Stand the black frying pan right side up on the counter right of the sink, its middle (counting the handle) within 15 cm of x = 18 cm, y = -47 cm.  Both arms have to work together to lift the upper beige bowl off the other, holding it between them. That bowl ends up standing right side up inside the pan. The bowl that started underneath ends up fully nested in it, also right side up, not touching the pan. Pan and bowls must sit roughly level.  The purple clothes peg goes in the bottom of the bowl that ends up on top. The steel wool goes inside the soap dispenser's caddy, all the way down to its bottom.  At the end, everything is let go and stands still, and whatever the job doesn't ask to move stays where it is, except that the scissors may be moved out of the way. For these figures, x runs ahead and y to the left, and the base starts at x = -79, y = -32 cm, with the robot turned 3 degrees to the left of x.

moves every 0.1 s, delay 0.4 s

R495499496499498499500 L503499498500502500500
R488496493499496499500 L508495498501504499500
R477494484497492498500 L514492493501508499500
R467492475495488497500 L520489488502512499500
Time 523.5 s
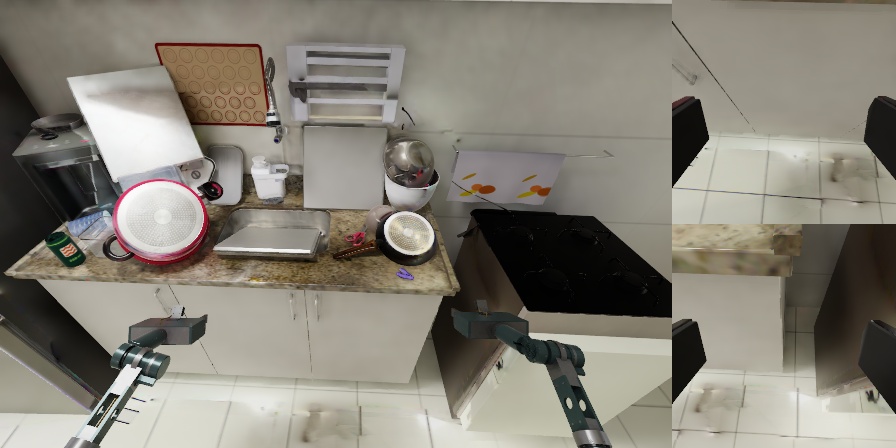C538 R601686385499566575600501501080e608643244 L394690378496569573600502503080e394643239 E500539

R458490468494484496500 L527486482502516499500
R452490463493482495500 L533485478502520499500
R450489461493481495500 L537483475503522498500
R450488461493481496500 L537483473503523498500
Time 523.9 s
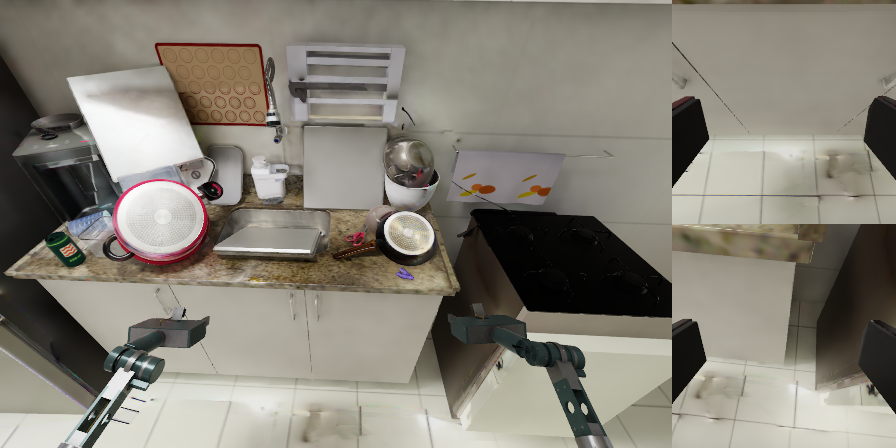C538 R596685379495569572600498509080e609643242 L398688376503568573600501495080e389642237 E500539

R450488461493481496500 L537483473502523499500
R450488461493481495500 L537483473502523499500
R450488462494482495500 L538482473503523498500
R451488462494482495500 L537483473502523498500
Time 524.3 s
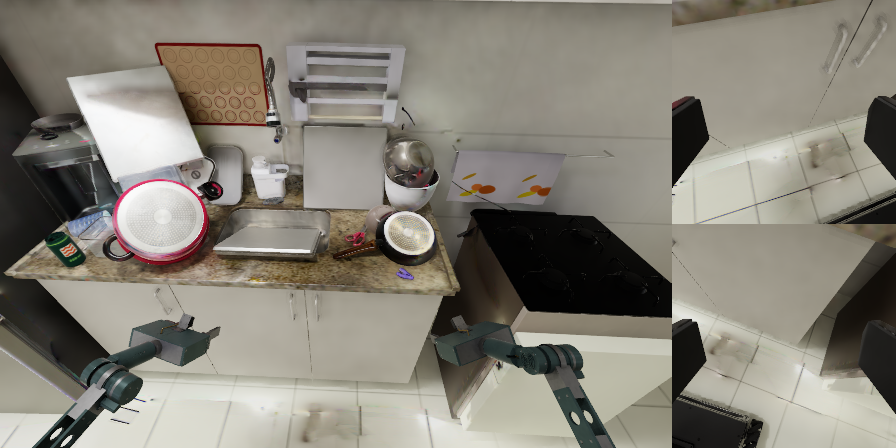C538 R576682363483578560593493535080e613642238 L412682366527565571594499466080e372637232 E500539

R452489461493481495500 L537483473502523498500e455466532
R456490461493480493500 L536481473503523499500e460465538
R451488461493481495500e483500532 L536483472503523499500
R449487461493481496500e478500532 L537482474503523498500
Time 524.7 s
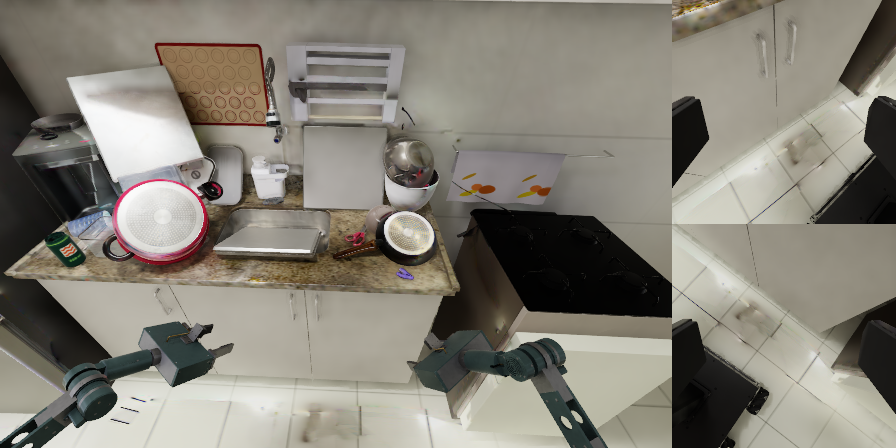C538 R555678345473585545580493560080e616641243 L429675354552562559577498436080e352627235 E500539

R453488463494482496500 L531484477502521499500
R454488464494483496500 L527484481502518499500
R467491474496488497500 L519488488502512499500
R479493484498492499500e488497517 L512493493501507499500
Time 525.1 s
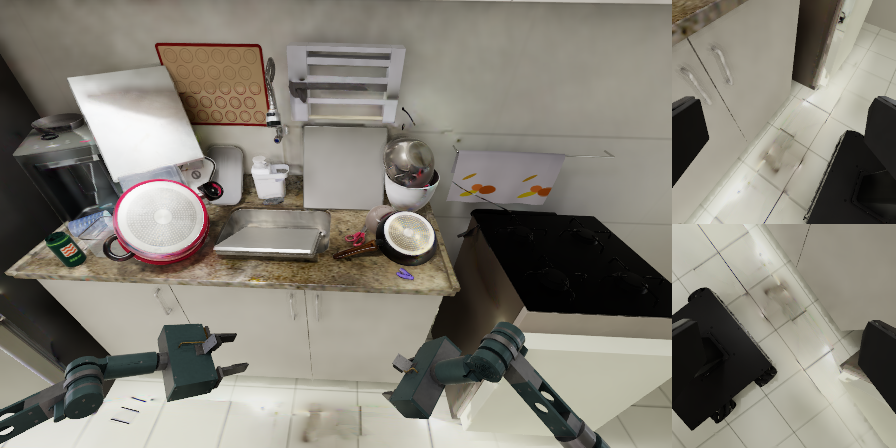C538 R536674328471592527559495580080e620638259 L446668341571558540550498413080e337614250 E500539

R491496492499496499500e498497512 L506496498
R498497500 L502497501
L500498501
hold
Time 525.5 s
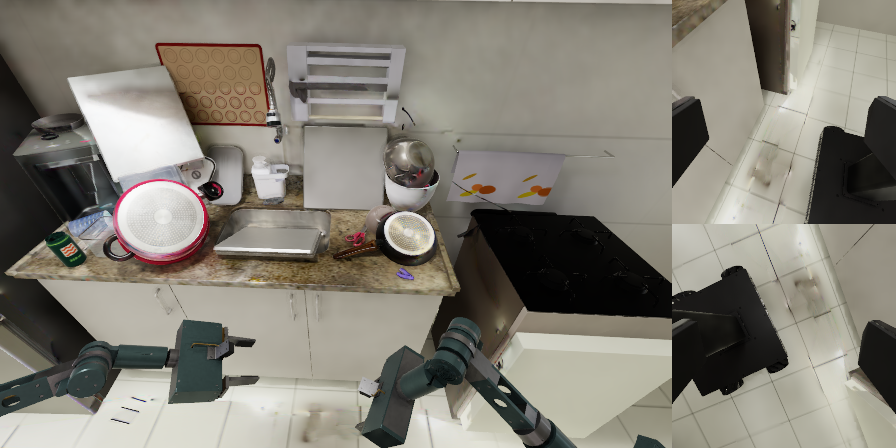C538 R519670314471595513541500591080e609638267 L456663334580556524529500404080e334606262 E500539

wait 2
B505499500
B509497499
B514496499
B517494499
B518494498
B519493498
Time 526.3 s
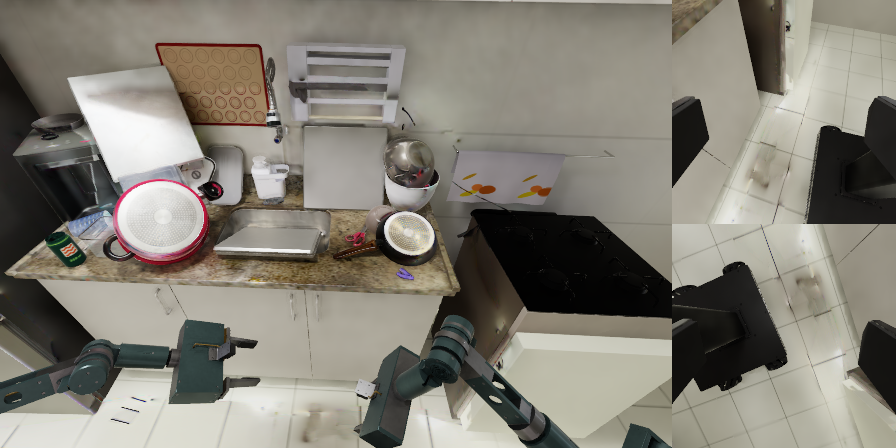C538 R519670313472595512539499592080e608638270 L457662334580556523527500404080e334606264 E500539

B519493498
B519493498
B519493498
B518494498
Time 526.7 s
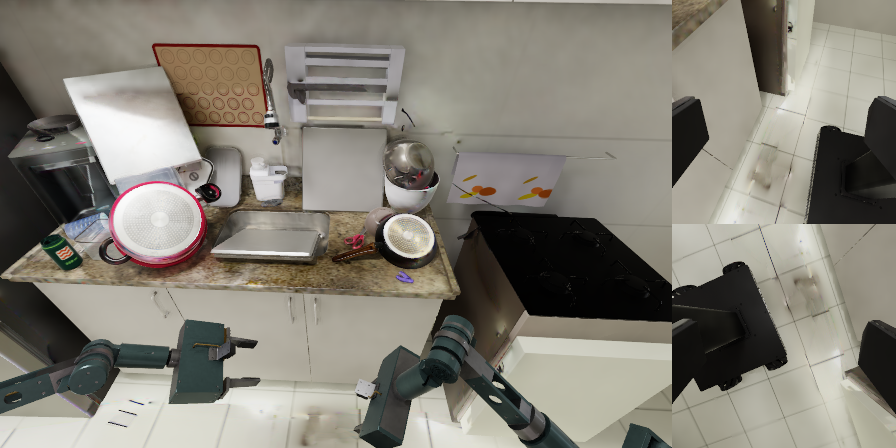C539 R516673306472595513541499591080e604640260 L455665328581556521525500403080e329609261 E500539

B518494498
B518494498
B518493498
B519493498
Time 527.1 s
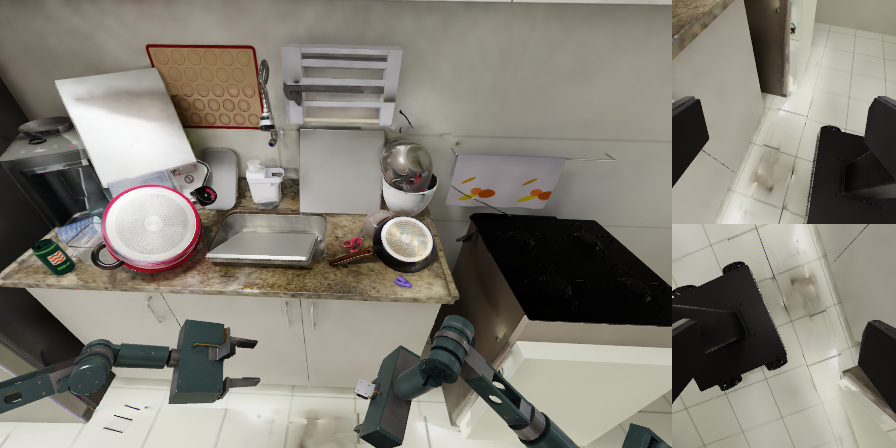C540 R520679307472595512539499592080e609646263 L458671327580556522527500404080e334615258 E500539

B519493498
B519493498
B519494498
B518494498
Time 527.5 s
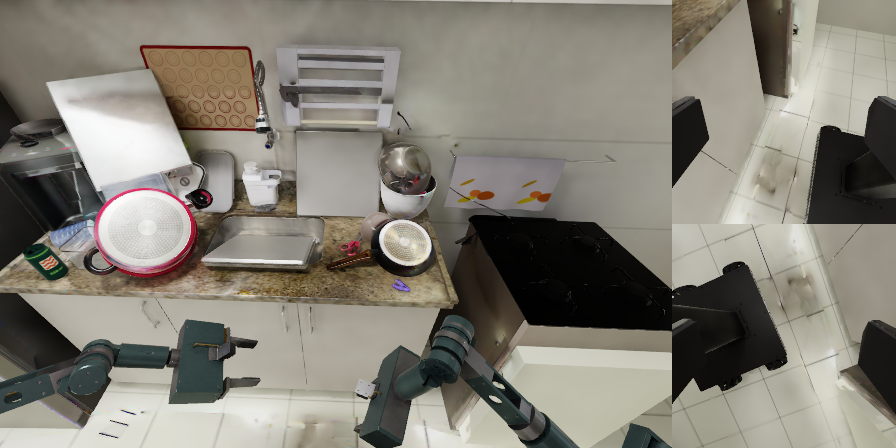C539 R519674309472595512539499592080e608642265 L457667330580556522527500404080e333610260 E500539

B518494498
B518493498
B518493498
B519493498
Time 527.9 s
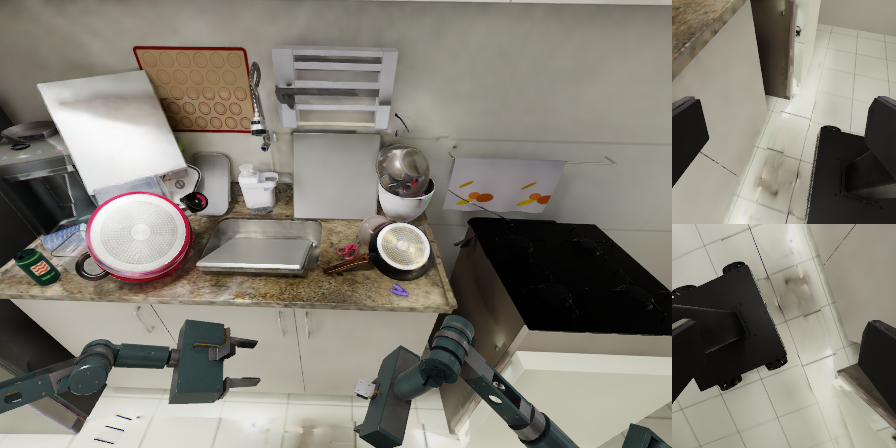C540 R520677307472595512539499592080e610645263 L459670327580556523527500404080e335613257 E500539

B519493498
B519494498
B519494498
B518494498
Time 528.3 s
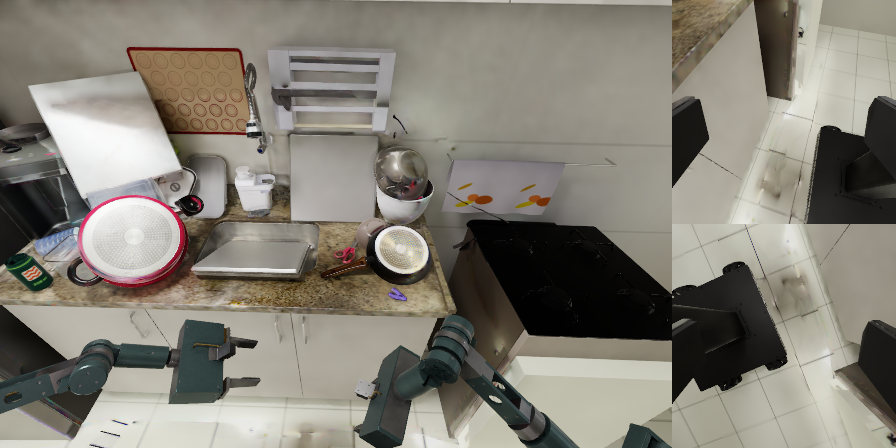C540 R516674305472595513540499592080e605642260 L455667327580556521526500403080e330610259 E500539

B518493498
B518493498
B519493498
B519493498
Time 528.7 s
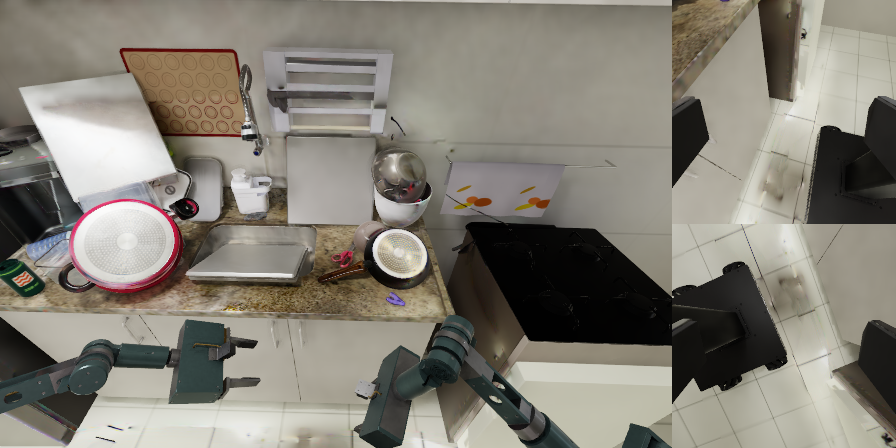C540 R518677304472595512539499592080e608644260 L456669325580556523527500404080e333613254 E500539

B519494498
B519494498
B518494498
B518493498
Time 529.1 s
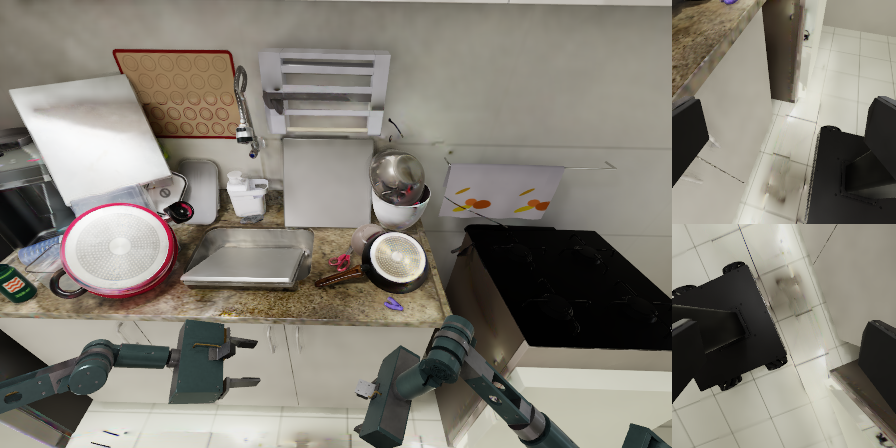C540 R520675309472595512539499592080e609643265 L458668329580556523528500404080e335611259 E500539

B518493498
B519493498
B519493498
B519493498
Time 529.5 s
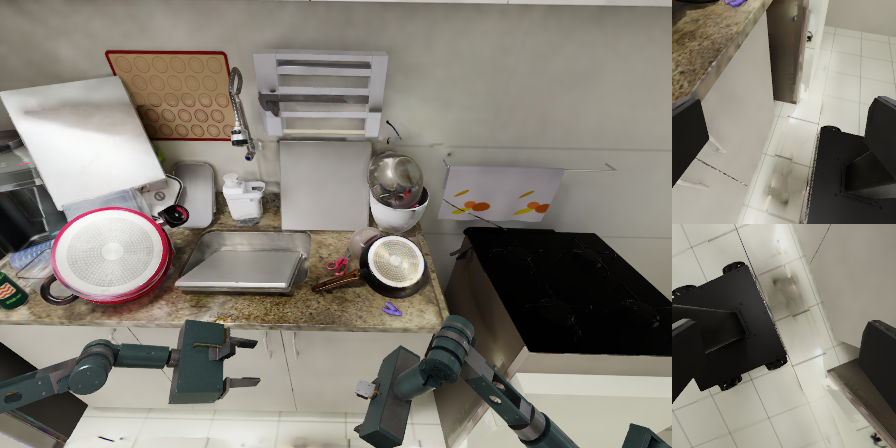C539 R519673307472595513540499592080e608641262 L458666328580556522526500404080e334609259 E500539

B519494498
B518494498
B518494498
B518493498
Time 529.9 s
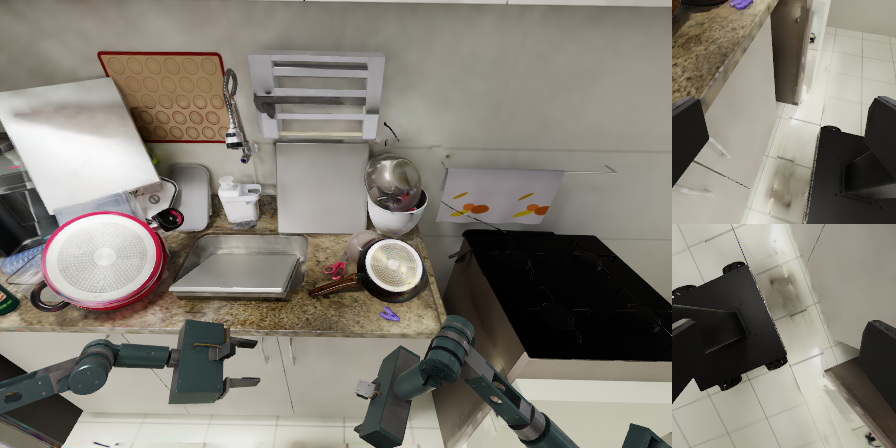C539 R519674310472595513539499592080e608641266 L458666331580556522527500404080e333610262 E500539

B518493498
B519493498
B519493498
B519494498
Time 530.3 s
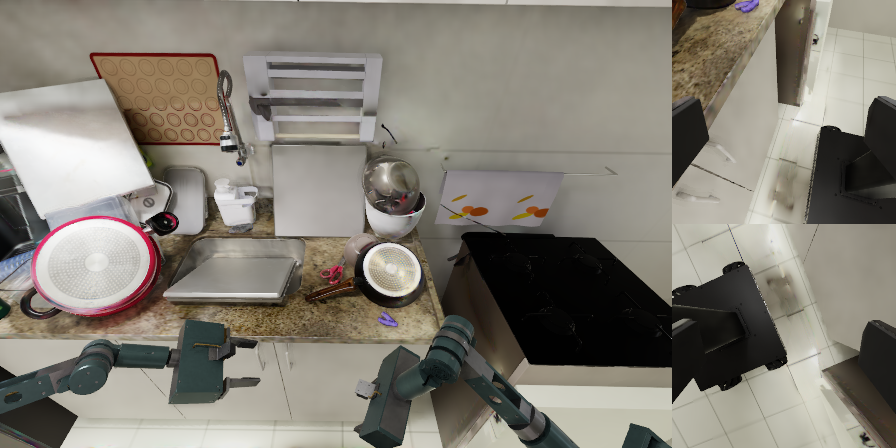C539 R515675307472595513540499592080e604643262 L454667328580556522526500404080e329611259 E500539

B519494498
B518494498
B518493498
B518493498
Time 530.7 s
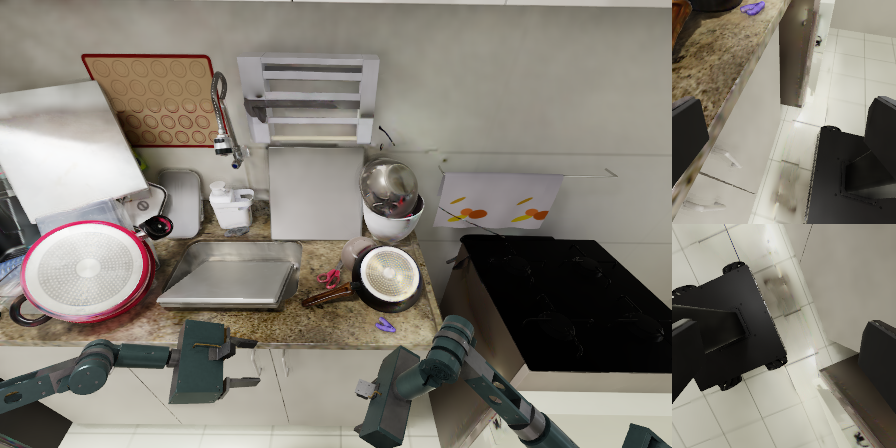C539 R519673308472595513540499592080e608640264 L458665329580556522526500404080e334609261 E500539

B519493498
B519494498
B519494498
B519494498
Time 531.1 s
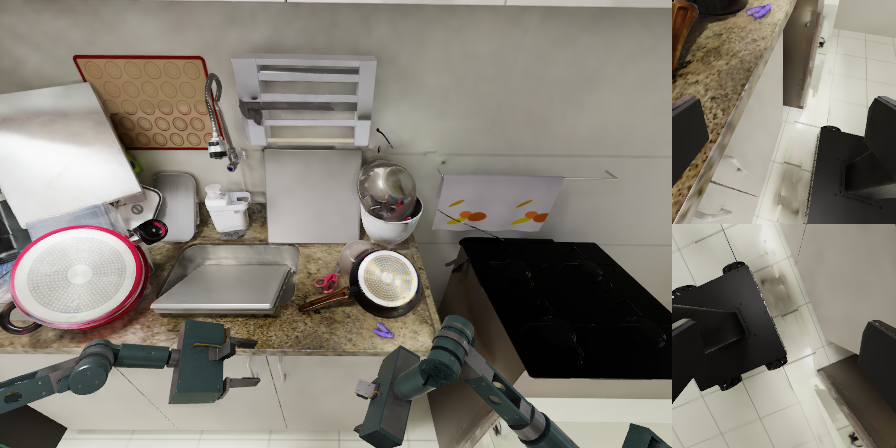C540 R517680307472595513540499592080e606647262 L456672328580556522526500403080e332616260 E500539

B518493498
B518493498
B518493498
B519493498
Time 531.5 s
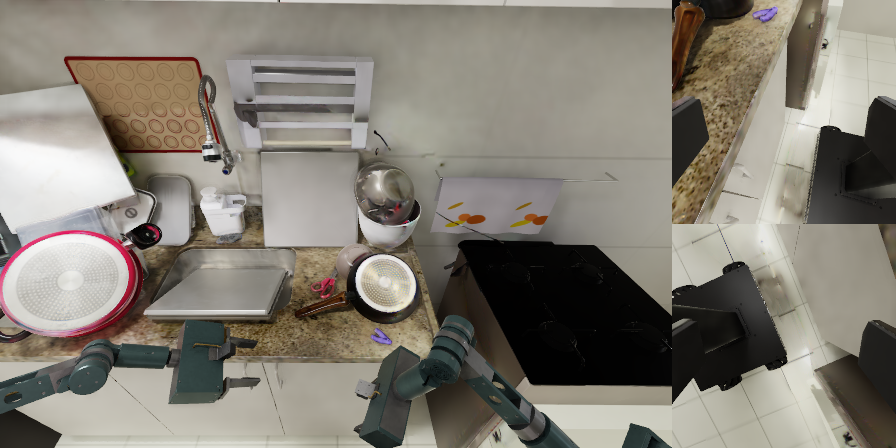C539 R518672311472595513540499592080e607639266 L456664332580556522527500404080e332608263 E500539

B519494498
B519494498
B519494498
B518493498
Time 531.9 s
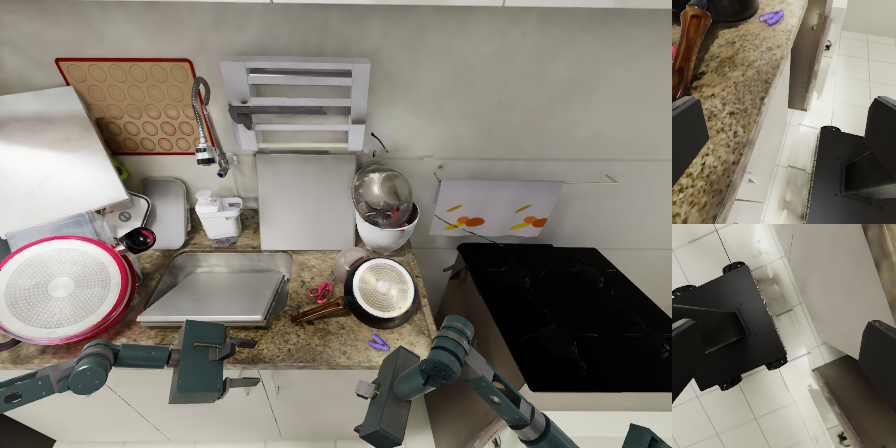C539 R520674309472595513540499592080e609642265 L459667330580556522527500404080e335610261 E500539

B518493498
B518493498
B519493498
B519494497
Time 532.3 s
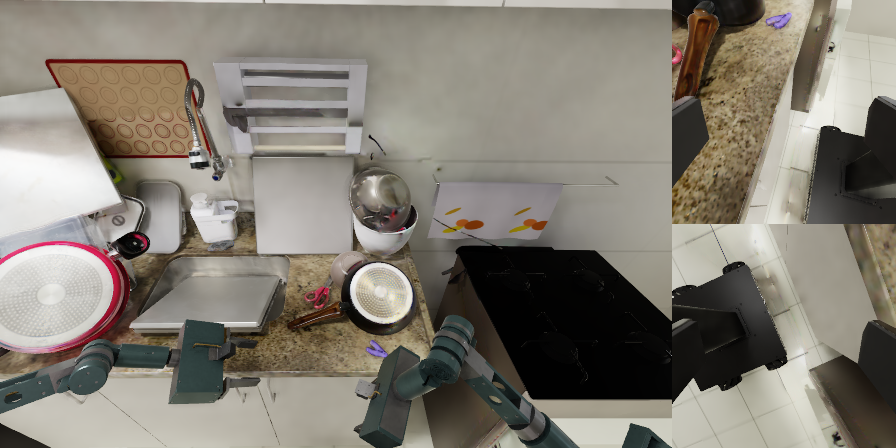C539 R520673308472595512539499592080e609640264 L458665329580556522527500404080e334609259 E500539

B519494497
B519494498
B519493498
B518493498
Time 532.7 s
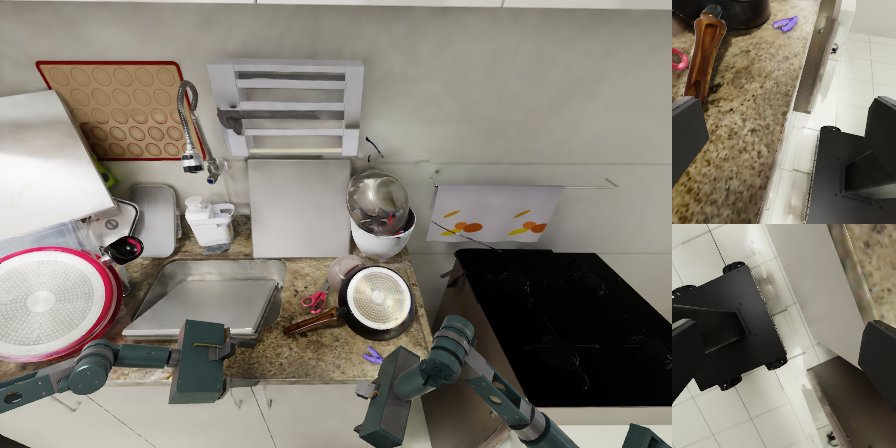C539 R517673308472595513540499592080e607641264 L456665329580556522526500404080e332609260 E500539

B518493498
B518493498
B519494498
B519494498
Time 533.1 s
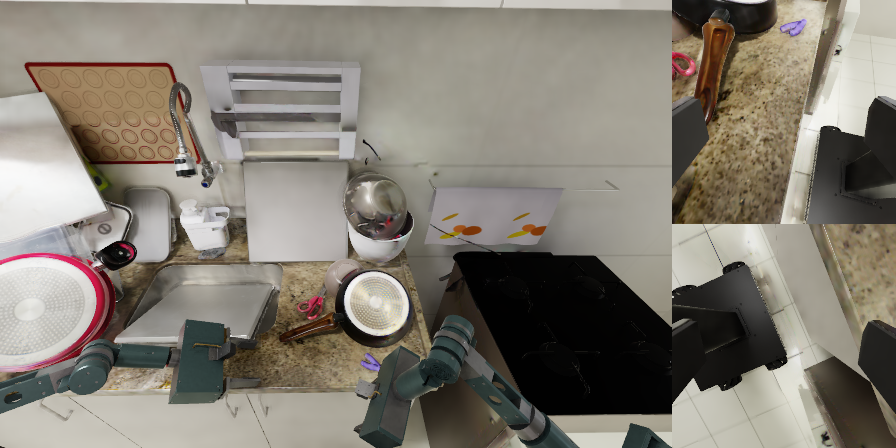C539 R518676313472595512539499592080e608643269 L457668334580556522527500404080e333612264 E500539

B519494498
B519494498
B518493498
B518493498
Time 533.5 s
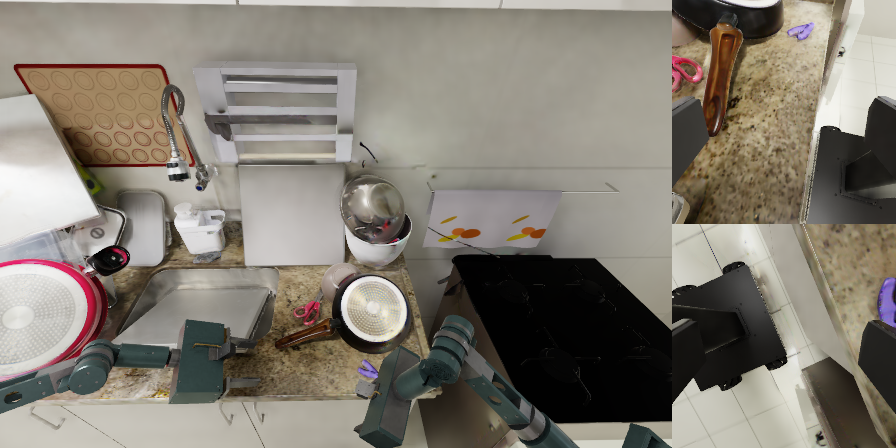C539 R518678309472595512539499592080e608646265 L456671329580556523527500404080e333614259 E500539

B518493498
B519493498
B519494498
B519494498
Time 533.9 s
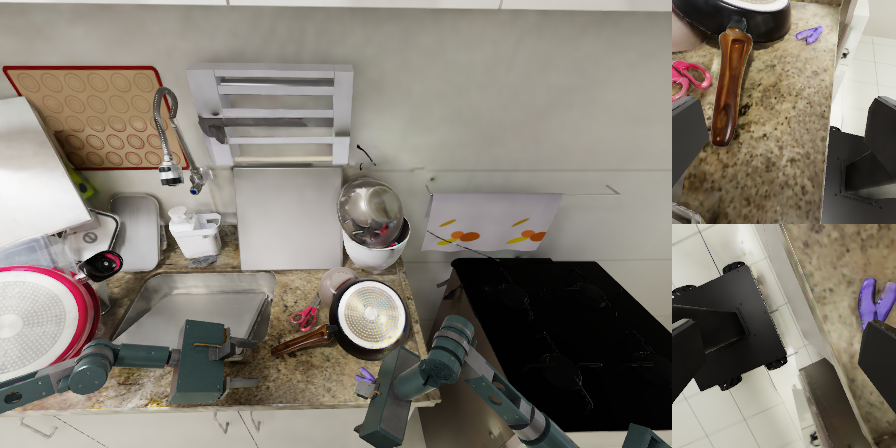C540 R521676304472595513539499592080e611644260 L460668325580556522527500404080e336612256 E500539

B519494498
B519493498
B518493498
B518493498
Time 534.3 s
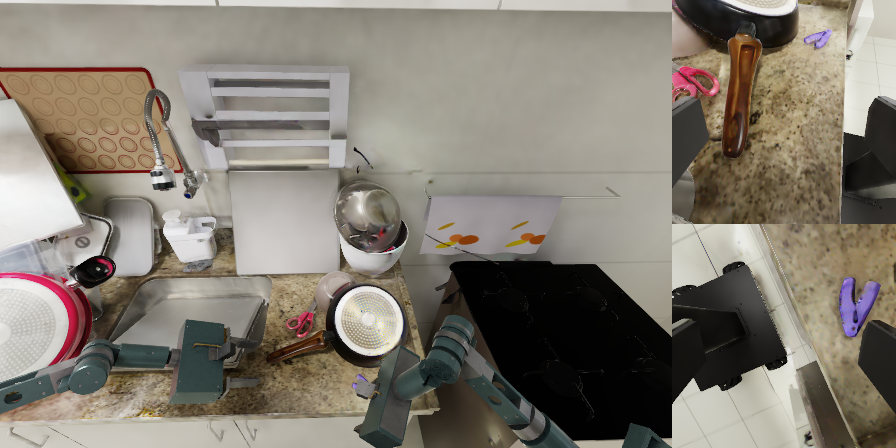C540 R519675308472595513540499592080e608642263 L457667329580556522526500403080e333611261 E500539

B518494498
B519494498
B519494498
B519493498
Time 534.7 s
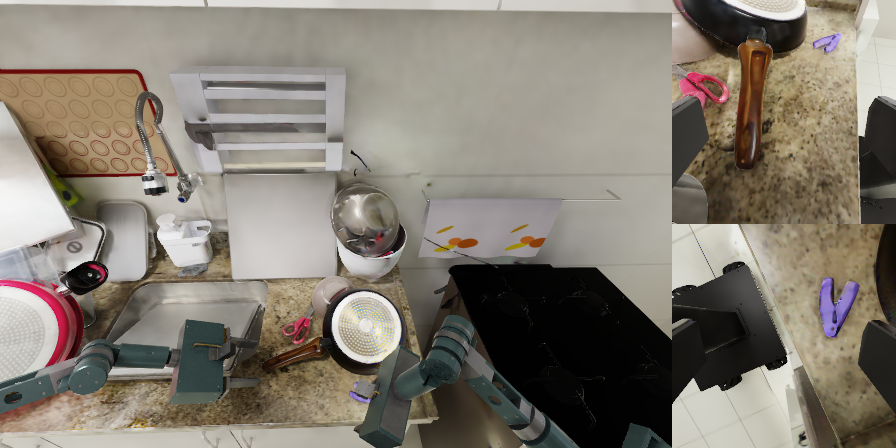C539 R518674307472595513539499592080e608641263 L457666328580556522527500404080e333610258 E500539

B519493498
B518493498
B518494498
B518494498
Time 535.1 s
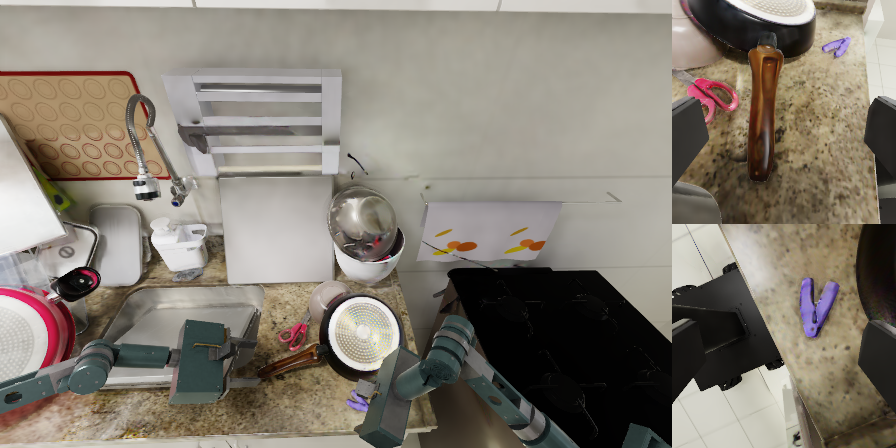C539 R519669309472595513540499592080e609636264 L458661330580556522526500404080e334605261 E500539

B519494498
B514495498
B509496499
B505498499
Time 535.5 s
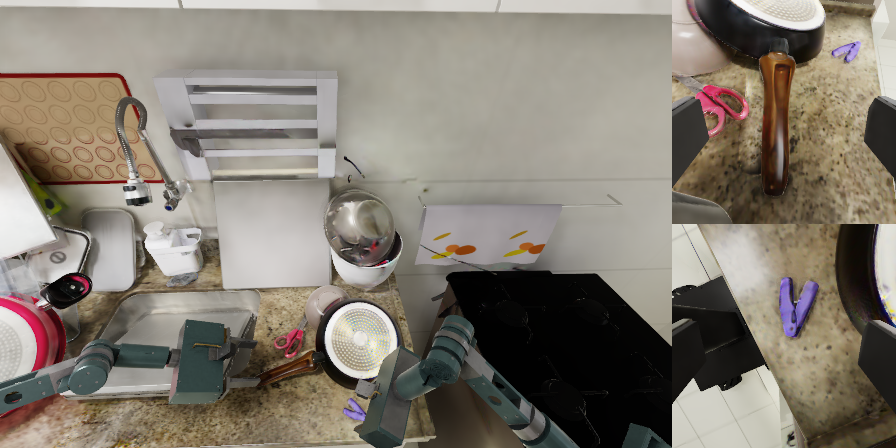C539 R519673308472595513539499592080e608640263 L457665328580556522527500404080e333609259 E500539

hold
hold
hold
hold
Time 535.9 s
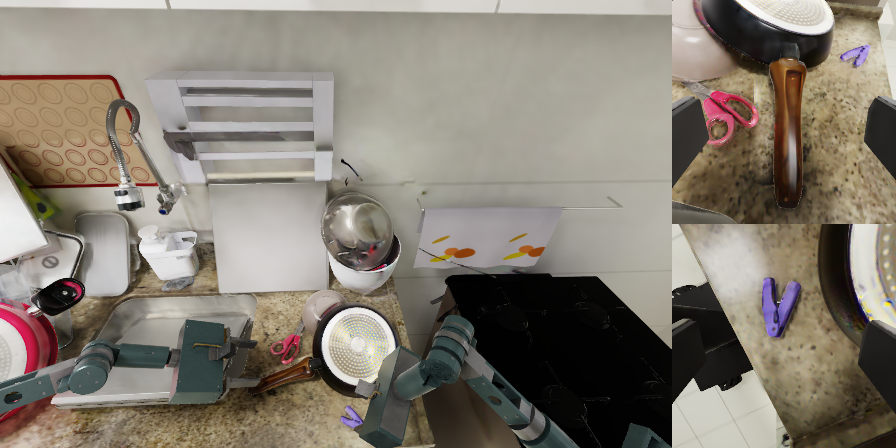C539 R519674306472595513540499592080e608642261 L457666327580556522526500404080e333610258 E500539

R499502500499502499493 L502505501500500502495
R498505500499504499493 L504510501500500504495
R494509499498507497481 L508520500498500507484
R492512498497509495483 L511530500497500510485
R490516499498508497483e487499503 L512531500498500509484
R491521500498506497488e492499503 L512529500498500508488
R494526502499503498495 L510526500498500506491
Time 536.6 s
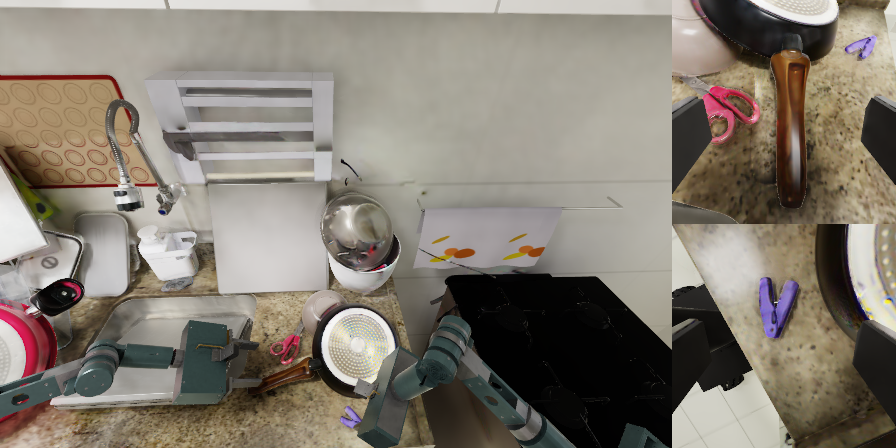C539 R518676306474596513544500590069e606642261 L458670327577560521526501404073e336613259 E500539

R493528503 L509521501499500503494e520518496
R496524501 L505518501e516516492
R497519501 L505516501
R497512501 L503512501
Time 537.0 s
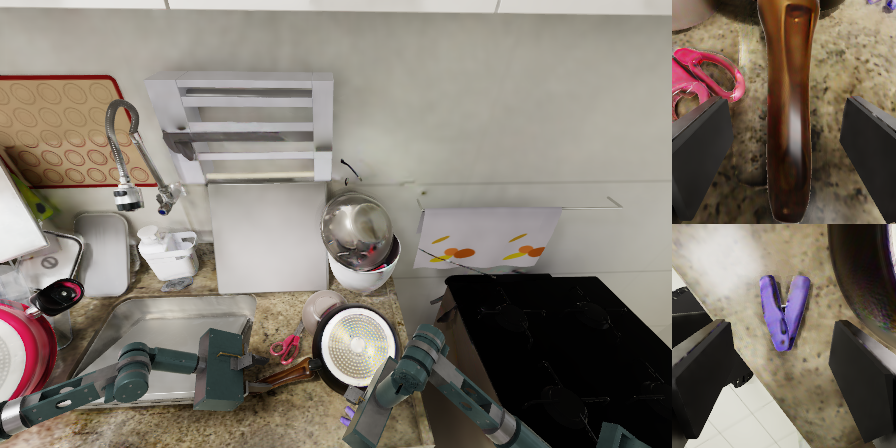C539 R515684306480597512553500585048e601642261 L462684327568570519526501403053e345622260 E500539

R499508500 L502508500
R499503500500500500483 L501503500500500500463
R500501500500500500483 L500501500500500500463e503503497
R500500500500500500494 L500500500500500500479e503503497
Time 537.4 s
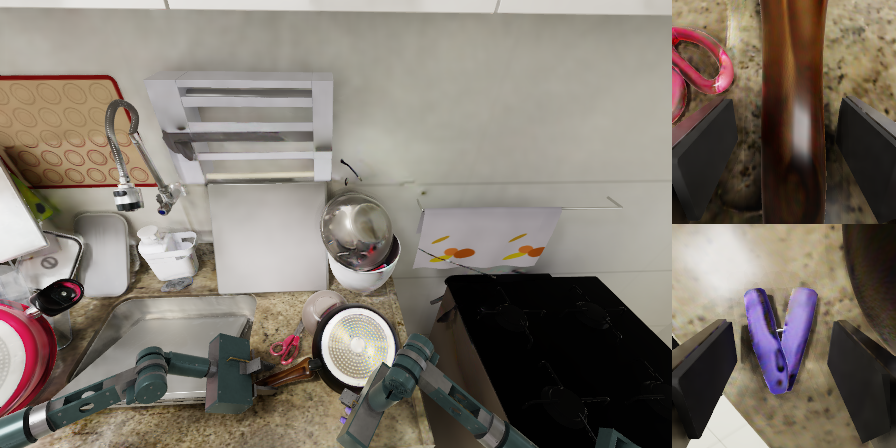C539 R513693307481597512554500584047e600643259 L464691328567572519526501404050e350627259 E500539

L501499500500500500479
L500499500500500500479
hold
R500500500500500500492
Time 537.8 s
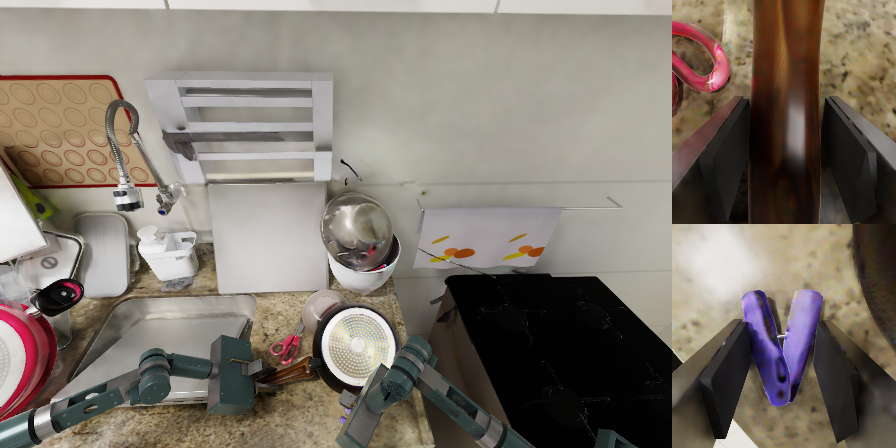C539 R512694307480597512554500584032e600643259 L464692328567572519526501404035e351628259 E500539

R500499500500500500492
R500499500500500500494
R500500500500500500494
R500500500500500500494
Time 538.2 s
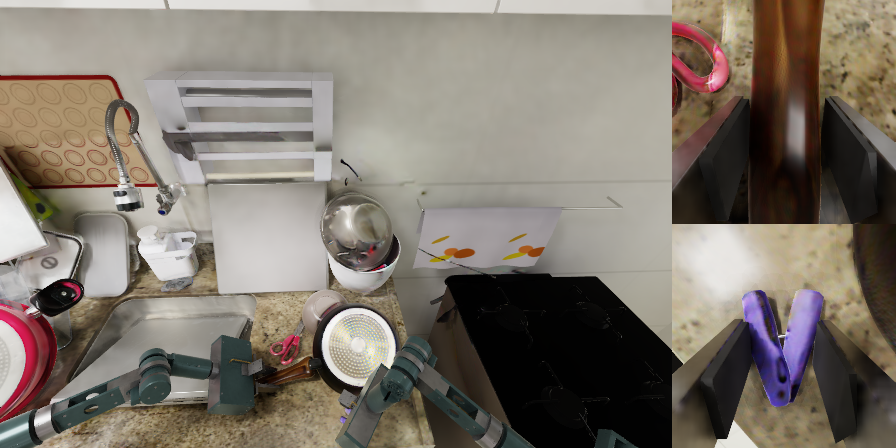C539 R512694307480597512554500584031e600643259 L465692328567572519526501404035e352628259 E500539

R500499500500500500504
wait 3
R502496499
R504492498
R516487496499498499500 L501497499
R528484494499496499500 L501494499
R548487495500492498500 L503486499500501501490
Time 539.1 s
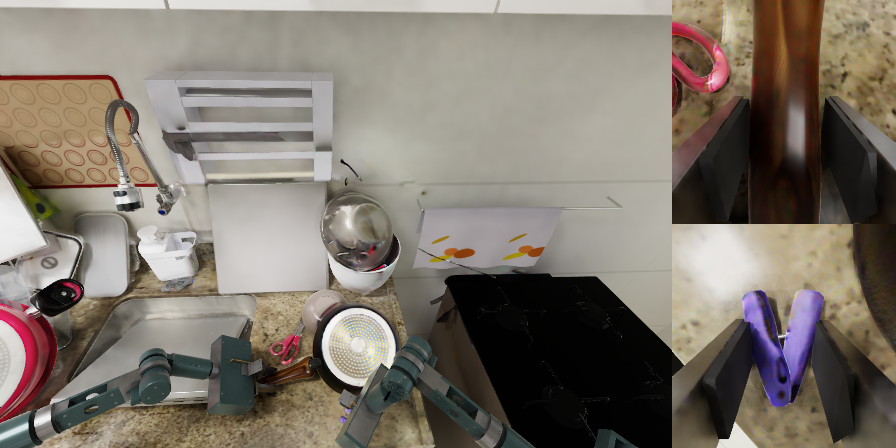C539 R513694307481597512554500584030e601643259 L465692328567572519526501404035e352628258 E500539

R562490495499489497500 L504479498
R568493501499488497500 L508468495499502503490e506503504
R567494507500487498500 L511459494499503505490e511504510
R566497515501484500500e568466507 L516452495500503504490
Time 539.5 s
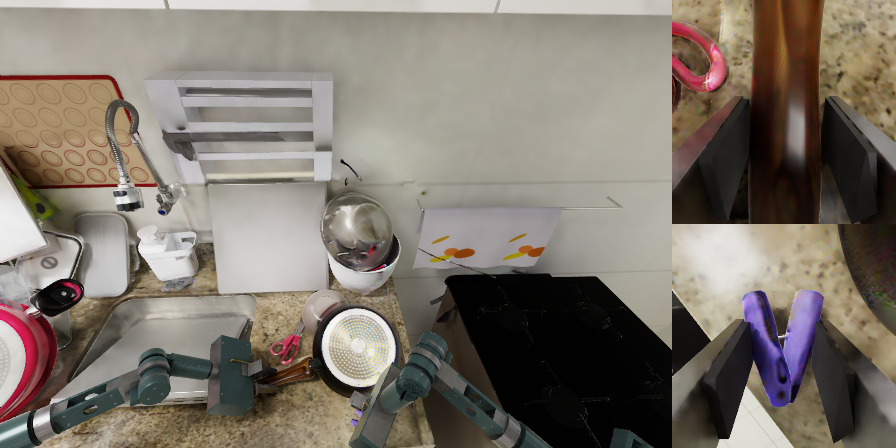C539 R521689304481598510549501587030e608642259 L464692327566573518526500403035e352629259 E500539

R565499520501483501500e567459507 L517451494500503505490
R562500522501485500500 L520450494500505506490
R555500520501486500500 L519450496501507508490
R544500516501488500500 L520448498502509510490
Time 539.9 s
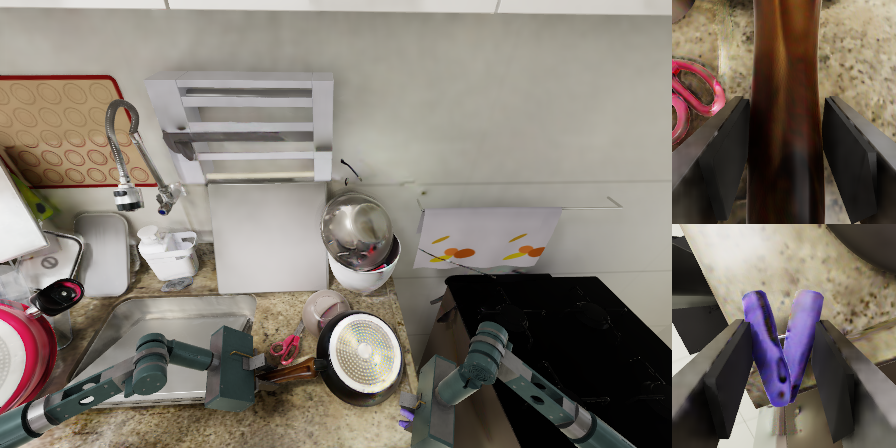C539 R547686305481598505530501595030e632634260 L467679324562578514524499403035e354627264 E500539

R536499512500491500500 L527443496501507509490
R523498507500494501500 L531444496501508508490
R515500505 L533445497500508508490
R507500502 L535447497500509508490e570488534
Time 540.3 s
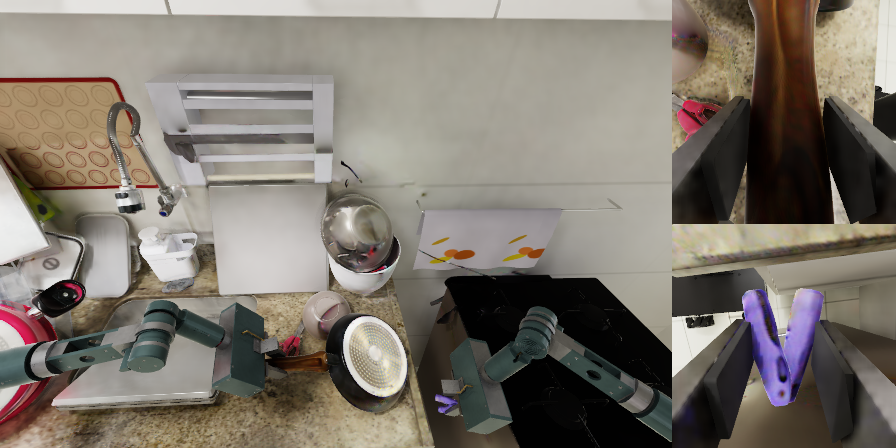C539 R572684316478598502506499600030e655617263 L475657324553584510519499402034e357608289 E500539

R502499500e503494505 L537448499501509508490e577489526
Re503494506 L540451497500509508490
L540453498501510508490
L538458501502510506490e565472511
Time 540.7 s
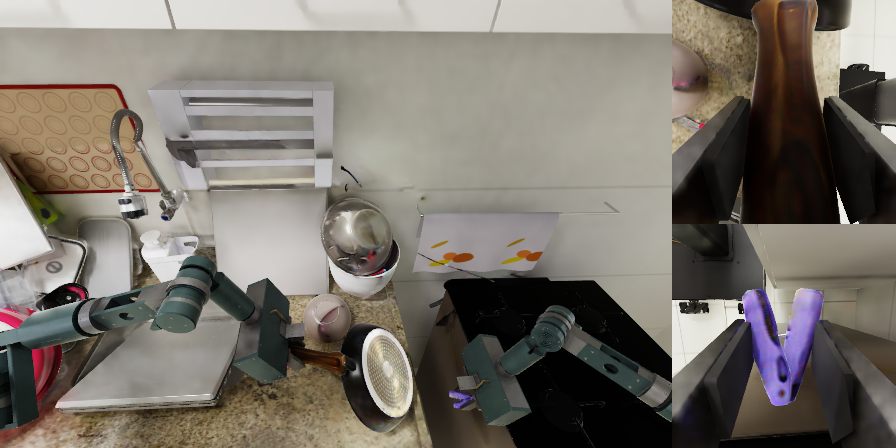C539 R581695316477597501499499600029e661621258 L488647319541591503507500400034e380612304 E500539

L536464502501509505490e559477504
L528475499500506503490
L518484500501504501490
L507493501
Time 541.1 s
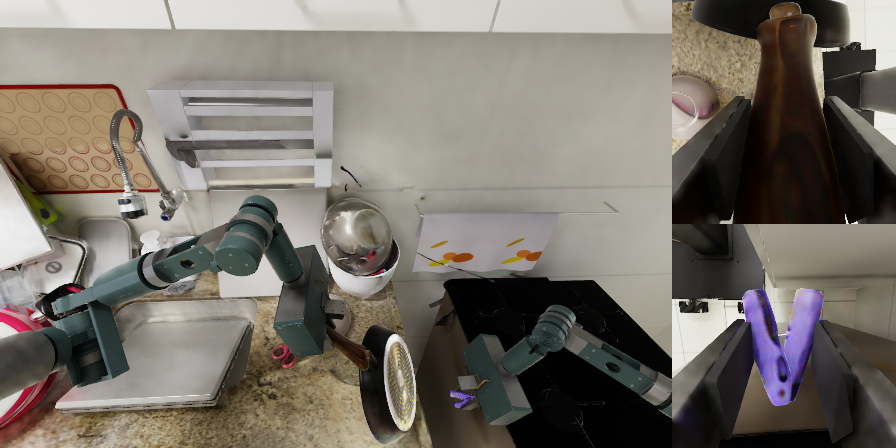C539 R581695316477597501499499600029e662619259 L503628319529596498493500400033e408602314 E500539

Re501496504 L502497500
Re501496504
hold
hold
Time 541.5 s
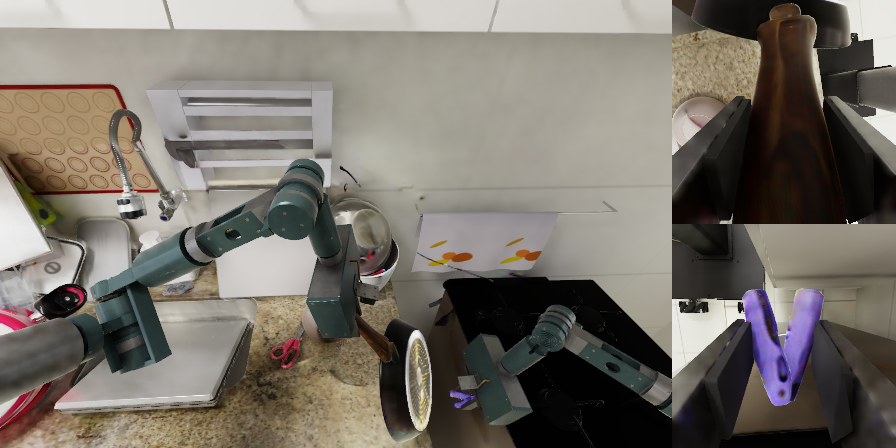C539 R581695316477597501499499600029e662619259 L513620319525597496485500401033e423595315 E500539

hold
L501499500498494500490
L501499500497489501490
L501500500494475501490
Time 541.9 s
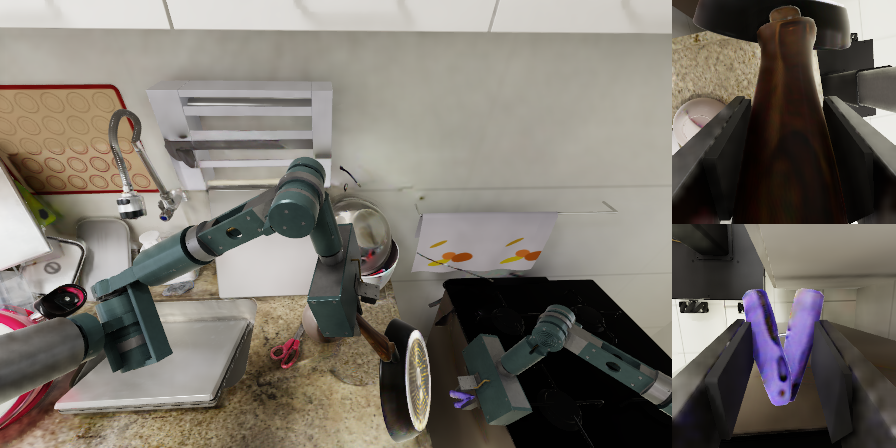C539 R581695316477597501499499600029e663619260 L513619319525597496485500401033e424595315 E500539

L502500499490463501490
L502500499488455502490
L503500499487450502490
Re502495505 L504500498486448502490
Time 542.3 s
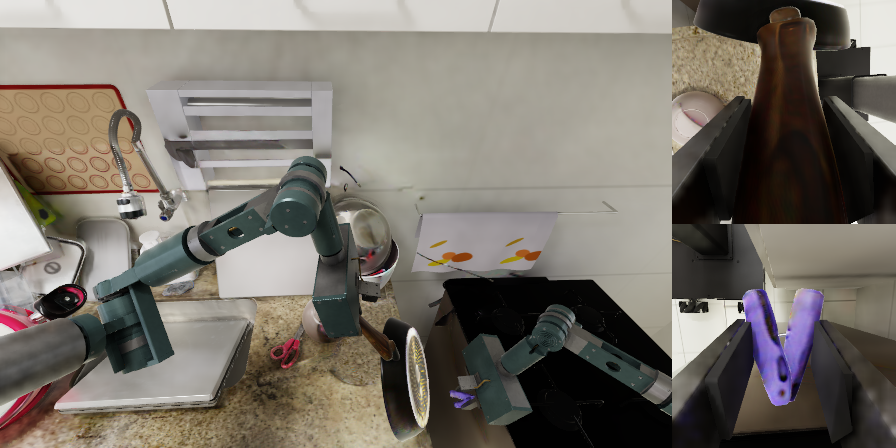C539 R581695316477597501499499600029e663618260 L513619319525597496500496400033e425596315 E500539

Re502494506 L504500497486449501490
L503500498486448501490e506505495
L503501498486448502490e504502497
L502501500487449503490
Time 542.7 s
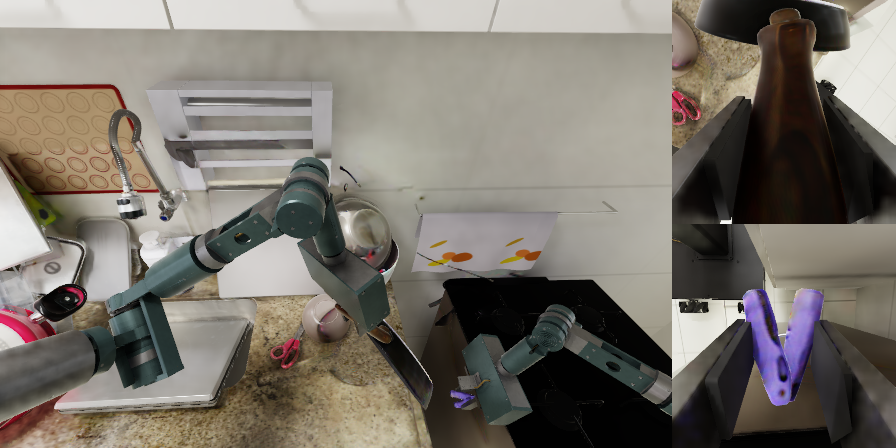C539 R581695316477597501499499600029e663618260 L514620319524597496566481427033e429600312 E500539

L502500499486448502490
L497503500486453500490e498508496
L490506502486457499490e488511498
L479510507487463498490
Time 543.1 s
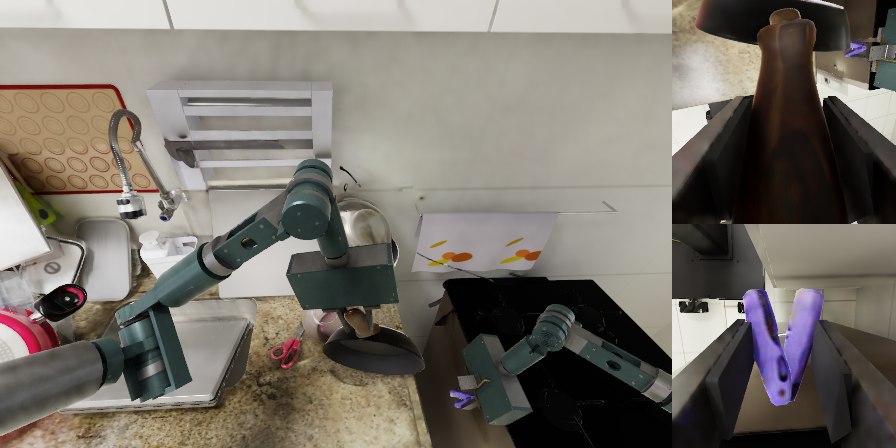C539 R581695316477597501499499600029e663617261 L515620318524597496597476502033e432603309 E500539

Re502494506 L471514509488469497490
Re502493506 L467516510490478495490e460522496
L465518510491484495490e453519497
L500500500500500500490 B500500500
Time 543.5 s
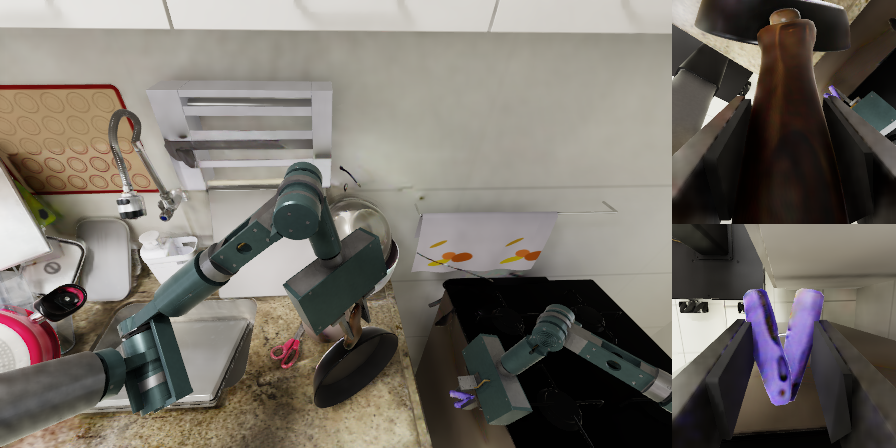C539 R581695316477597501499499600029e664617261 L512621319528596494571484569033e431608307 E500539

L500500500500500500490
L504498496498498498471
L498503499498497500470
L502499499500501500470
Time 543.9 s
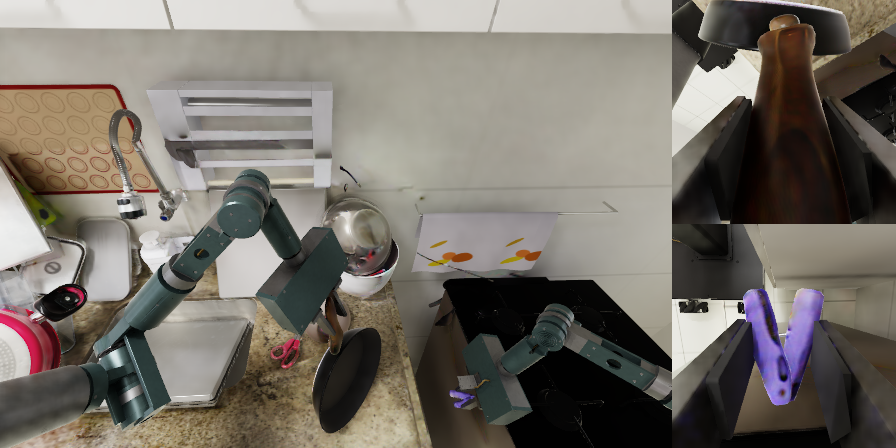C539 R581695316477597501498499600029e664615262 L503624322535593492550489586032e421616305 E500539

Le505503497
Le505504496
hold
hold
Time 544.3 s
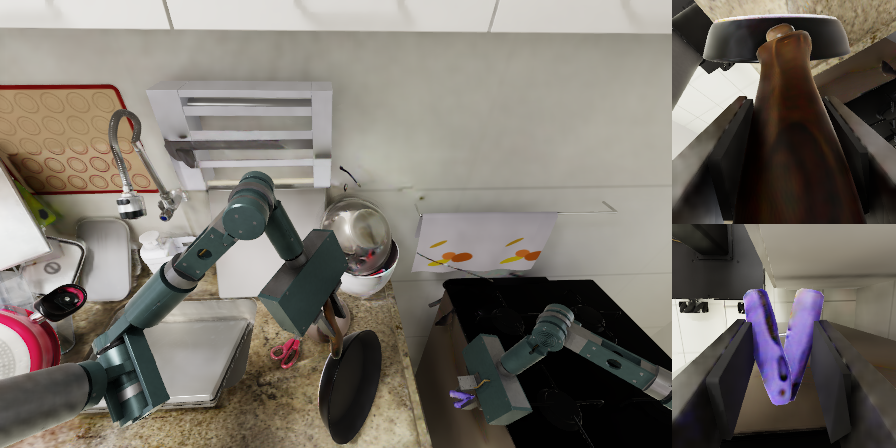C539 R581695316477597501499499600029e664615262 L504625322535593491549490587031e421615305 E500539

hold
hold
hold
hold
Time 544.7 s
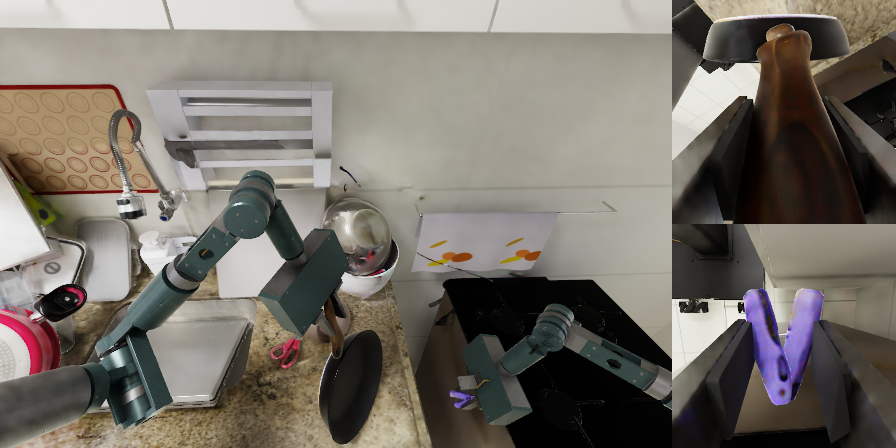C539 R581695316477597501499499600028e664615262 L504625321535593491550490586031e421616304 E500539

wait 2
L496501501
L493502502499499499490
L485504504498499498490e474500505
L477507507498499498490e465500505
L470509510498498498490
L469509511497498497490
R494500498 L465513511496497496490
R488501497500502500500e496501506 L462515512495496495490e463514487
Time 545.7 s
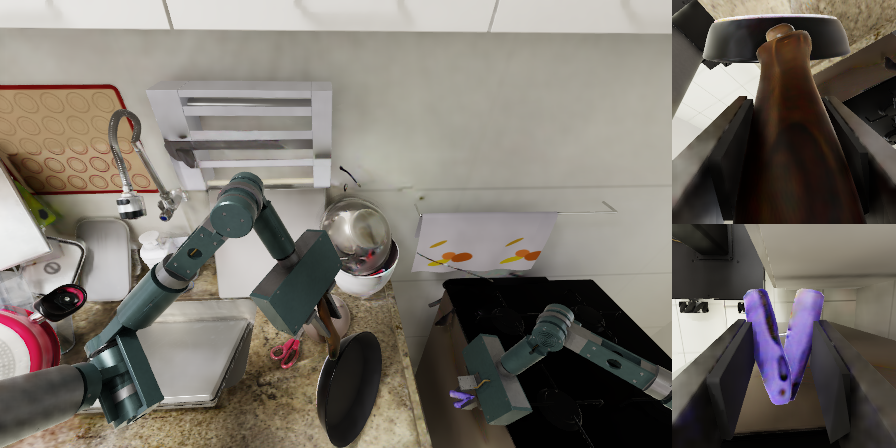C539 R581695316477597501499499600028e664615262 L500626322538592489549490587031e416617304 E500539

R475501494500504500500e489508509 L460519511494496495490e462515483
R465501491500504500500 L460522512494495495490
R457500489500504501500 L461526511494495494490
R456500489500505500500 L461528511494494493490
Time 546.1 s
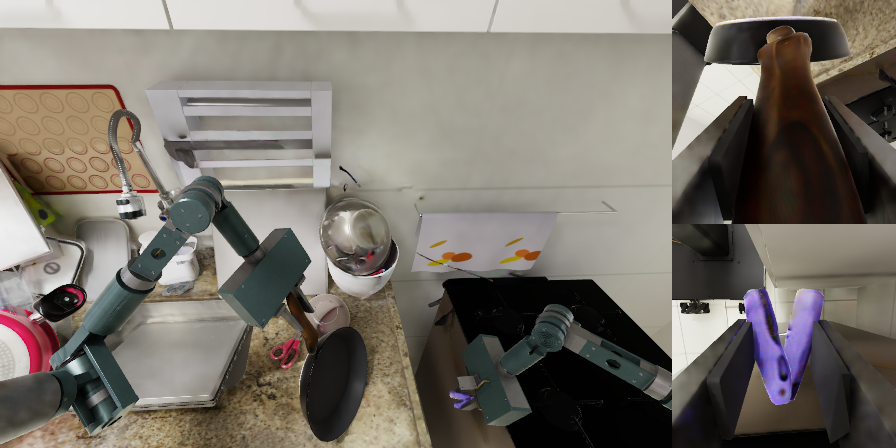C539 R580695315477597500500500600028e663616263 L487629327544589487546490588031e402621302 E500539

R455500489500505500500 L463533510495496491490
R455501488500505501500 L467537508496498490490
R461503490500504501500 L471539507496498490490
R467505493500503500500 L475541506496499490490
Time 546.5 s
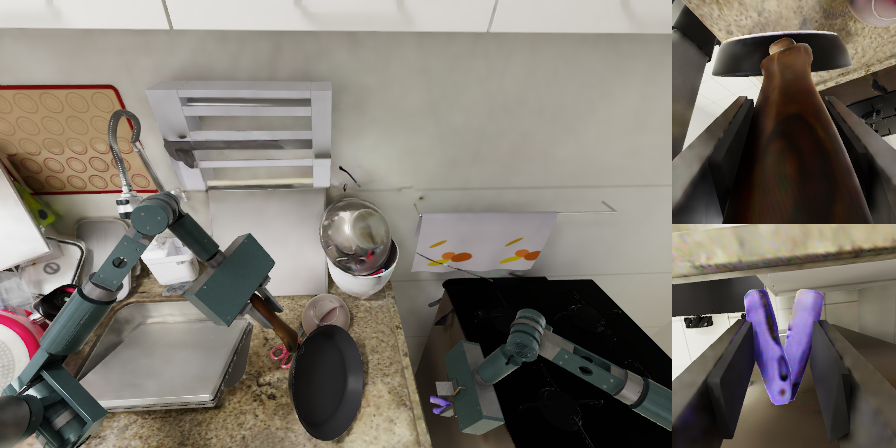C539 R566696312478598502508499600028e656622266 L471637332554582483539493592031e388628292 E500539

R476510497e481508507 L480541505496499491490
R483513500e487504505 L484541504497499492490
R488513502 L487539502497499492490
R489512501 L489537501497499493490
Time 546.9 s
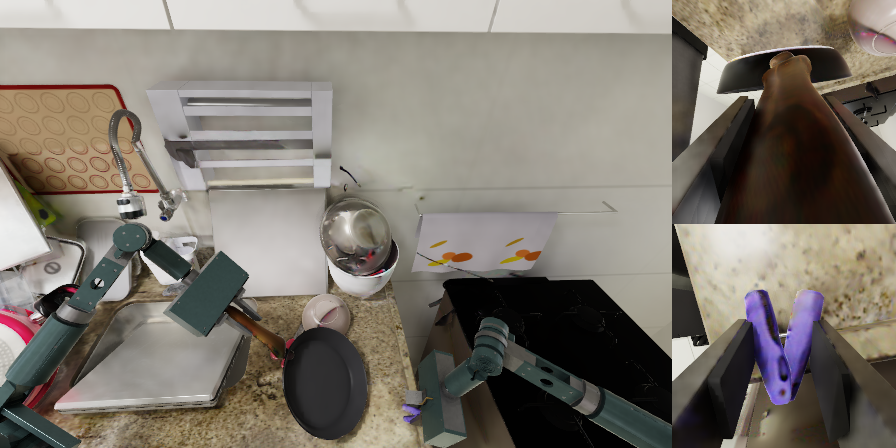C539 R549697308478597504515499599028e643631269 L459652336567572481536492593030e378635280 E500539

R492507500499500501514 L493533501498499494490e507506491
R496503500499500501505 L495529501498499495490e508505494
R499501501500500500506 L497527500498499497490
R500500500500499500507 L497526499498499498490
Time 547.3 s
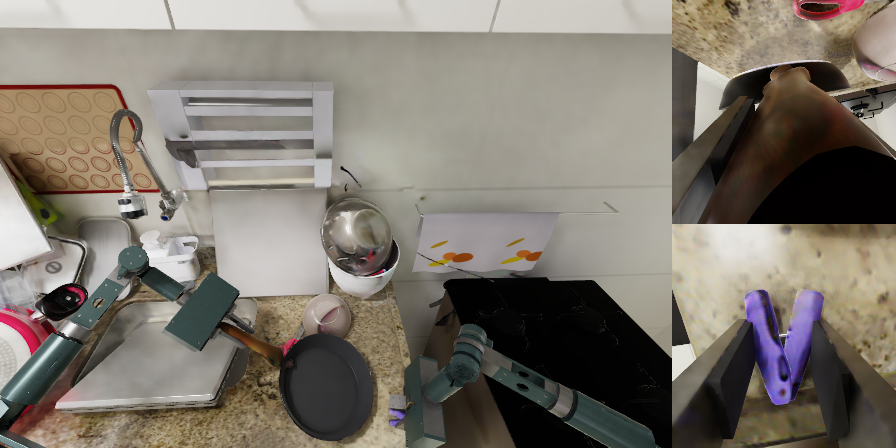C539 R542702308478598504516499599028e637634270 L453669338576562479534490593030e377638273 E500539

R502491499500500500510 L497525499498499497490
R505482499500500500507 L497526499498499498490
R505472499501500500507 L497522499498499499490
R508467500501500500505 L497518499498500499490
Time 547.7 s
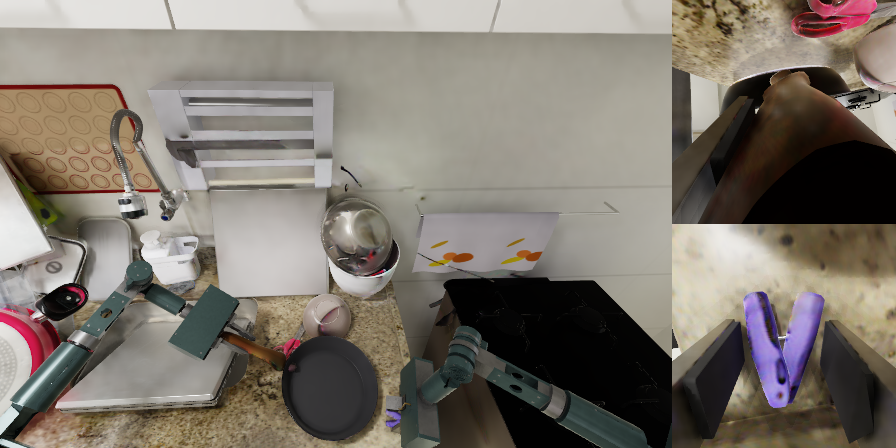C539 R541704308478597504516500599041e636634270 L452678339581554479533488594030e379640271 E500539

R506474501e509488512 L498513499
R504484502e506489511 L498509499
R502493500 L498506499
R501498500 L498504499
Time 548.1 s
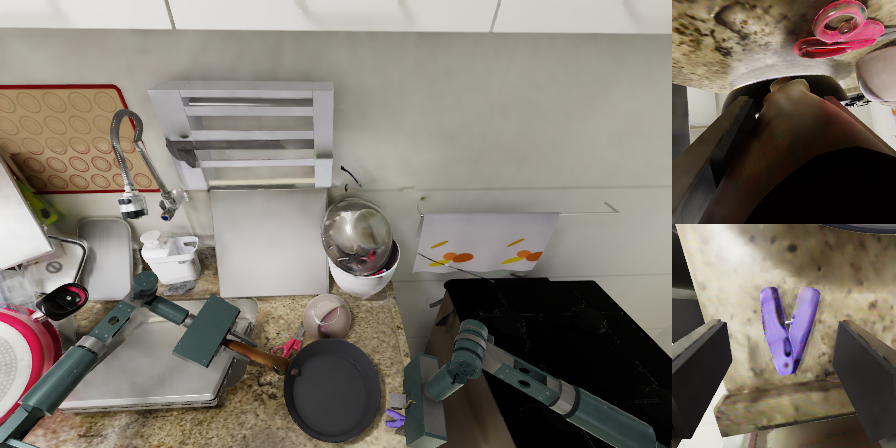C539 R543696307478597504515500599053e637633272 L452686339584549479531487594030e381640271 E500539

L498504499
L498504498
L498503498
L498503499
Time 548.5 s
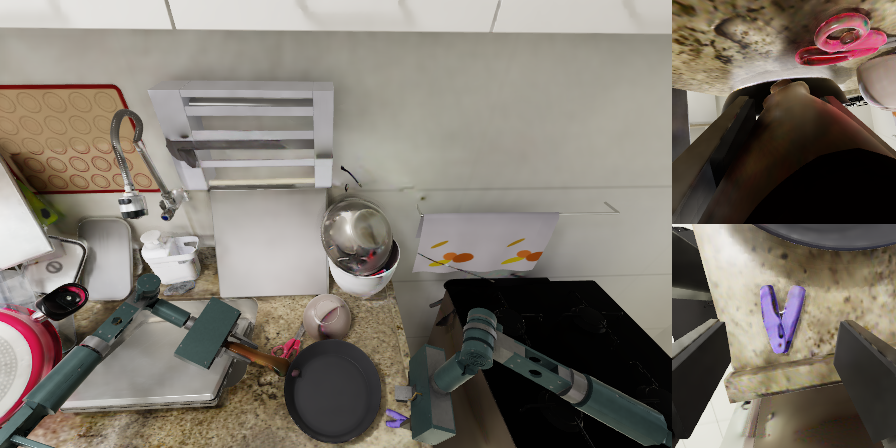C539 R544690308477597504515499599054e640629275 L452688339585548478531488594030e381640271 E500539

L497504499
L498504499
R500499501 L497503497499500499490
R500499503 L496503495
R500499507501500503500 L496503495499500499490
R500499510502500504500 L497502495499500498490
R502500515502500505506 L498502496499500499514
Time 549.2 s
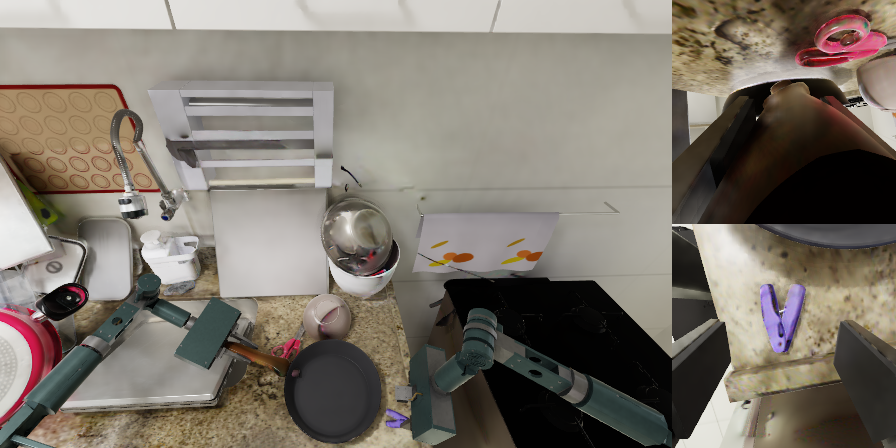C539 R544690308477597504515499599054e640629275 L452689339585548478531488594030e381640271 E500539

R501500517502500506506e514490500 L499501498499500500509
R503500521503501507505e516489499 L496500500499500500515
R502498524504500509500 L494498501499500500508
R503499528505500510505 L486488505499500497516
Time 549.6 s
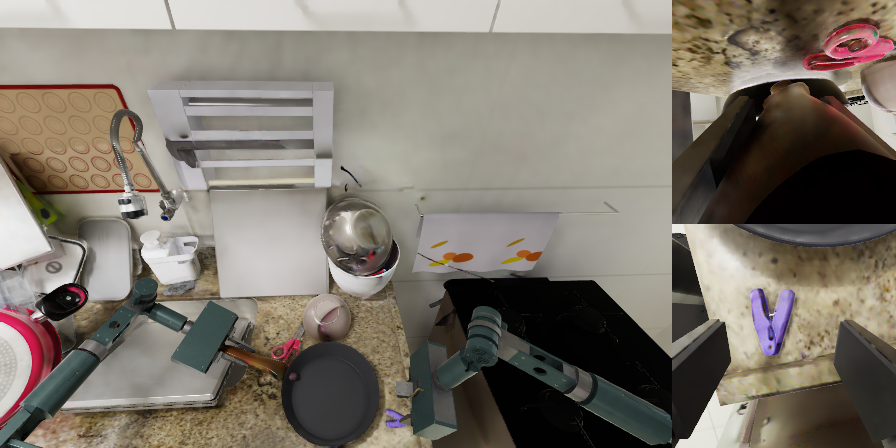C539 R543689311473596506515498599056e642628274 L450690337585547478531488594032e381641270 E500539

R503499532505500511500 L479478509499500494512
R504499533505501512505 L484470514506502490515
R504499534505501513500 L492465515513504486512
R503500533505500513506 L503470518529507484511
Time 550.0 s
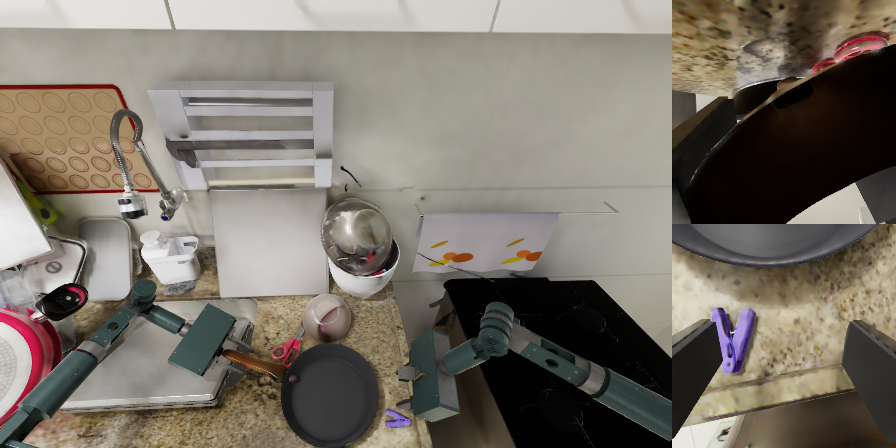C539 R543688320460591511515495599064e648625273 L448690336585546476531490594054e380640271 E500539

R501500534505500512505 L511479520543510483507
R497501532505501512500 L514489521548510486500
R494501530505501513500 L514495523549508488500
R489502527505500513500 L514498522549508489500
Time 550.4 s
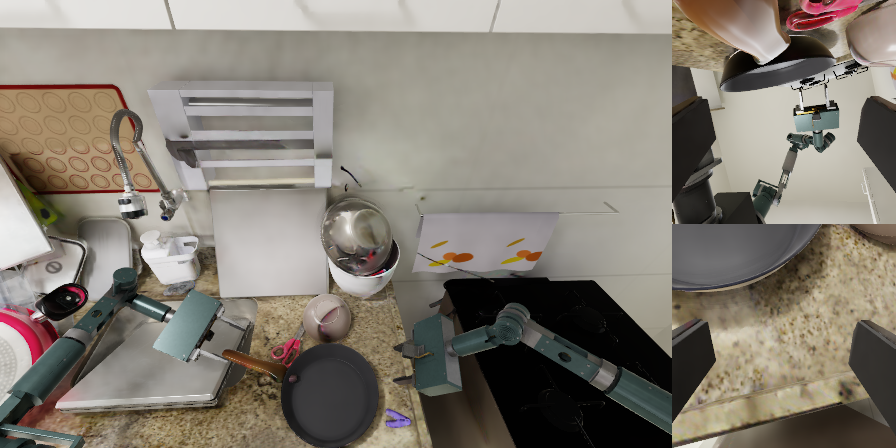C539 R543687334444581517516490598072e652624269 L443678342591535478533469589076e378637275 E500539

R486502527505500513500 L514498522549508490500
R482502525505500513505 L515501520549509492500
R480503523505501513505 L515504519550509495500
R478504520504501512500 L516508519550508498500
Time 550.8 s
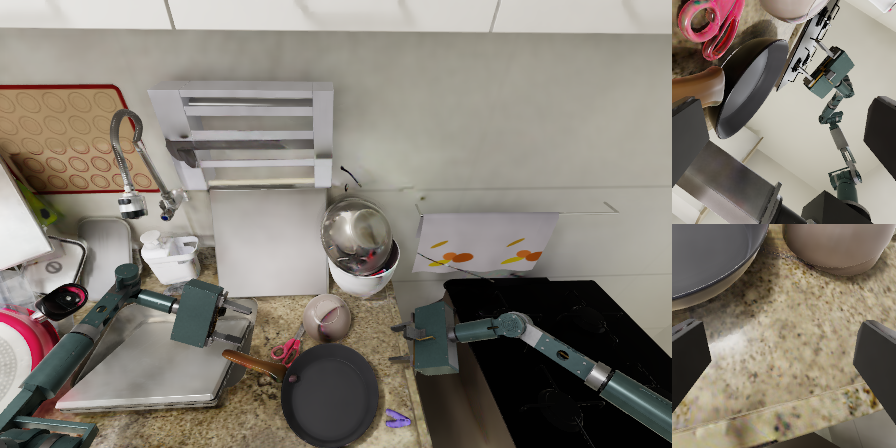C539 R542688348430567523518485597075e649628267 L448674351595528487530413538080e382637277 E500539

R478504517503500510500 L516510517550507500500e517500504
R480502515503500509500 L517512516550507501500e517502502
R482502514503501509500 L518512516550508501500
R485502512503500507500 L521515513546508503500
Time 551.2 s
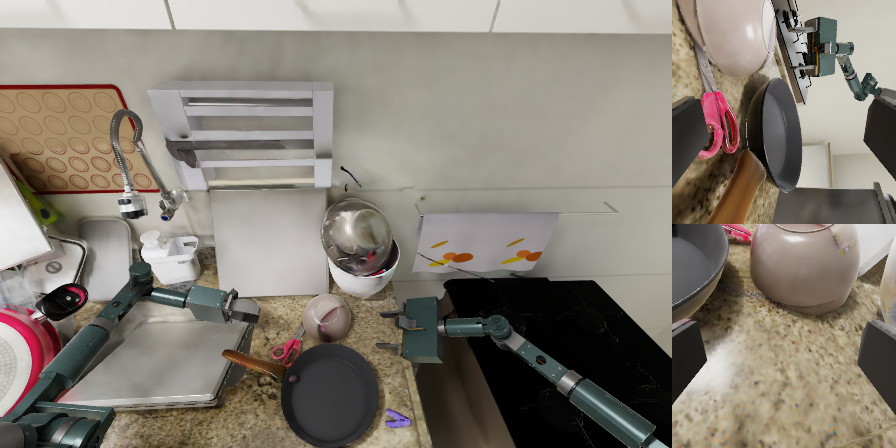C539 R534689358418551528521481596079e638636266 L454675360597525495521410462080e388636282 E500539

R487501510502500506500 L524517512542507504500
R490501508501500505500 L526520508534507505500
R491500507501500504500 L526521506528506506500
R495500505501500503500 L519514504519504505500
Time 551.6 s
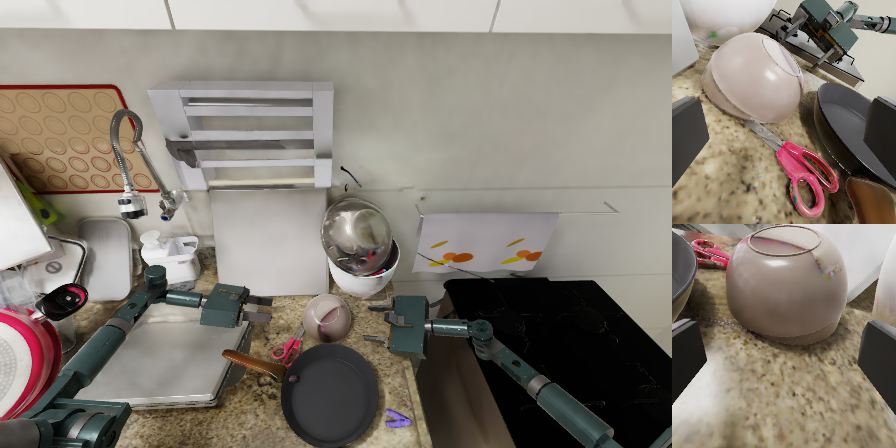C539 R527690364413538530524479595079e625641267 L461681368596527505515464408080e394636283 E500539

R497500502 L512509501511502503500
L505504500505501501500
L502501499
hold
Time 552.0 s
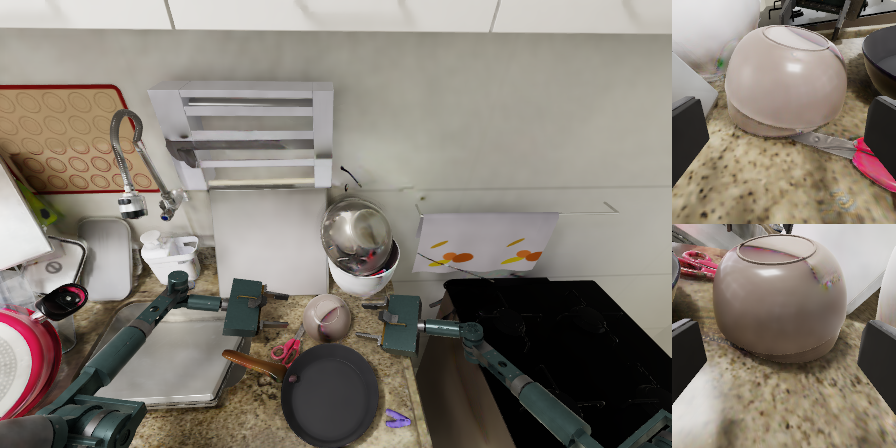C539 R523691367410532530525479595079e617642268 L471689372595531511507513401080e399636284 E500539

hold
hold
R497502501 L504503499
R493505502501500501500 L509506499500498501500
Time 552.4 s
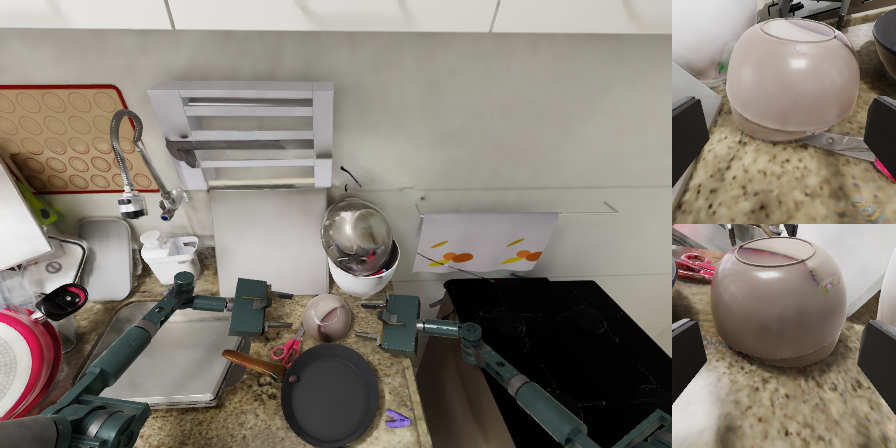C539 R522691367410531530525479595079e616642269 L473690373594532512506520402080e401636284 E500539

R491506502 L512507498
R491506502500500501500 L513507496500498500500
R490506502 L513507498
R490506503500500502500 L514508497500498501500
R490505502 L513507497
R490505502 L513507496500498500500e500503496
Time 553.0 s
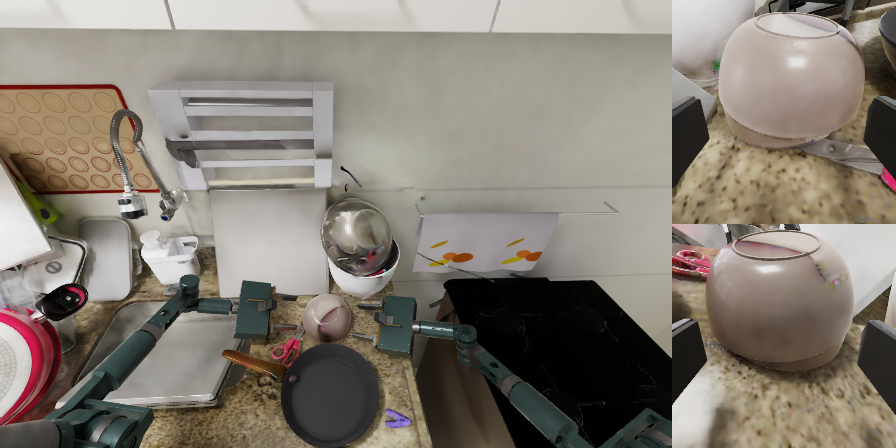C539 R520694368410530531525479594079e612643270 L477692373593533514508521402080e403637283 E500539

R490506502 L513507497e499502496
R489506502500500501500 L513508496500499501500
R490502502 L511504499
R491500501 L509501498
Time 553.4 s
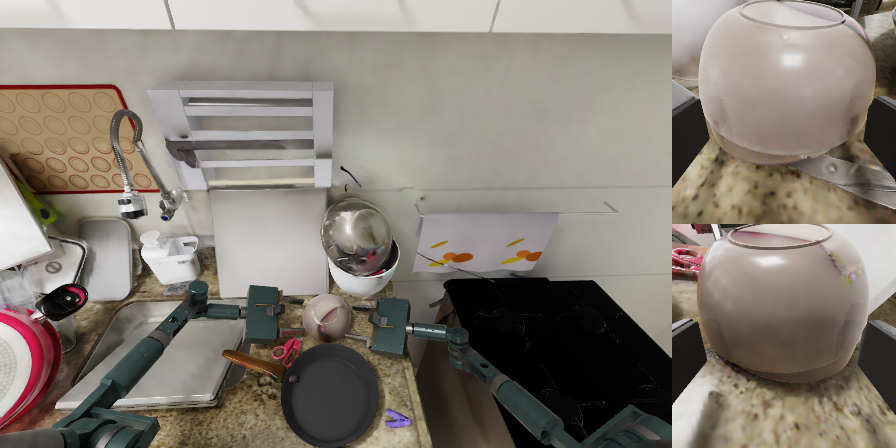C539 R516696368409528530525479595079e607642272 L482695372593533517510521403080e406638281 E500539

R492500500 L508500498
R493500499 L507500498
R496499499 L505500498e495499502
R498499498 L502500497e494499502
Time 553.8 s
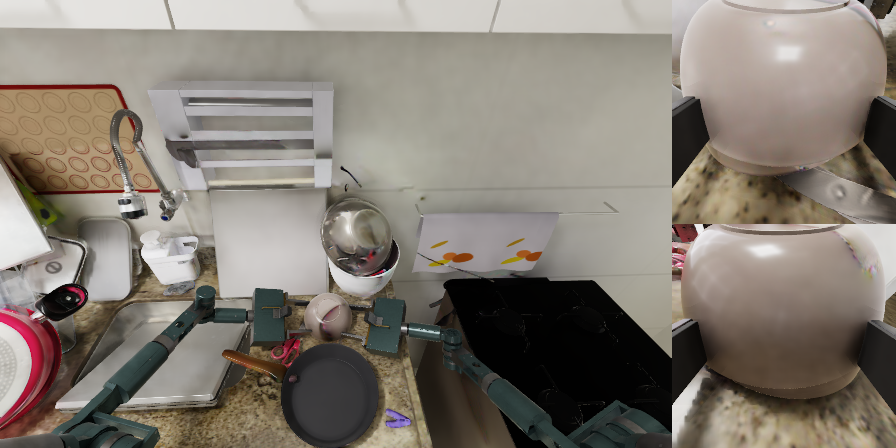C539 R513698371409527532527480594079e603642274 L486697373592534521514522403080e406639280 E500539

R498498498 L500500496
R498496498 L501498497
R498492497 L502494496
R497489496 L502490496
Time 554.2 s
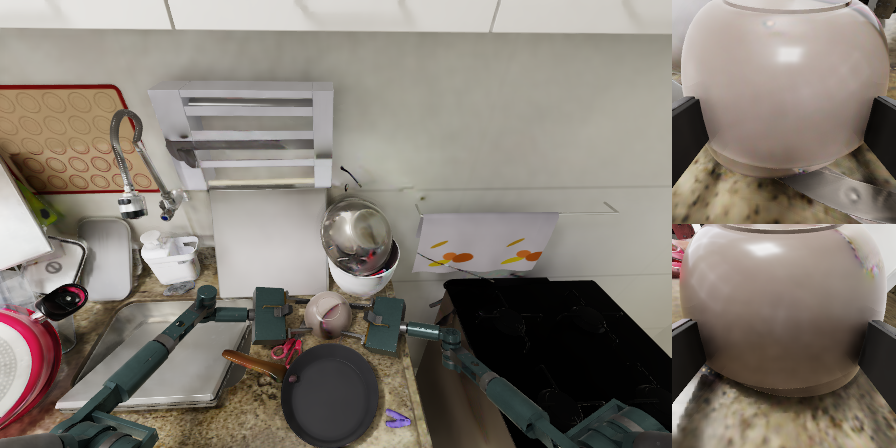C539 R513699372410528533528480594080e602641274 L486697374591535522515523404081e405639280 E500539

R496482495 L501483494
R496475493 L501477492
R495469488 L500472488e483508484
R495466485 L499468484e481508482
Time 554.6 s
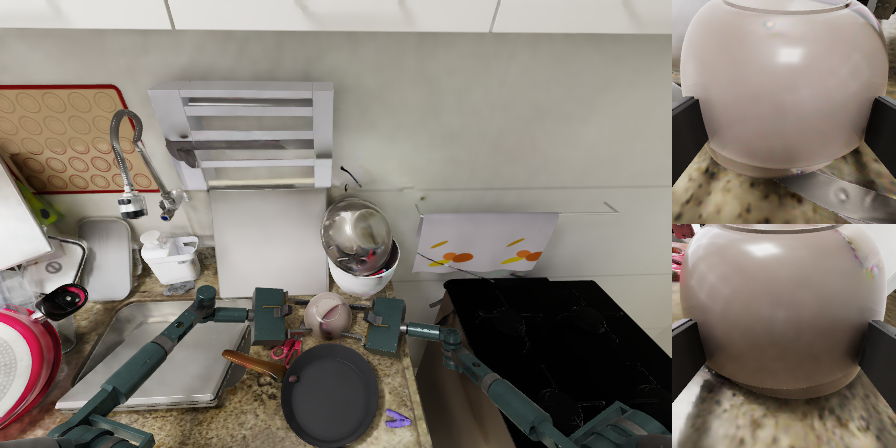C539 R513697371410528533528481594080e604642273 L486696373591535521515521403081e404640278 E500539

R495470485 L498472483
R496474486e511503489 L499476485
R497485491e504502492 L500486490
R498495496 L501496495
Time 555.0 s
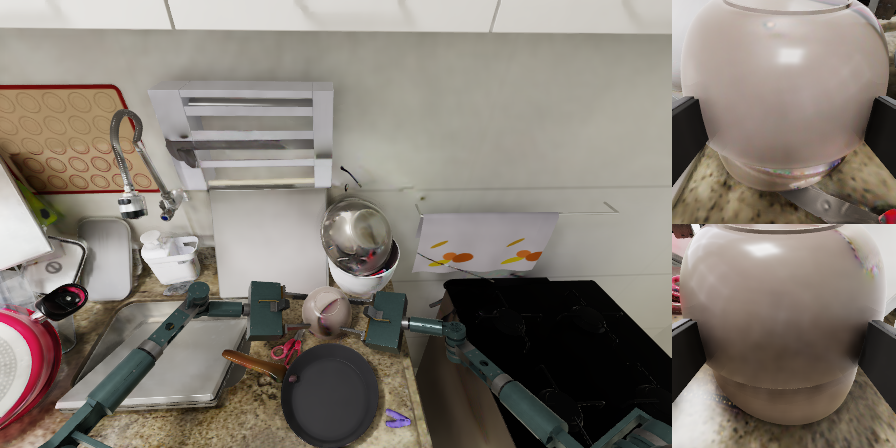C539 R512687368410528533528481594080e610643269 L485685370591535522515520403081e400643273 E500539

R498499498 L502500498
R498498499 L503500498
R498499498 L503499498
R498499498 L503499498
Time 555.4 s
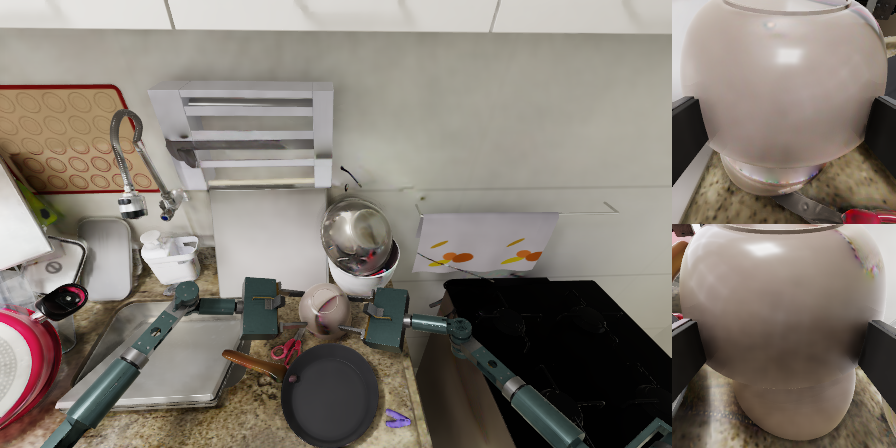C539 R511679364410528532528480594080e615644265 L484677366591535522515521403081e396645268 E500539

R498499499 L503499498
R498499499 L502499498
R498498498 L502500498
R498498498 L503500498
R497499499 L503499498
R498499499 L502499498
R498498498 L502499498
R499493492492499501500 L504494492492501500500
R499489486484499502500 L504490486484501500500
R500488485483499503500 L504488484483501499500
R501488485483498504500 L504488484483500499500
R501489486483499504500 L504489485483500498500
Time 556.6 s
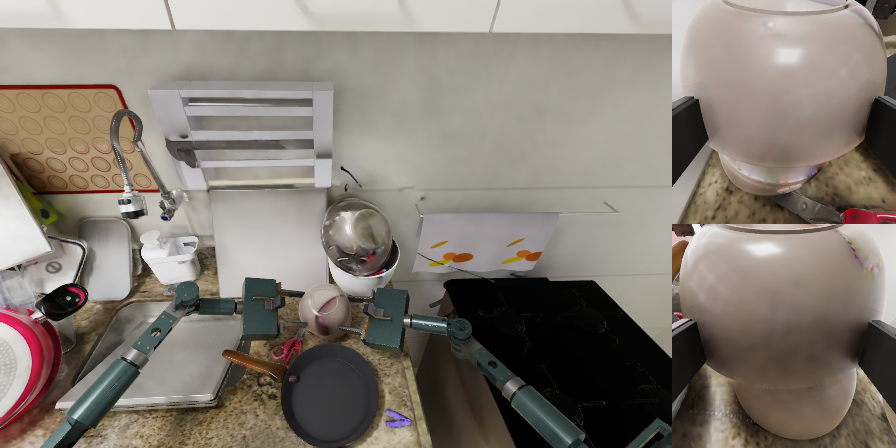C539 R511679364410529532528483595080e615644265 L484677365591536521515518403081e396645268 E500539

R501489487484500505500 L504490485484500496500
R502490486484500506500 L503491485484499495500
R502492487484500506500 L502492486484499495500
R500495492491500504500 L502495491490500497500
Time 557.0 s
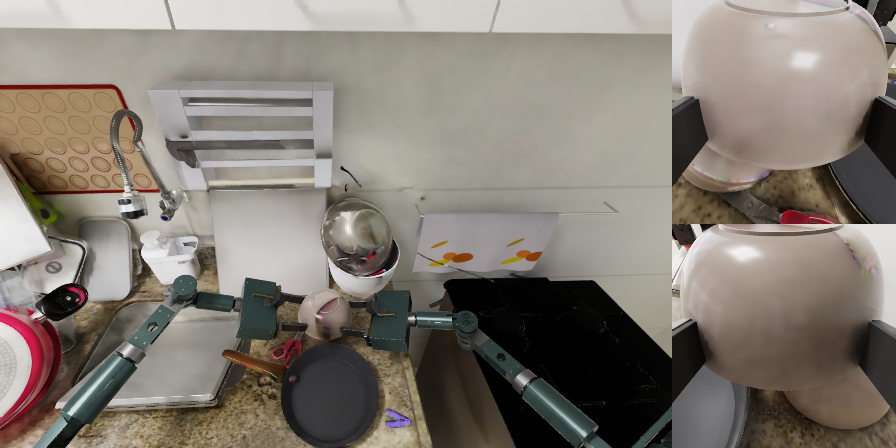C539 R512674358408532523527510596080e621642267 L484673359591539511516490402081e394644269 E500539

R500495492490501504500e498503494 L502496491490499497500
R501494489485502506500 L503494487485498495500
R501494488483502506500 L503494486483497495500
R501495486483502506500 L503495486483497495500
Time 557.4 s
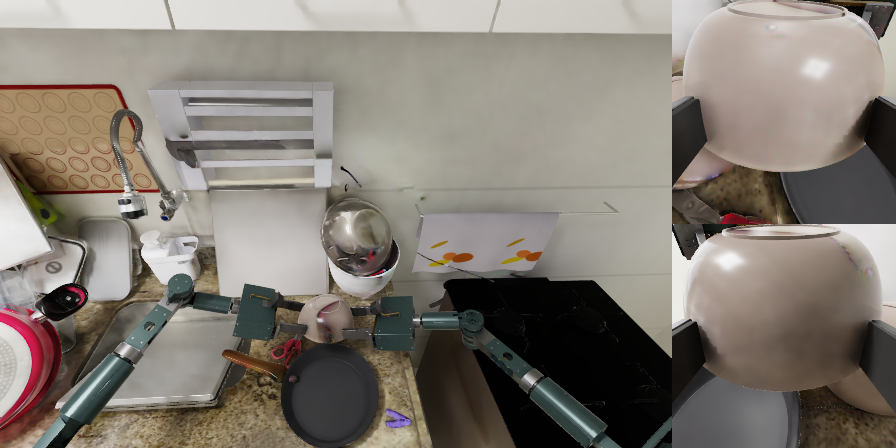C539 R512671352406529516525533591080e624641267 L485670354594535505517467407081e394645268 E500539

R502496486483503506500 L503496485483497495500
R502497486483503506500 L502496485483496496500
R501497486483503505500 L503496486483495496500
R500497486483504505500 L503496486483495496500e508506482
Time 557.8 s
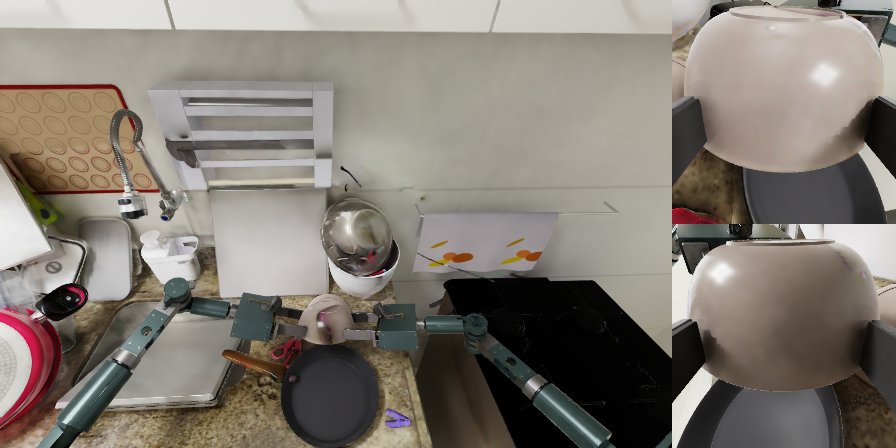C539 R513668348404524513524554581080e625642264 L485669349596529502518446418081e395646265 E500539

R501498486483504504500 L503497486482495496500
R501499486482504504500 L503497487482495496500
R501499487482504504500e502503485 L503497487483494497500
R501500487482504504500e502503484 L503498488483494498500
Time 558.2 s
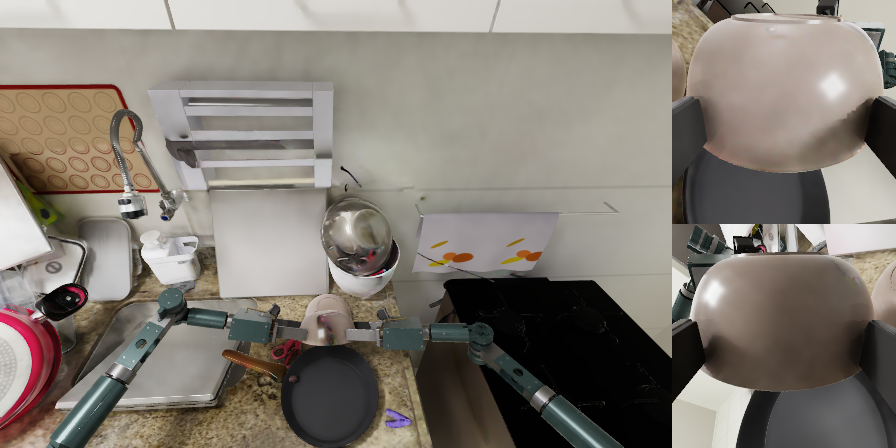C539 R514667343403519514523574563080e627643260 L486668343597524502520426436081e396648259 E500539

R501499489483505503500 L503499488483494498500
R500500489483505503500 L502499489483494498500
R500501490482504503500 L502500491483494499500
R499503491482504502500 L502501492483494499500
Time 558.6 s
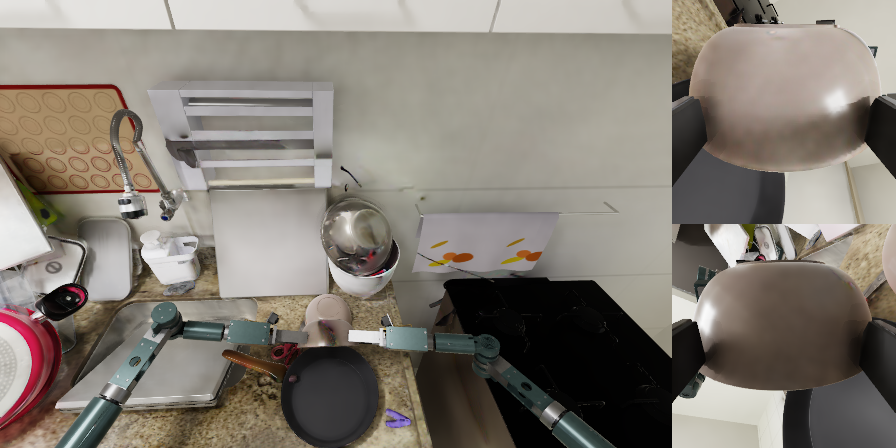C539 R515666339403517516522589540080e630643254 L486667338598520504520411459081e398650252 E500539

R499503492482505501500 L503502492483494500500
R499504491482505501500 L503504493482493500500
R499506491482505501500 L503505493483493500500
R499507492482505500500 L502507492483494501500e497500488
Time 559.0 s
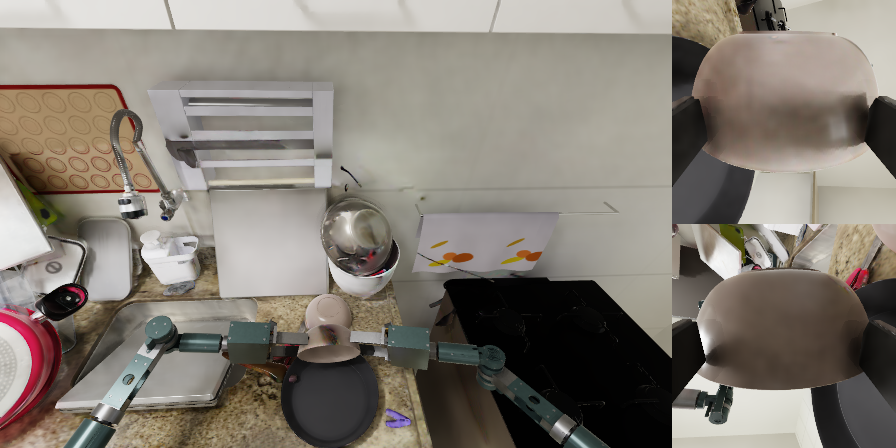C539 R516667336404518520521597514080e632643250 L487668334597520509522403485081e399651244 E500539

R500508492482505500500 L502508492482494501500e495500490
R500509492482505500500e504498497 L502508492482494502500
R499509493481505499500e504498500 L502509493482494502500
R499508494481505499500 L503509494482494502500
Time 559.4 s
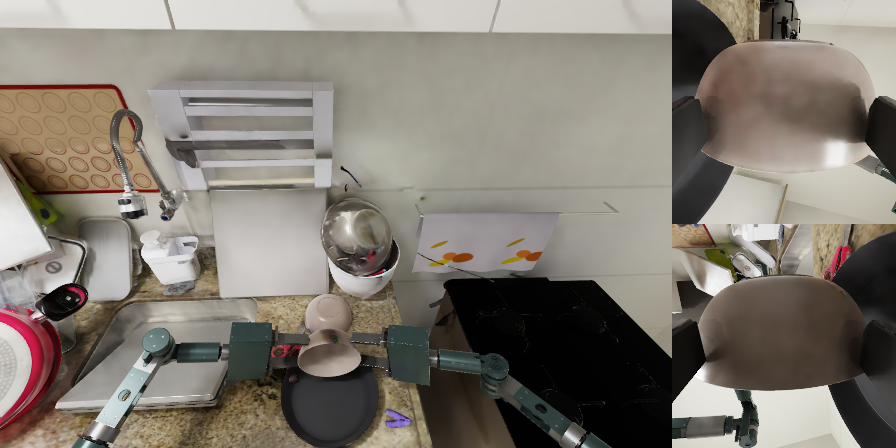C539 R516670333405523523520597487080e636642249 L487670332596524514523403512081e400652238 E500539

R499509493482504499500 L503509494482494503500
R499509494482504498500 L502509494482494504500
R499509495482504498500 L502509495482494504500e498500501
R499508496482504498500 L503508496482495503500e496500504
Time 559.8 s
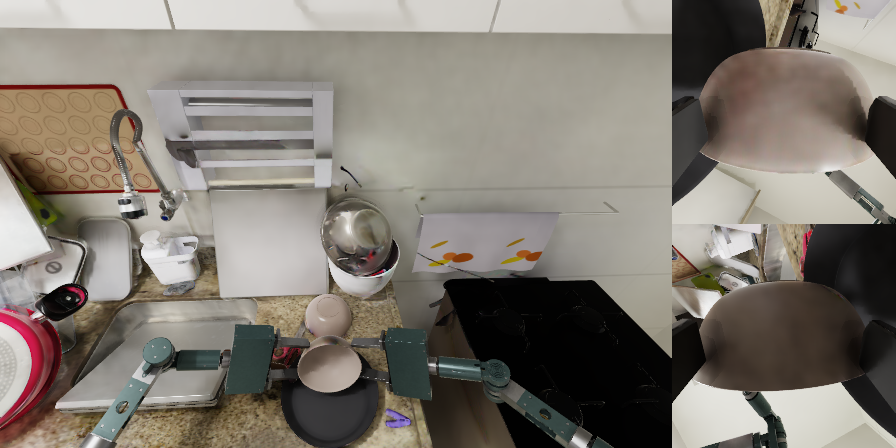C539 R517675330408530524519590460080e639640249 L487674330593532516523411539081e400652234 E500539

R499507497482504497500 L502508495482495504500
R498506498482504497500 L502507496482495505500
R498506498482503497500 L502506497482496505500
R499506498482503496500 L502506498483496504500
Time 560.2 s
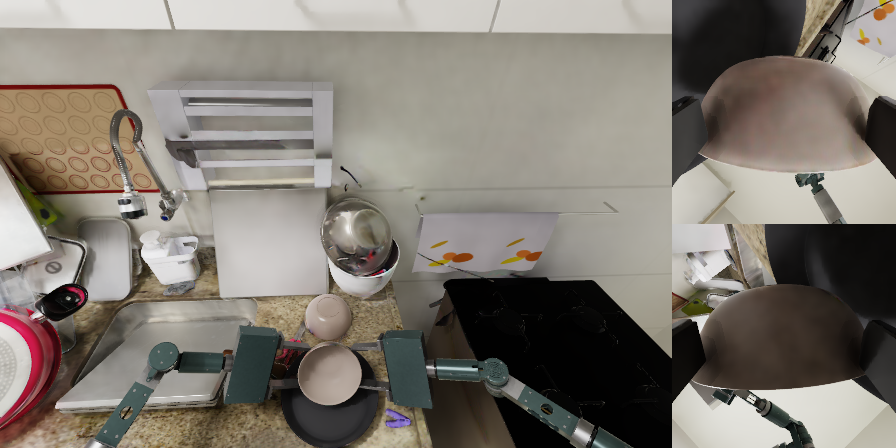C539 R517680328410539521518575437080e642637254 L486679328590542516523426563081e401652233 E500539

R498502499489502498500 L503503498490498502500e494499509
R498501499491502498500e495500507 L503502498491498503500e492499511
R498503498487502498500 L501504497487498504500
R497502499488502498500 L502503498488498503500
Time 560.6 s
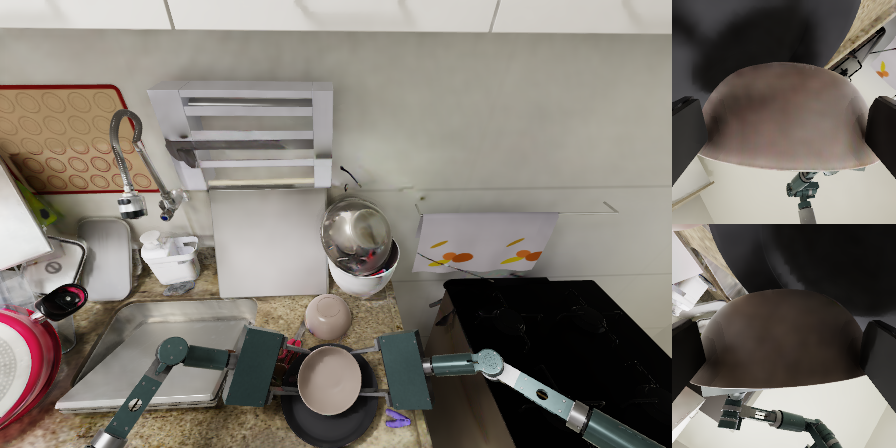C539 R517684326414549514518555418080e644634261 L486683326585552510524446581081e402652237 E500539

R498502500489502498500 L502503499489498502500
R498502499489501499500 L503503498489498502500
R497501500489501499500 L503502498490498502500e496498514
R497500500490501499500 L502502499491498502500e493498513
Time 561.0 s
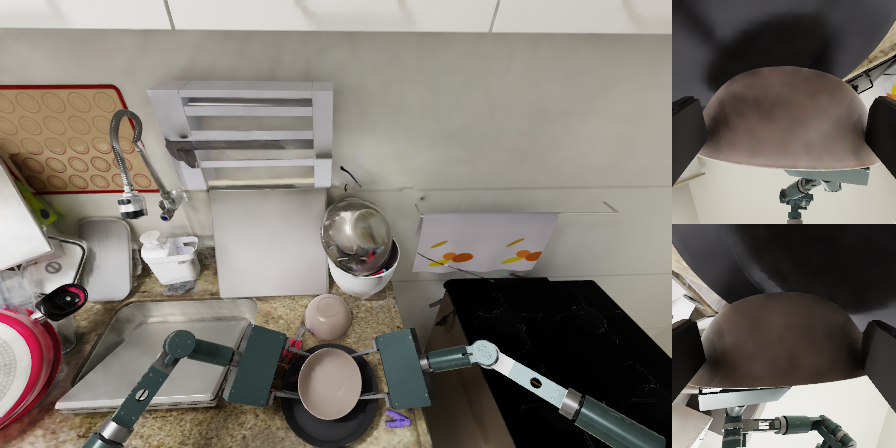C539 R517686326416554507519541411080e642633265 L486685325582557504524461589081e401652241 E500539

R497501499491501500500 L501503498490499502500
R497501499490501500500 L502502498489499501500
R497501499489501499500 L503502499489499501500
R497501500490501499500 L503502499490499501500
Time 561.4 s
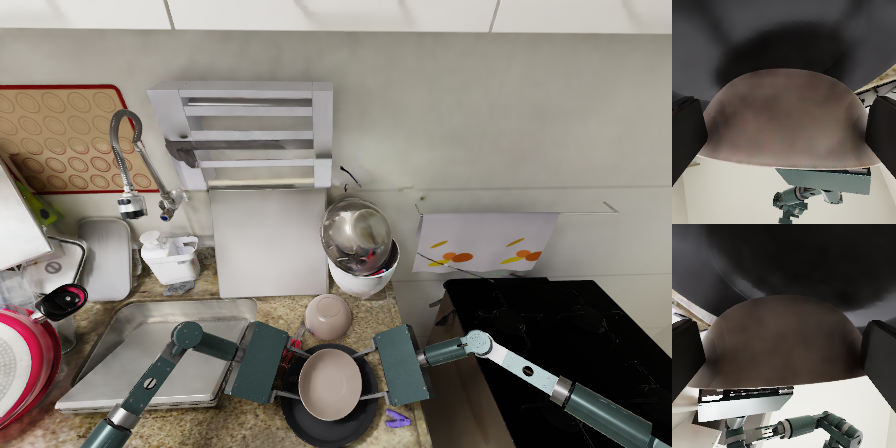C539 R518688325418558500519527406080e640632269 L486687325580561498523474594081e401652246 E500539

R497501500490501500500 L502501499490499501500
R497501499489501500500 L502501498489499500500e495496514
R497501499489501500500 L502502498489499500500e495496514
R497501500490501501500 L501503499490499501500
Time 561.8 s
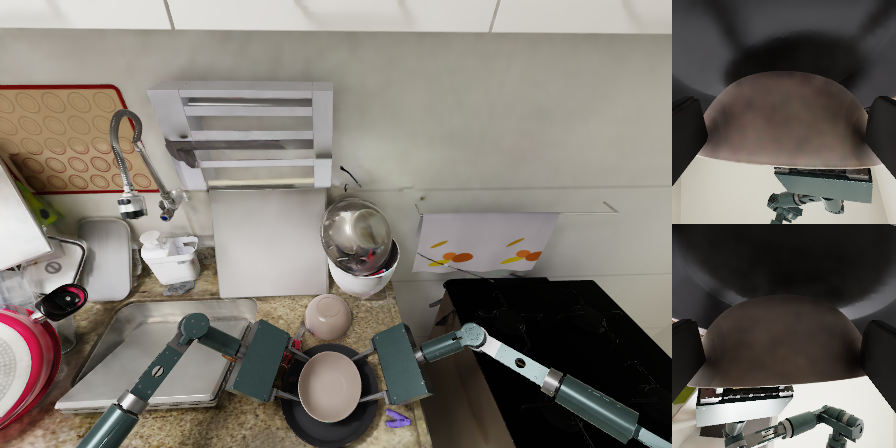C539 R518690324420559492519513403080e638632272 L486689324578562489523488597081e401651252 E500539

R497499501494501501500 L502500499494499500500
R497498501 L502498500
R498498500 L503498500
R498498500 L503498500
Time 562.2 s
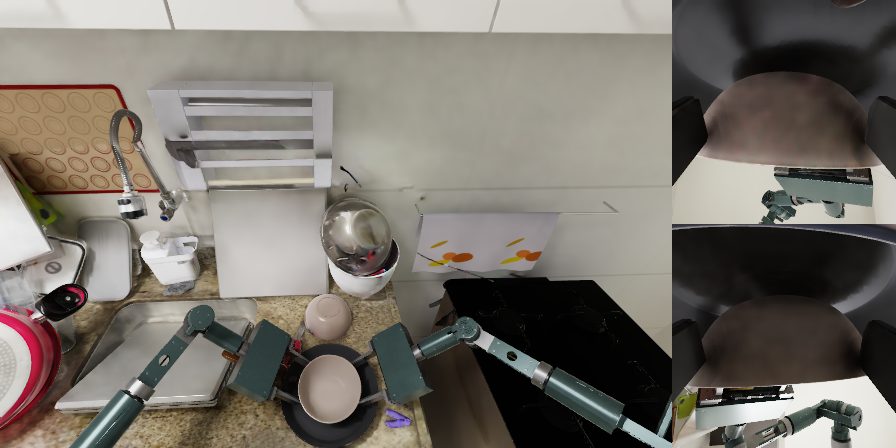C539 R518692323420558484519499402080e634632275 L486691323577561481523502597081e401649256 E500539

R497497500 L502498499
R497497500 L502498499
R498498500 L503498499
R498498500 L503498500
R497497500 L502498500
R497497500 L502498499
R498498500 L503498499
R498498500 L502498500
R498500500 L502500500
R497503500 L503503499
R498505500 L501506499
R500506500 L500507500
R504501500 L496502500
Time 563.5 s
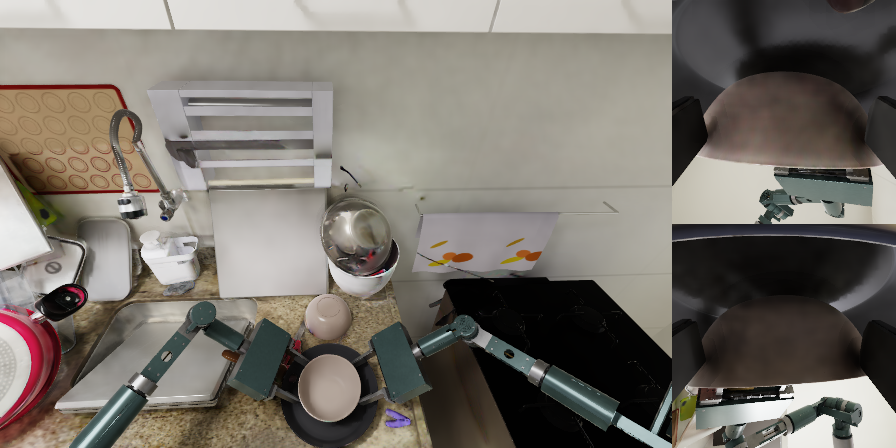C539 R517692323420557482519497402080e633633276 L486691323577560479523504597081e401649258 E500539

R508497500 L492498500
R514486503 L486487502e486498501
R520479504 L481479504e484498503
R517472512516494503500 L482472513515507496500
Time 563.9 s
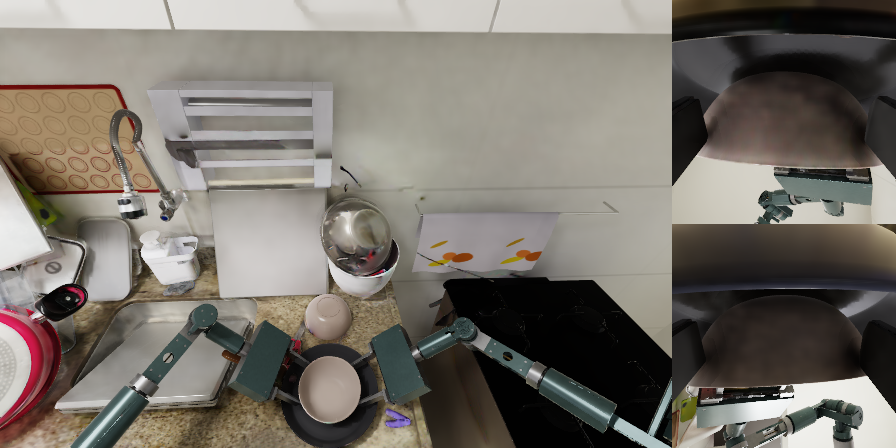C539 R518694323419556482519496402080e633633275 L486693323578560479523505597081e400649258 E500539

R512467518531487507500 L487465521529514491500
R508475522542484508500 L489474524539519490500
R505487523548482507500e502507486 L492486526546522490500
R504493522549482505500e497511484 L492493525548522491500
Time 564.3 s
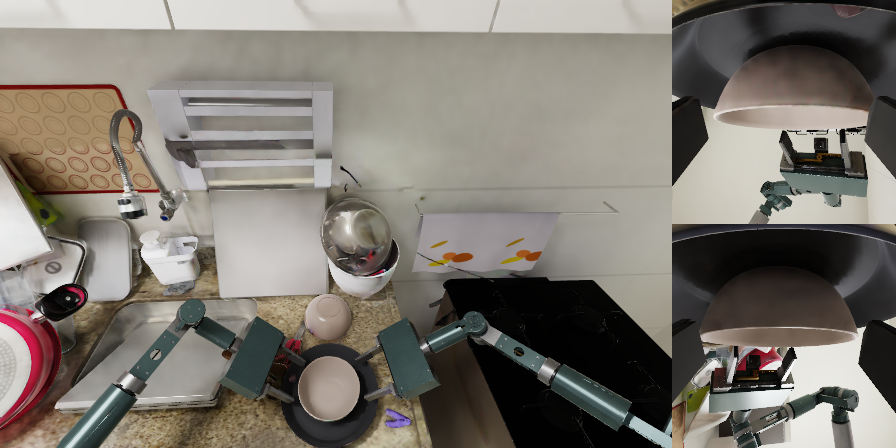C539 R522686325418555483520500402080e637631274 L482686324579558479525501597081e396648258 E500539

R503496521550483504500 L492496524548521491500
R503499521550483502500 L492500524548520493500
R503502522550483500500 L492503526549520495500
R503506524550484498500 L493506526550519498500
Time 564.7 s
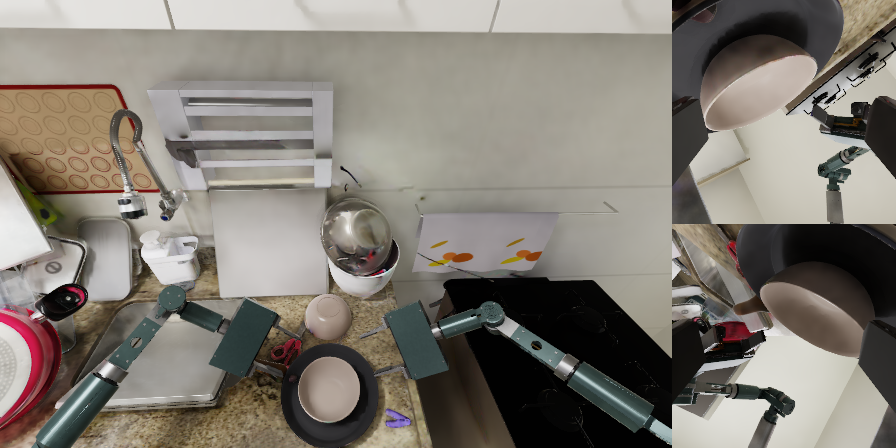C539 R525677335414552497539561431080e641631271 L478677334583555490546442567081e390647261 E500539

R503509524551485496500e482516484 L492508528550517499500e501499501
R503511524550487494500e478517483 L493511527550517500500
R502512525550488494500 L493512528550516500500
R498516525545489493500 L497515529545514501500
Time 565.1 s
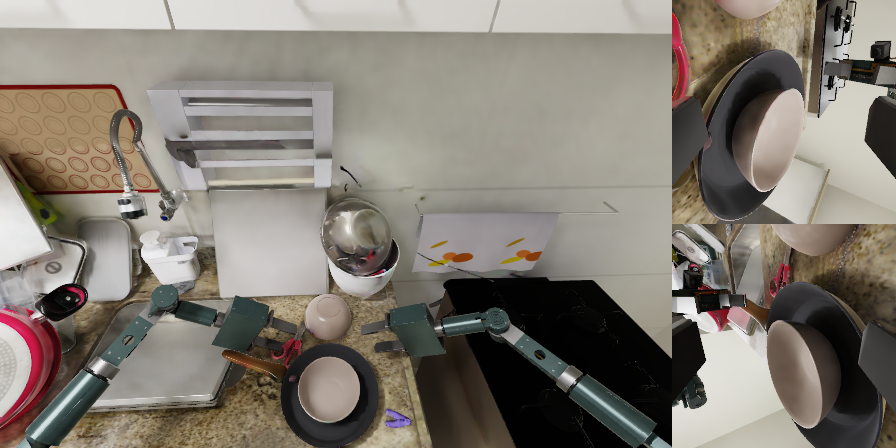C539 R526677345412547512548588506080e638635266 L475677345587549503549413492081e386645262 E500539

R494520527541491492500 L501519530541512503500
R490522526533493493500 L507521527535510503500
R487522524526495493500 L510522526529507503500
R489516517518497495500 L508516519519504502500
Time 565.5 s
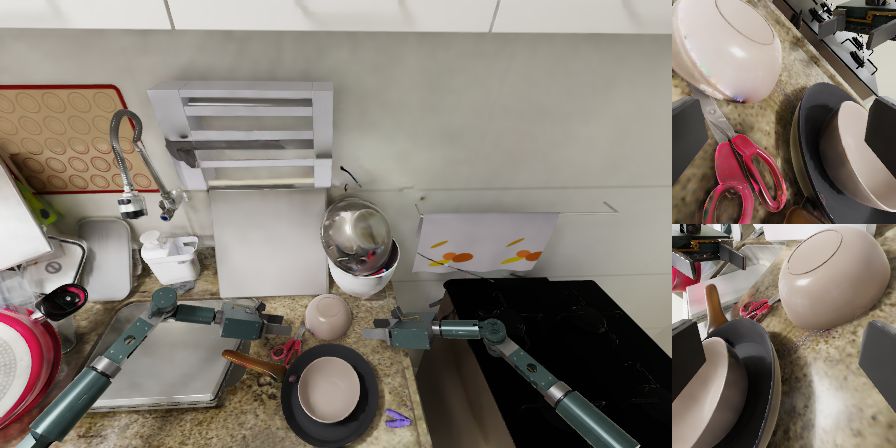C539 R528682355412540527545551574080e630642260 L472682357590542515537447424081e386645264 E500539

R493509511510499498500e479503503 L505509511511502501500
R497504505504500499500 L502503505505501501500
hold
hold
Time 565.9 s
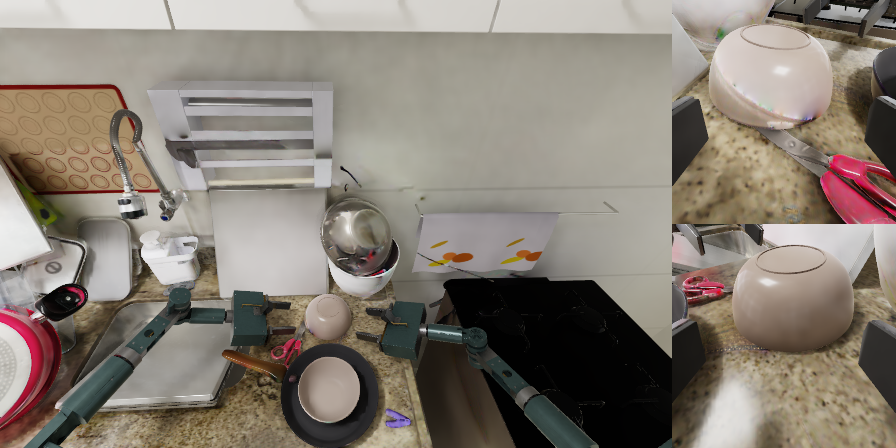C539 R524692365413535535539506592080e616645262 L474691369590536523527493404081e392643271 E500539

hold
hold
R498503501 L503503501
R494506502500499501500 L508506502
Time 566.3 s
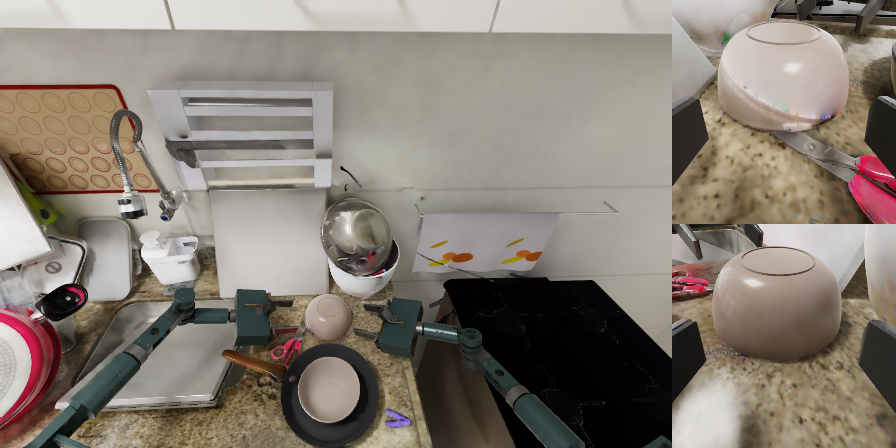C539 R523693368413533538540499592080e612646263 L475693371590535524526500403081e394642273 E500539

R490507502 L511507503
R489506503501499500500 L511506503
R490506503 L511506502501500501500
R490506503500499501500 L511507502
R489507503 L511507502
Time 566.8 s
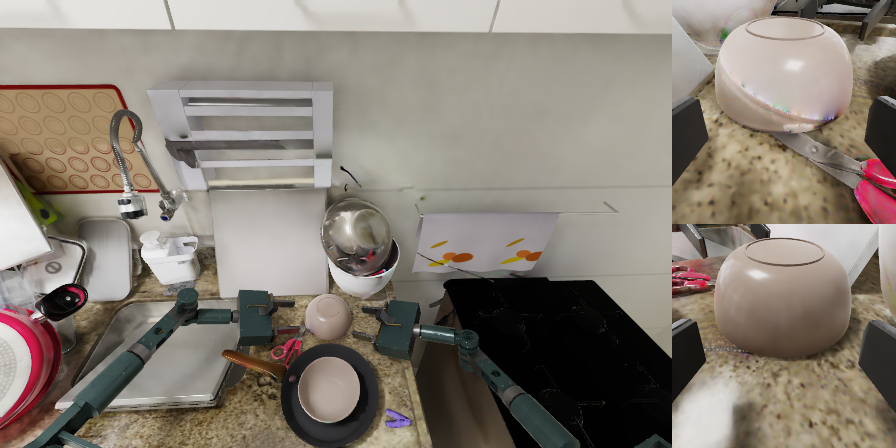C539 R521695368413533536538500592080e610646264 L477694371590536524526499403081e396642274 E500539

R489506503 L511506502
R490506503500499501500 L511506502
R490507503 L511506503
R491503503 L510503502
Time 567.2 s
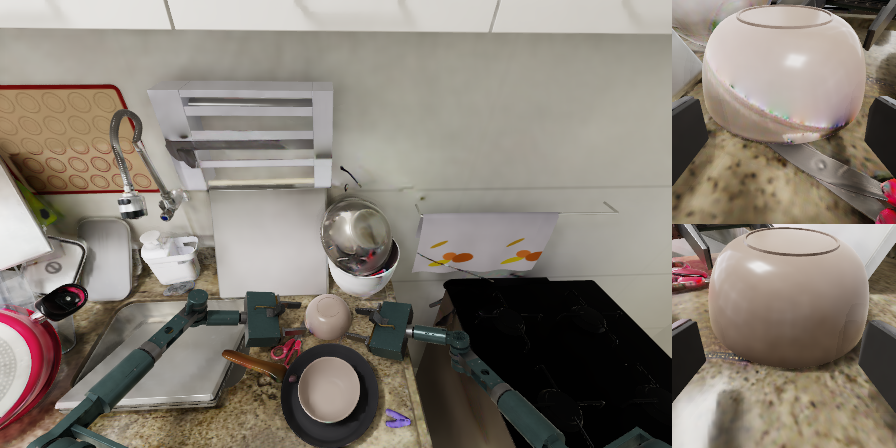C539 R517698369412532535537499593080e605645266 L481698372590536524526500403081e399641276 E500539

R491499501 L509500500
R492499501 L508500499
R492499500 L507500499
R494499499 L506499499e497499502
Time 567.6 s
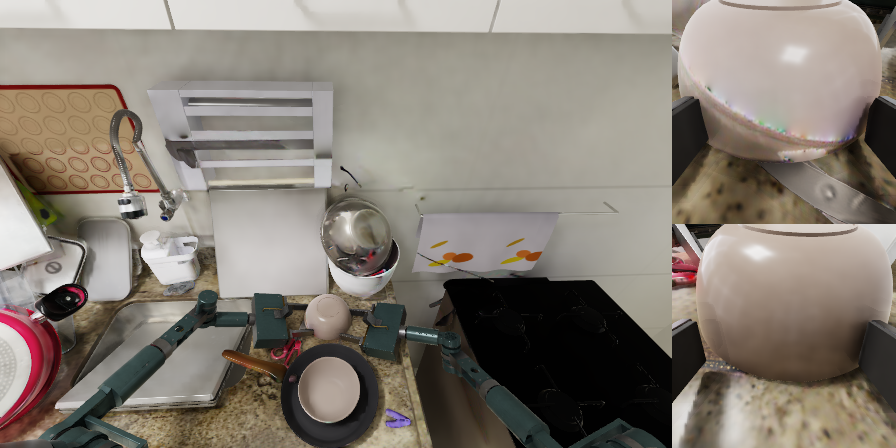C539 R513701370412532535536500593080e600644270 L486700373590536524526500403081e403640279 E500539

R496499499 L505499498e496499502
R496498498 L503498497
R497497497 L502496497
R497493496 L502493496
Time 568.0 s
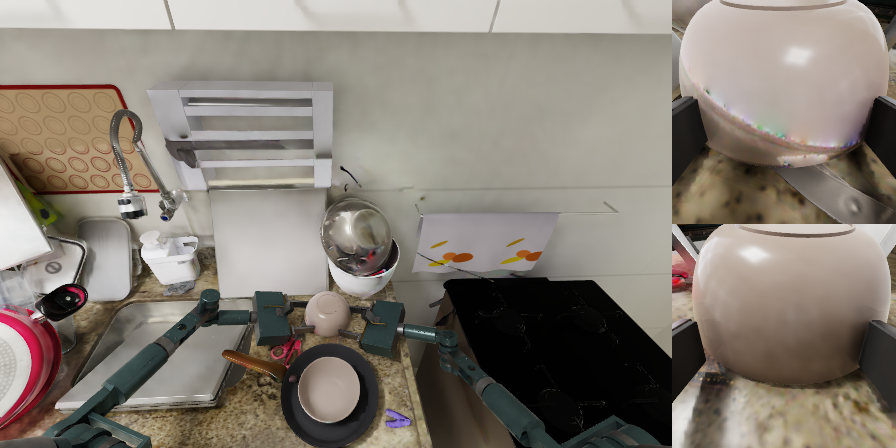C539 R513701373413532537539501592080e598643271 L486700376589537527529501404081e403639280 E500539

R497490496 L502490495
R496484494 L501484494
R495479491 L501479492
R495473488 L500474488
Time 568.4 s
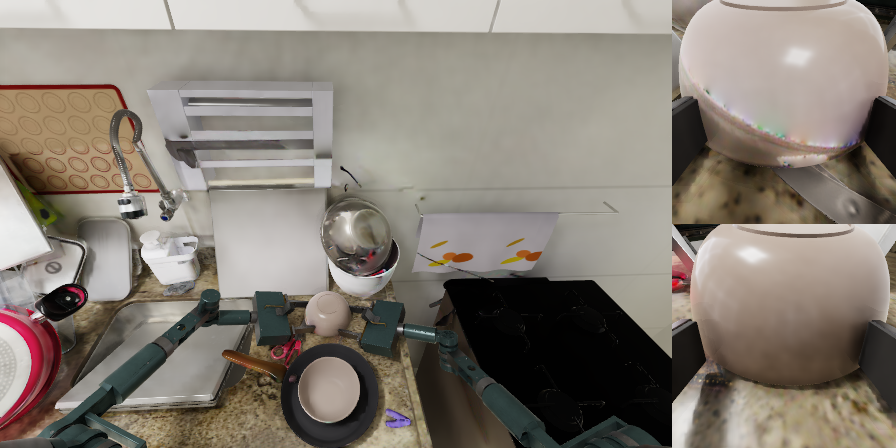C539 R513701372413532537539501592080e599644270 L486700375589537527529500404081e402640279 E500539

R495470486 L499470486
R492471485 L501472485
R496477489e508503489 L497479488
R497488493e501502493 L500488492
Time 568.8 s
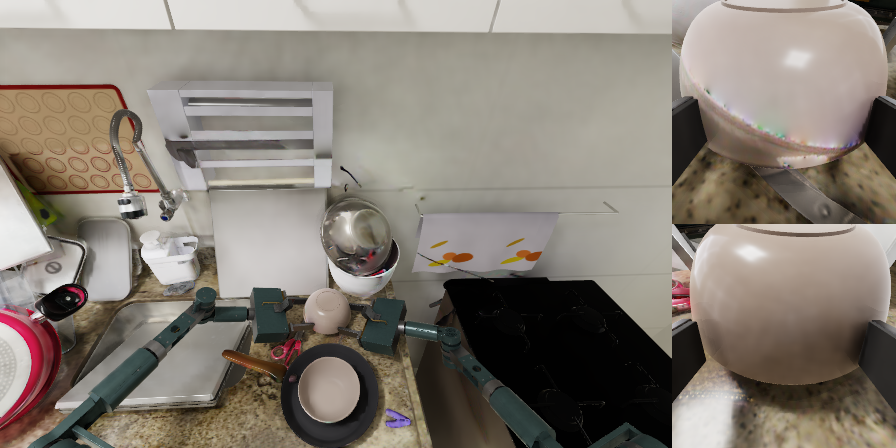C539 R511693370412532536539501592080e603645267 L486692373589537526528501404081e398642275 E500539

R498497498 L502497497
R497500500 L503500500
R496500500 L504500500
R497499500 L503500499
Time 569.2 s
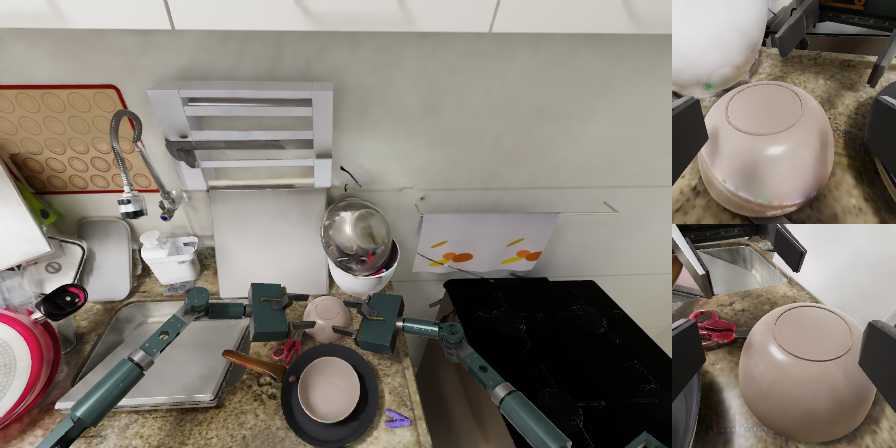C539 R507682364411531534536500593080e608646262 L488681367590536525526501404081e394644269 E500539

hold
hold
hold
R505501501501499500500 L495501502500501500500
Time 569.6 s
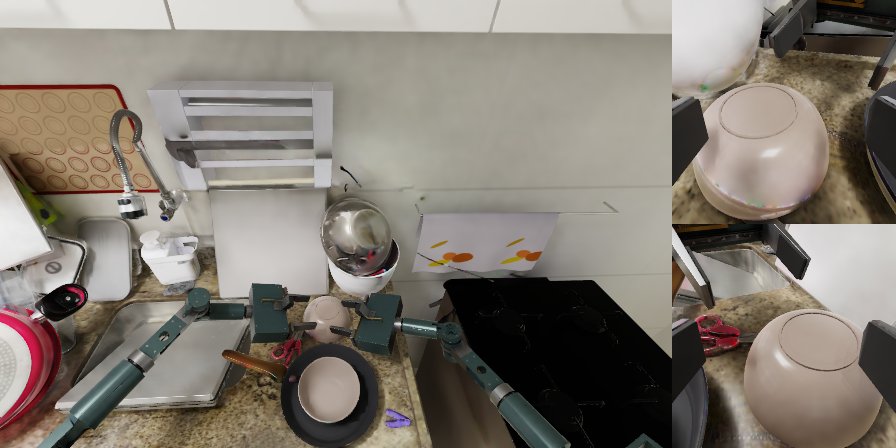C539 R506681364411531535536500593080e607646262 L489681366590536524526501403081e394645269 E500539

R510501502501498501500 L491501503500502499500
R520503504501498502500 L482503506500505496500
R528503507501497503500 L473503510501506494500
R532505508501497504500 L469503514501505494500
R532504508502497504500 L471502513501506494500
R523503505501498502500 L479501510501504496500
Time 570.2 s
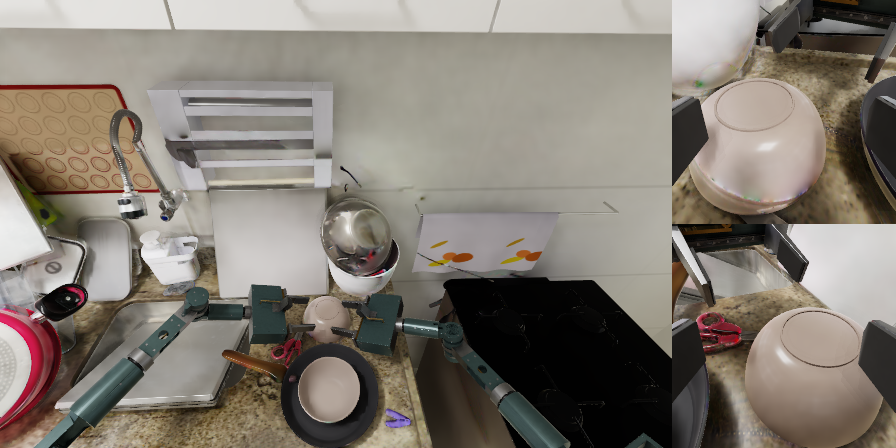C539 R508682364410529533534499594080e607646263 L487682366591534521523500403081e393643271 E500539

R515502504500499501500 L486500508500502498500
R507501502 L493499504
R502500501 L498499502
hold
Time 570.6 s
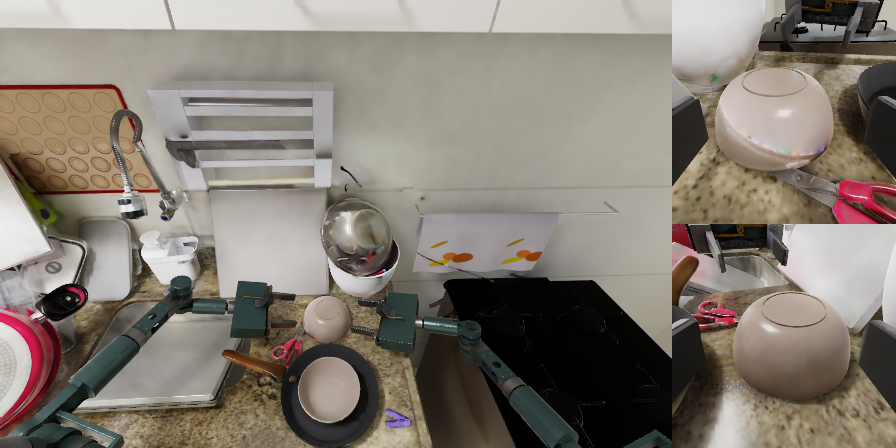C539 R520684366407524529530499596080e610645265 L475683370596526513514500401081e392638280 E500539

hold
R500507500e499507501 L500507500e500507500
R500514500e499514501 L500514500e500514500
R500518501e500518501 L500518500e500518500
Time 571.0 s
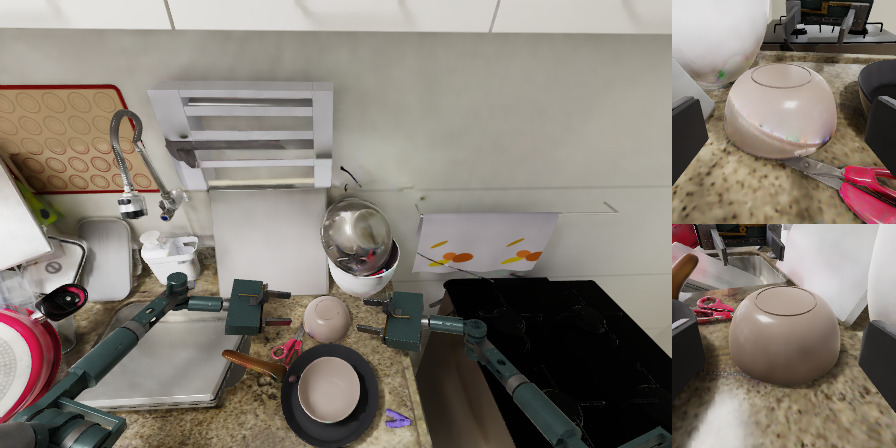C539 R523684367407524528529500596080e611645267 L473684371596525512512499401081e392636284 E500539

R500512500e500512501 L500512500e500512500
R500506500e500506500 L500506500e500506500
R500502500e500503500 L500503500e500503500
R501503500e501504500 L500502500e500504500
R500503500e501505500 L501502500e499505499
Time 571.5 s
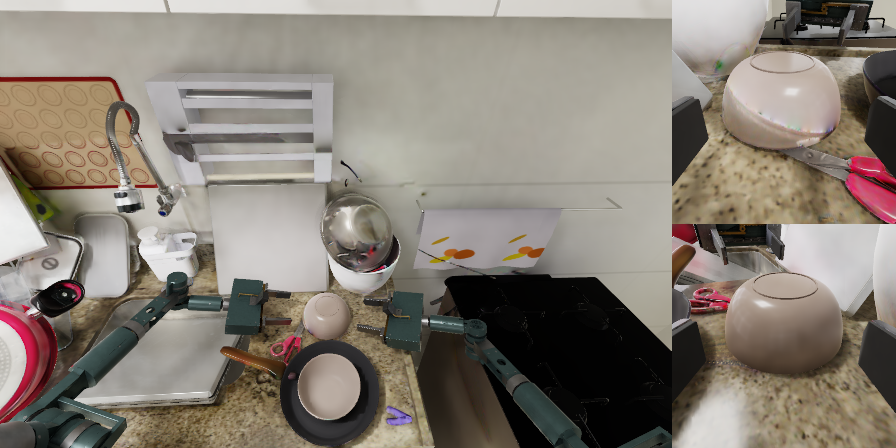C539 R522677369407524527528500596080e610637269 L471676373596525513513499401081e391628285 E500539

R500503500e501506500 L501503500e499506499
R500503500e500505500 L500504499e500505500
R500502500e500504500 L500503500e500504500
R500503500e501505500 L500503500e499505500
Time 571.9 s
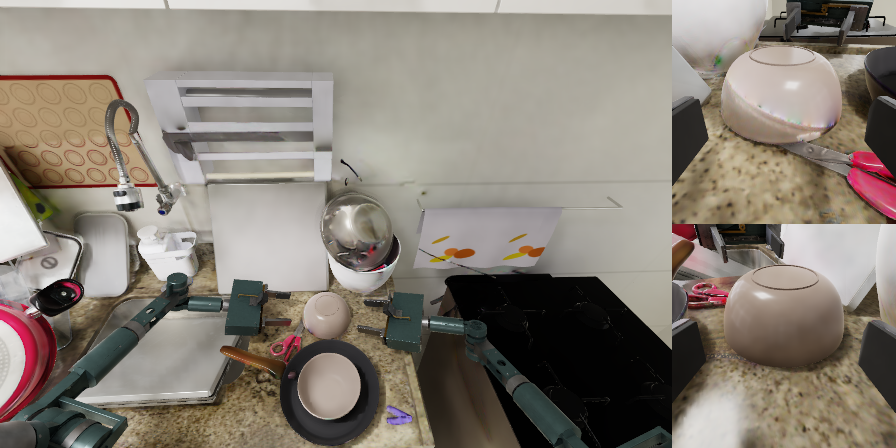C539 R521681368407524528529499596080e609640268 L470680372596525512513500401081e390631284 E500539

R500503500e501506500 L500503500e499506500
R500504500e500505500 L500503500e500505500
R500502500e500504500 L500503500e500503500
R500502500e501505500 L500503500e499504500
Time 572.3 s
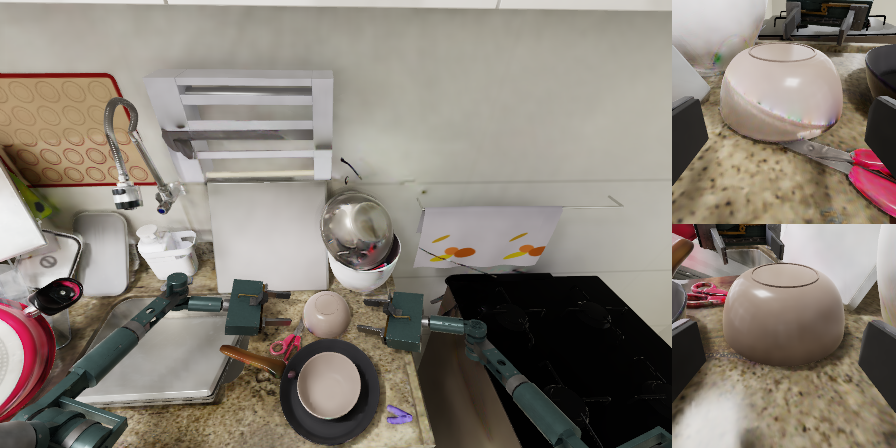C539 R521681368407524528529500596080e609640268 L470680372596525512513500401081e390631284 E500539

R500503500e501506500 L500503500e499506500
R500504500e501505500 L501503500e500505500
R500503500e501504500 L500503500e500504500
R500503500e501505500 L500503500e499505500
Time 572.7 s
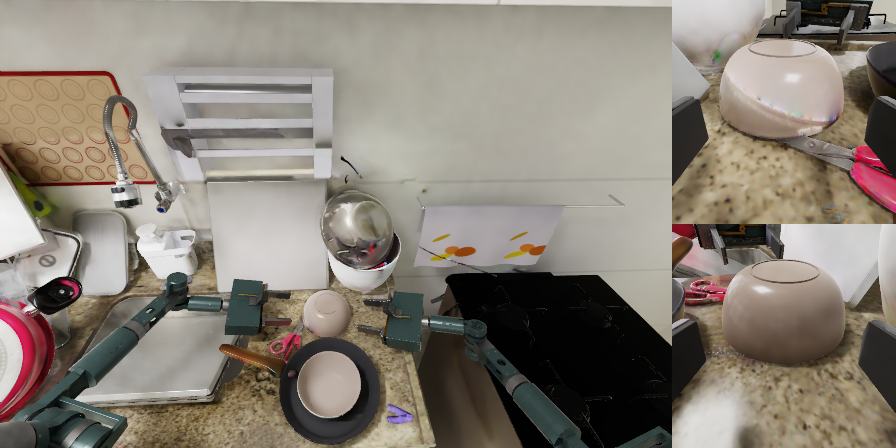C539 R521681368407524528529500596080e609640268 L470680372596525512513500401081e389631284 E500539

R500502500e501506500 L500503500e499506500
R500503500e500505500 L501503500e500505500
Re500502500 L500502500e500502500
Re501502500 Le499502500
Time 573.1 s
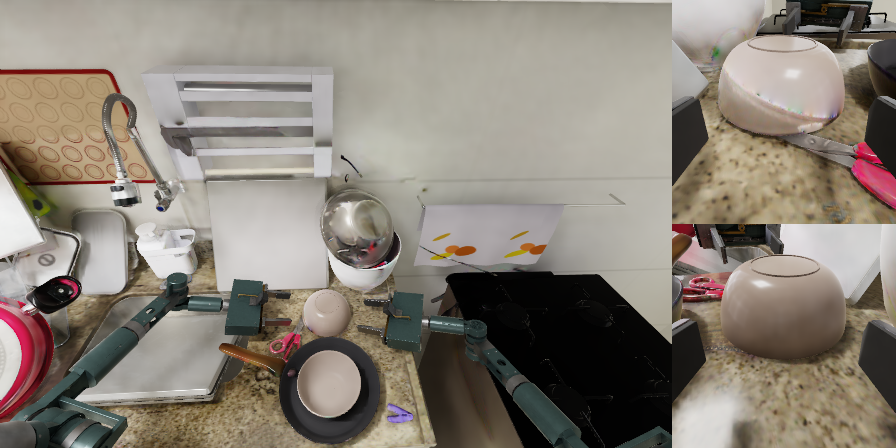C540 R517684367407524528528500596080e604643267 L465683371596525512513500401081e385634283 E500539

Re501502500 Le499503500
Re500503500 Le500503500
Re500503500 Le500503500
hold
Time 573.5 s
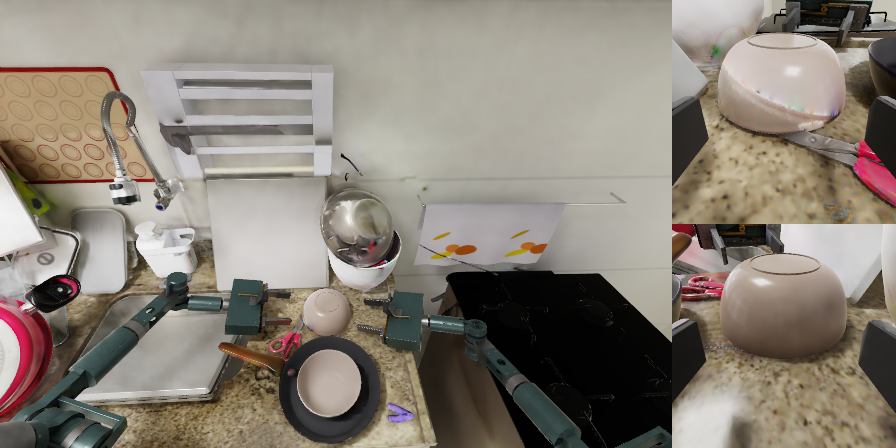C540 R516683367407524528528499596080e604643267 L465682371596525512513499401081e385634283 E500539

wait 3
R498504501 L504503501
R493506502500500501500 L508506501
R489507502 L512506501
R488507503 L512507501501500501500
R489506503501500501500 L512507501
R489506503 L512507501
R489507502500500502500 L512506502
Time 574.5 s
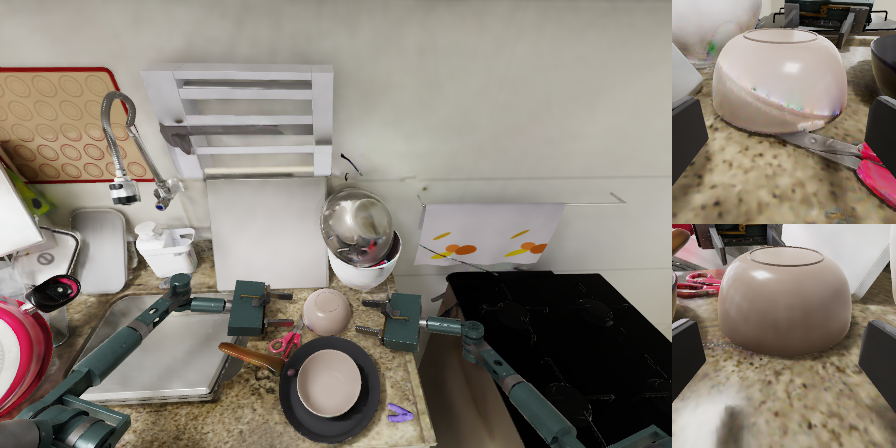C540 R515685367407523527528500596080e602642268 L468684371596525512513499401081e387633284 E500539

R489507502 L512506502
R489507503 L512507501
R489506503 L512507501501501501500
R490503502 L511503501
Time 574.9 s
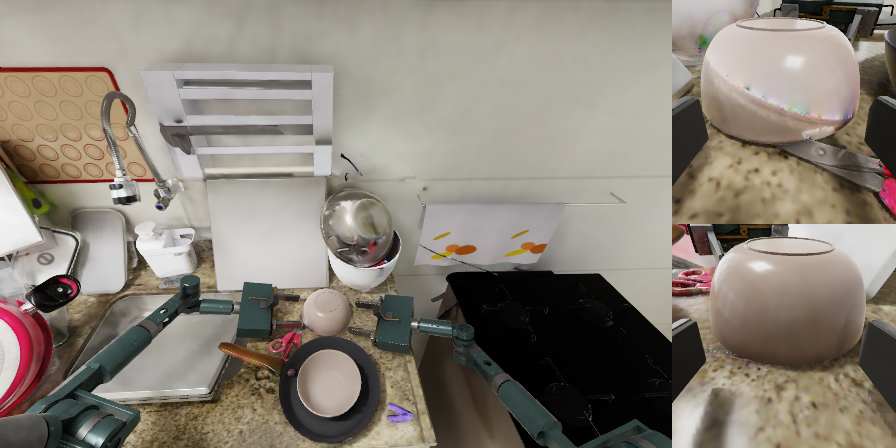C540 R510688368406522528528499596080e597642271 L472687372596525513513500401081e390632286 E500539

R492501501 L509500500
R493500501 L508500499
R492500501 L508500498
R494500500 L506500499
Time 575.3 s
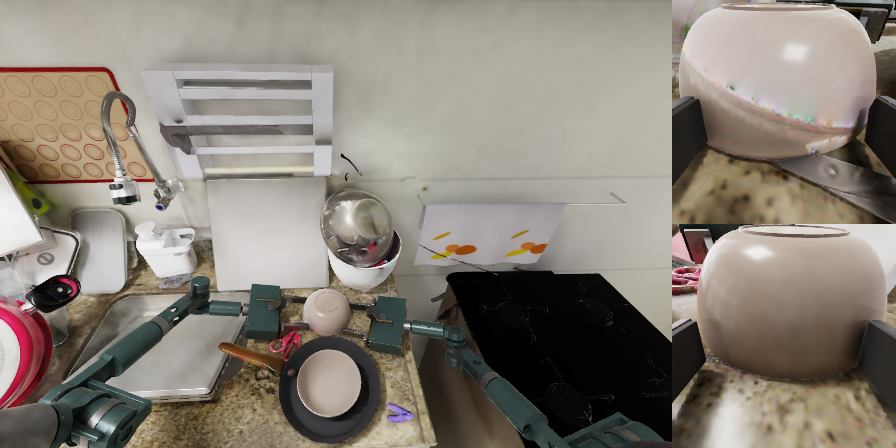C540 R506690369406521528528500596080e593641273 L477690373596526513513501401081e394630289 E500539

R496500498 L504500498
R498499498 L502498498
R498497497 L501497497
R497494496 L501494496
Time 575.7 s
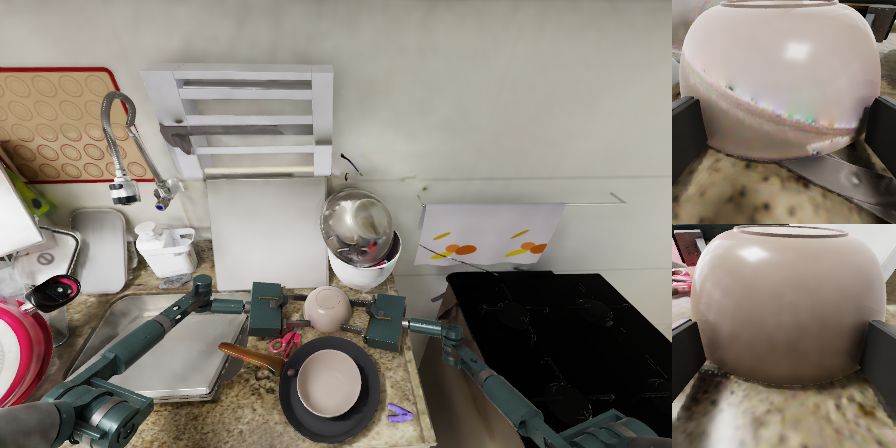C540 R506690372407521530531500595080e591640274 L477690375595528515515501401081e395630290 E500539

R497491496 L502491496
R497486493 L501485494
R496480491 L500480492
R495474488 L499475488
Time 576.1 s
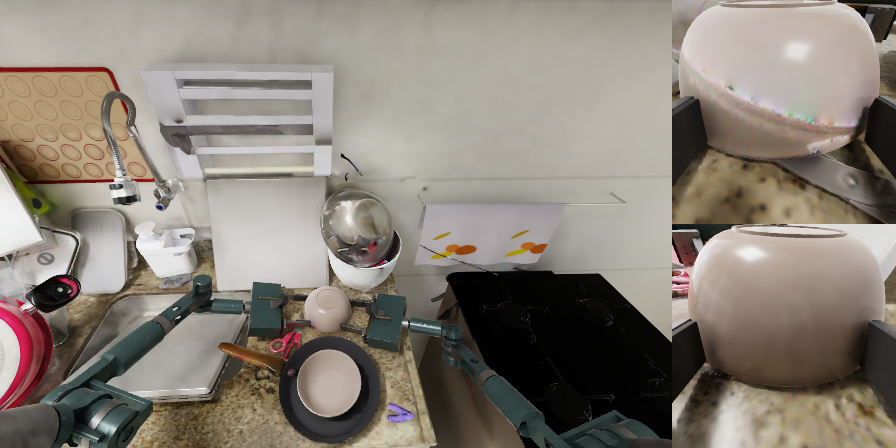C540 R506690372407521530531501595080e592641274 L477689374595528514515500401081e394631288 E500539

R495471486 L499470486
R495473485e508507483 L499473485
R495477486e505506485 L499477486
R497487492 L500488491
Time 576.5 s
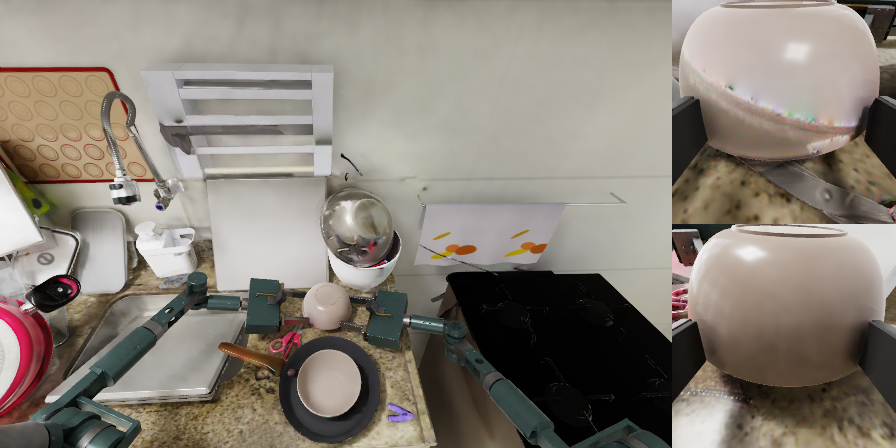C540 R505683370407521530531501595080e596642269 L477682372595528515515500401081e391635283 E500539

R498497496 L501497496
R498500497 L502499498
R498500498 L502499498
R497500498 L502500499
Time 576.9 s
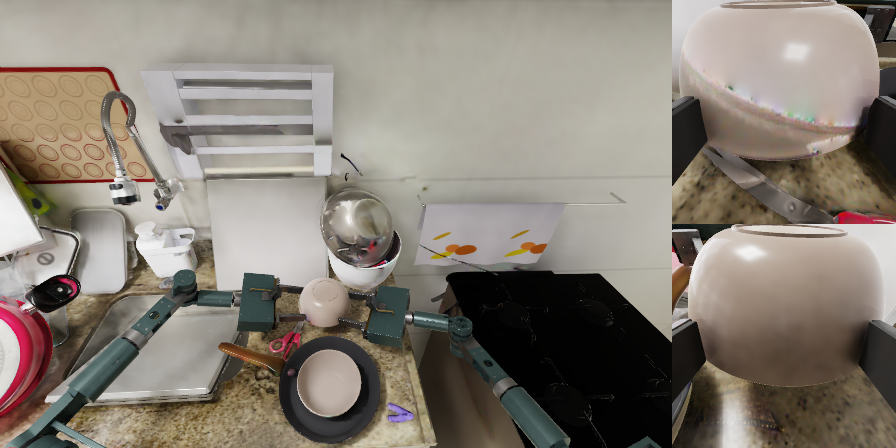C540 R504673365407521530531501595080e599644264 L476672368595528515515501401081e385639276 E500539

R497500498 L502500499
R498500498 L502499498
R498499498 L502499498
R497499498 L502499499
R497500498 L502499499
R498500498 L502499498
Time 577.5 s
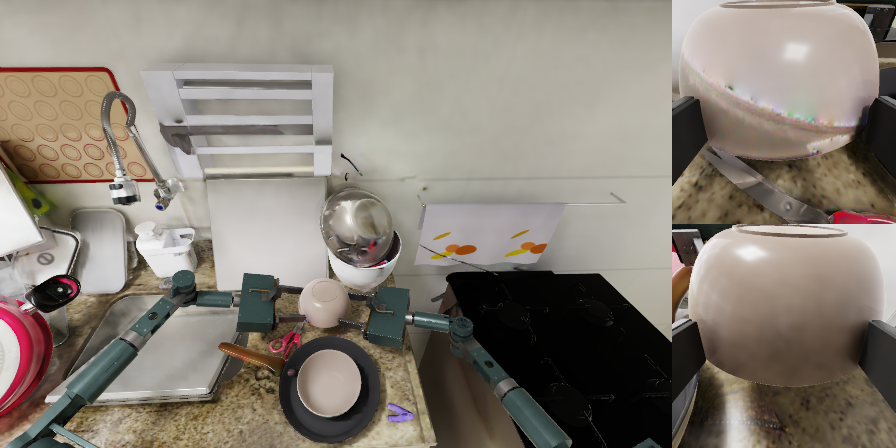C540 R504672365407521530531501595080e600645263 L476672367595528514515501401081e385639276 E500539

R498500498 L502499498
R498500498 L503499499
R498500498 L502500499
R498506502 L503507502
R499512505 L504513505
R500520509 L505521509
R501527511 L506526512
R500526510 L505525510
R499522508 L505522507
R498517505 L504517505
R498514504 L503514504
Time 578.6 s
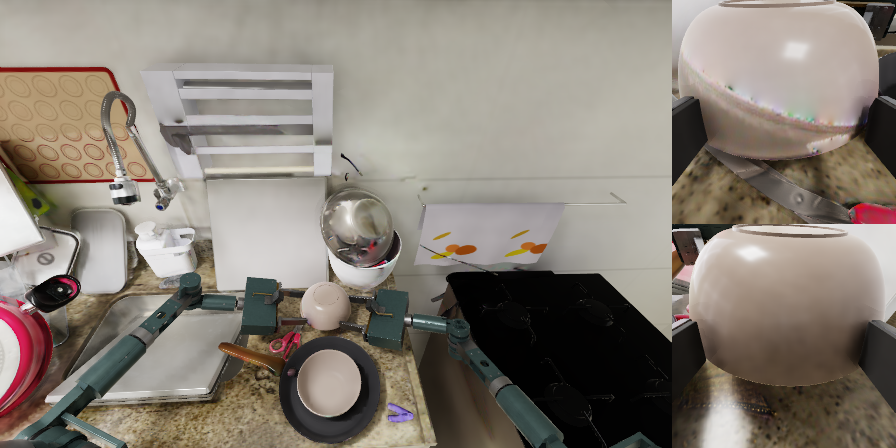C540 R505680367407522530530500595080e597644266 L476680370595528514514501401081e388637279 E500539

R500509502 L500508503
R503506500 L497504502
R506502499 L494500501
R508499499 L492498502
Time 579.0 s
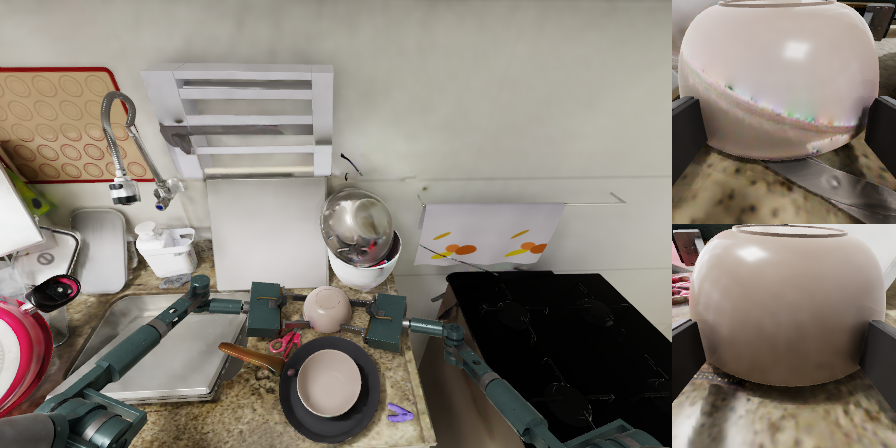C540 R506689371407521530531501595080e592642272 L477689373595528514514501401081e393632287 E500539

R508498500 L492498502
R508499500 L492499502
R505500500 L495500501
L498500501
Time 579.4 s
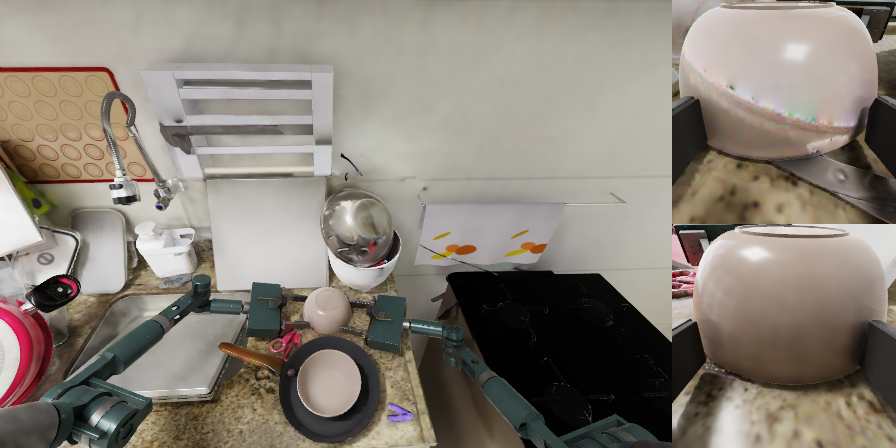C540 R506689370406520528529500596080e591641273 L477689373596526512513501401081e394630290 E500539

hold
hold
hold
hold
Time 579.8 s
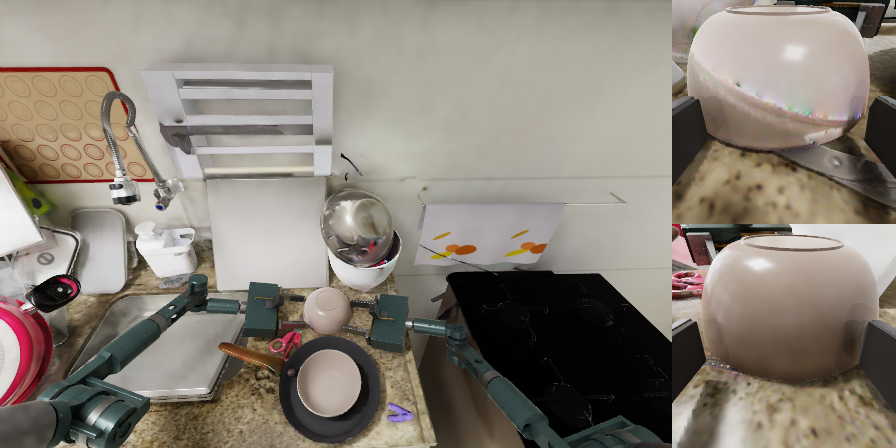C540 R507689370406520528528499596080e593641273 L475689373596527512512501401081e393630290 E500539

R500500501 L500501501
R499501502 L502501502499499499500
R498501503 L505500502
R498500503 L505500502
R498500503499501500500 L506500502
R497500503 L506500502
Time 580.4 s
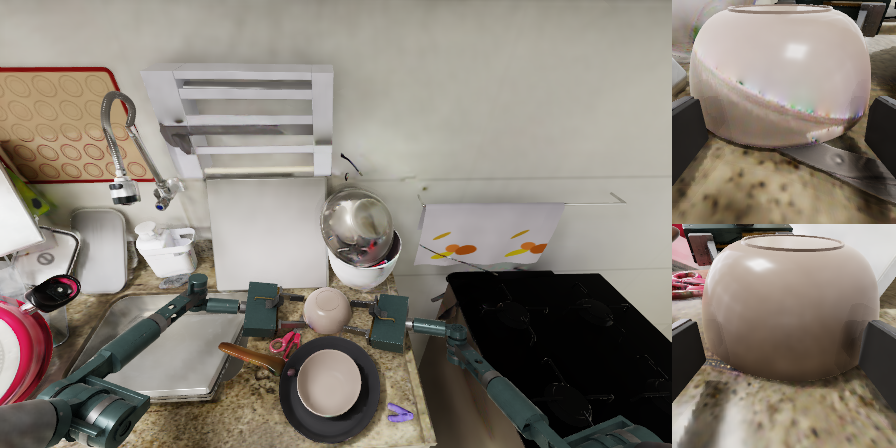C540 R507689370406520528528500596080e593641273 L475689373596526512513501401081e393629290 E500539

R495500502 L506500500
R493500502 L507501500
R493500501 L508501499
R492500501 L508501499
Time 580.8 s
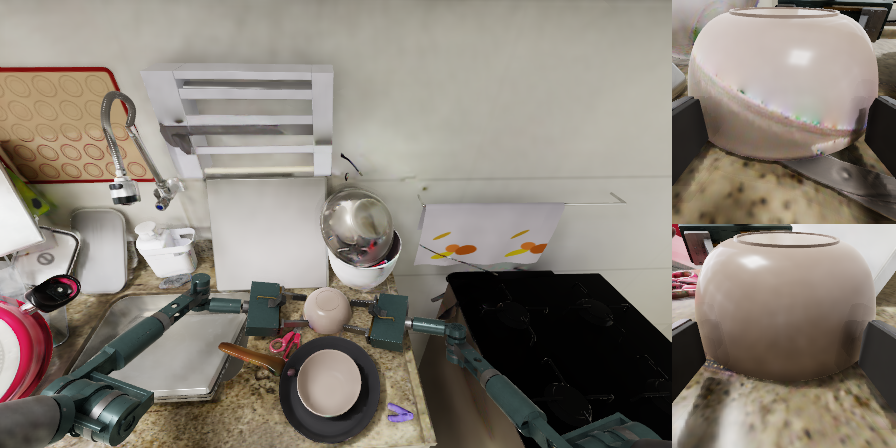C540 R507689371406521528529500596080e592640274 L477689374596526512513500401081e395628292 E500539

R493500501 L506501499
R495500500 L505499500
R497499499 L504499499
R498498498 L502498498
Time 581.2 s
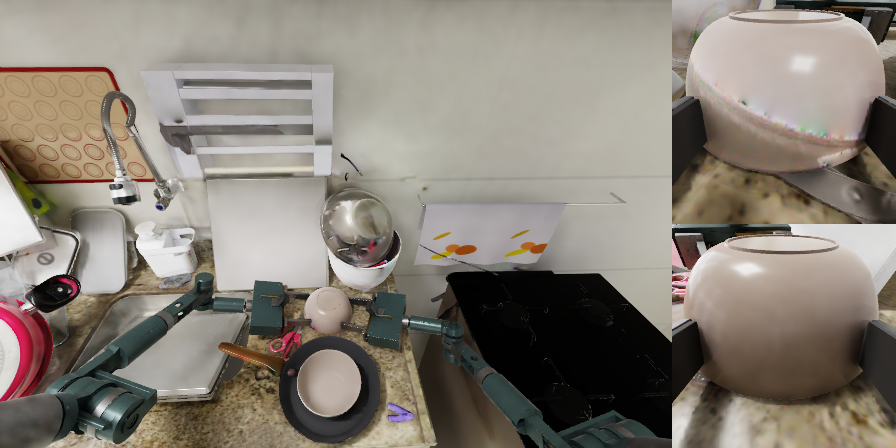C540 R506689373407521530530500595080e591640275 L479689375596526513514501401081e396628292 E500539

R498494497 L501494497
R497491496 L501491496
R496485494 L501485494
R496480492 L501480492
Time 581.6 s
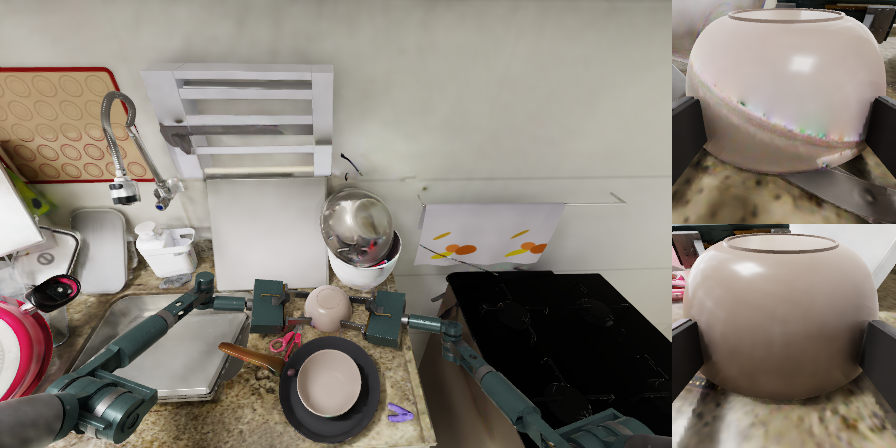C540 R506689374407521530531499595080e590640275 L479689376595527514514502401081e396628292 E500539

R496474489 L500475489
R495470487 L499471486e479512480
R496473487 L498473486e480510483
R496477487 L498478487
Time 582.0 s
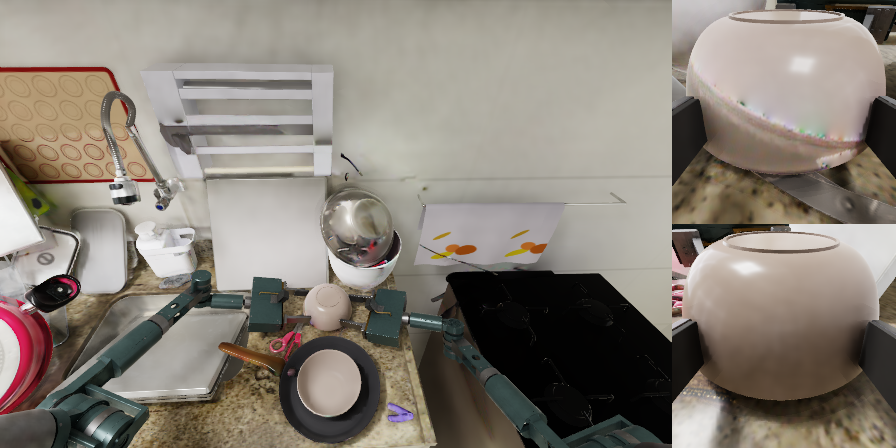C540 R505684372407521530531500595080e593641272 L478684375595527514514502401081e393632286 E500539

R497487492 L500488492
R498496497 L501497497
R498500498 L502500499
R498500498 L502500499
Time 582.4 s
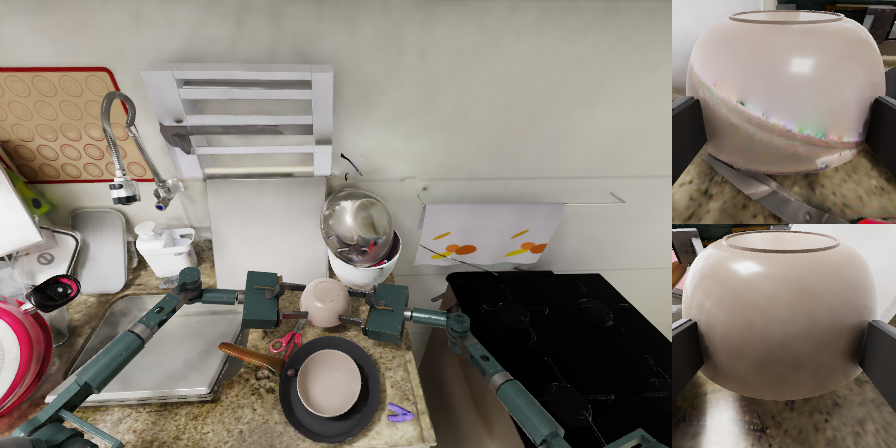C540 R504673368407522530531500595080e598644266 L477672370595527515515502401081e386637279 E500539

R498500499 L502500499
R498500499 L502500499
R498500499 L502500499
R498500499 L502499499
R498499499 L502499499
R498500499 L502500499
R498500498 L502500499
R498500498 L502500499
R499488492492499501500 L503488493491500499500
R500477486484498502500 L504477486483499500500
R501474484483498503500 L503474484481499500500
R501475484483499503500 L503475483481499499500
R501478484483500504500 L503477484481499498500
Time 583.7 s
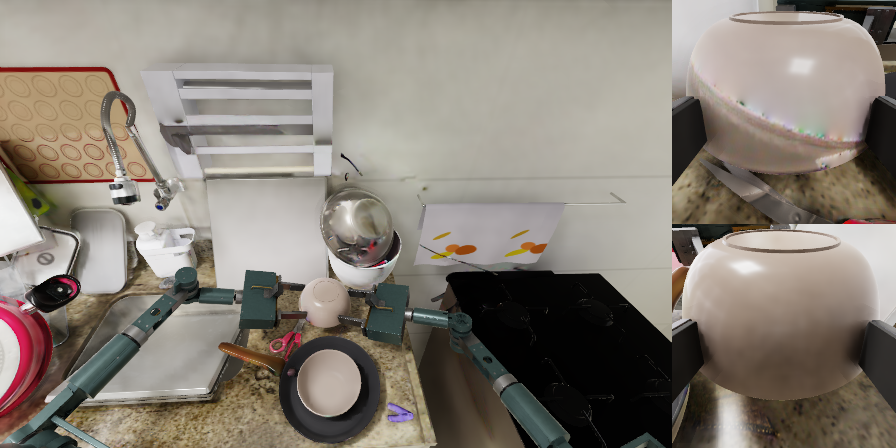C540 R504671366407522530531503595080e601644265 L477670368595527514515500401081e384637277 E500539

R502479484483500504500 L502479484481498497500
R502483485483500505500 L502484485481498497500
R502486485484501505500 L502487485481498497500
R501491486484501505500 L502491485482497497500
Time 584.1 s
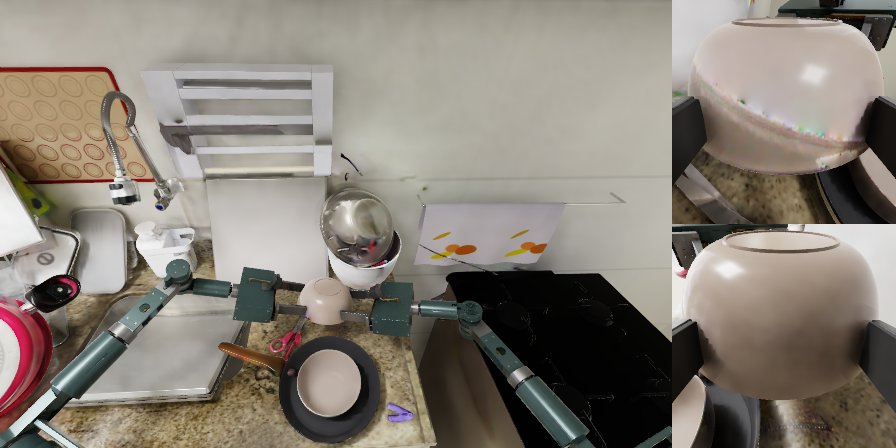C540 R505661360406525523530529591080e608643265 L478659362595529508517473405081e379637276 E500539

R501494486484501505500e500504490 L502494485482497497500e502507488
R500497491490501503500e497504492 L502498490489498498500e504506492
R500497492491502503500 L503498491490498498500
R501497488486502504500 L503497487485497498500
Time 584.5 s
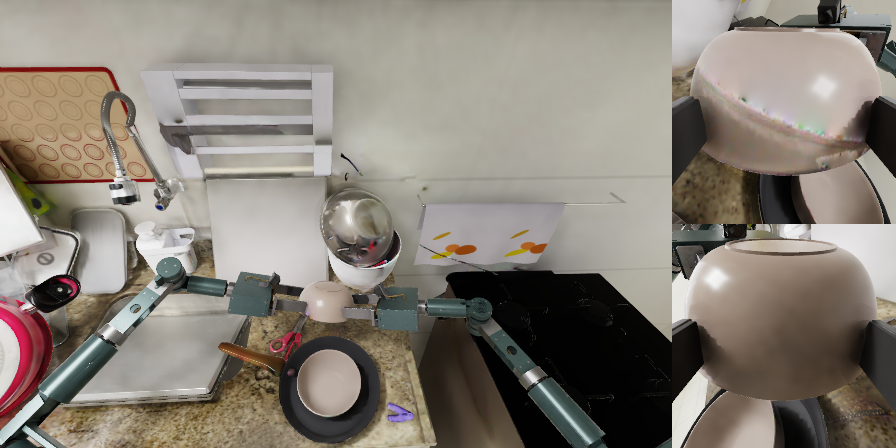C540 R506654354404523518528555579081e612642264 L478652356596526505518448417081e377638274 E500539

R500498490490501503500 L502498490489498498500
R500499490490501503500 L502499489489498498500
R500498488485502504500 L503499487485497498500
R500499491490502502500 L503499490490498499500
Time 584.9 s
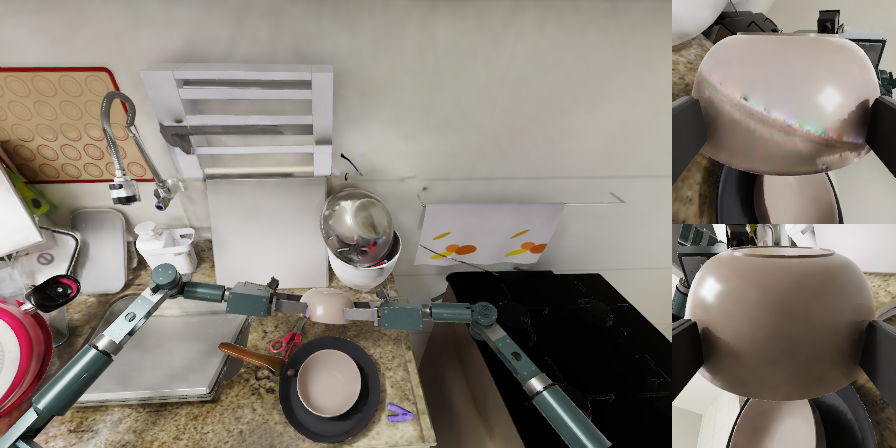C540 R506652349404521516526570567081e613644260 L479651352597524504520432430081e377640270 E500539

R500499490490502502500 L502500489489497499500
R501499487485503504500 L502499486484496498500
R501500491490501502500 L502500489489498499500
R501500491490501502500 L502501490489498499500
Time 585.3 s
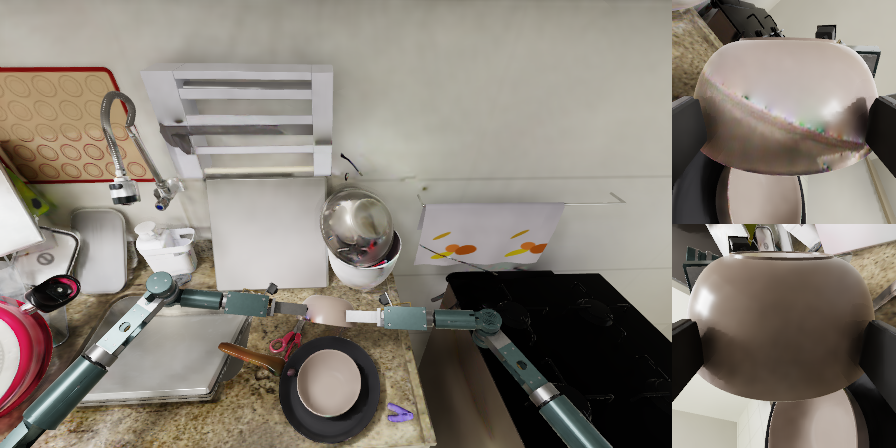C540 R507652345403519515525581553081e614644257 L479651348597522505521420444081e375641266 E500539

R501500489485503503500 L502500488484496499500
R500502487482504502500 L502501487482495499500
R500502488482504502500 L502502487482495499500e501506484
R501502490482503502500 L502503489482495500500e502505486
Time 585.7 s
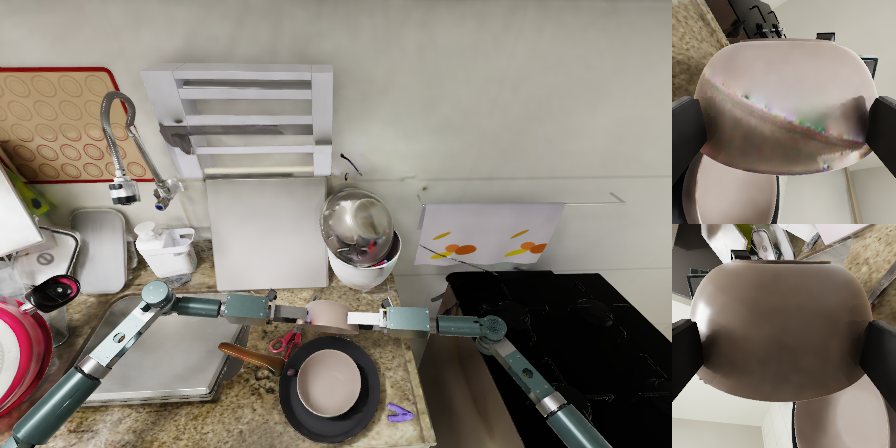C540 R507651341403519516523590537081e616644253 L479651344597521506522411460081e374642262 E500539

R501504491482503502500 L502503491482495500500
R500505492483504501500e501502492 L502504491482495500500
R499506491482504501500e500502492 L502505491482494501500
R499506492482504501500 L502506491482494501500
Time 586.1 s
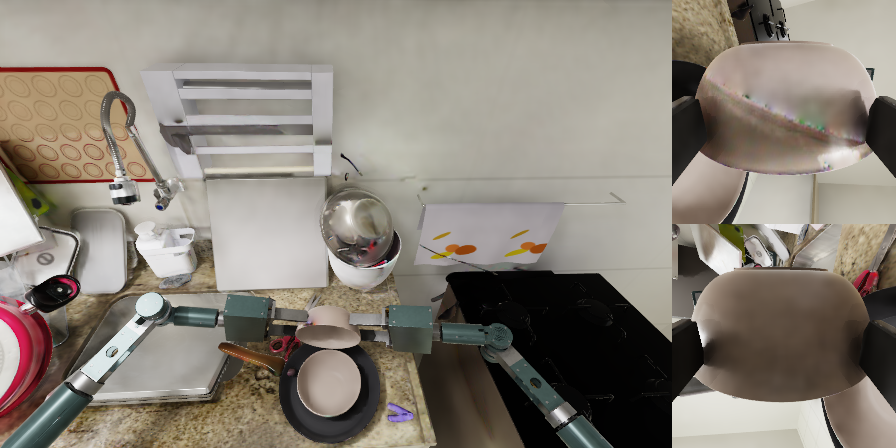C540 R508652337403520517522597512081e619644250 L480651338597522507523404486081e373644256 E500539

R499507492482503500500 L502507491482495501500
R500508492482503500500 L502509492481495502500
R500509493482504499500 L502509492482495502500
R500510493482503499500 L502509492482495502500
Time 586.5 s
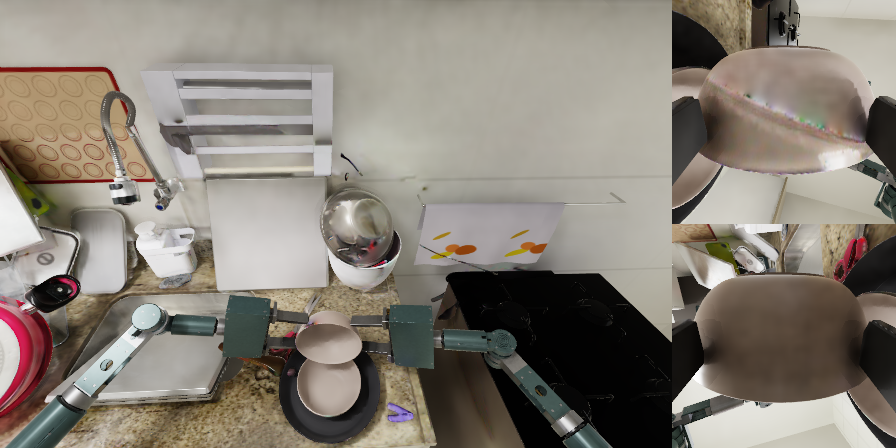C540 R509654335404523518520597485081e621644247 L480653335596526510524404513081e372645252 E500539

R500510493482503499500 L501510493482496502500
R499511494482503498500 L501511494481496502500
R499511494482503498500 L502510495481495503500
R499510495482503498500e497501504 L502510495482495504500
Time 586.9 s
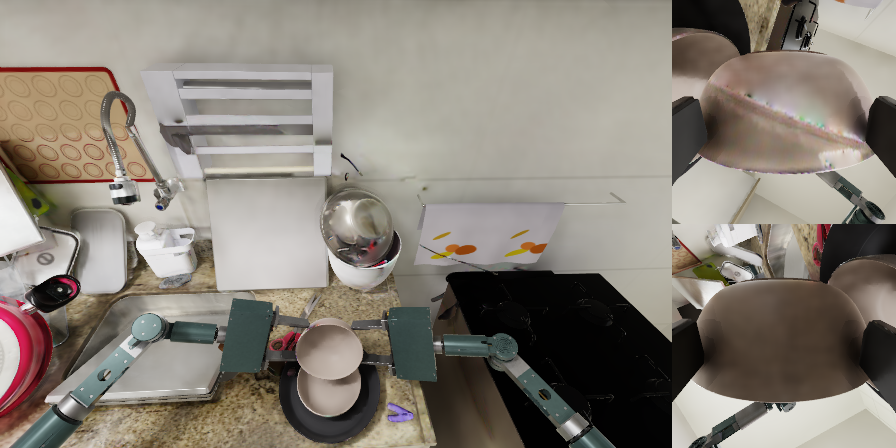C540 R509658332406528517519589458081e623644247 L480657332594531510525412540081e372645250 E500539

R499510496481503498500e496501506 L502510495482496503500
R498509497482503498500 L502510496482497503500
R498510497482502498500 L502511497482497504500
R498510497482502497500 L501511497482496504500
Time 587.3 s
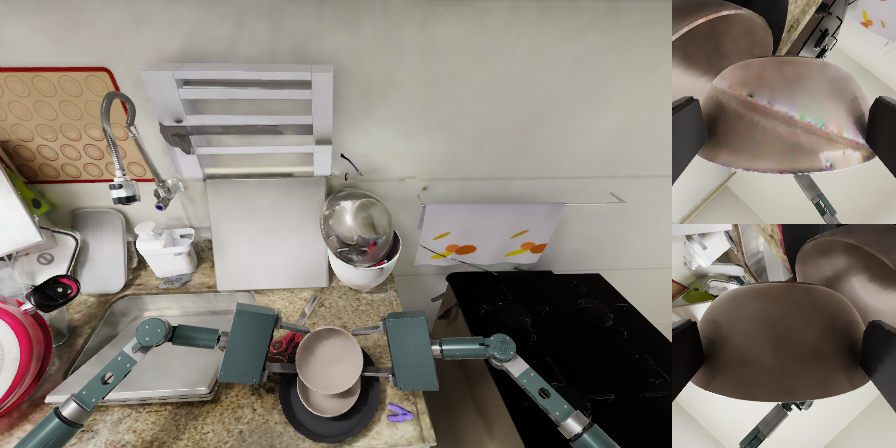C540 R510663329407535513519574435081e624643248 L480662329592538508525427564081e372645250 E500539

R499509498484502497500 L501510497483497504500
R499506499489501499500 L502507498488498503500
R498506499490501499500 L502506499490498502500
R498507498489501499500 L502507498489498501500
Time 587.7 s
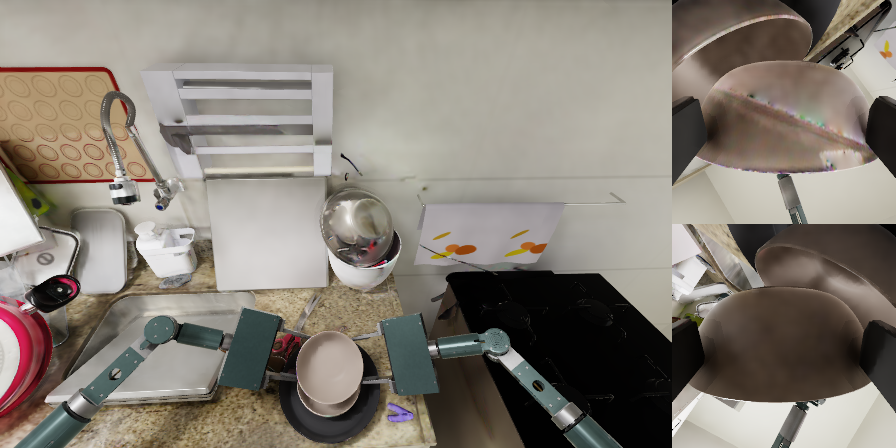C540 R510668327409542506519553417081e623643252 L480667327590545502524448582081e373645252 E500539

R498506498489500499500 L502507498489499501500
R498504499491500499500 L502505498491499501500
R498503500492501500500 L502504499492499501500
R498504498492501500500 L502505498492499501500
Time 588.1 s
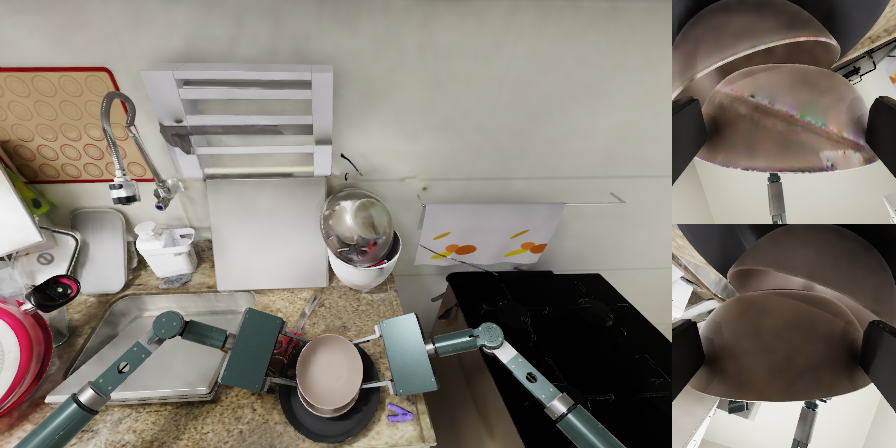C540 R510672326411546500519537409081e622642255 L480671326587548497524463590081e374645255 E500539

R498504499493500500500 L502504499492499501500
R498503499493500500500 L502503499493499501500
R498503499493501500500 L502503499493499500500
R498503499494501500500 L502504499493499500500
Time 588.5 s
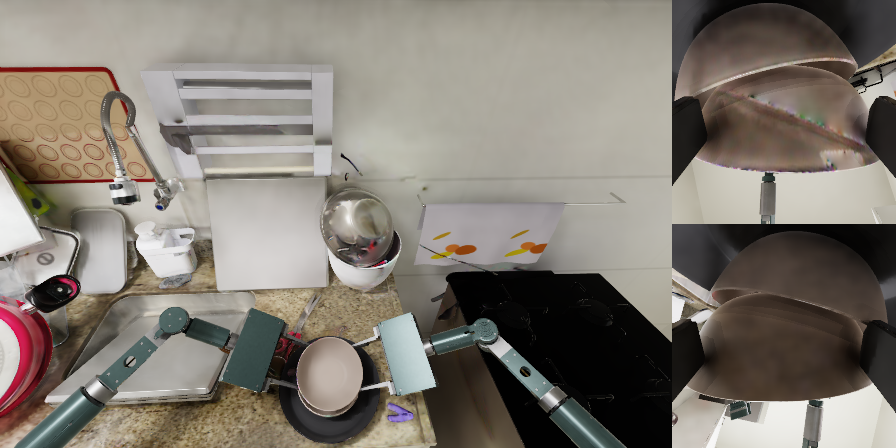C540 R510674325412547494520526405081e621642258 L480673326587549492523475594081e375644257 E500539

R497501499496500500500 L501502500495499500500
R498501500495500500500 L501501499495499500500
R498502500494500500500 L502503499494499500500
R498503499494501500500 L502504499494500500500
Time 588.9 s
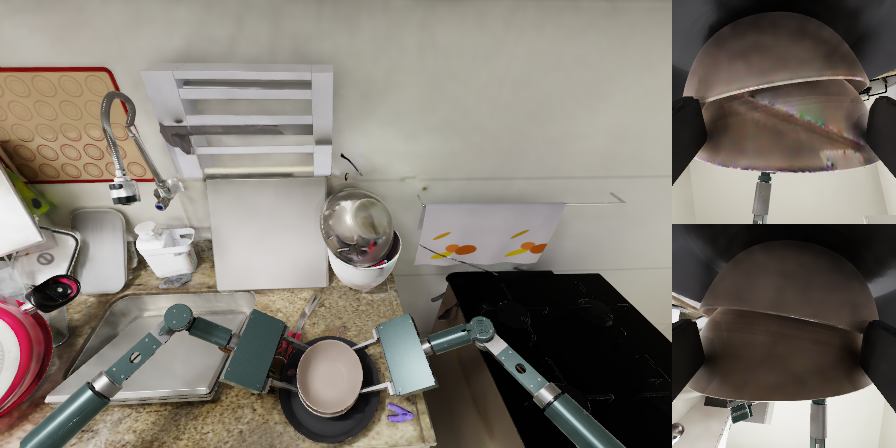C540 R510676325412547490520517403081e620642260 L480675325586550488523484596081e375644259 E500539

R498503499494501501500e493502500 L501503499494500500500
R498502499494500501500 L501503499493499500500
R498502500494500500500 L502503499493499500500
R498503500494501500500 L502503499494499500500
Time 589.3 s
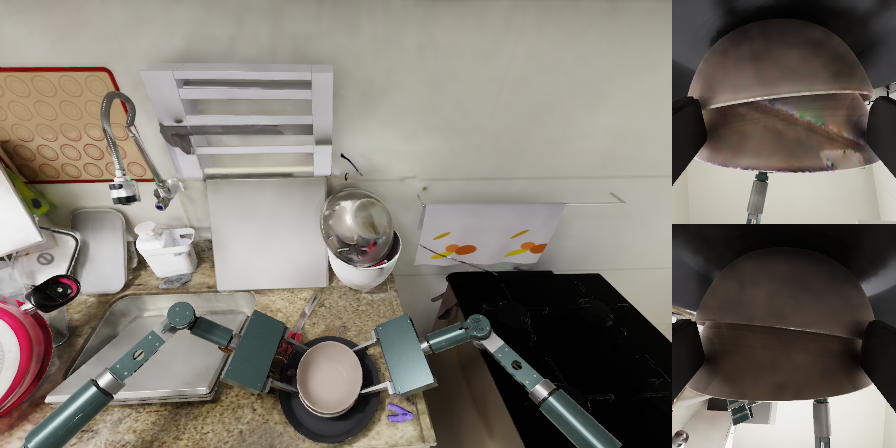C540 R510678324413547487520511403081e618641261 L479677324586549485523490597081e376644260 E500539

R498501500496501500500 L502502500496499500500
R498499500
R498499500
R498499500
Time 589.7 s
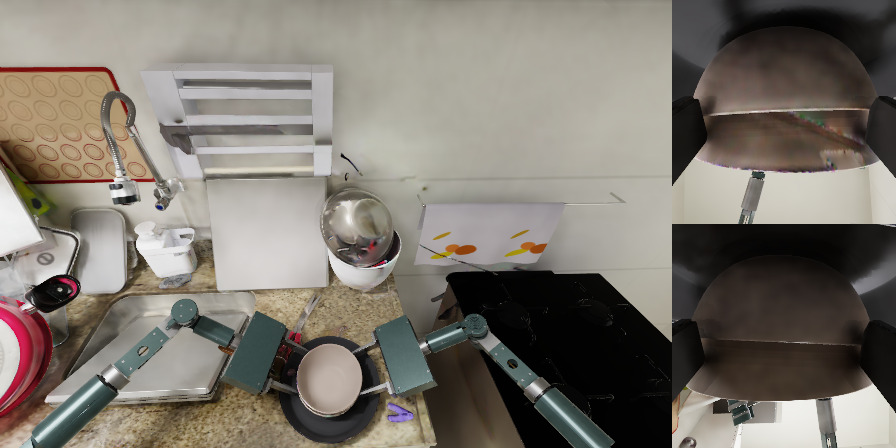C540 R510679324412545483520503402081e616642262 L479678324586548481523497597081e377643262 E500539

R499498500 L501499500
hold
R498499500
R498499500
R499499500
R498499500
R498499500
R499498501
R498498500 L502499500
R498499500
R499501500 L501501500
R500502501 L500503500
R503500501 L495500501
R507499500 L491497501
R512493501 L484488504
R517488503 L478480507
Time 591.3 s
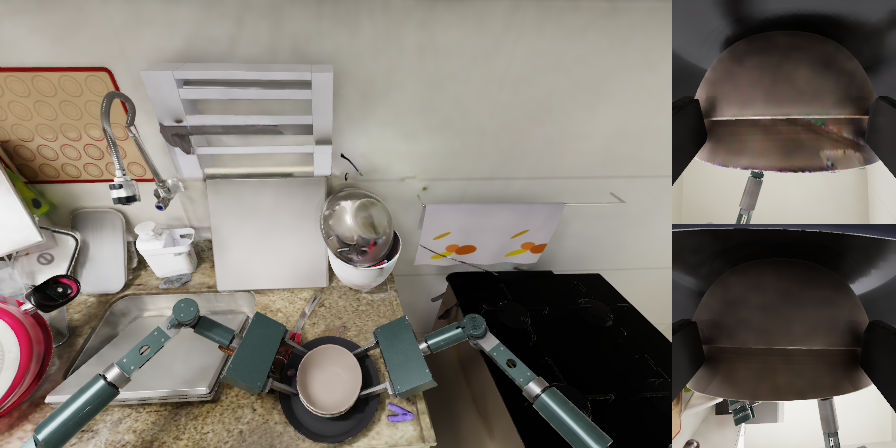C540 R510680324412545483520501402081e616642262 L479679324586548481522499597081e377643262 E500539

R521478502505498500500 L468473519502499500500
R522470500511496499500 L462467529504498500500
R519468495523489496495 L454472538509495501500
R516469491534484494495 L450479542512493502500
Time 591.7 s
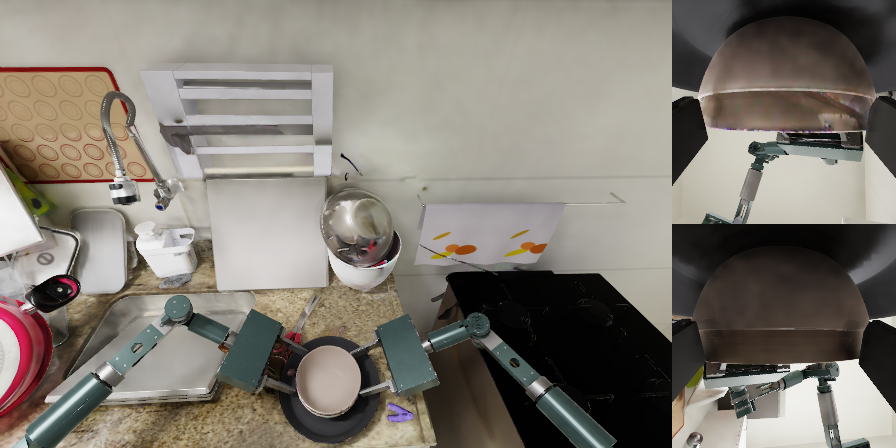C540 R511676324412543483519501402081e618641262 L476674324587546480522500598081e374642263 E500539

R513479492536481493494 L444490543515491504492
R512489492535479492495 L441498544518489505493e483497487
R510491493535477492494e511491508 L440503542519489506493e487499484
R510492492534476492496e511491507 L440504540518489507494
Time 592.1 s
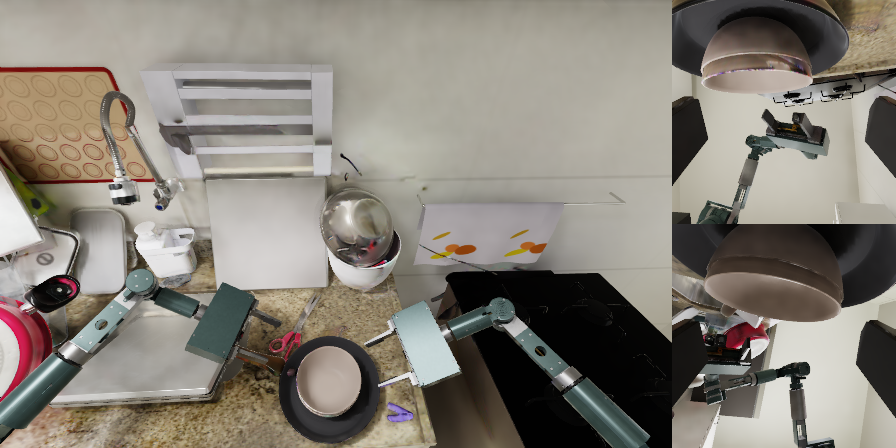C540 R520663323415550485531524408077e627637263 L459662337587548488517492598081e366638265 E500539

R510495492532475493495 L438507537518489509493
R511497492530474492495 L437510535518490510494
R511499492528472490494 L436514531516490513493
R511501493527471490495 L435516529515489515494
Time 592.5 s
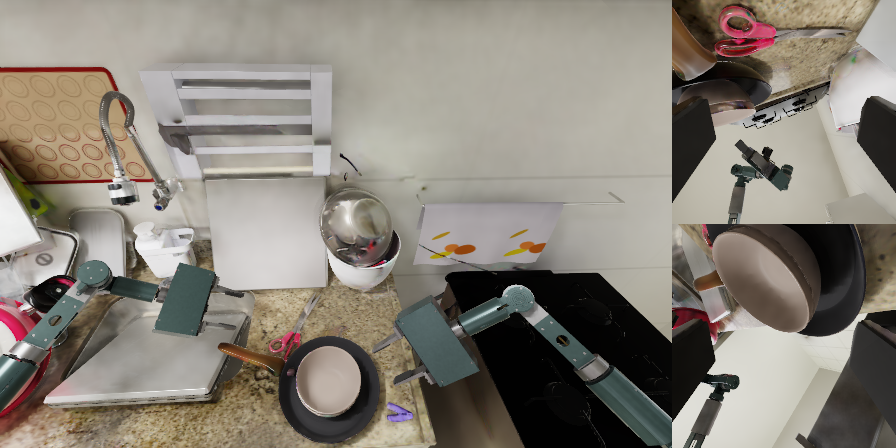C540 R524658319425566490560560447070e635632267 L434660355583554515504466594072e358635261 E500539

R511502493526469489494 L435518526515489516493e499504482
R512503492525468488500 L434519525515489516494e503506483
R511505492524468489494 L437521520513490517495
R511509491523467489495 L438522516510490518500
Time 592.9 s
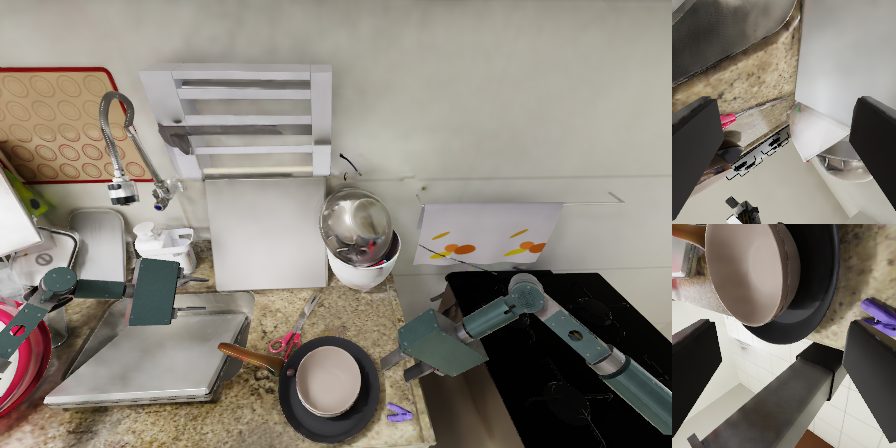C540 R529657316438578494578562505063e639627271 L407664370568559543499443582064e353634255 E500539

R512515490519466488495e505484515 L440523511507491518500
R513520490517465487500e503485515 L441524508506491519500
R512522491514467488495 L455525508504493514500
R511522491511471489500 L469525509502496509500
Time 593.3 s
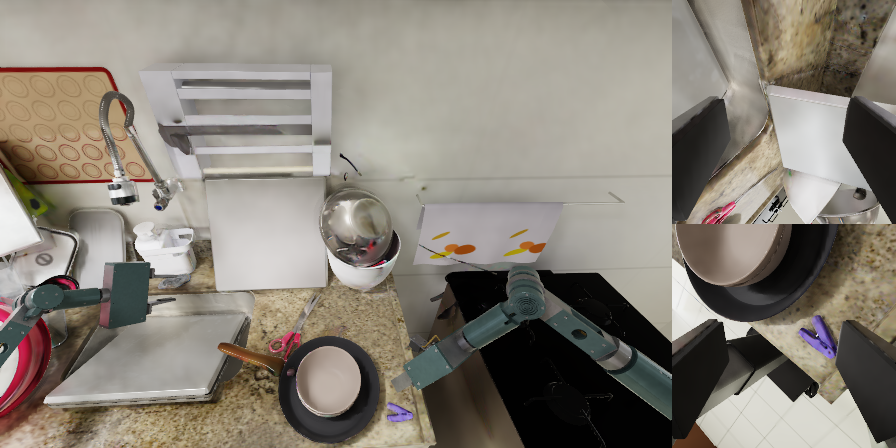C540 R534659312454589500569536562055e641621278 L380672380543562565504427568058e353636248 E500539

R507516494507480492500 L483519508500498504500
R504510496504488495500 L494512506
R502504499502495498500e502493506 L498506503
Re502493505 L499502501
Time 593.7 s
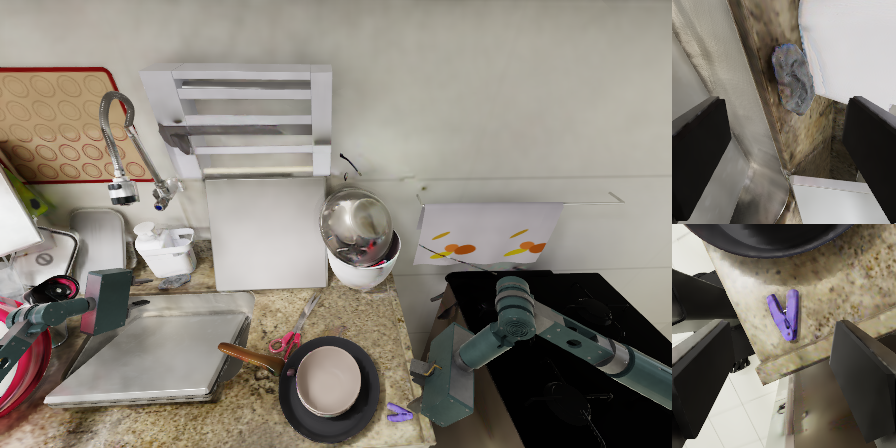C540 R539667308470595503533507594049e642616282 L357682384520565574514424563057e353637245 E500539

Le505503501
Le505503501
hold
hold
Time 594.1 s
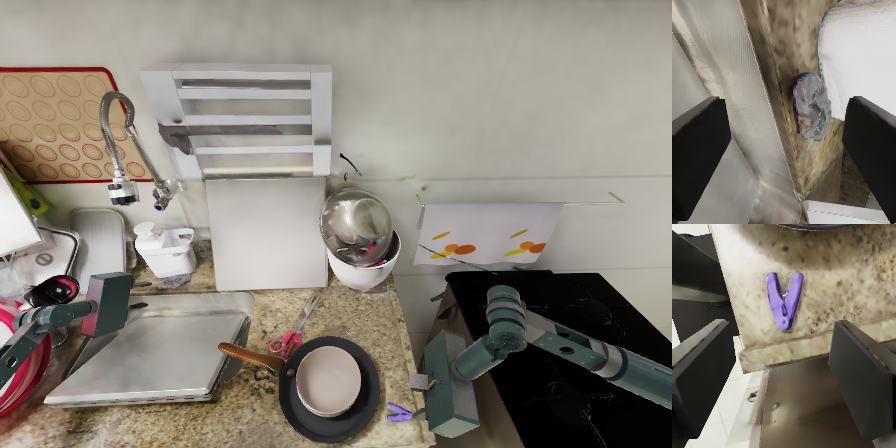C540 R541671307475597505517499598048e641615285 L354686386518565573515424564057e354637247 E500539

hold
hold
hold
R499503500 L500504504499500501500
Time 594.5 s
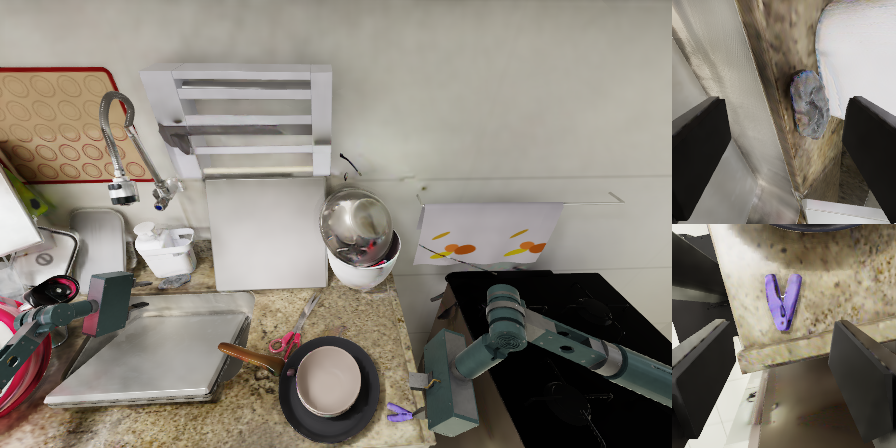C540 R541671307475597505517499598048e641614285 L355686386518565574515424563057e355637248 E500539

R498505500 L501507507497500501500
R497510500 L503513514495500501508
R496515500e499499502 L504518519494500501508
R495520500e498500502 L505518517495500501500
R495523502 L504516514497500501500
R494523501 L503514509
R494522499 L502511505
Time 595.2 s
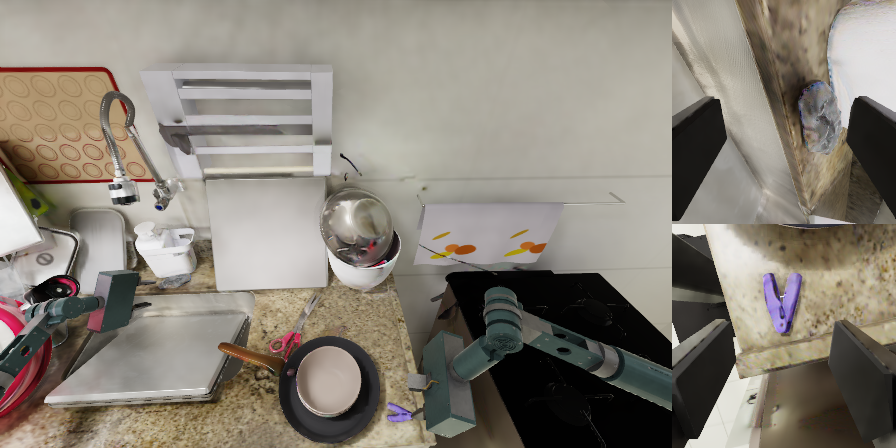C540 R540674307475597504518500598048e641615285 L354691390517569570517428567063e356636254 E500539

R495519500 L501509502
R495517500 L501507501
R496514500 L501504499501499500500
R497512499e498500503 L501502497502497499500
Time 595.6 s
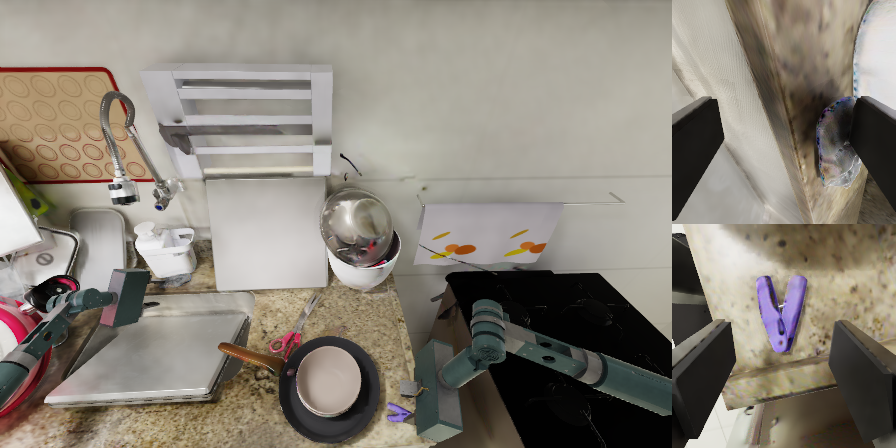C540 R538683308475597505518500598048e639617284 L355697395516572567517431570064e358635261 E500539

R498510500e498498504 L503502494504495498495
R499508501 L503502493506493499495
R498506500 L504502492507492499493
R499504500 L505502493508493498494
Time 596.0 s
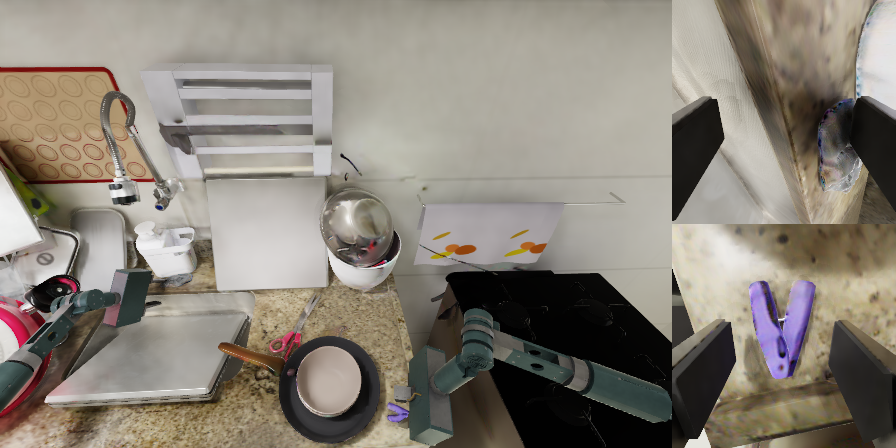C540 R536690308475597504518500598048e637619283 L356698396515571569516429569064e359636261 E500539

L504502493509493498491
L503502493510492498492
L503502494508494499494
L502503495505496499495
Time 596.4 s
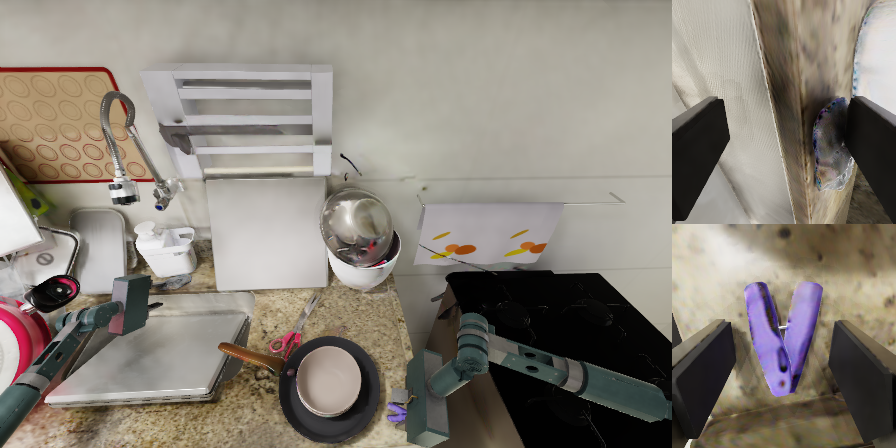C540 R535692308475597505518500598048e636619284 L357698394509563577509423563058e366641254 E500539

Re501496505 L501502498502498499500
Re501496505 L501502499
hold
hold
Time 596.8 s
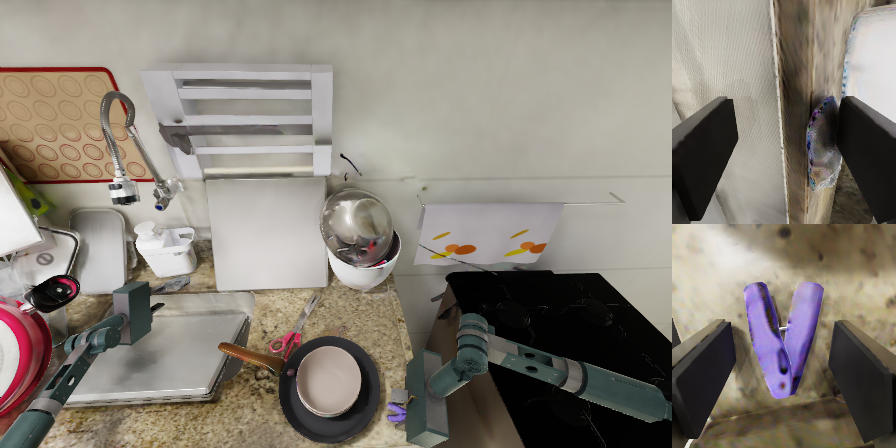C540 R535693308475597505518500598048e636619284 L358697392502553585502415552049e375646247 E500539

hold
hold
R500500500500500500495 L500497501502500500495
R500500500500500500495 L500494503503500500495
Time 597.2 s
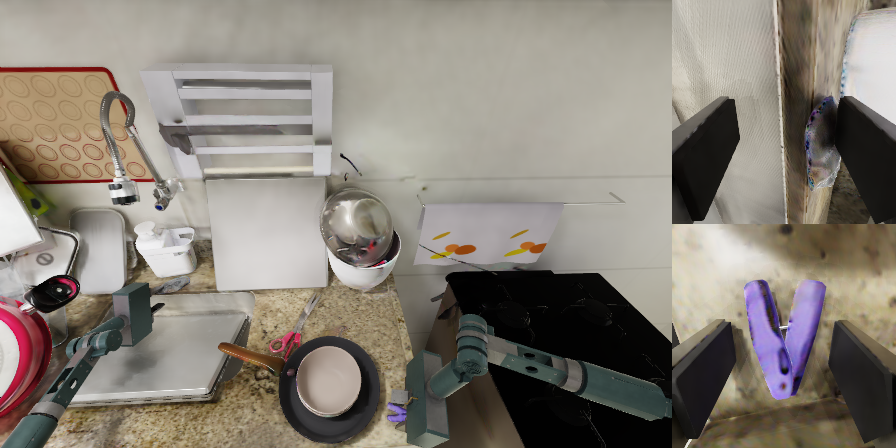C540 R535693308476597505518499598048e636618285 L358697392501552586501414551048e377646246 E500539

R500500500500500500492 L500495503504500500492
R500500500500500500492 L500494504505500500492
R500500500500500500492 L500495503504500500492
R500500500500500500492 L500495503503500500492
R500501500500500500492 L500496502502500500492
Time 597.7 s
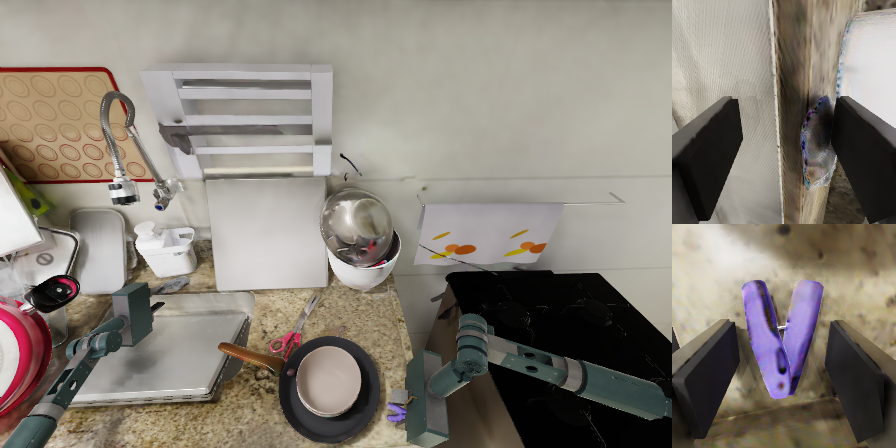C540 R535693308476597505518499598042e636618285 L358696392501549587500413549043e377646246 E500539

R500501500500500500492e501495505 L500498501502500500492
R500500500500500500492e501495505 L500499501501500500492
R500500500500500500492 L500500500500500501492
R500501500500500500495 L499500500500500501492
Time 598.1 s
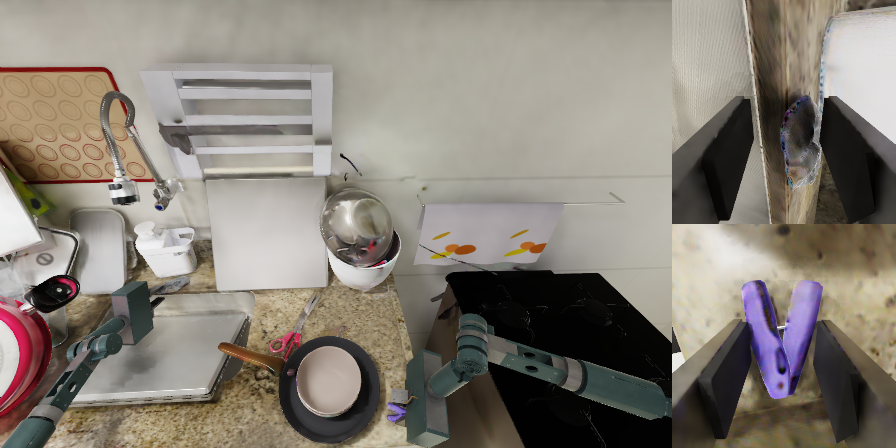C540 R535693308476597505518499598030e636618285 L358694393501545589500411545032e376646245 E500539

R500501500500500500495 L500500501500500500492
R500500500500500500506 L500499501500500500492
L500500500500500500493
L500500500500500500494
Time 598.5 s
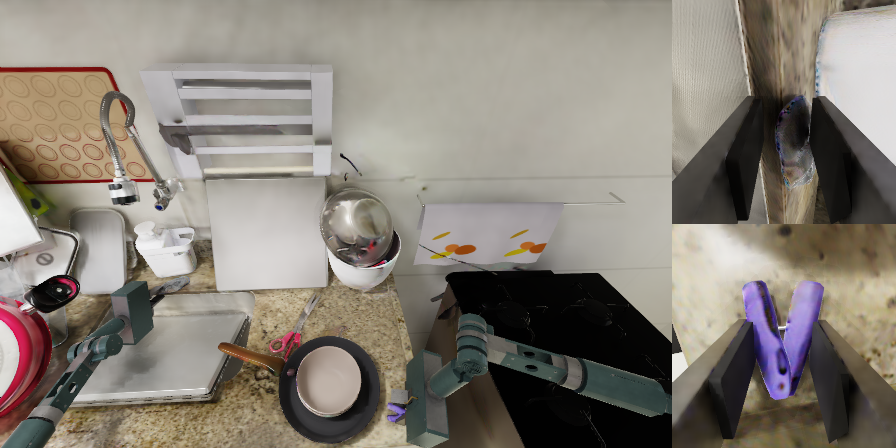C540 R535693308476597505518499598027e637617286 L358694393501544590501410544022e375646245 E500539

L500500500500500500495
L500501500500500500495
L500501500500500500495
L500500500500500500495
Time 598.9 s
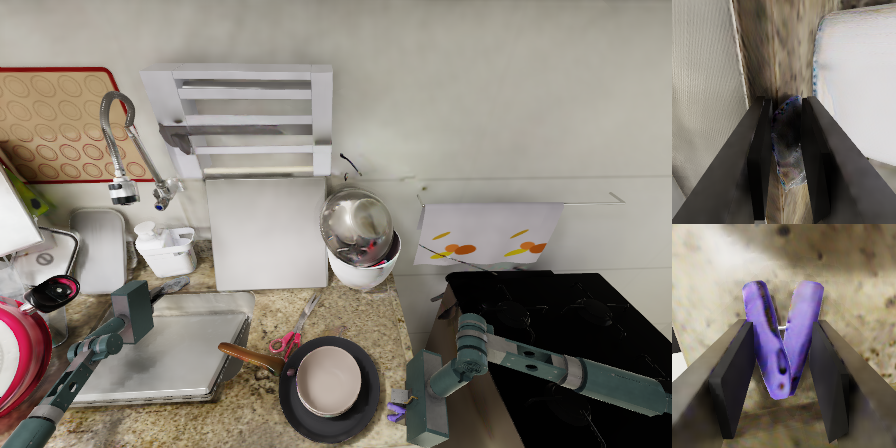C540 R535693308476597505517499598027e637617286 L358694394501544590501410544013e375646245 E500539

L500500500500500500506
hold
R500498500 L500498499
R499496500 L500495498
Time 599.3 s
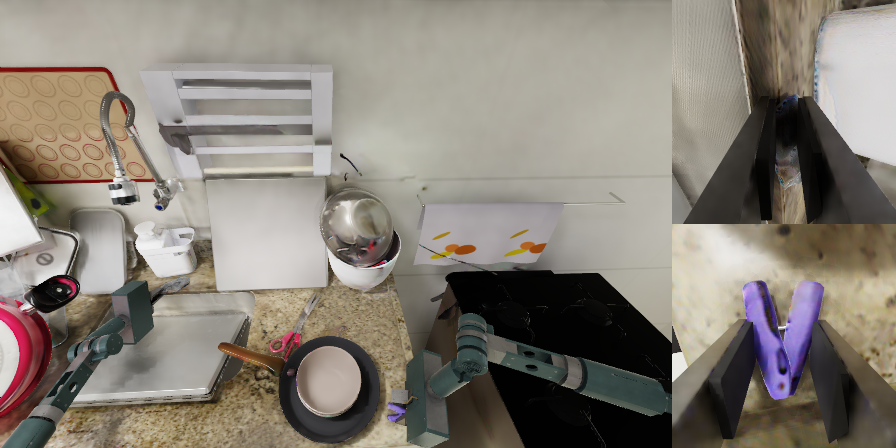C540 R535693308476597505518499598027e637617286 L358694394501544590501410544010e375646245 E500539

R500491500 L499488493
R500486500 L499481488
R500481501 L501472487501500502500
R499477501 L502467488501501505500
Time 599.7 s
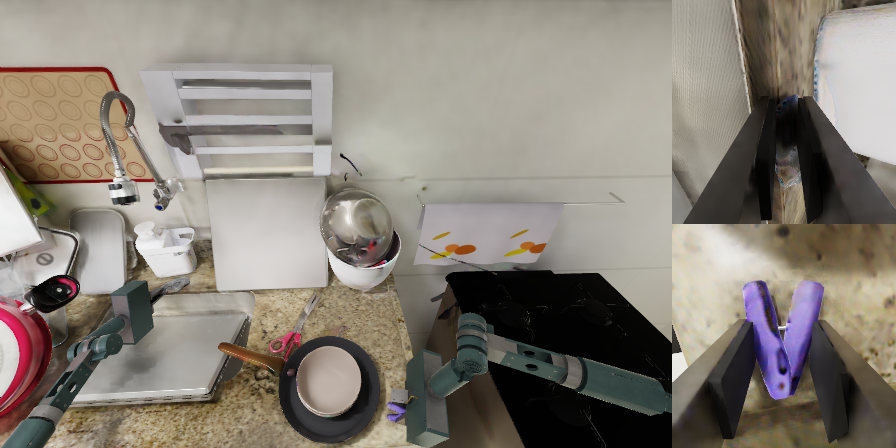C540 R535693308476597505518499598027e637617286 L358693393501544590501410544010e376646245 E500539

R496473503500498500500 L507463500503504515500
R492470504500496500500e494486517 L512461512505507524500
R485466507501493500500e488485522 L515463514505508527500
R480463508501491500500 L515463513504508529500
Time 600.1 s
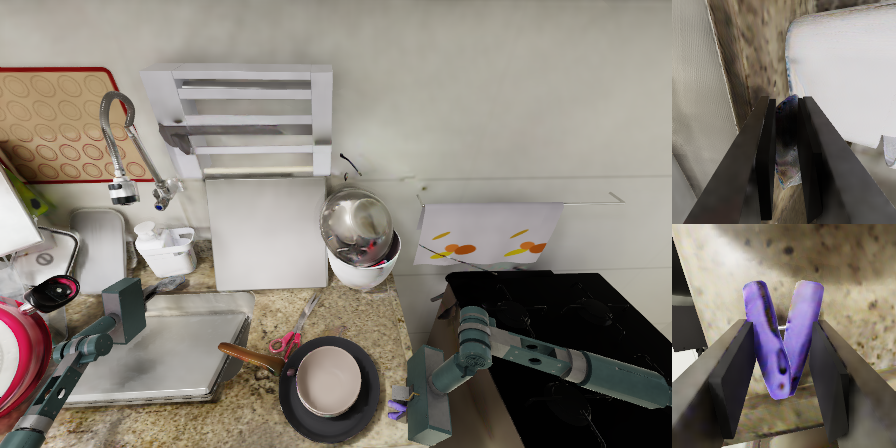C540 R535686307476597504517500598027e636615289 L358684389501544590504410544010e378647240 E500539

R473466510501490501500 L515465509504507530500
R469471512501490501500 L514466506504507530500
R464476512500490500500 L514469505503507530500
R460480513500489500500 L513469505503508530500
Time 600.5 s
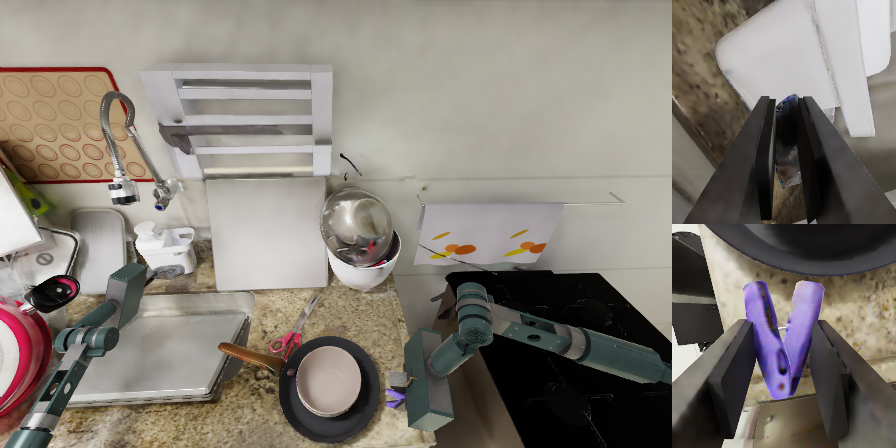C540 R531673309476597502511500599027e632610296 L362669392495538592540416537010e382648240 E500539

R460484513500490501500 L511470507502509530500
R461486513500491501500 L509471509502509531500
R466493511500493500500 L507475514501508528500
R469499509501495500500 L506479517500507525500
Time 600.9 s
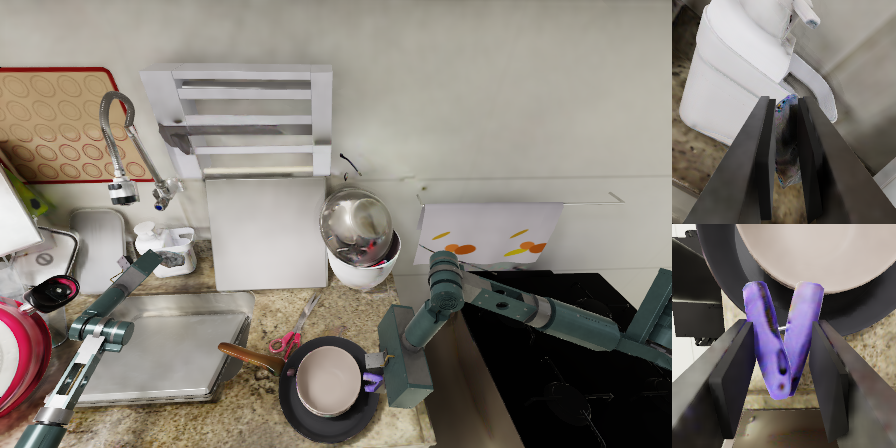C540 R518661314476597499495500600027e619606305 L368654395489530595577443527010e384648242 E500539

R476502507500496500500 L503486520500504519500
R482503505 L501494523500501513500
R489503503 L500497518500500508500
R493502502 L500498511500500505500
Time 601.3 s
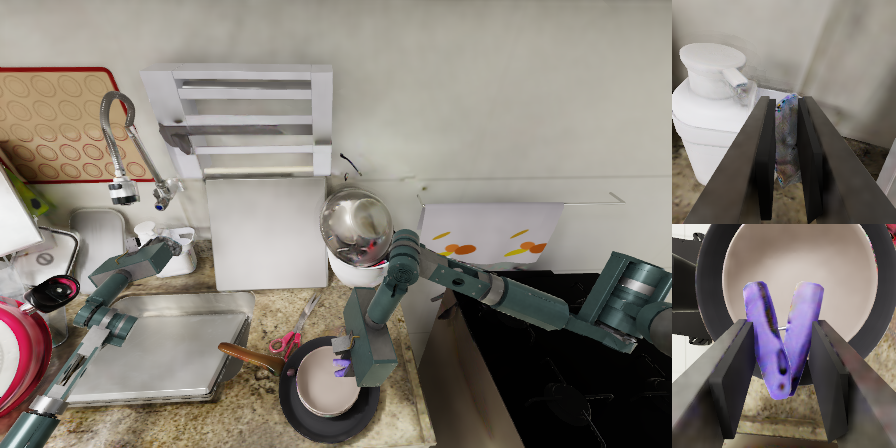C540 R503657318475597496484500599027e604604310 L371643400490524596597481515010e376646246 E500539

R497501501 L500500505
hold
hold
hold
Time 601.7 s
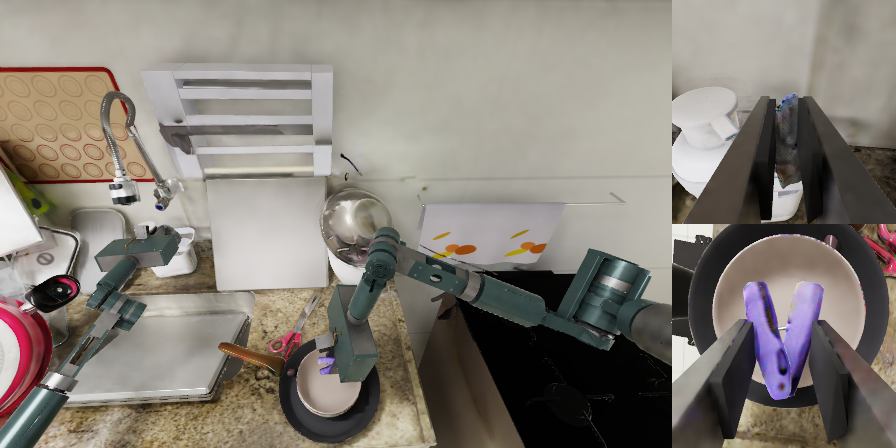C540 R496658320476597494481501598027e597603311 L371640407487523597599499513010e373644253 E500539

hold
R500504500 L499501503498496500500
R499506500 L499504506496492501500
R499513500 L500507513492486503500
R499519500 L499511518489481504500
R499524499 L501513519489488501500
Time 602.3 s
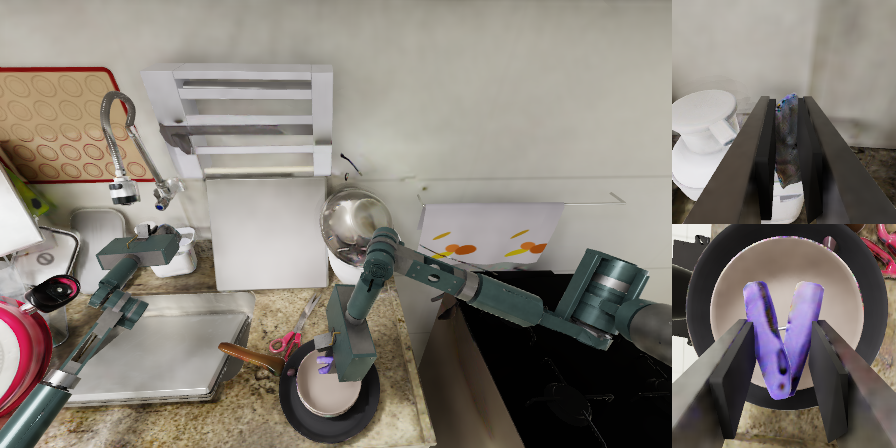C540 R495658320475597495481501598027e596604311 L371641408486523596599500515010e375644256 E500539

R498526499 L501518517489496498500
R499527499 L497520514489499498500
R499526499 L497520513490500498500
R499524499 L497520511493500498500
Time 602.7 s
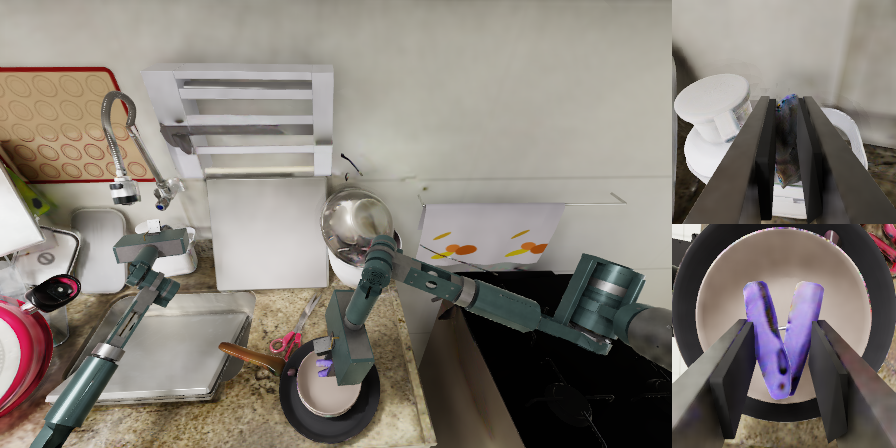C540 R495664321475597495481500598027e596606309 L370645413466535587594508534010e389643267 E500539

R499521499 L498520509495500498500
R499518499 L498520507495500498500
R499516499e499511493 L498517507496500499500
R500514499e499510493 L498514507497500499500
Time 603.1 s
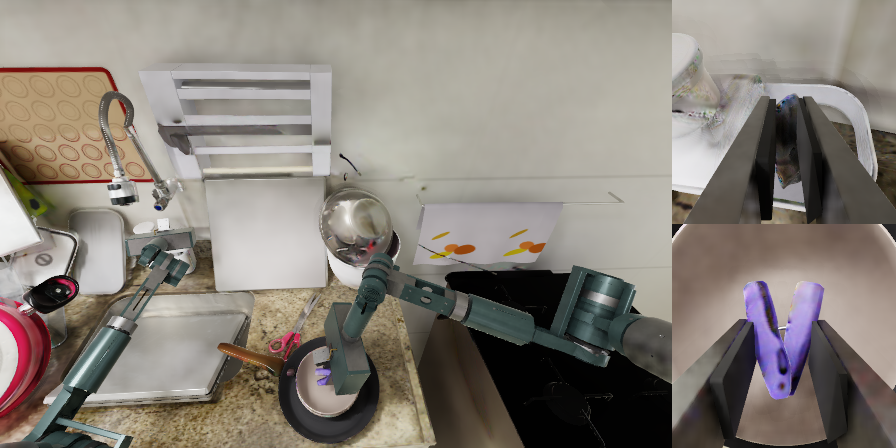C540 R494675321475597495481500598027e596610307 L369654419465549580593510535010e390638277 E500539

R500512498 L499513506497500499500
R500508500 L499509504
R500505500 L500506503499500499500
R500503500 L500503501
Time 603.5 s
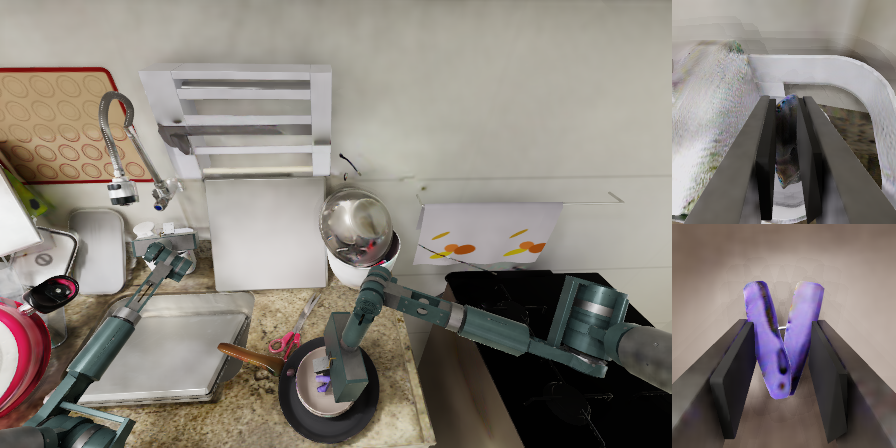C540 R494682320476597495481501598027e595613305 L369663422466555576594511533010e389635281 E500539

hold
hold
hold
R500500500500499500514 L499501500500500500514
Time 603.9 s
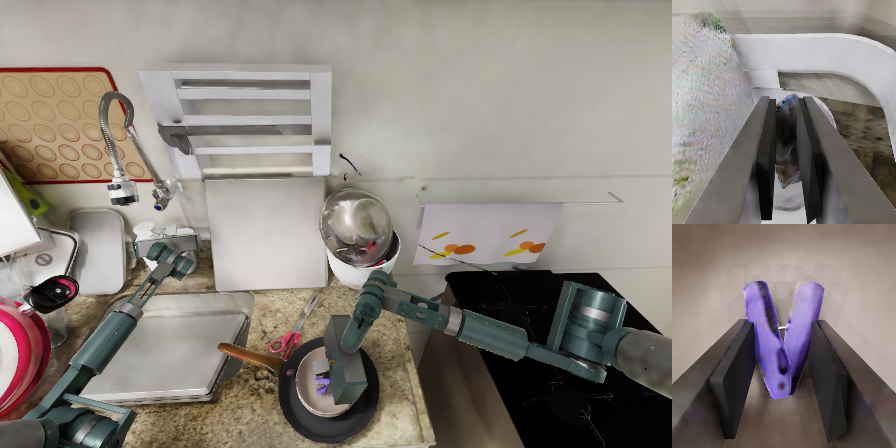C540 R494685321476597495481501598027e595615303 L369666423467558575594511533010e389634284 E500539

hold
R500500500501500500494 L500500500500500500496
R500501500500500500492 L500500500500500500492
R501501500
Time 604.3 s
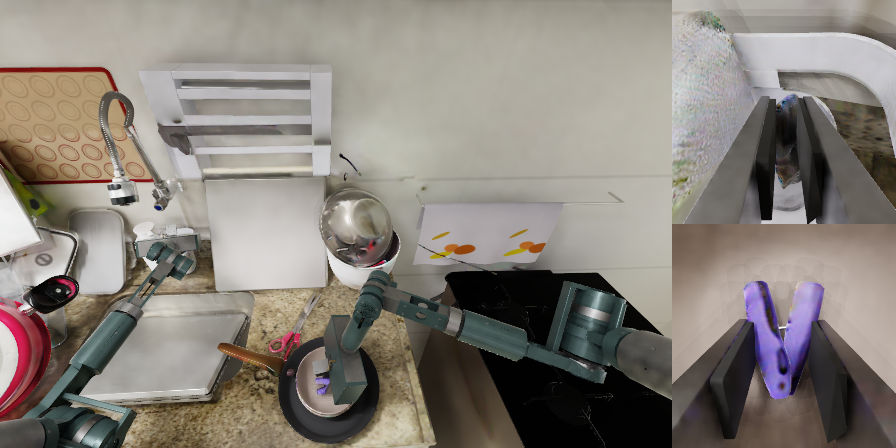C540 R494685321476597495481500598031e595615303 L369666423467558575594510533014e389634284 E500539

hold
hold
hold
R500500500
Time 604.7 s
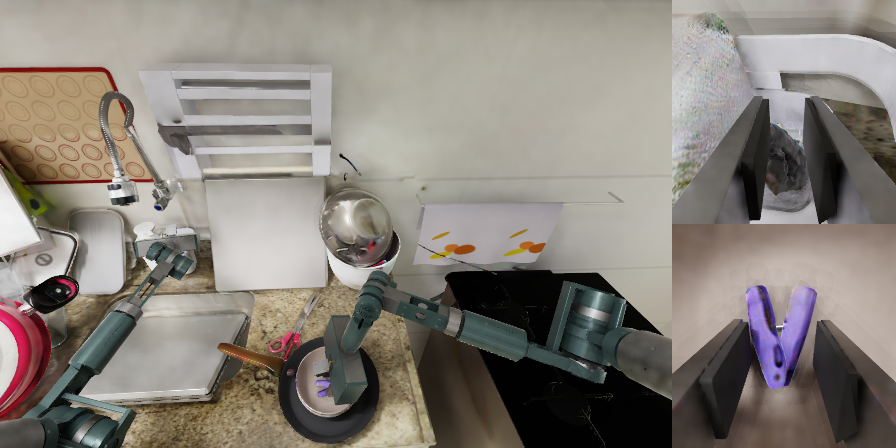C540 R494685321476597495480500598032e595615303 L369666423467558575594510533016e389634284 E500539

hold
R501494500500500500505 L501494498501500501505
R502489500500500500505 L502488495503500502505
R504482501 L504479488507500502500
R505475502 L505474482509499502500
R506469503501500500505 L505471478510499501500
R507465502501500500505 L505471475510499500500
R507461503500500501508 L503476476508500498518
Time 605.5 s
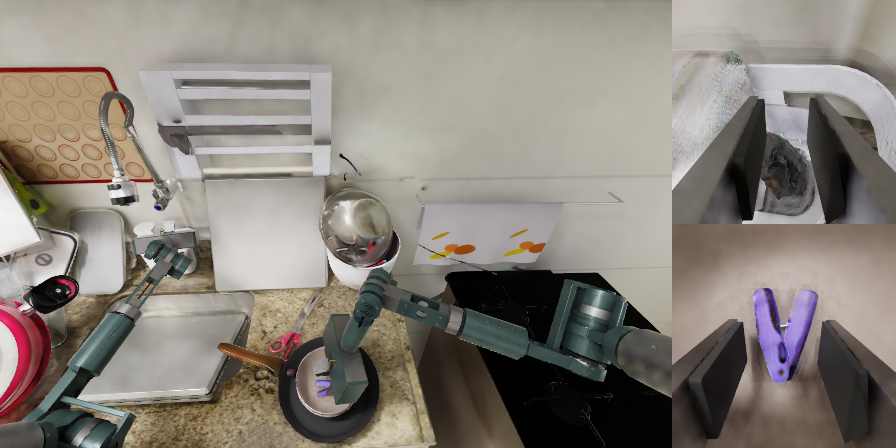C540 R494682320476597495479500598037e595614304 L369660422466553577594511534021e389635281 E500539

R507458504500500501507 L503480478506501497518
R507462504501501500508 L503483481505501498518
R506467502501500500506e500493504 L502485484504501498513
R504478502e499498502 L501490489502501498509
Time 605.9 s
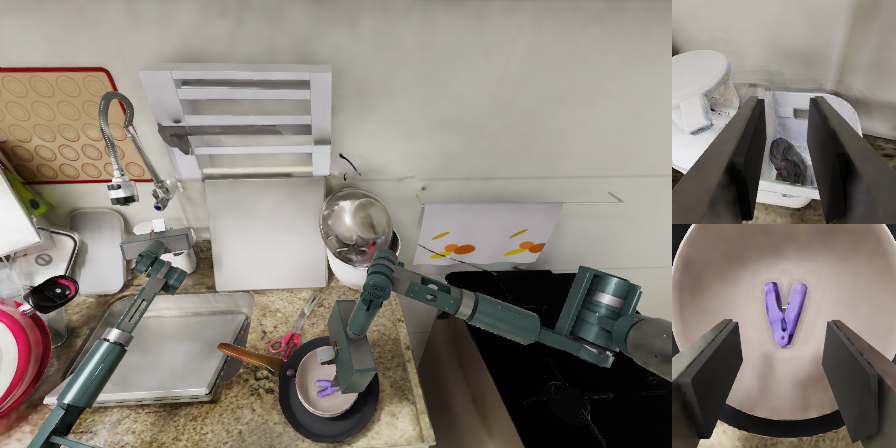C540 R497668321476597495479500598044e598609307 L370648413464541584593507536027e390641271 E500539

R501487501 L501494494501500499505
R501494500 L501498497e505502497
hold
hold
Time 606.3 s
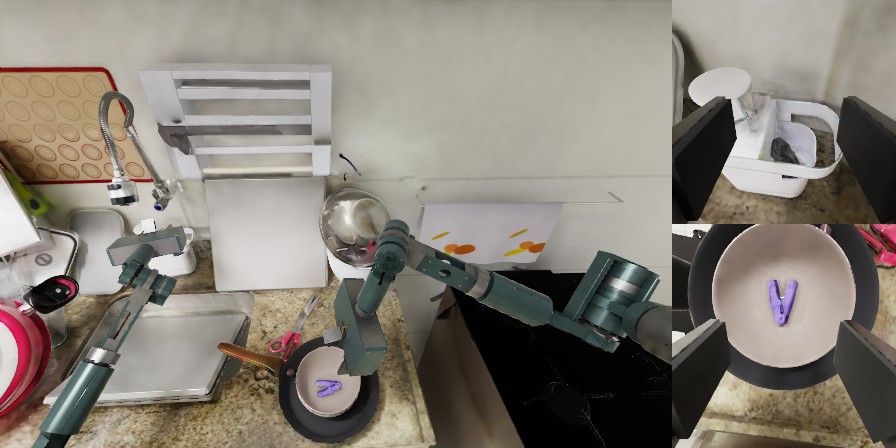C540 R500653322476597496480499598054e599604310 L371640406467536587594500535053e389645263 E500539

hold
hold
R496502494500503500500
R492504487500505500500
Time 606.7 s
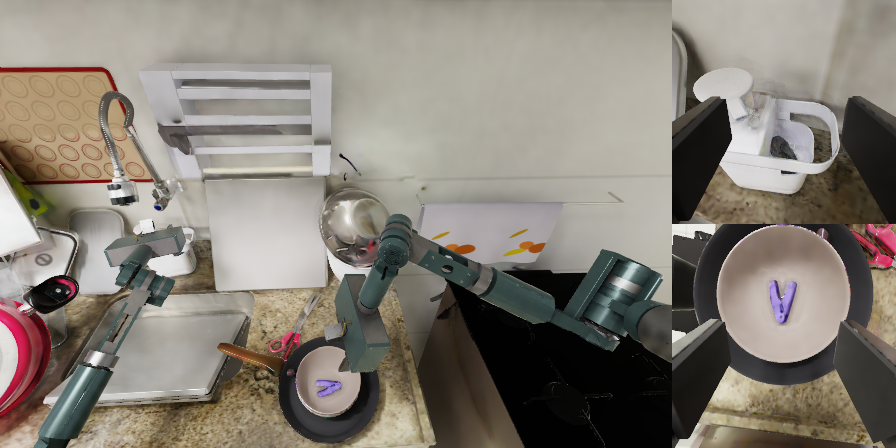C540 R500651322476597495480499598054e599604311 L372639405467536587594500535056e390645262 E500539

R483508472500510501495
R476511460500514501495
R473514455499514502492
R472516455499515502492
R475523458500513501492
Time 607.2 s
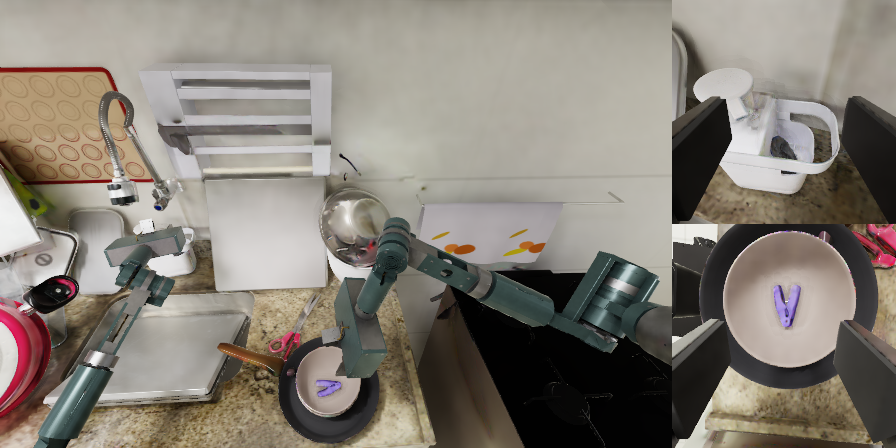C540 R498652318475597497487499599052e597605310 L372639405467536587594500535056e390645262 E500539

R477528462500511501492
R482533470499509501492e484527476
R485536475499507501492e488526475
R490536483499504500492
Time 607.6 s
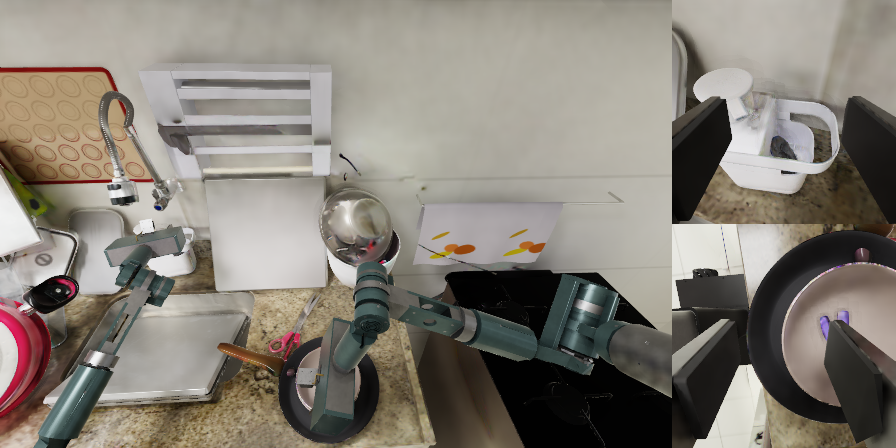C540 R487659301473596503510500599042e589613304 L372639405467536587594500535056e390645262 E500539

R495534490500502500492
R498532497500502500492
R501531499499501499492
R502520503500500499492
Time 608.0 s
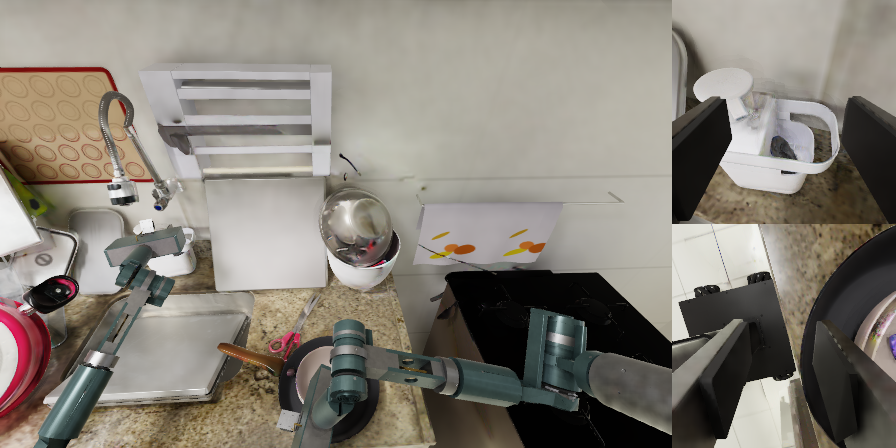C540 R480672289472596506523500597030e583623295 L372639405467536587594500535056e390645262 E500539

R502510504500500500492
R501503503500500500493
R501501501500500500494
Re500503497
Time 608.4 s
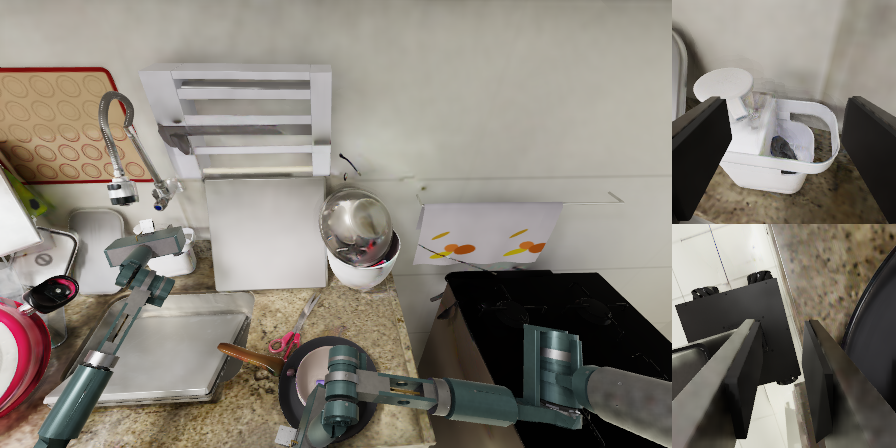C540 R479685288472596506525501597018e583627291 L372639405467536587594500535056e390645262 E500539

hold
hold
hold
hold
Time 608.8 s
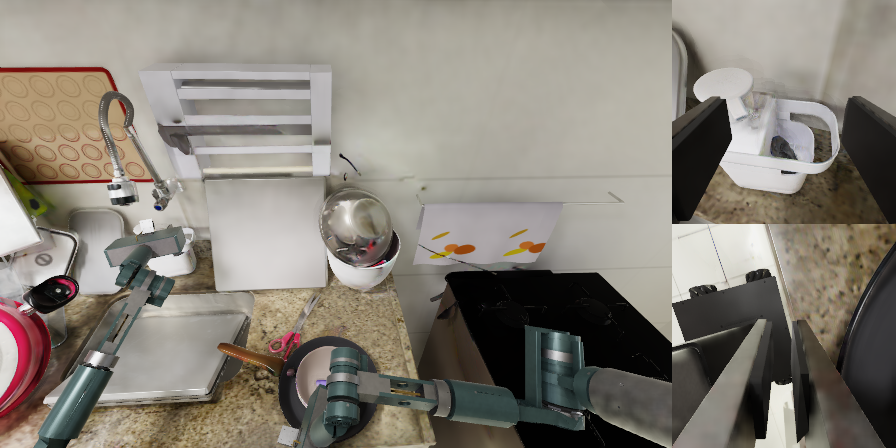C540 R479686289472596507524500597008e584627291 L372639405467536587594500535056e390645262 E500539

R500500502
R501500504
R503501508
R504501511
R504500513
R504500513
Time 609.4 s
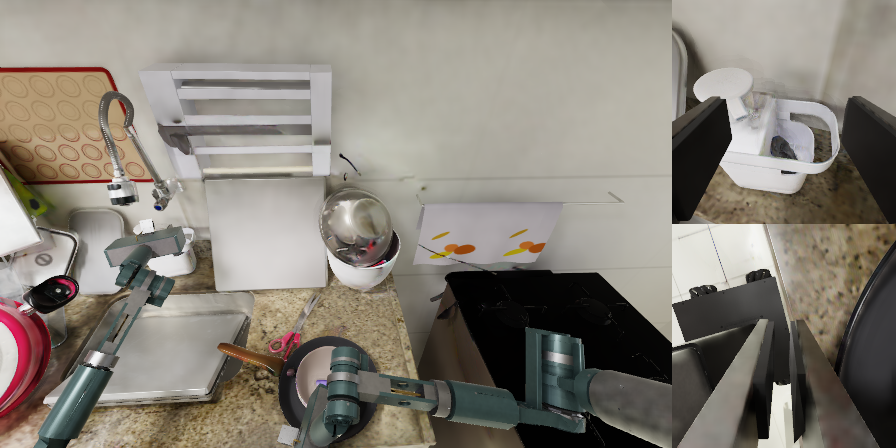C540 R479686289472596507524500597007e584628291 L372639405467536587594500535056e390645262 E500539

R504501513
R504501513
R503500509
R502500506
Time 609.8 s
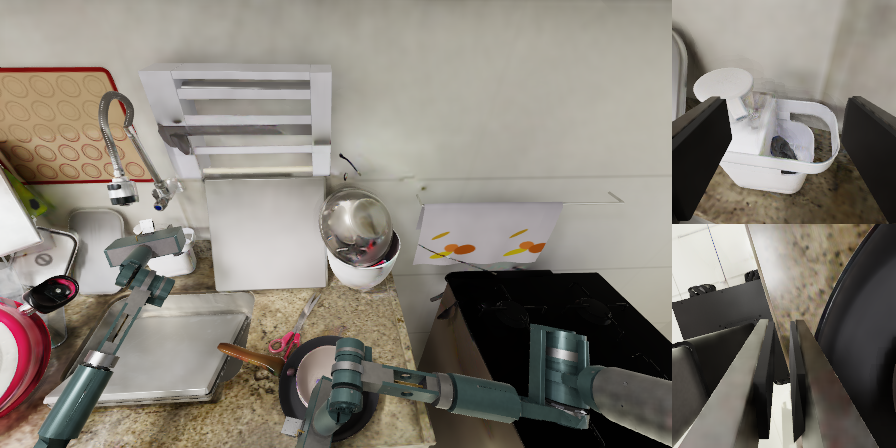C540 R481686293472596506524501597007e586627292 L372639405467536587594500535056e390645262 E500539

R501501503
R500501502
hold
hold
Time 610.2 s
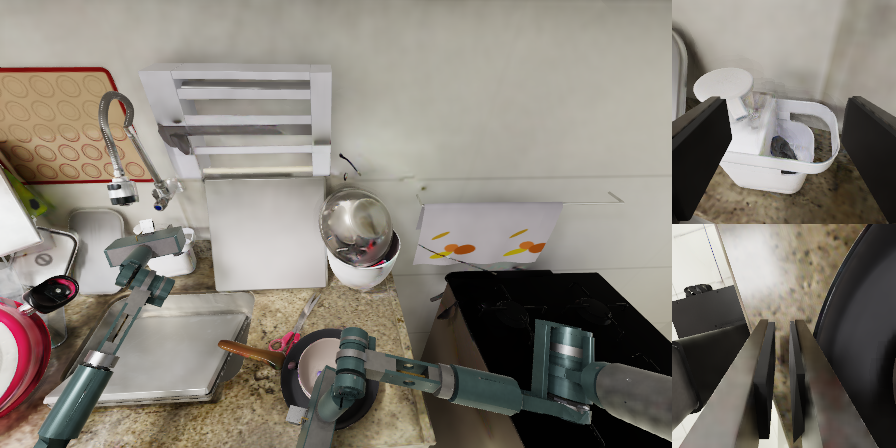C540 R482686297472596506524501597007e587626293 L372639405467536587594500535056e390645262 E500539

R499498497
R498495493
R498484491500500500505
R497474490500500500505
R499464495500499500514
R503457500500498501513
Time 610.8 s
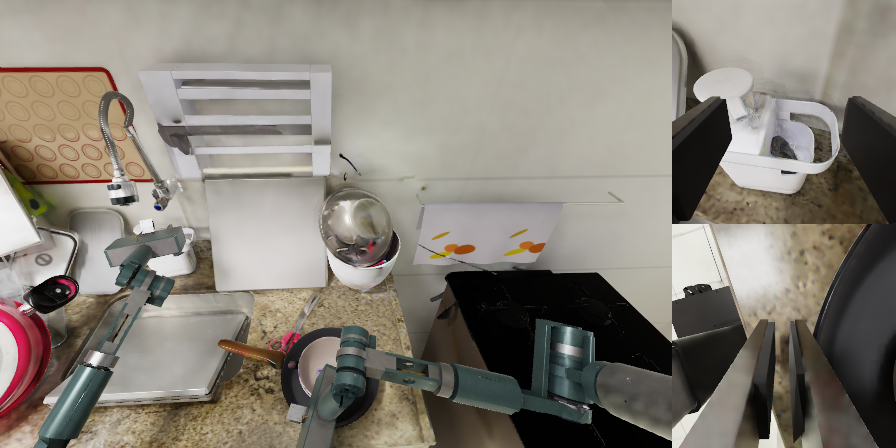C540 R482686298473596506524501597006e587625293 L372639405467536587594500535056e390645262 E500539

R515460511501494501514
R524465519501491500511
R531468525501491500514e526487513
R534468527500490500511e530486511
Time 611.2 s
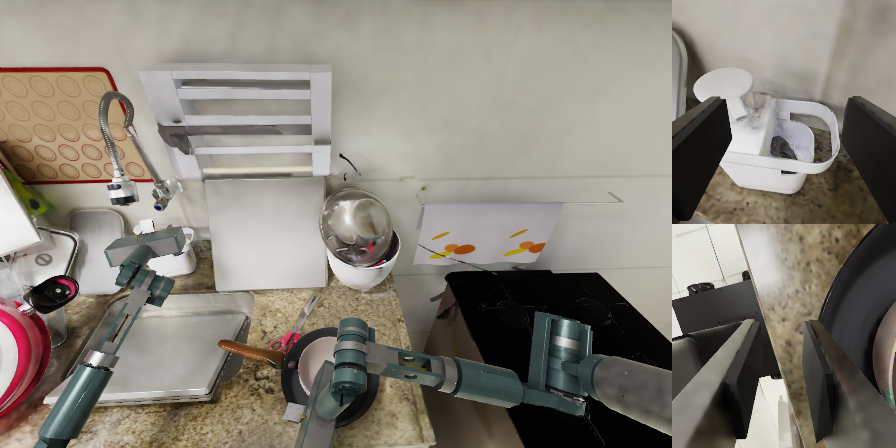C540 R483674295473596506523500597022e586623296 L372639405467536587594500535056e390645262 E500539

R532473525500491500511
R528474524501492500508
R520483516500494500505
R512490511500497500500
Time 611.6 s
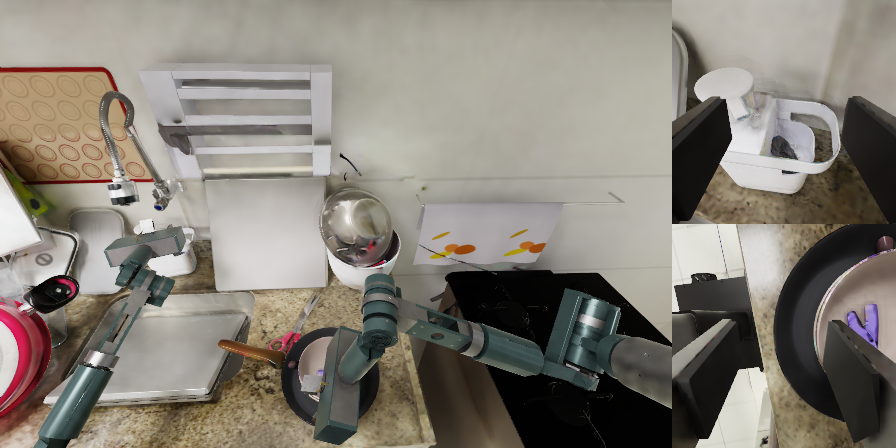C540 R492658302472596503510500600044e593616302 L372639405467536587594500535056e390645262 E500539

R506496504
R502499501
hold
hold
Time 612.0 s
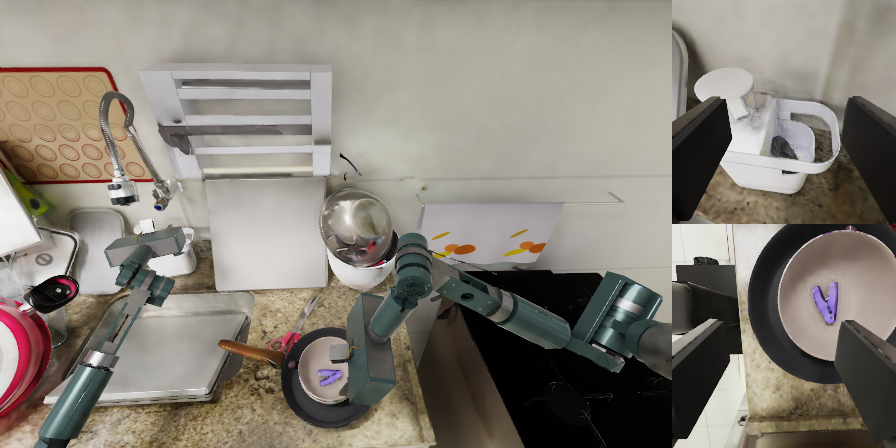C540 R502649310472596500499500600055e602611306 L372639405467536587594500535056e390645262 E500539

hold
hold
hold
hold
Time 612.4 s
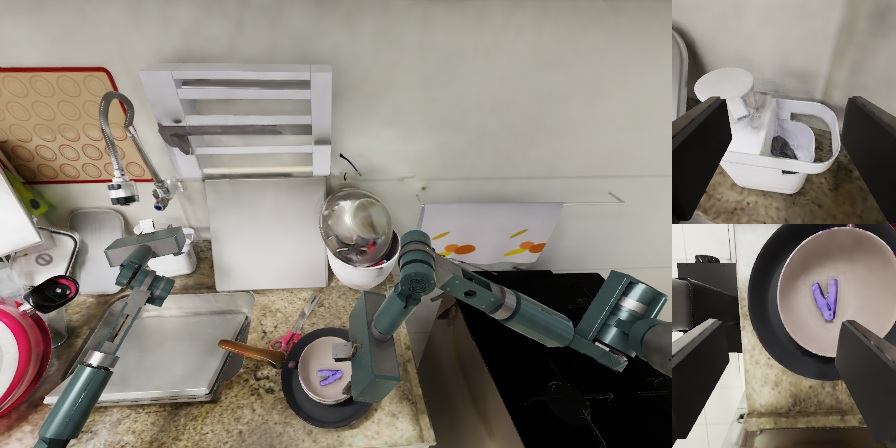C540 R503649311472596499499500600055e603610306 L372639405467536587594500535056e390645262 E500539

hold
hold
hold
hold
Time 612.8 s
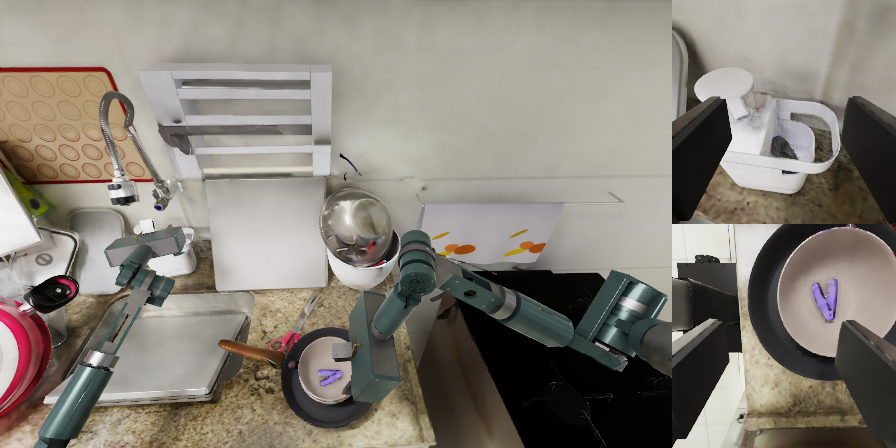C540 R503649311472596499499500600055e603610306 L372639405467536587594500535056e390645262 E500539

hold
hold
hold
hold
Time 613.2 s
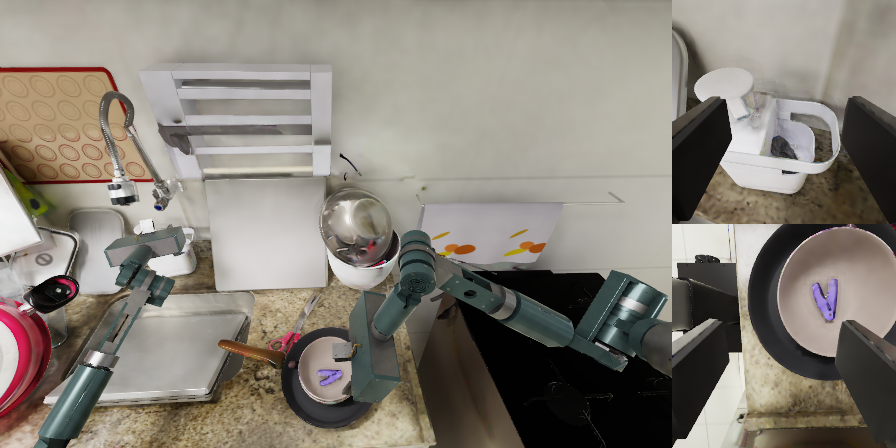C540 R503649311472596499499500600055e603610306 L372639405467536587594500535056e390645262 E500539

done
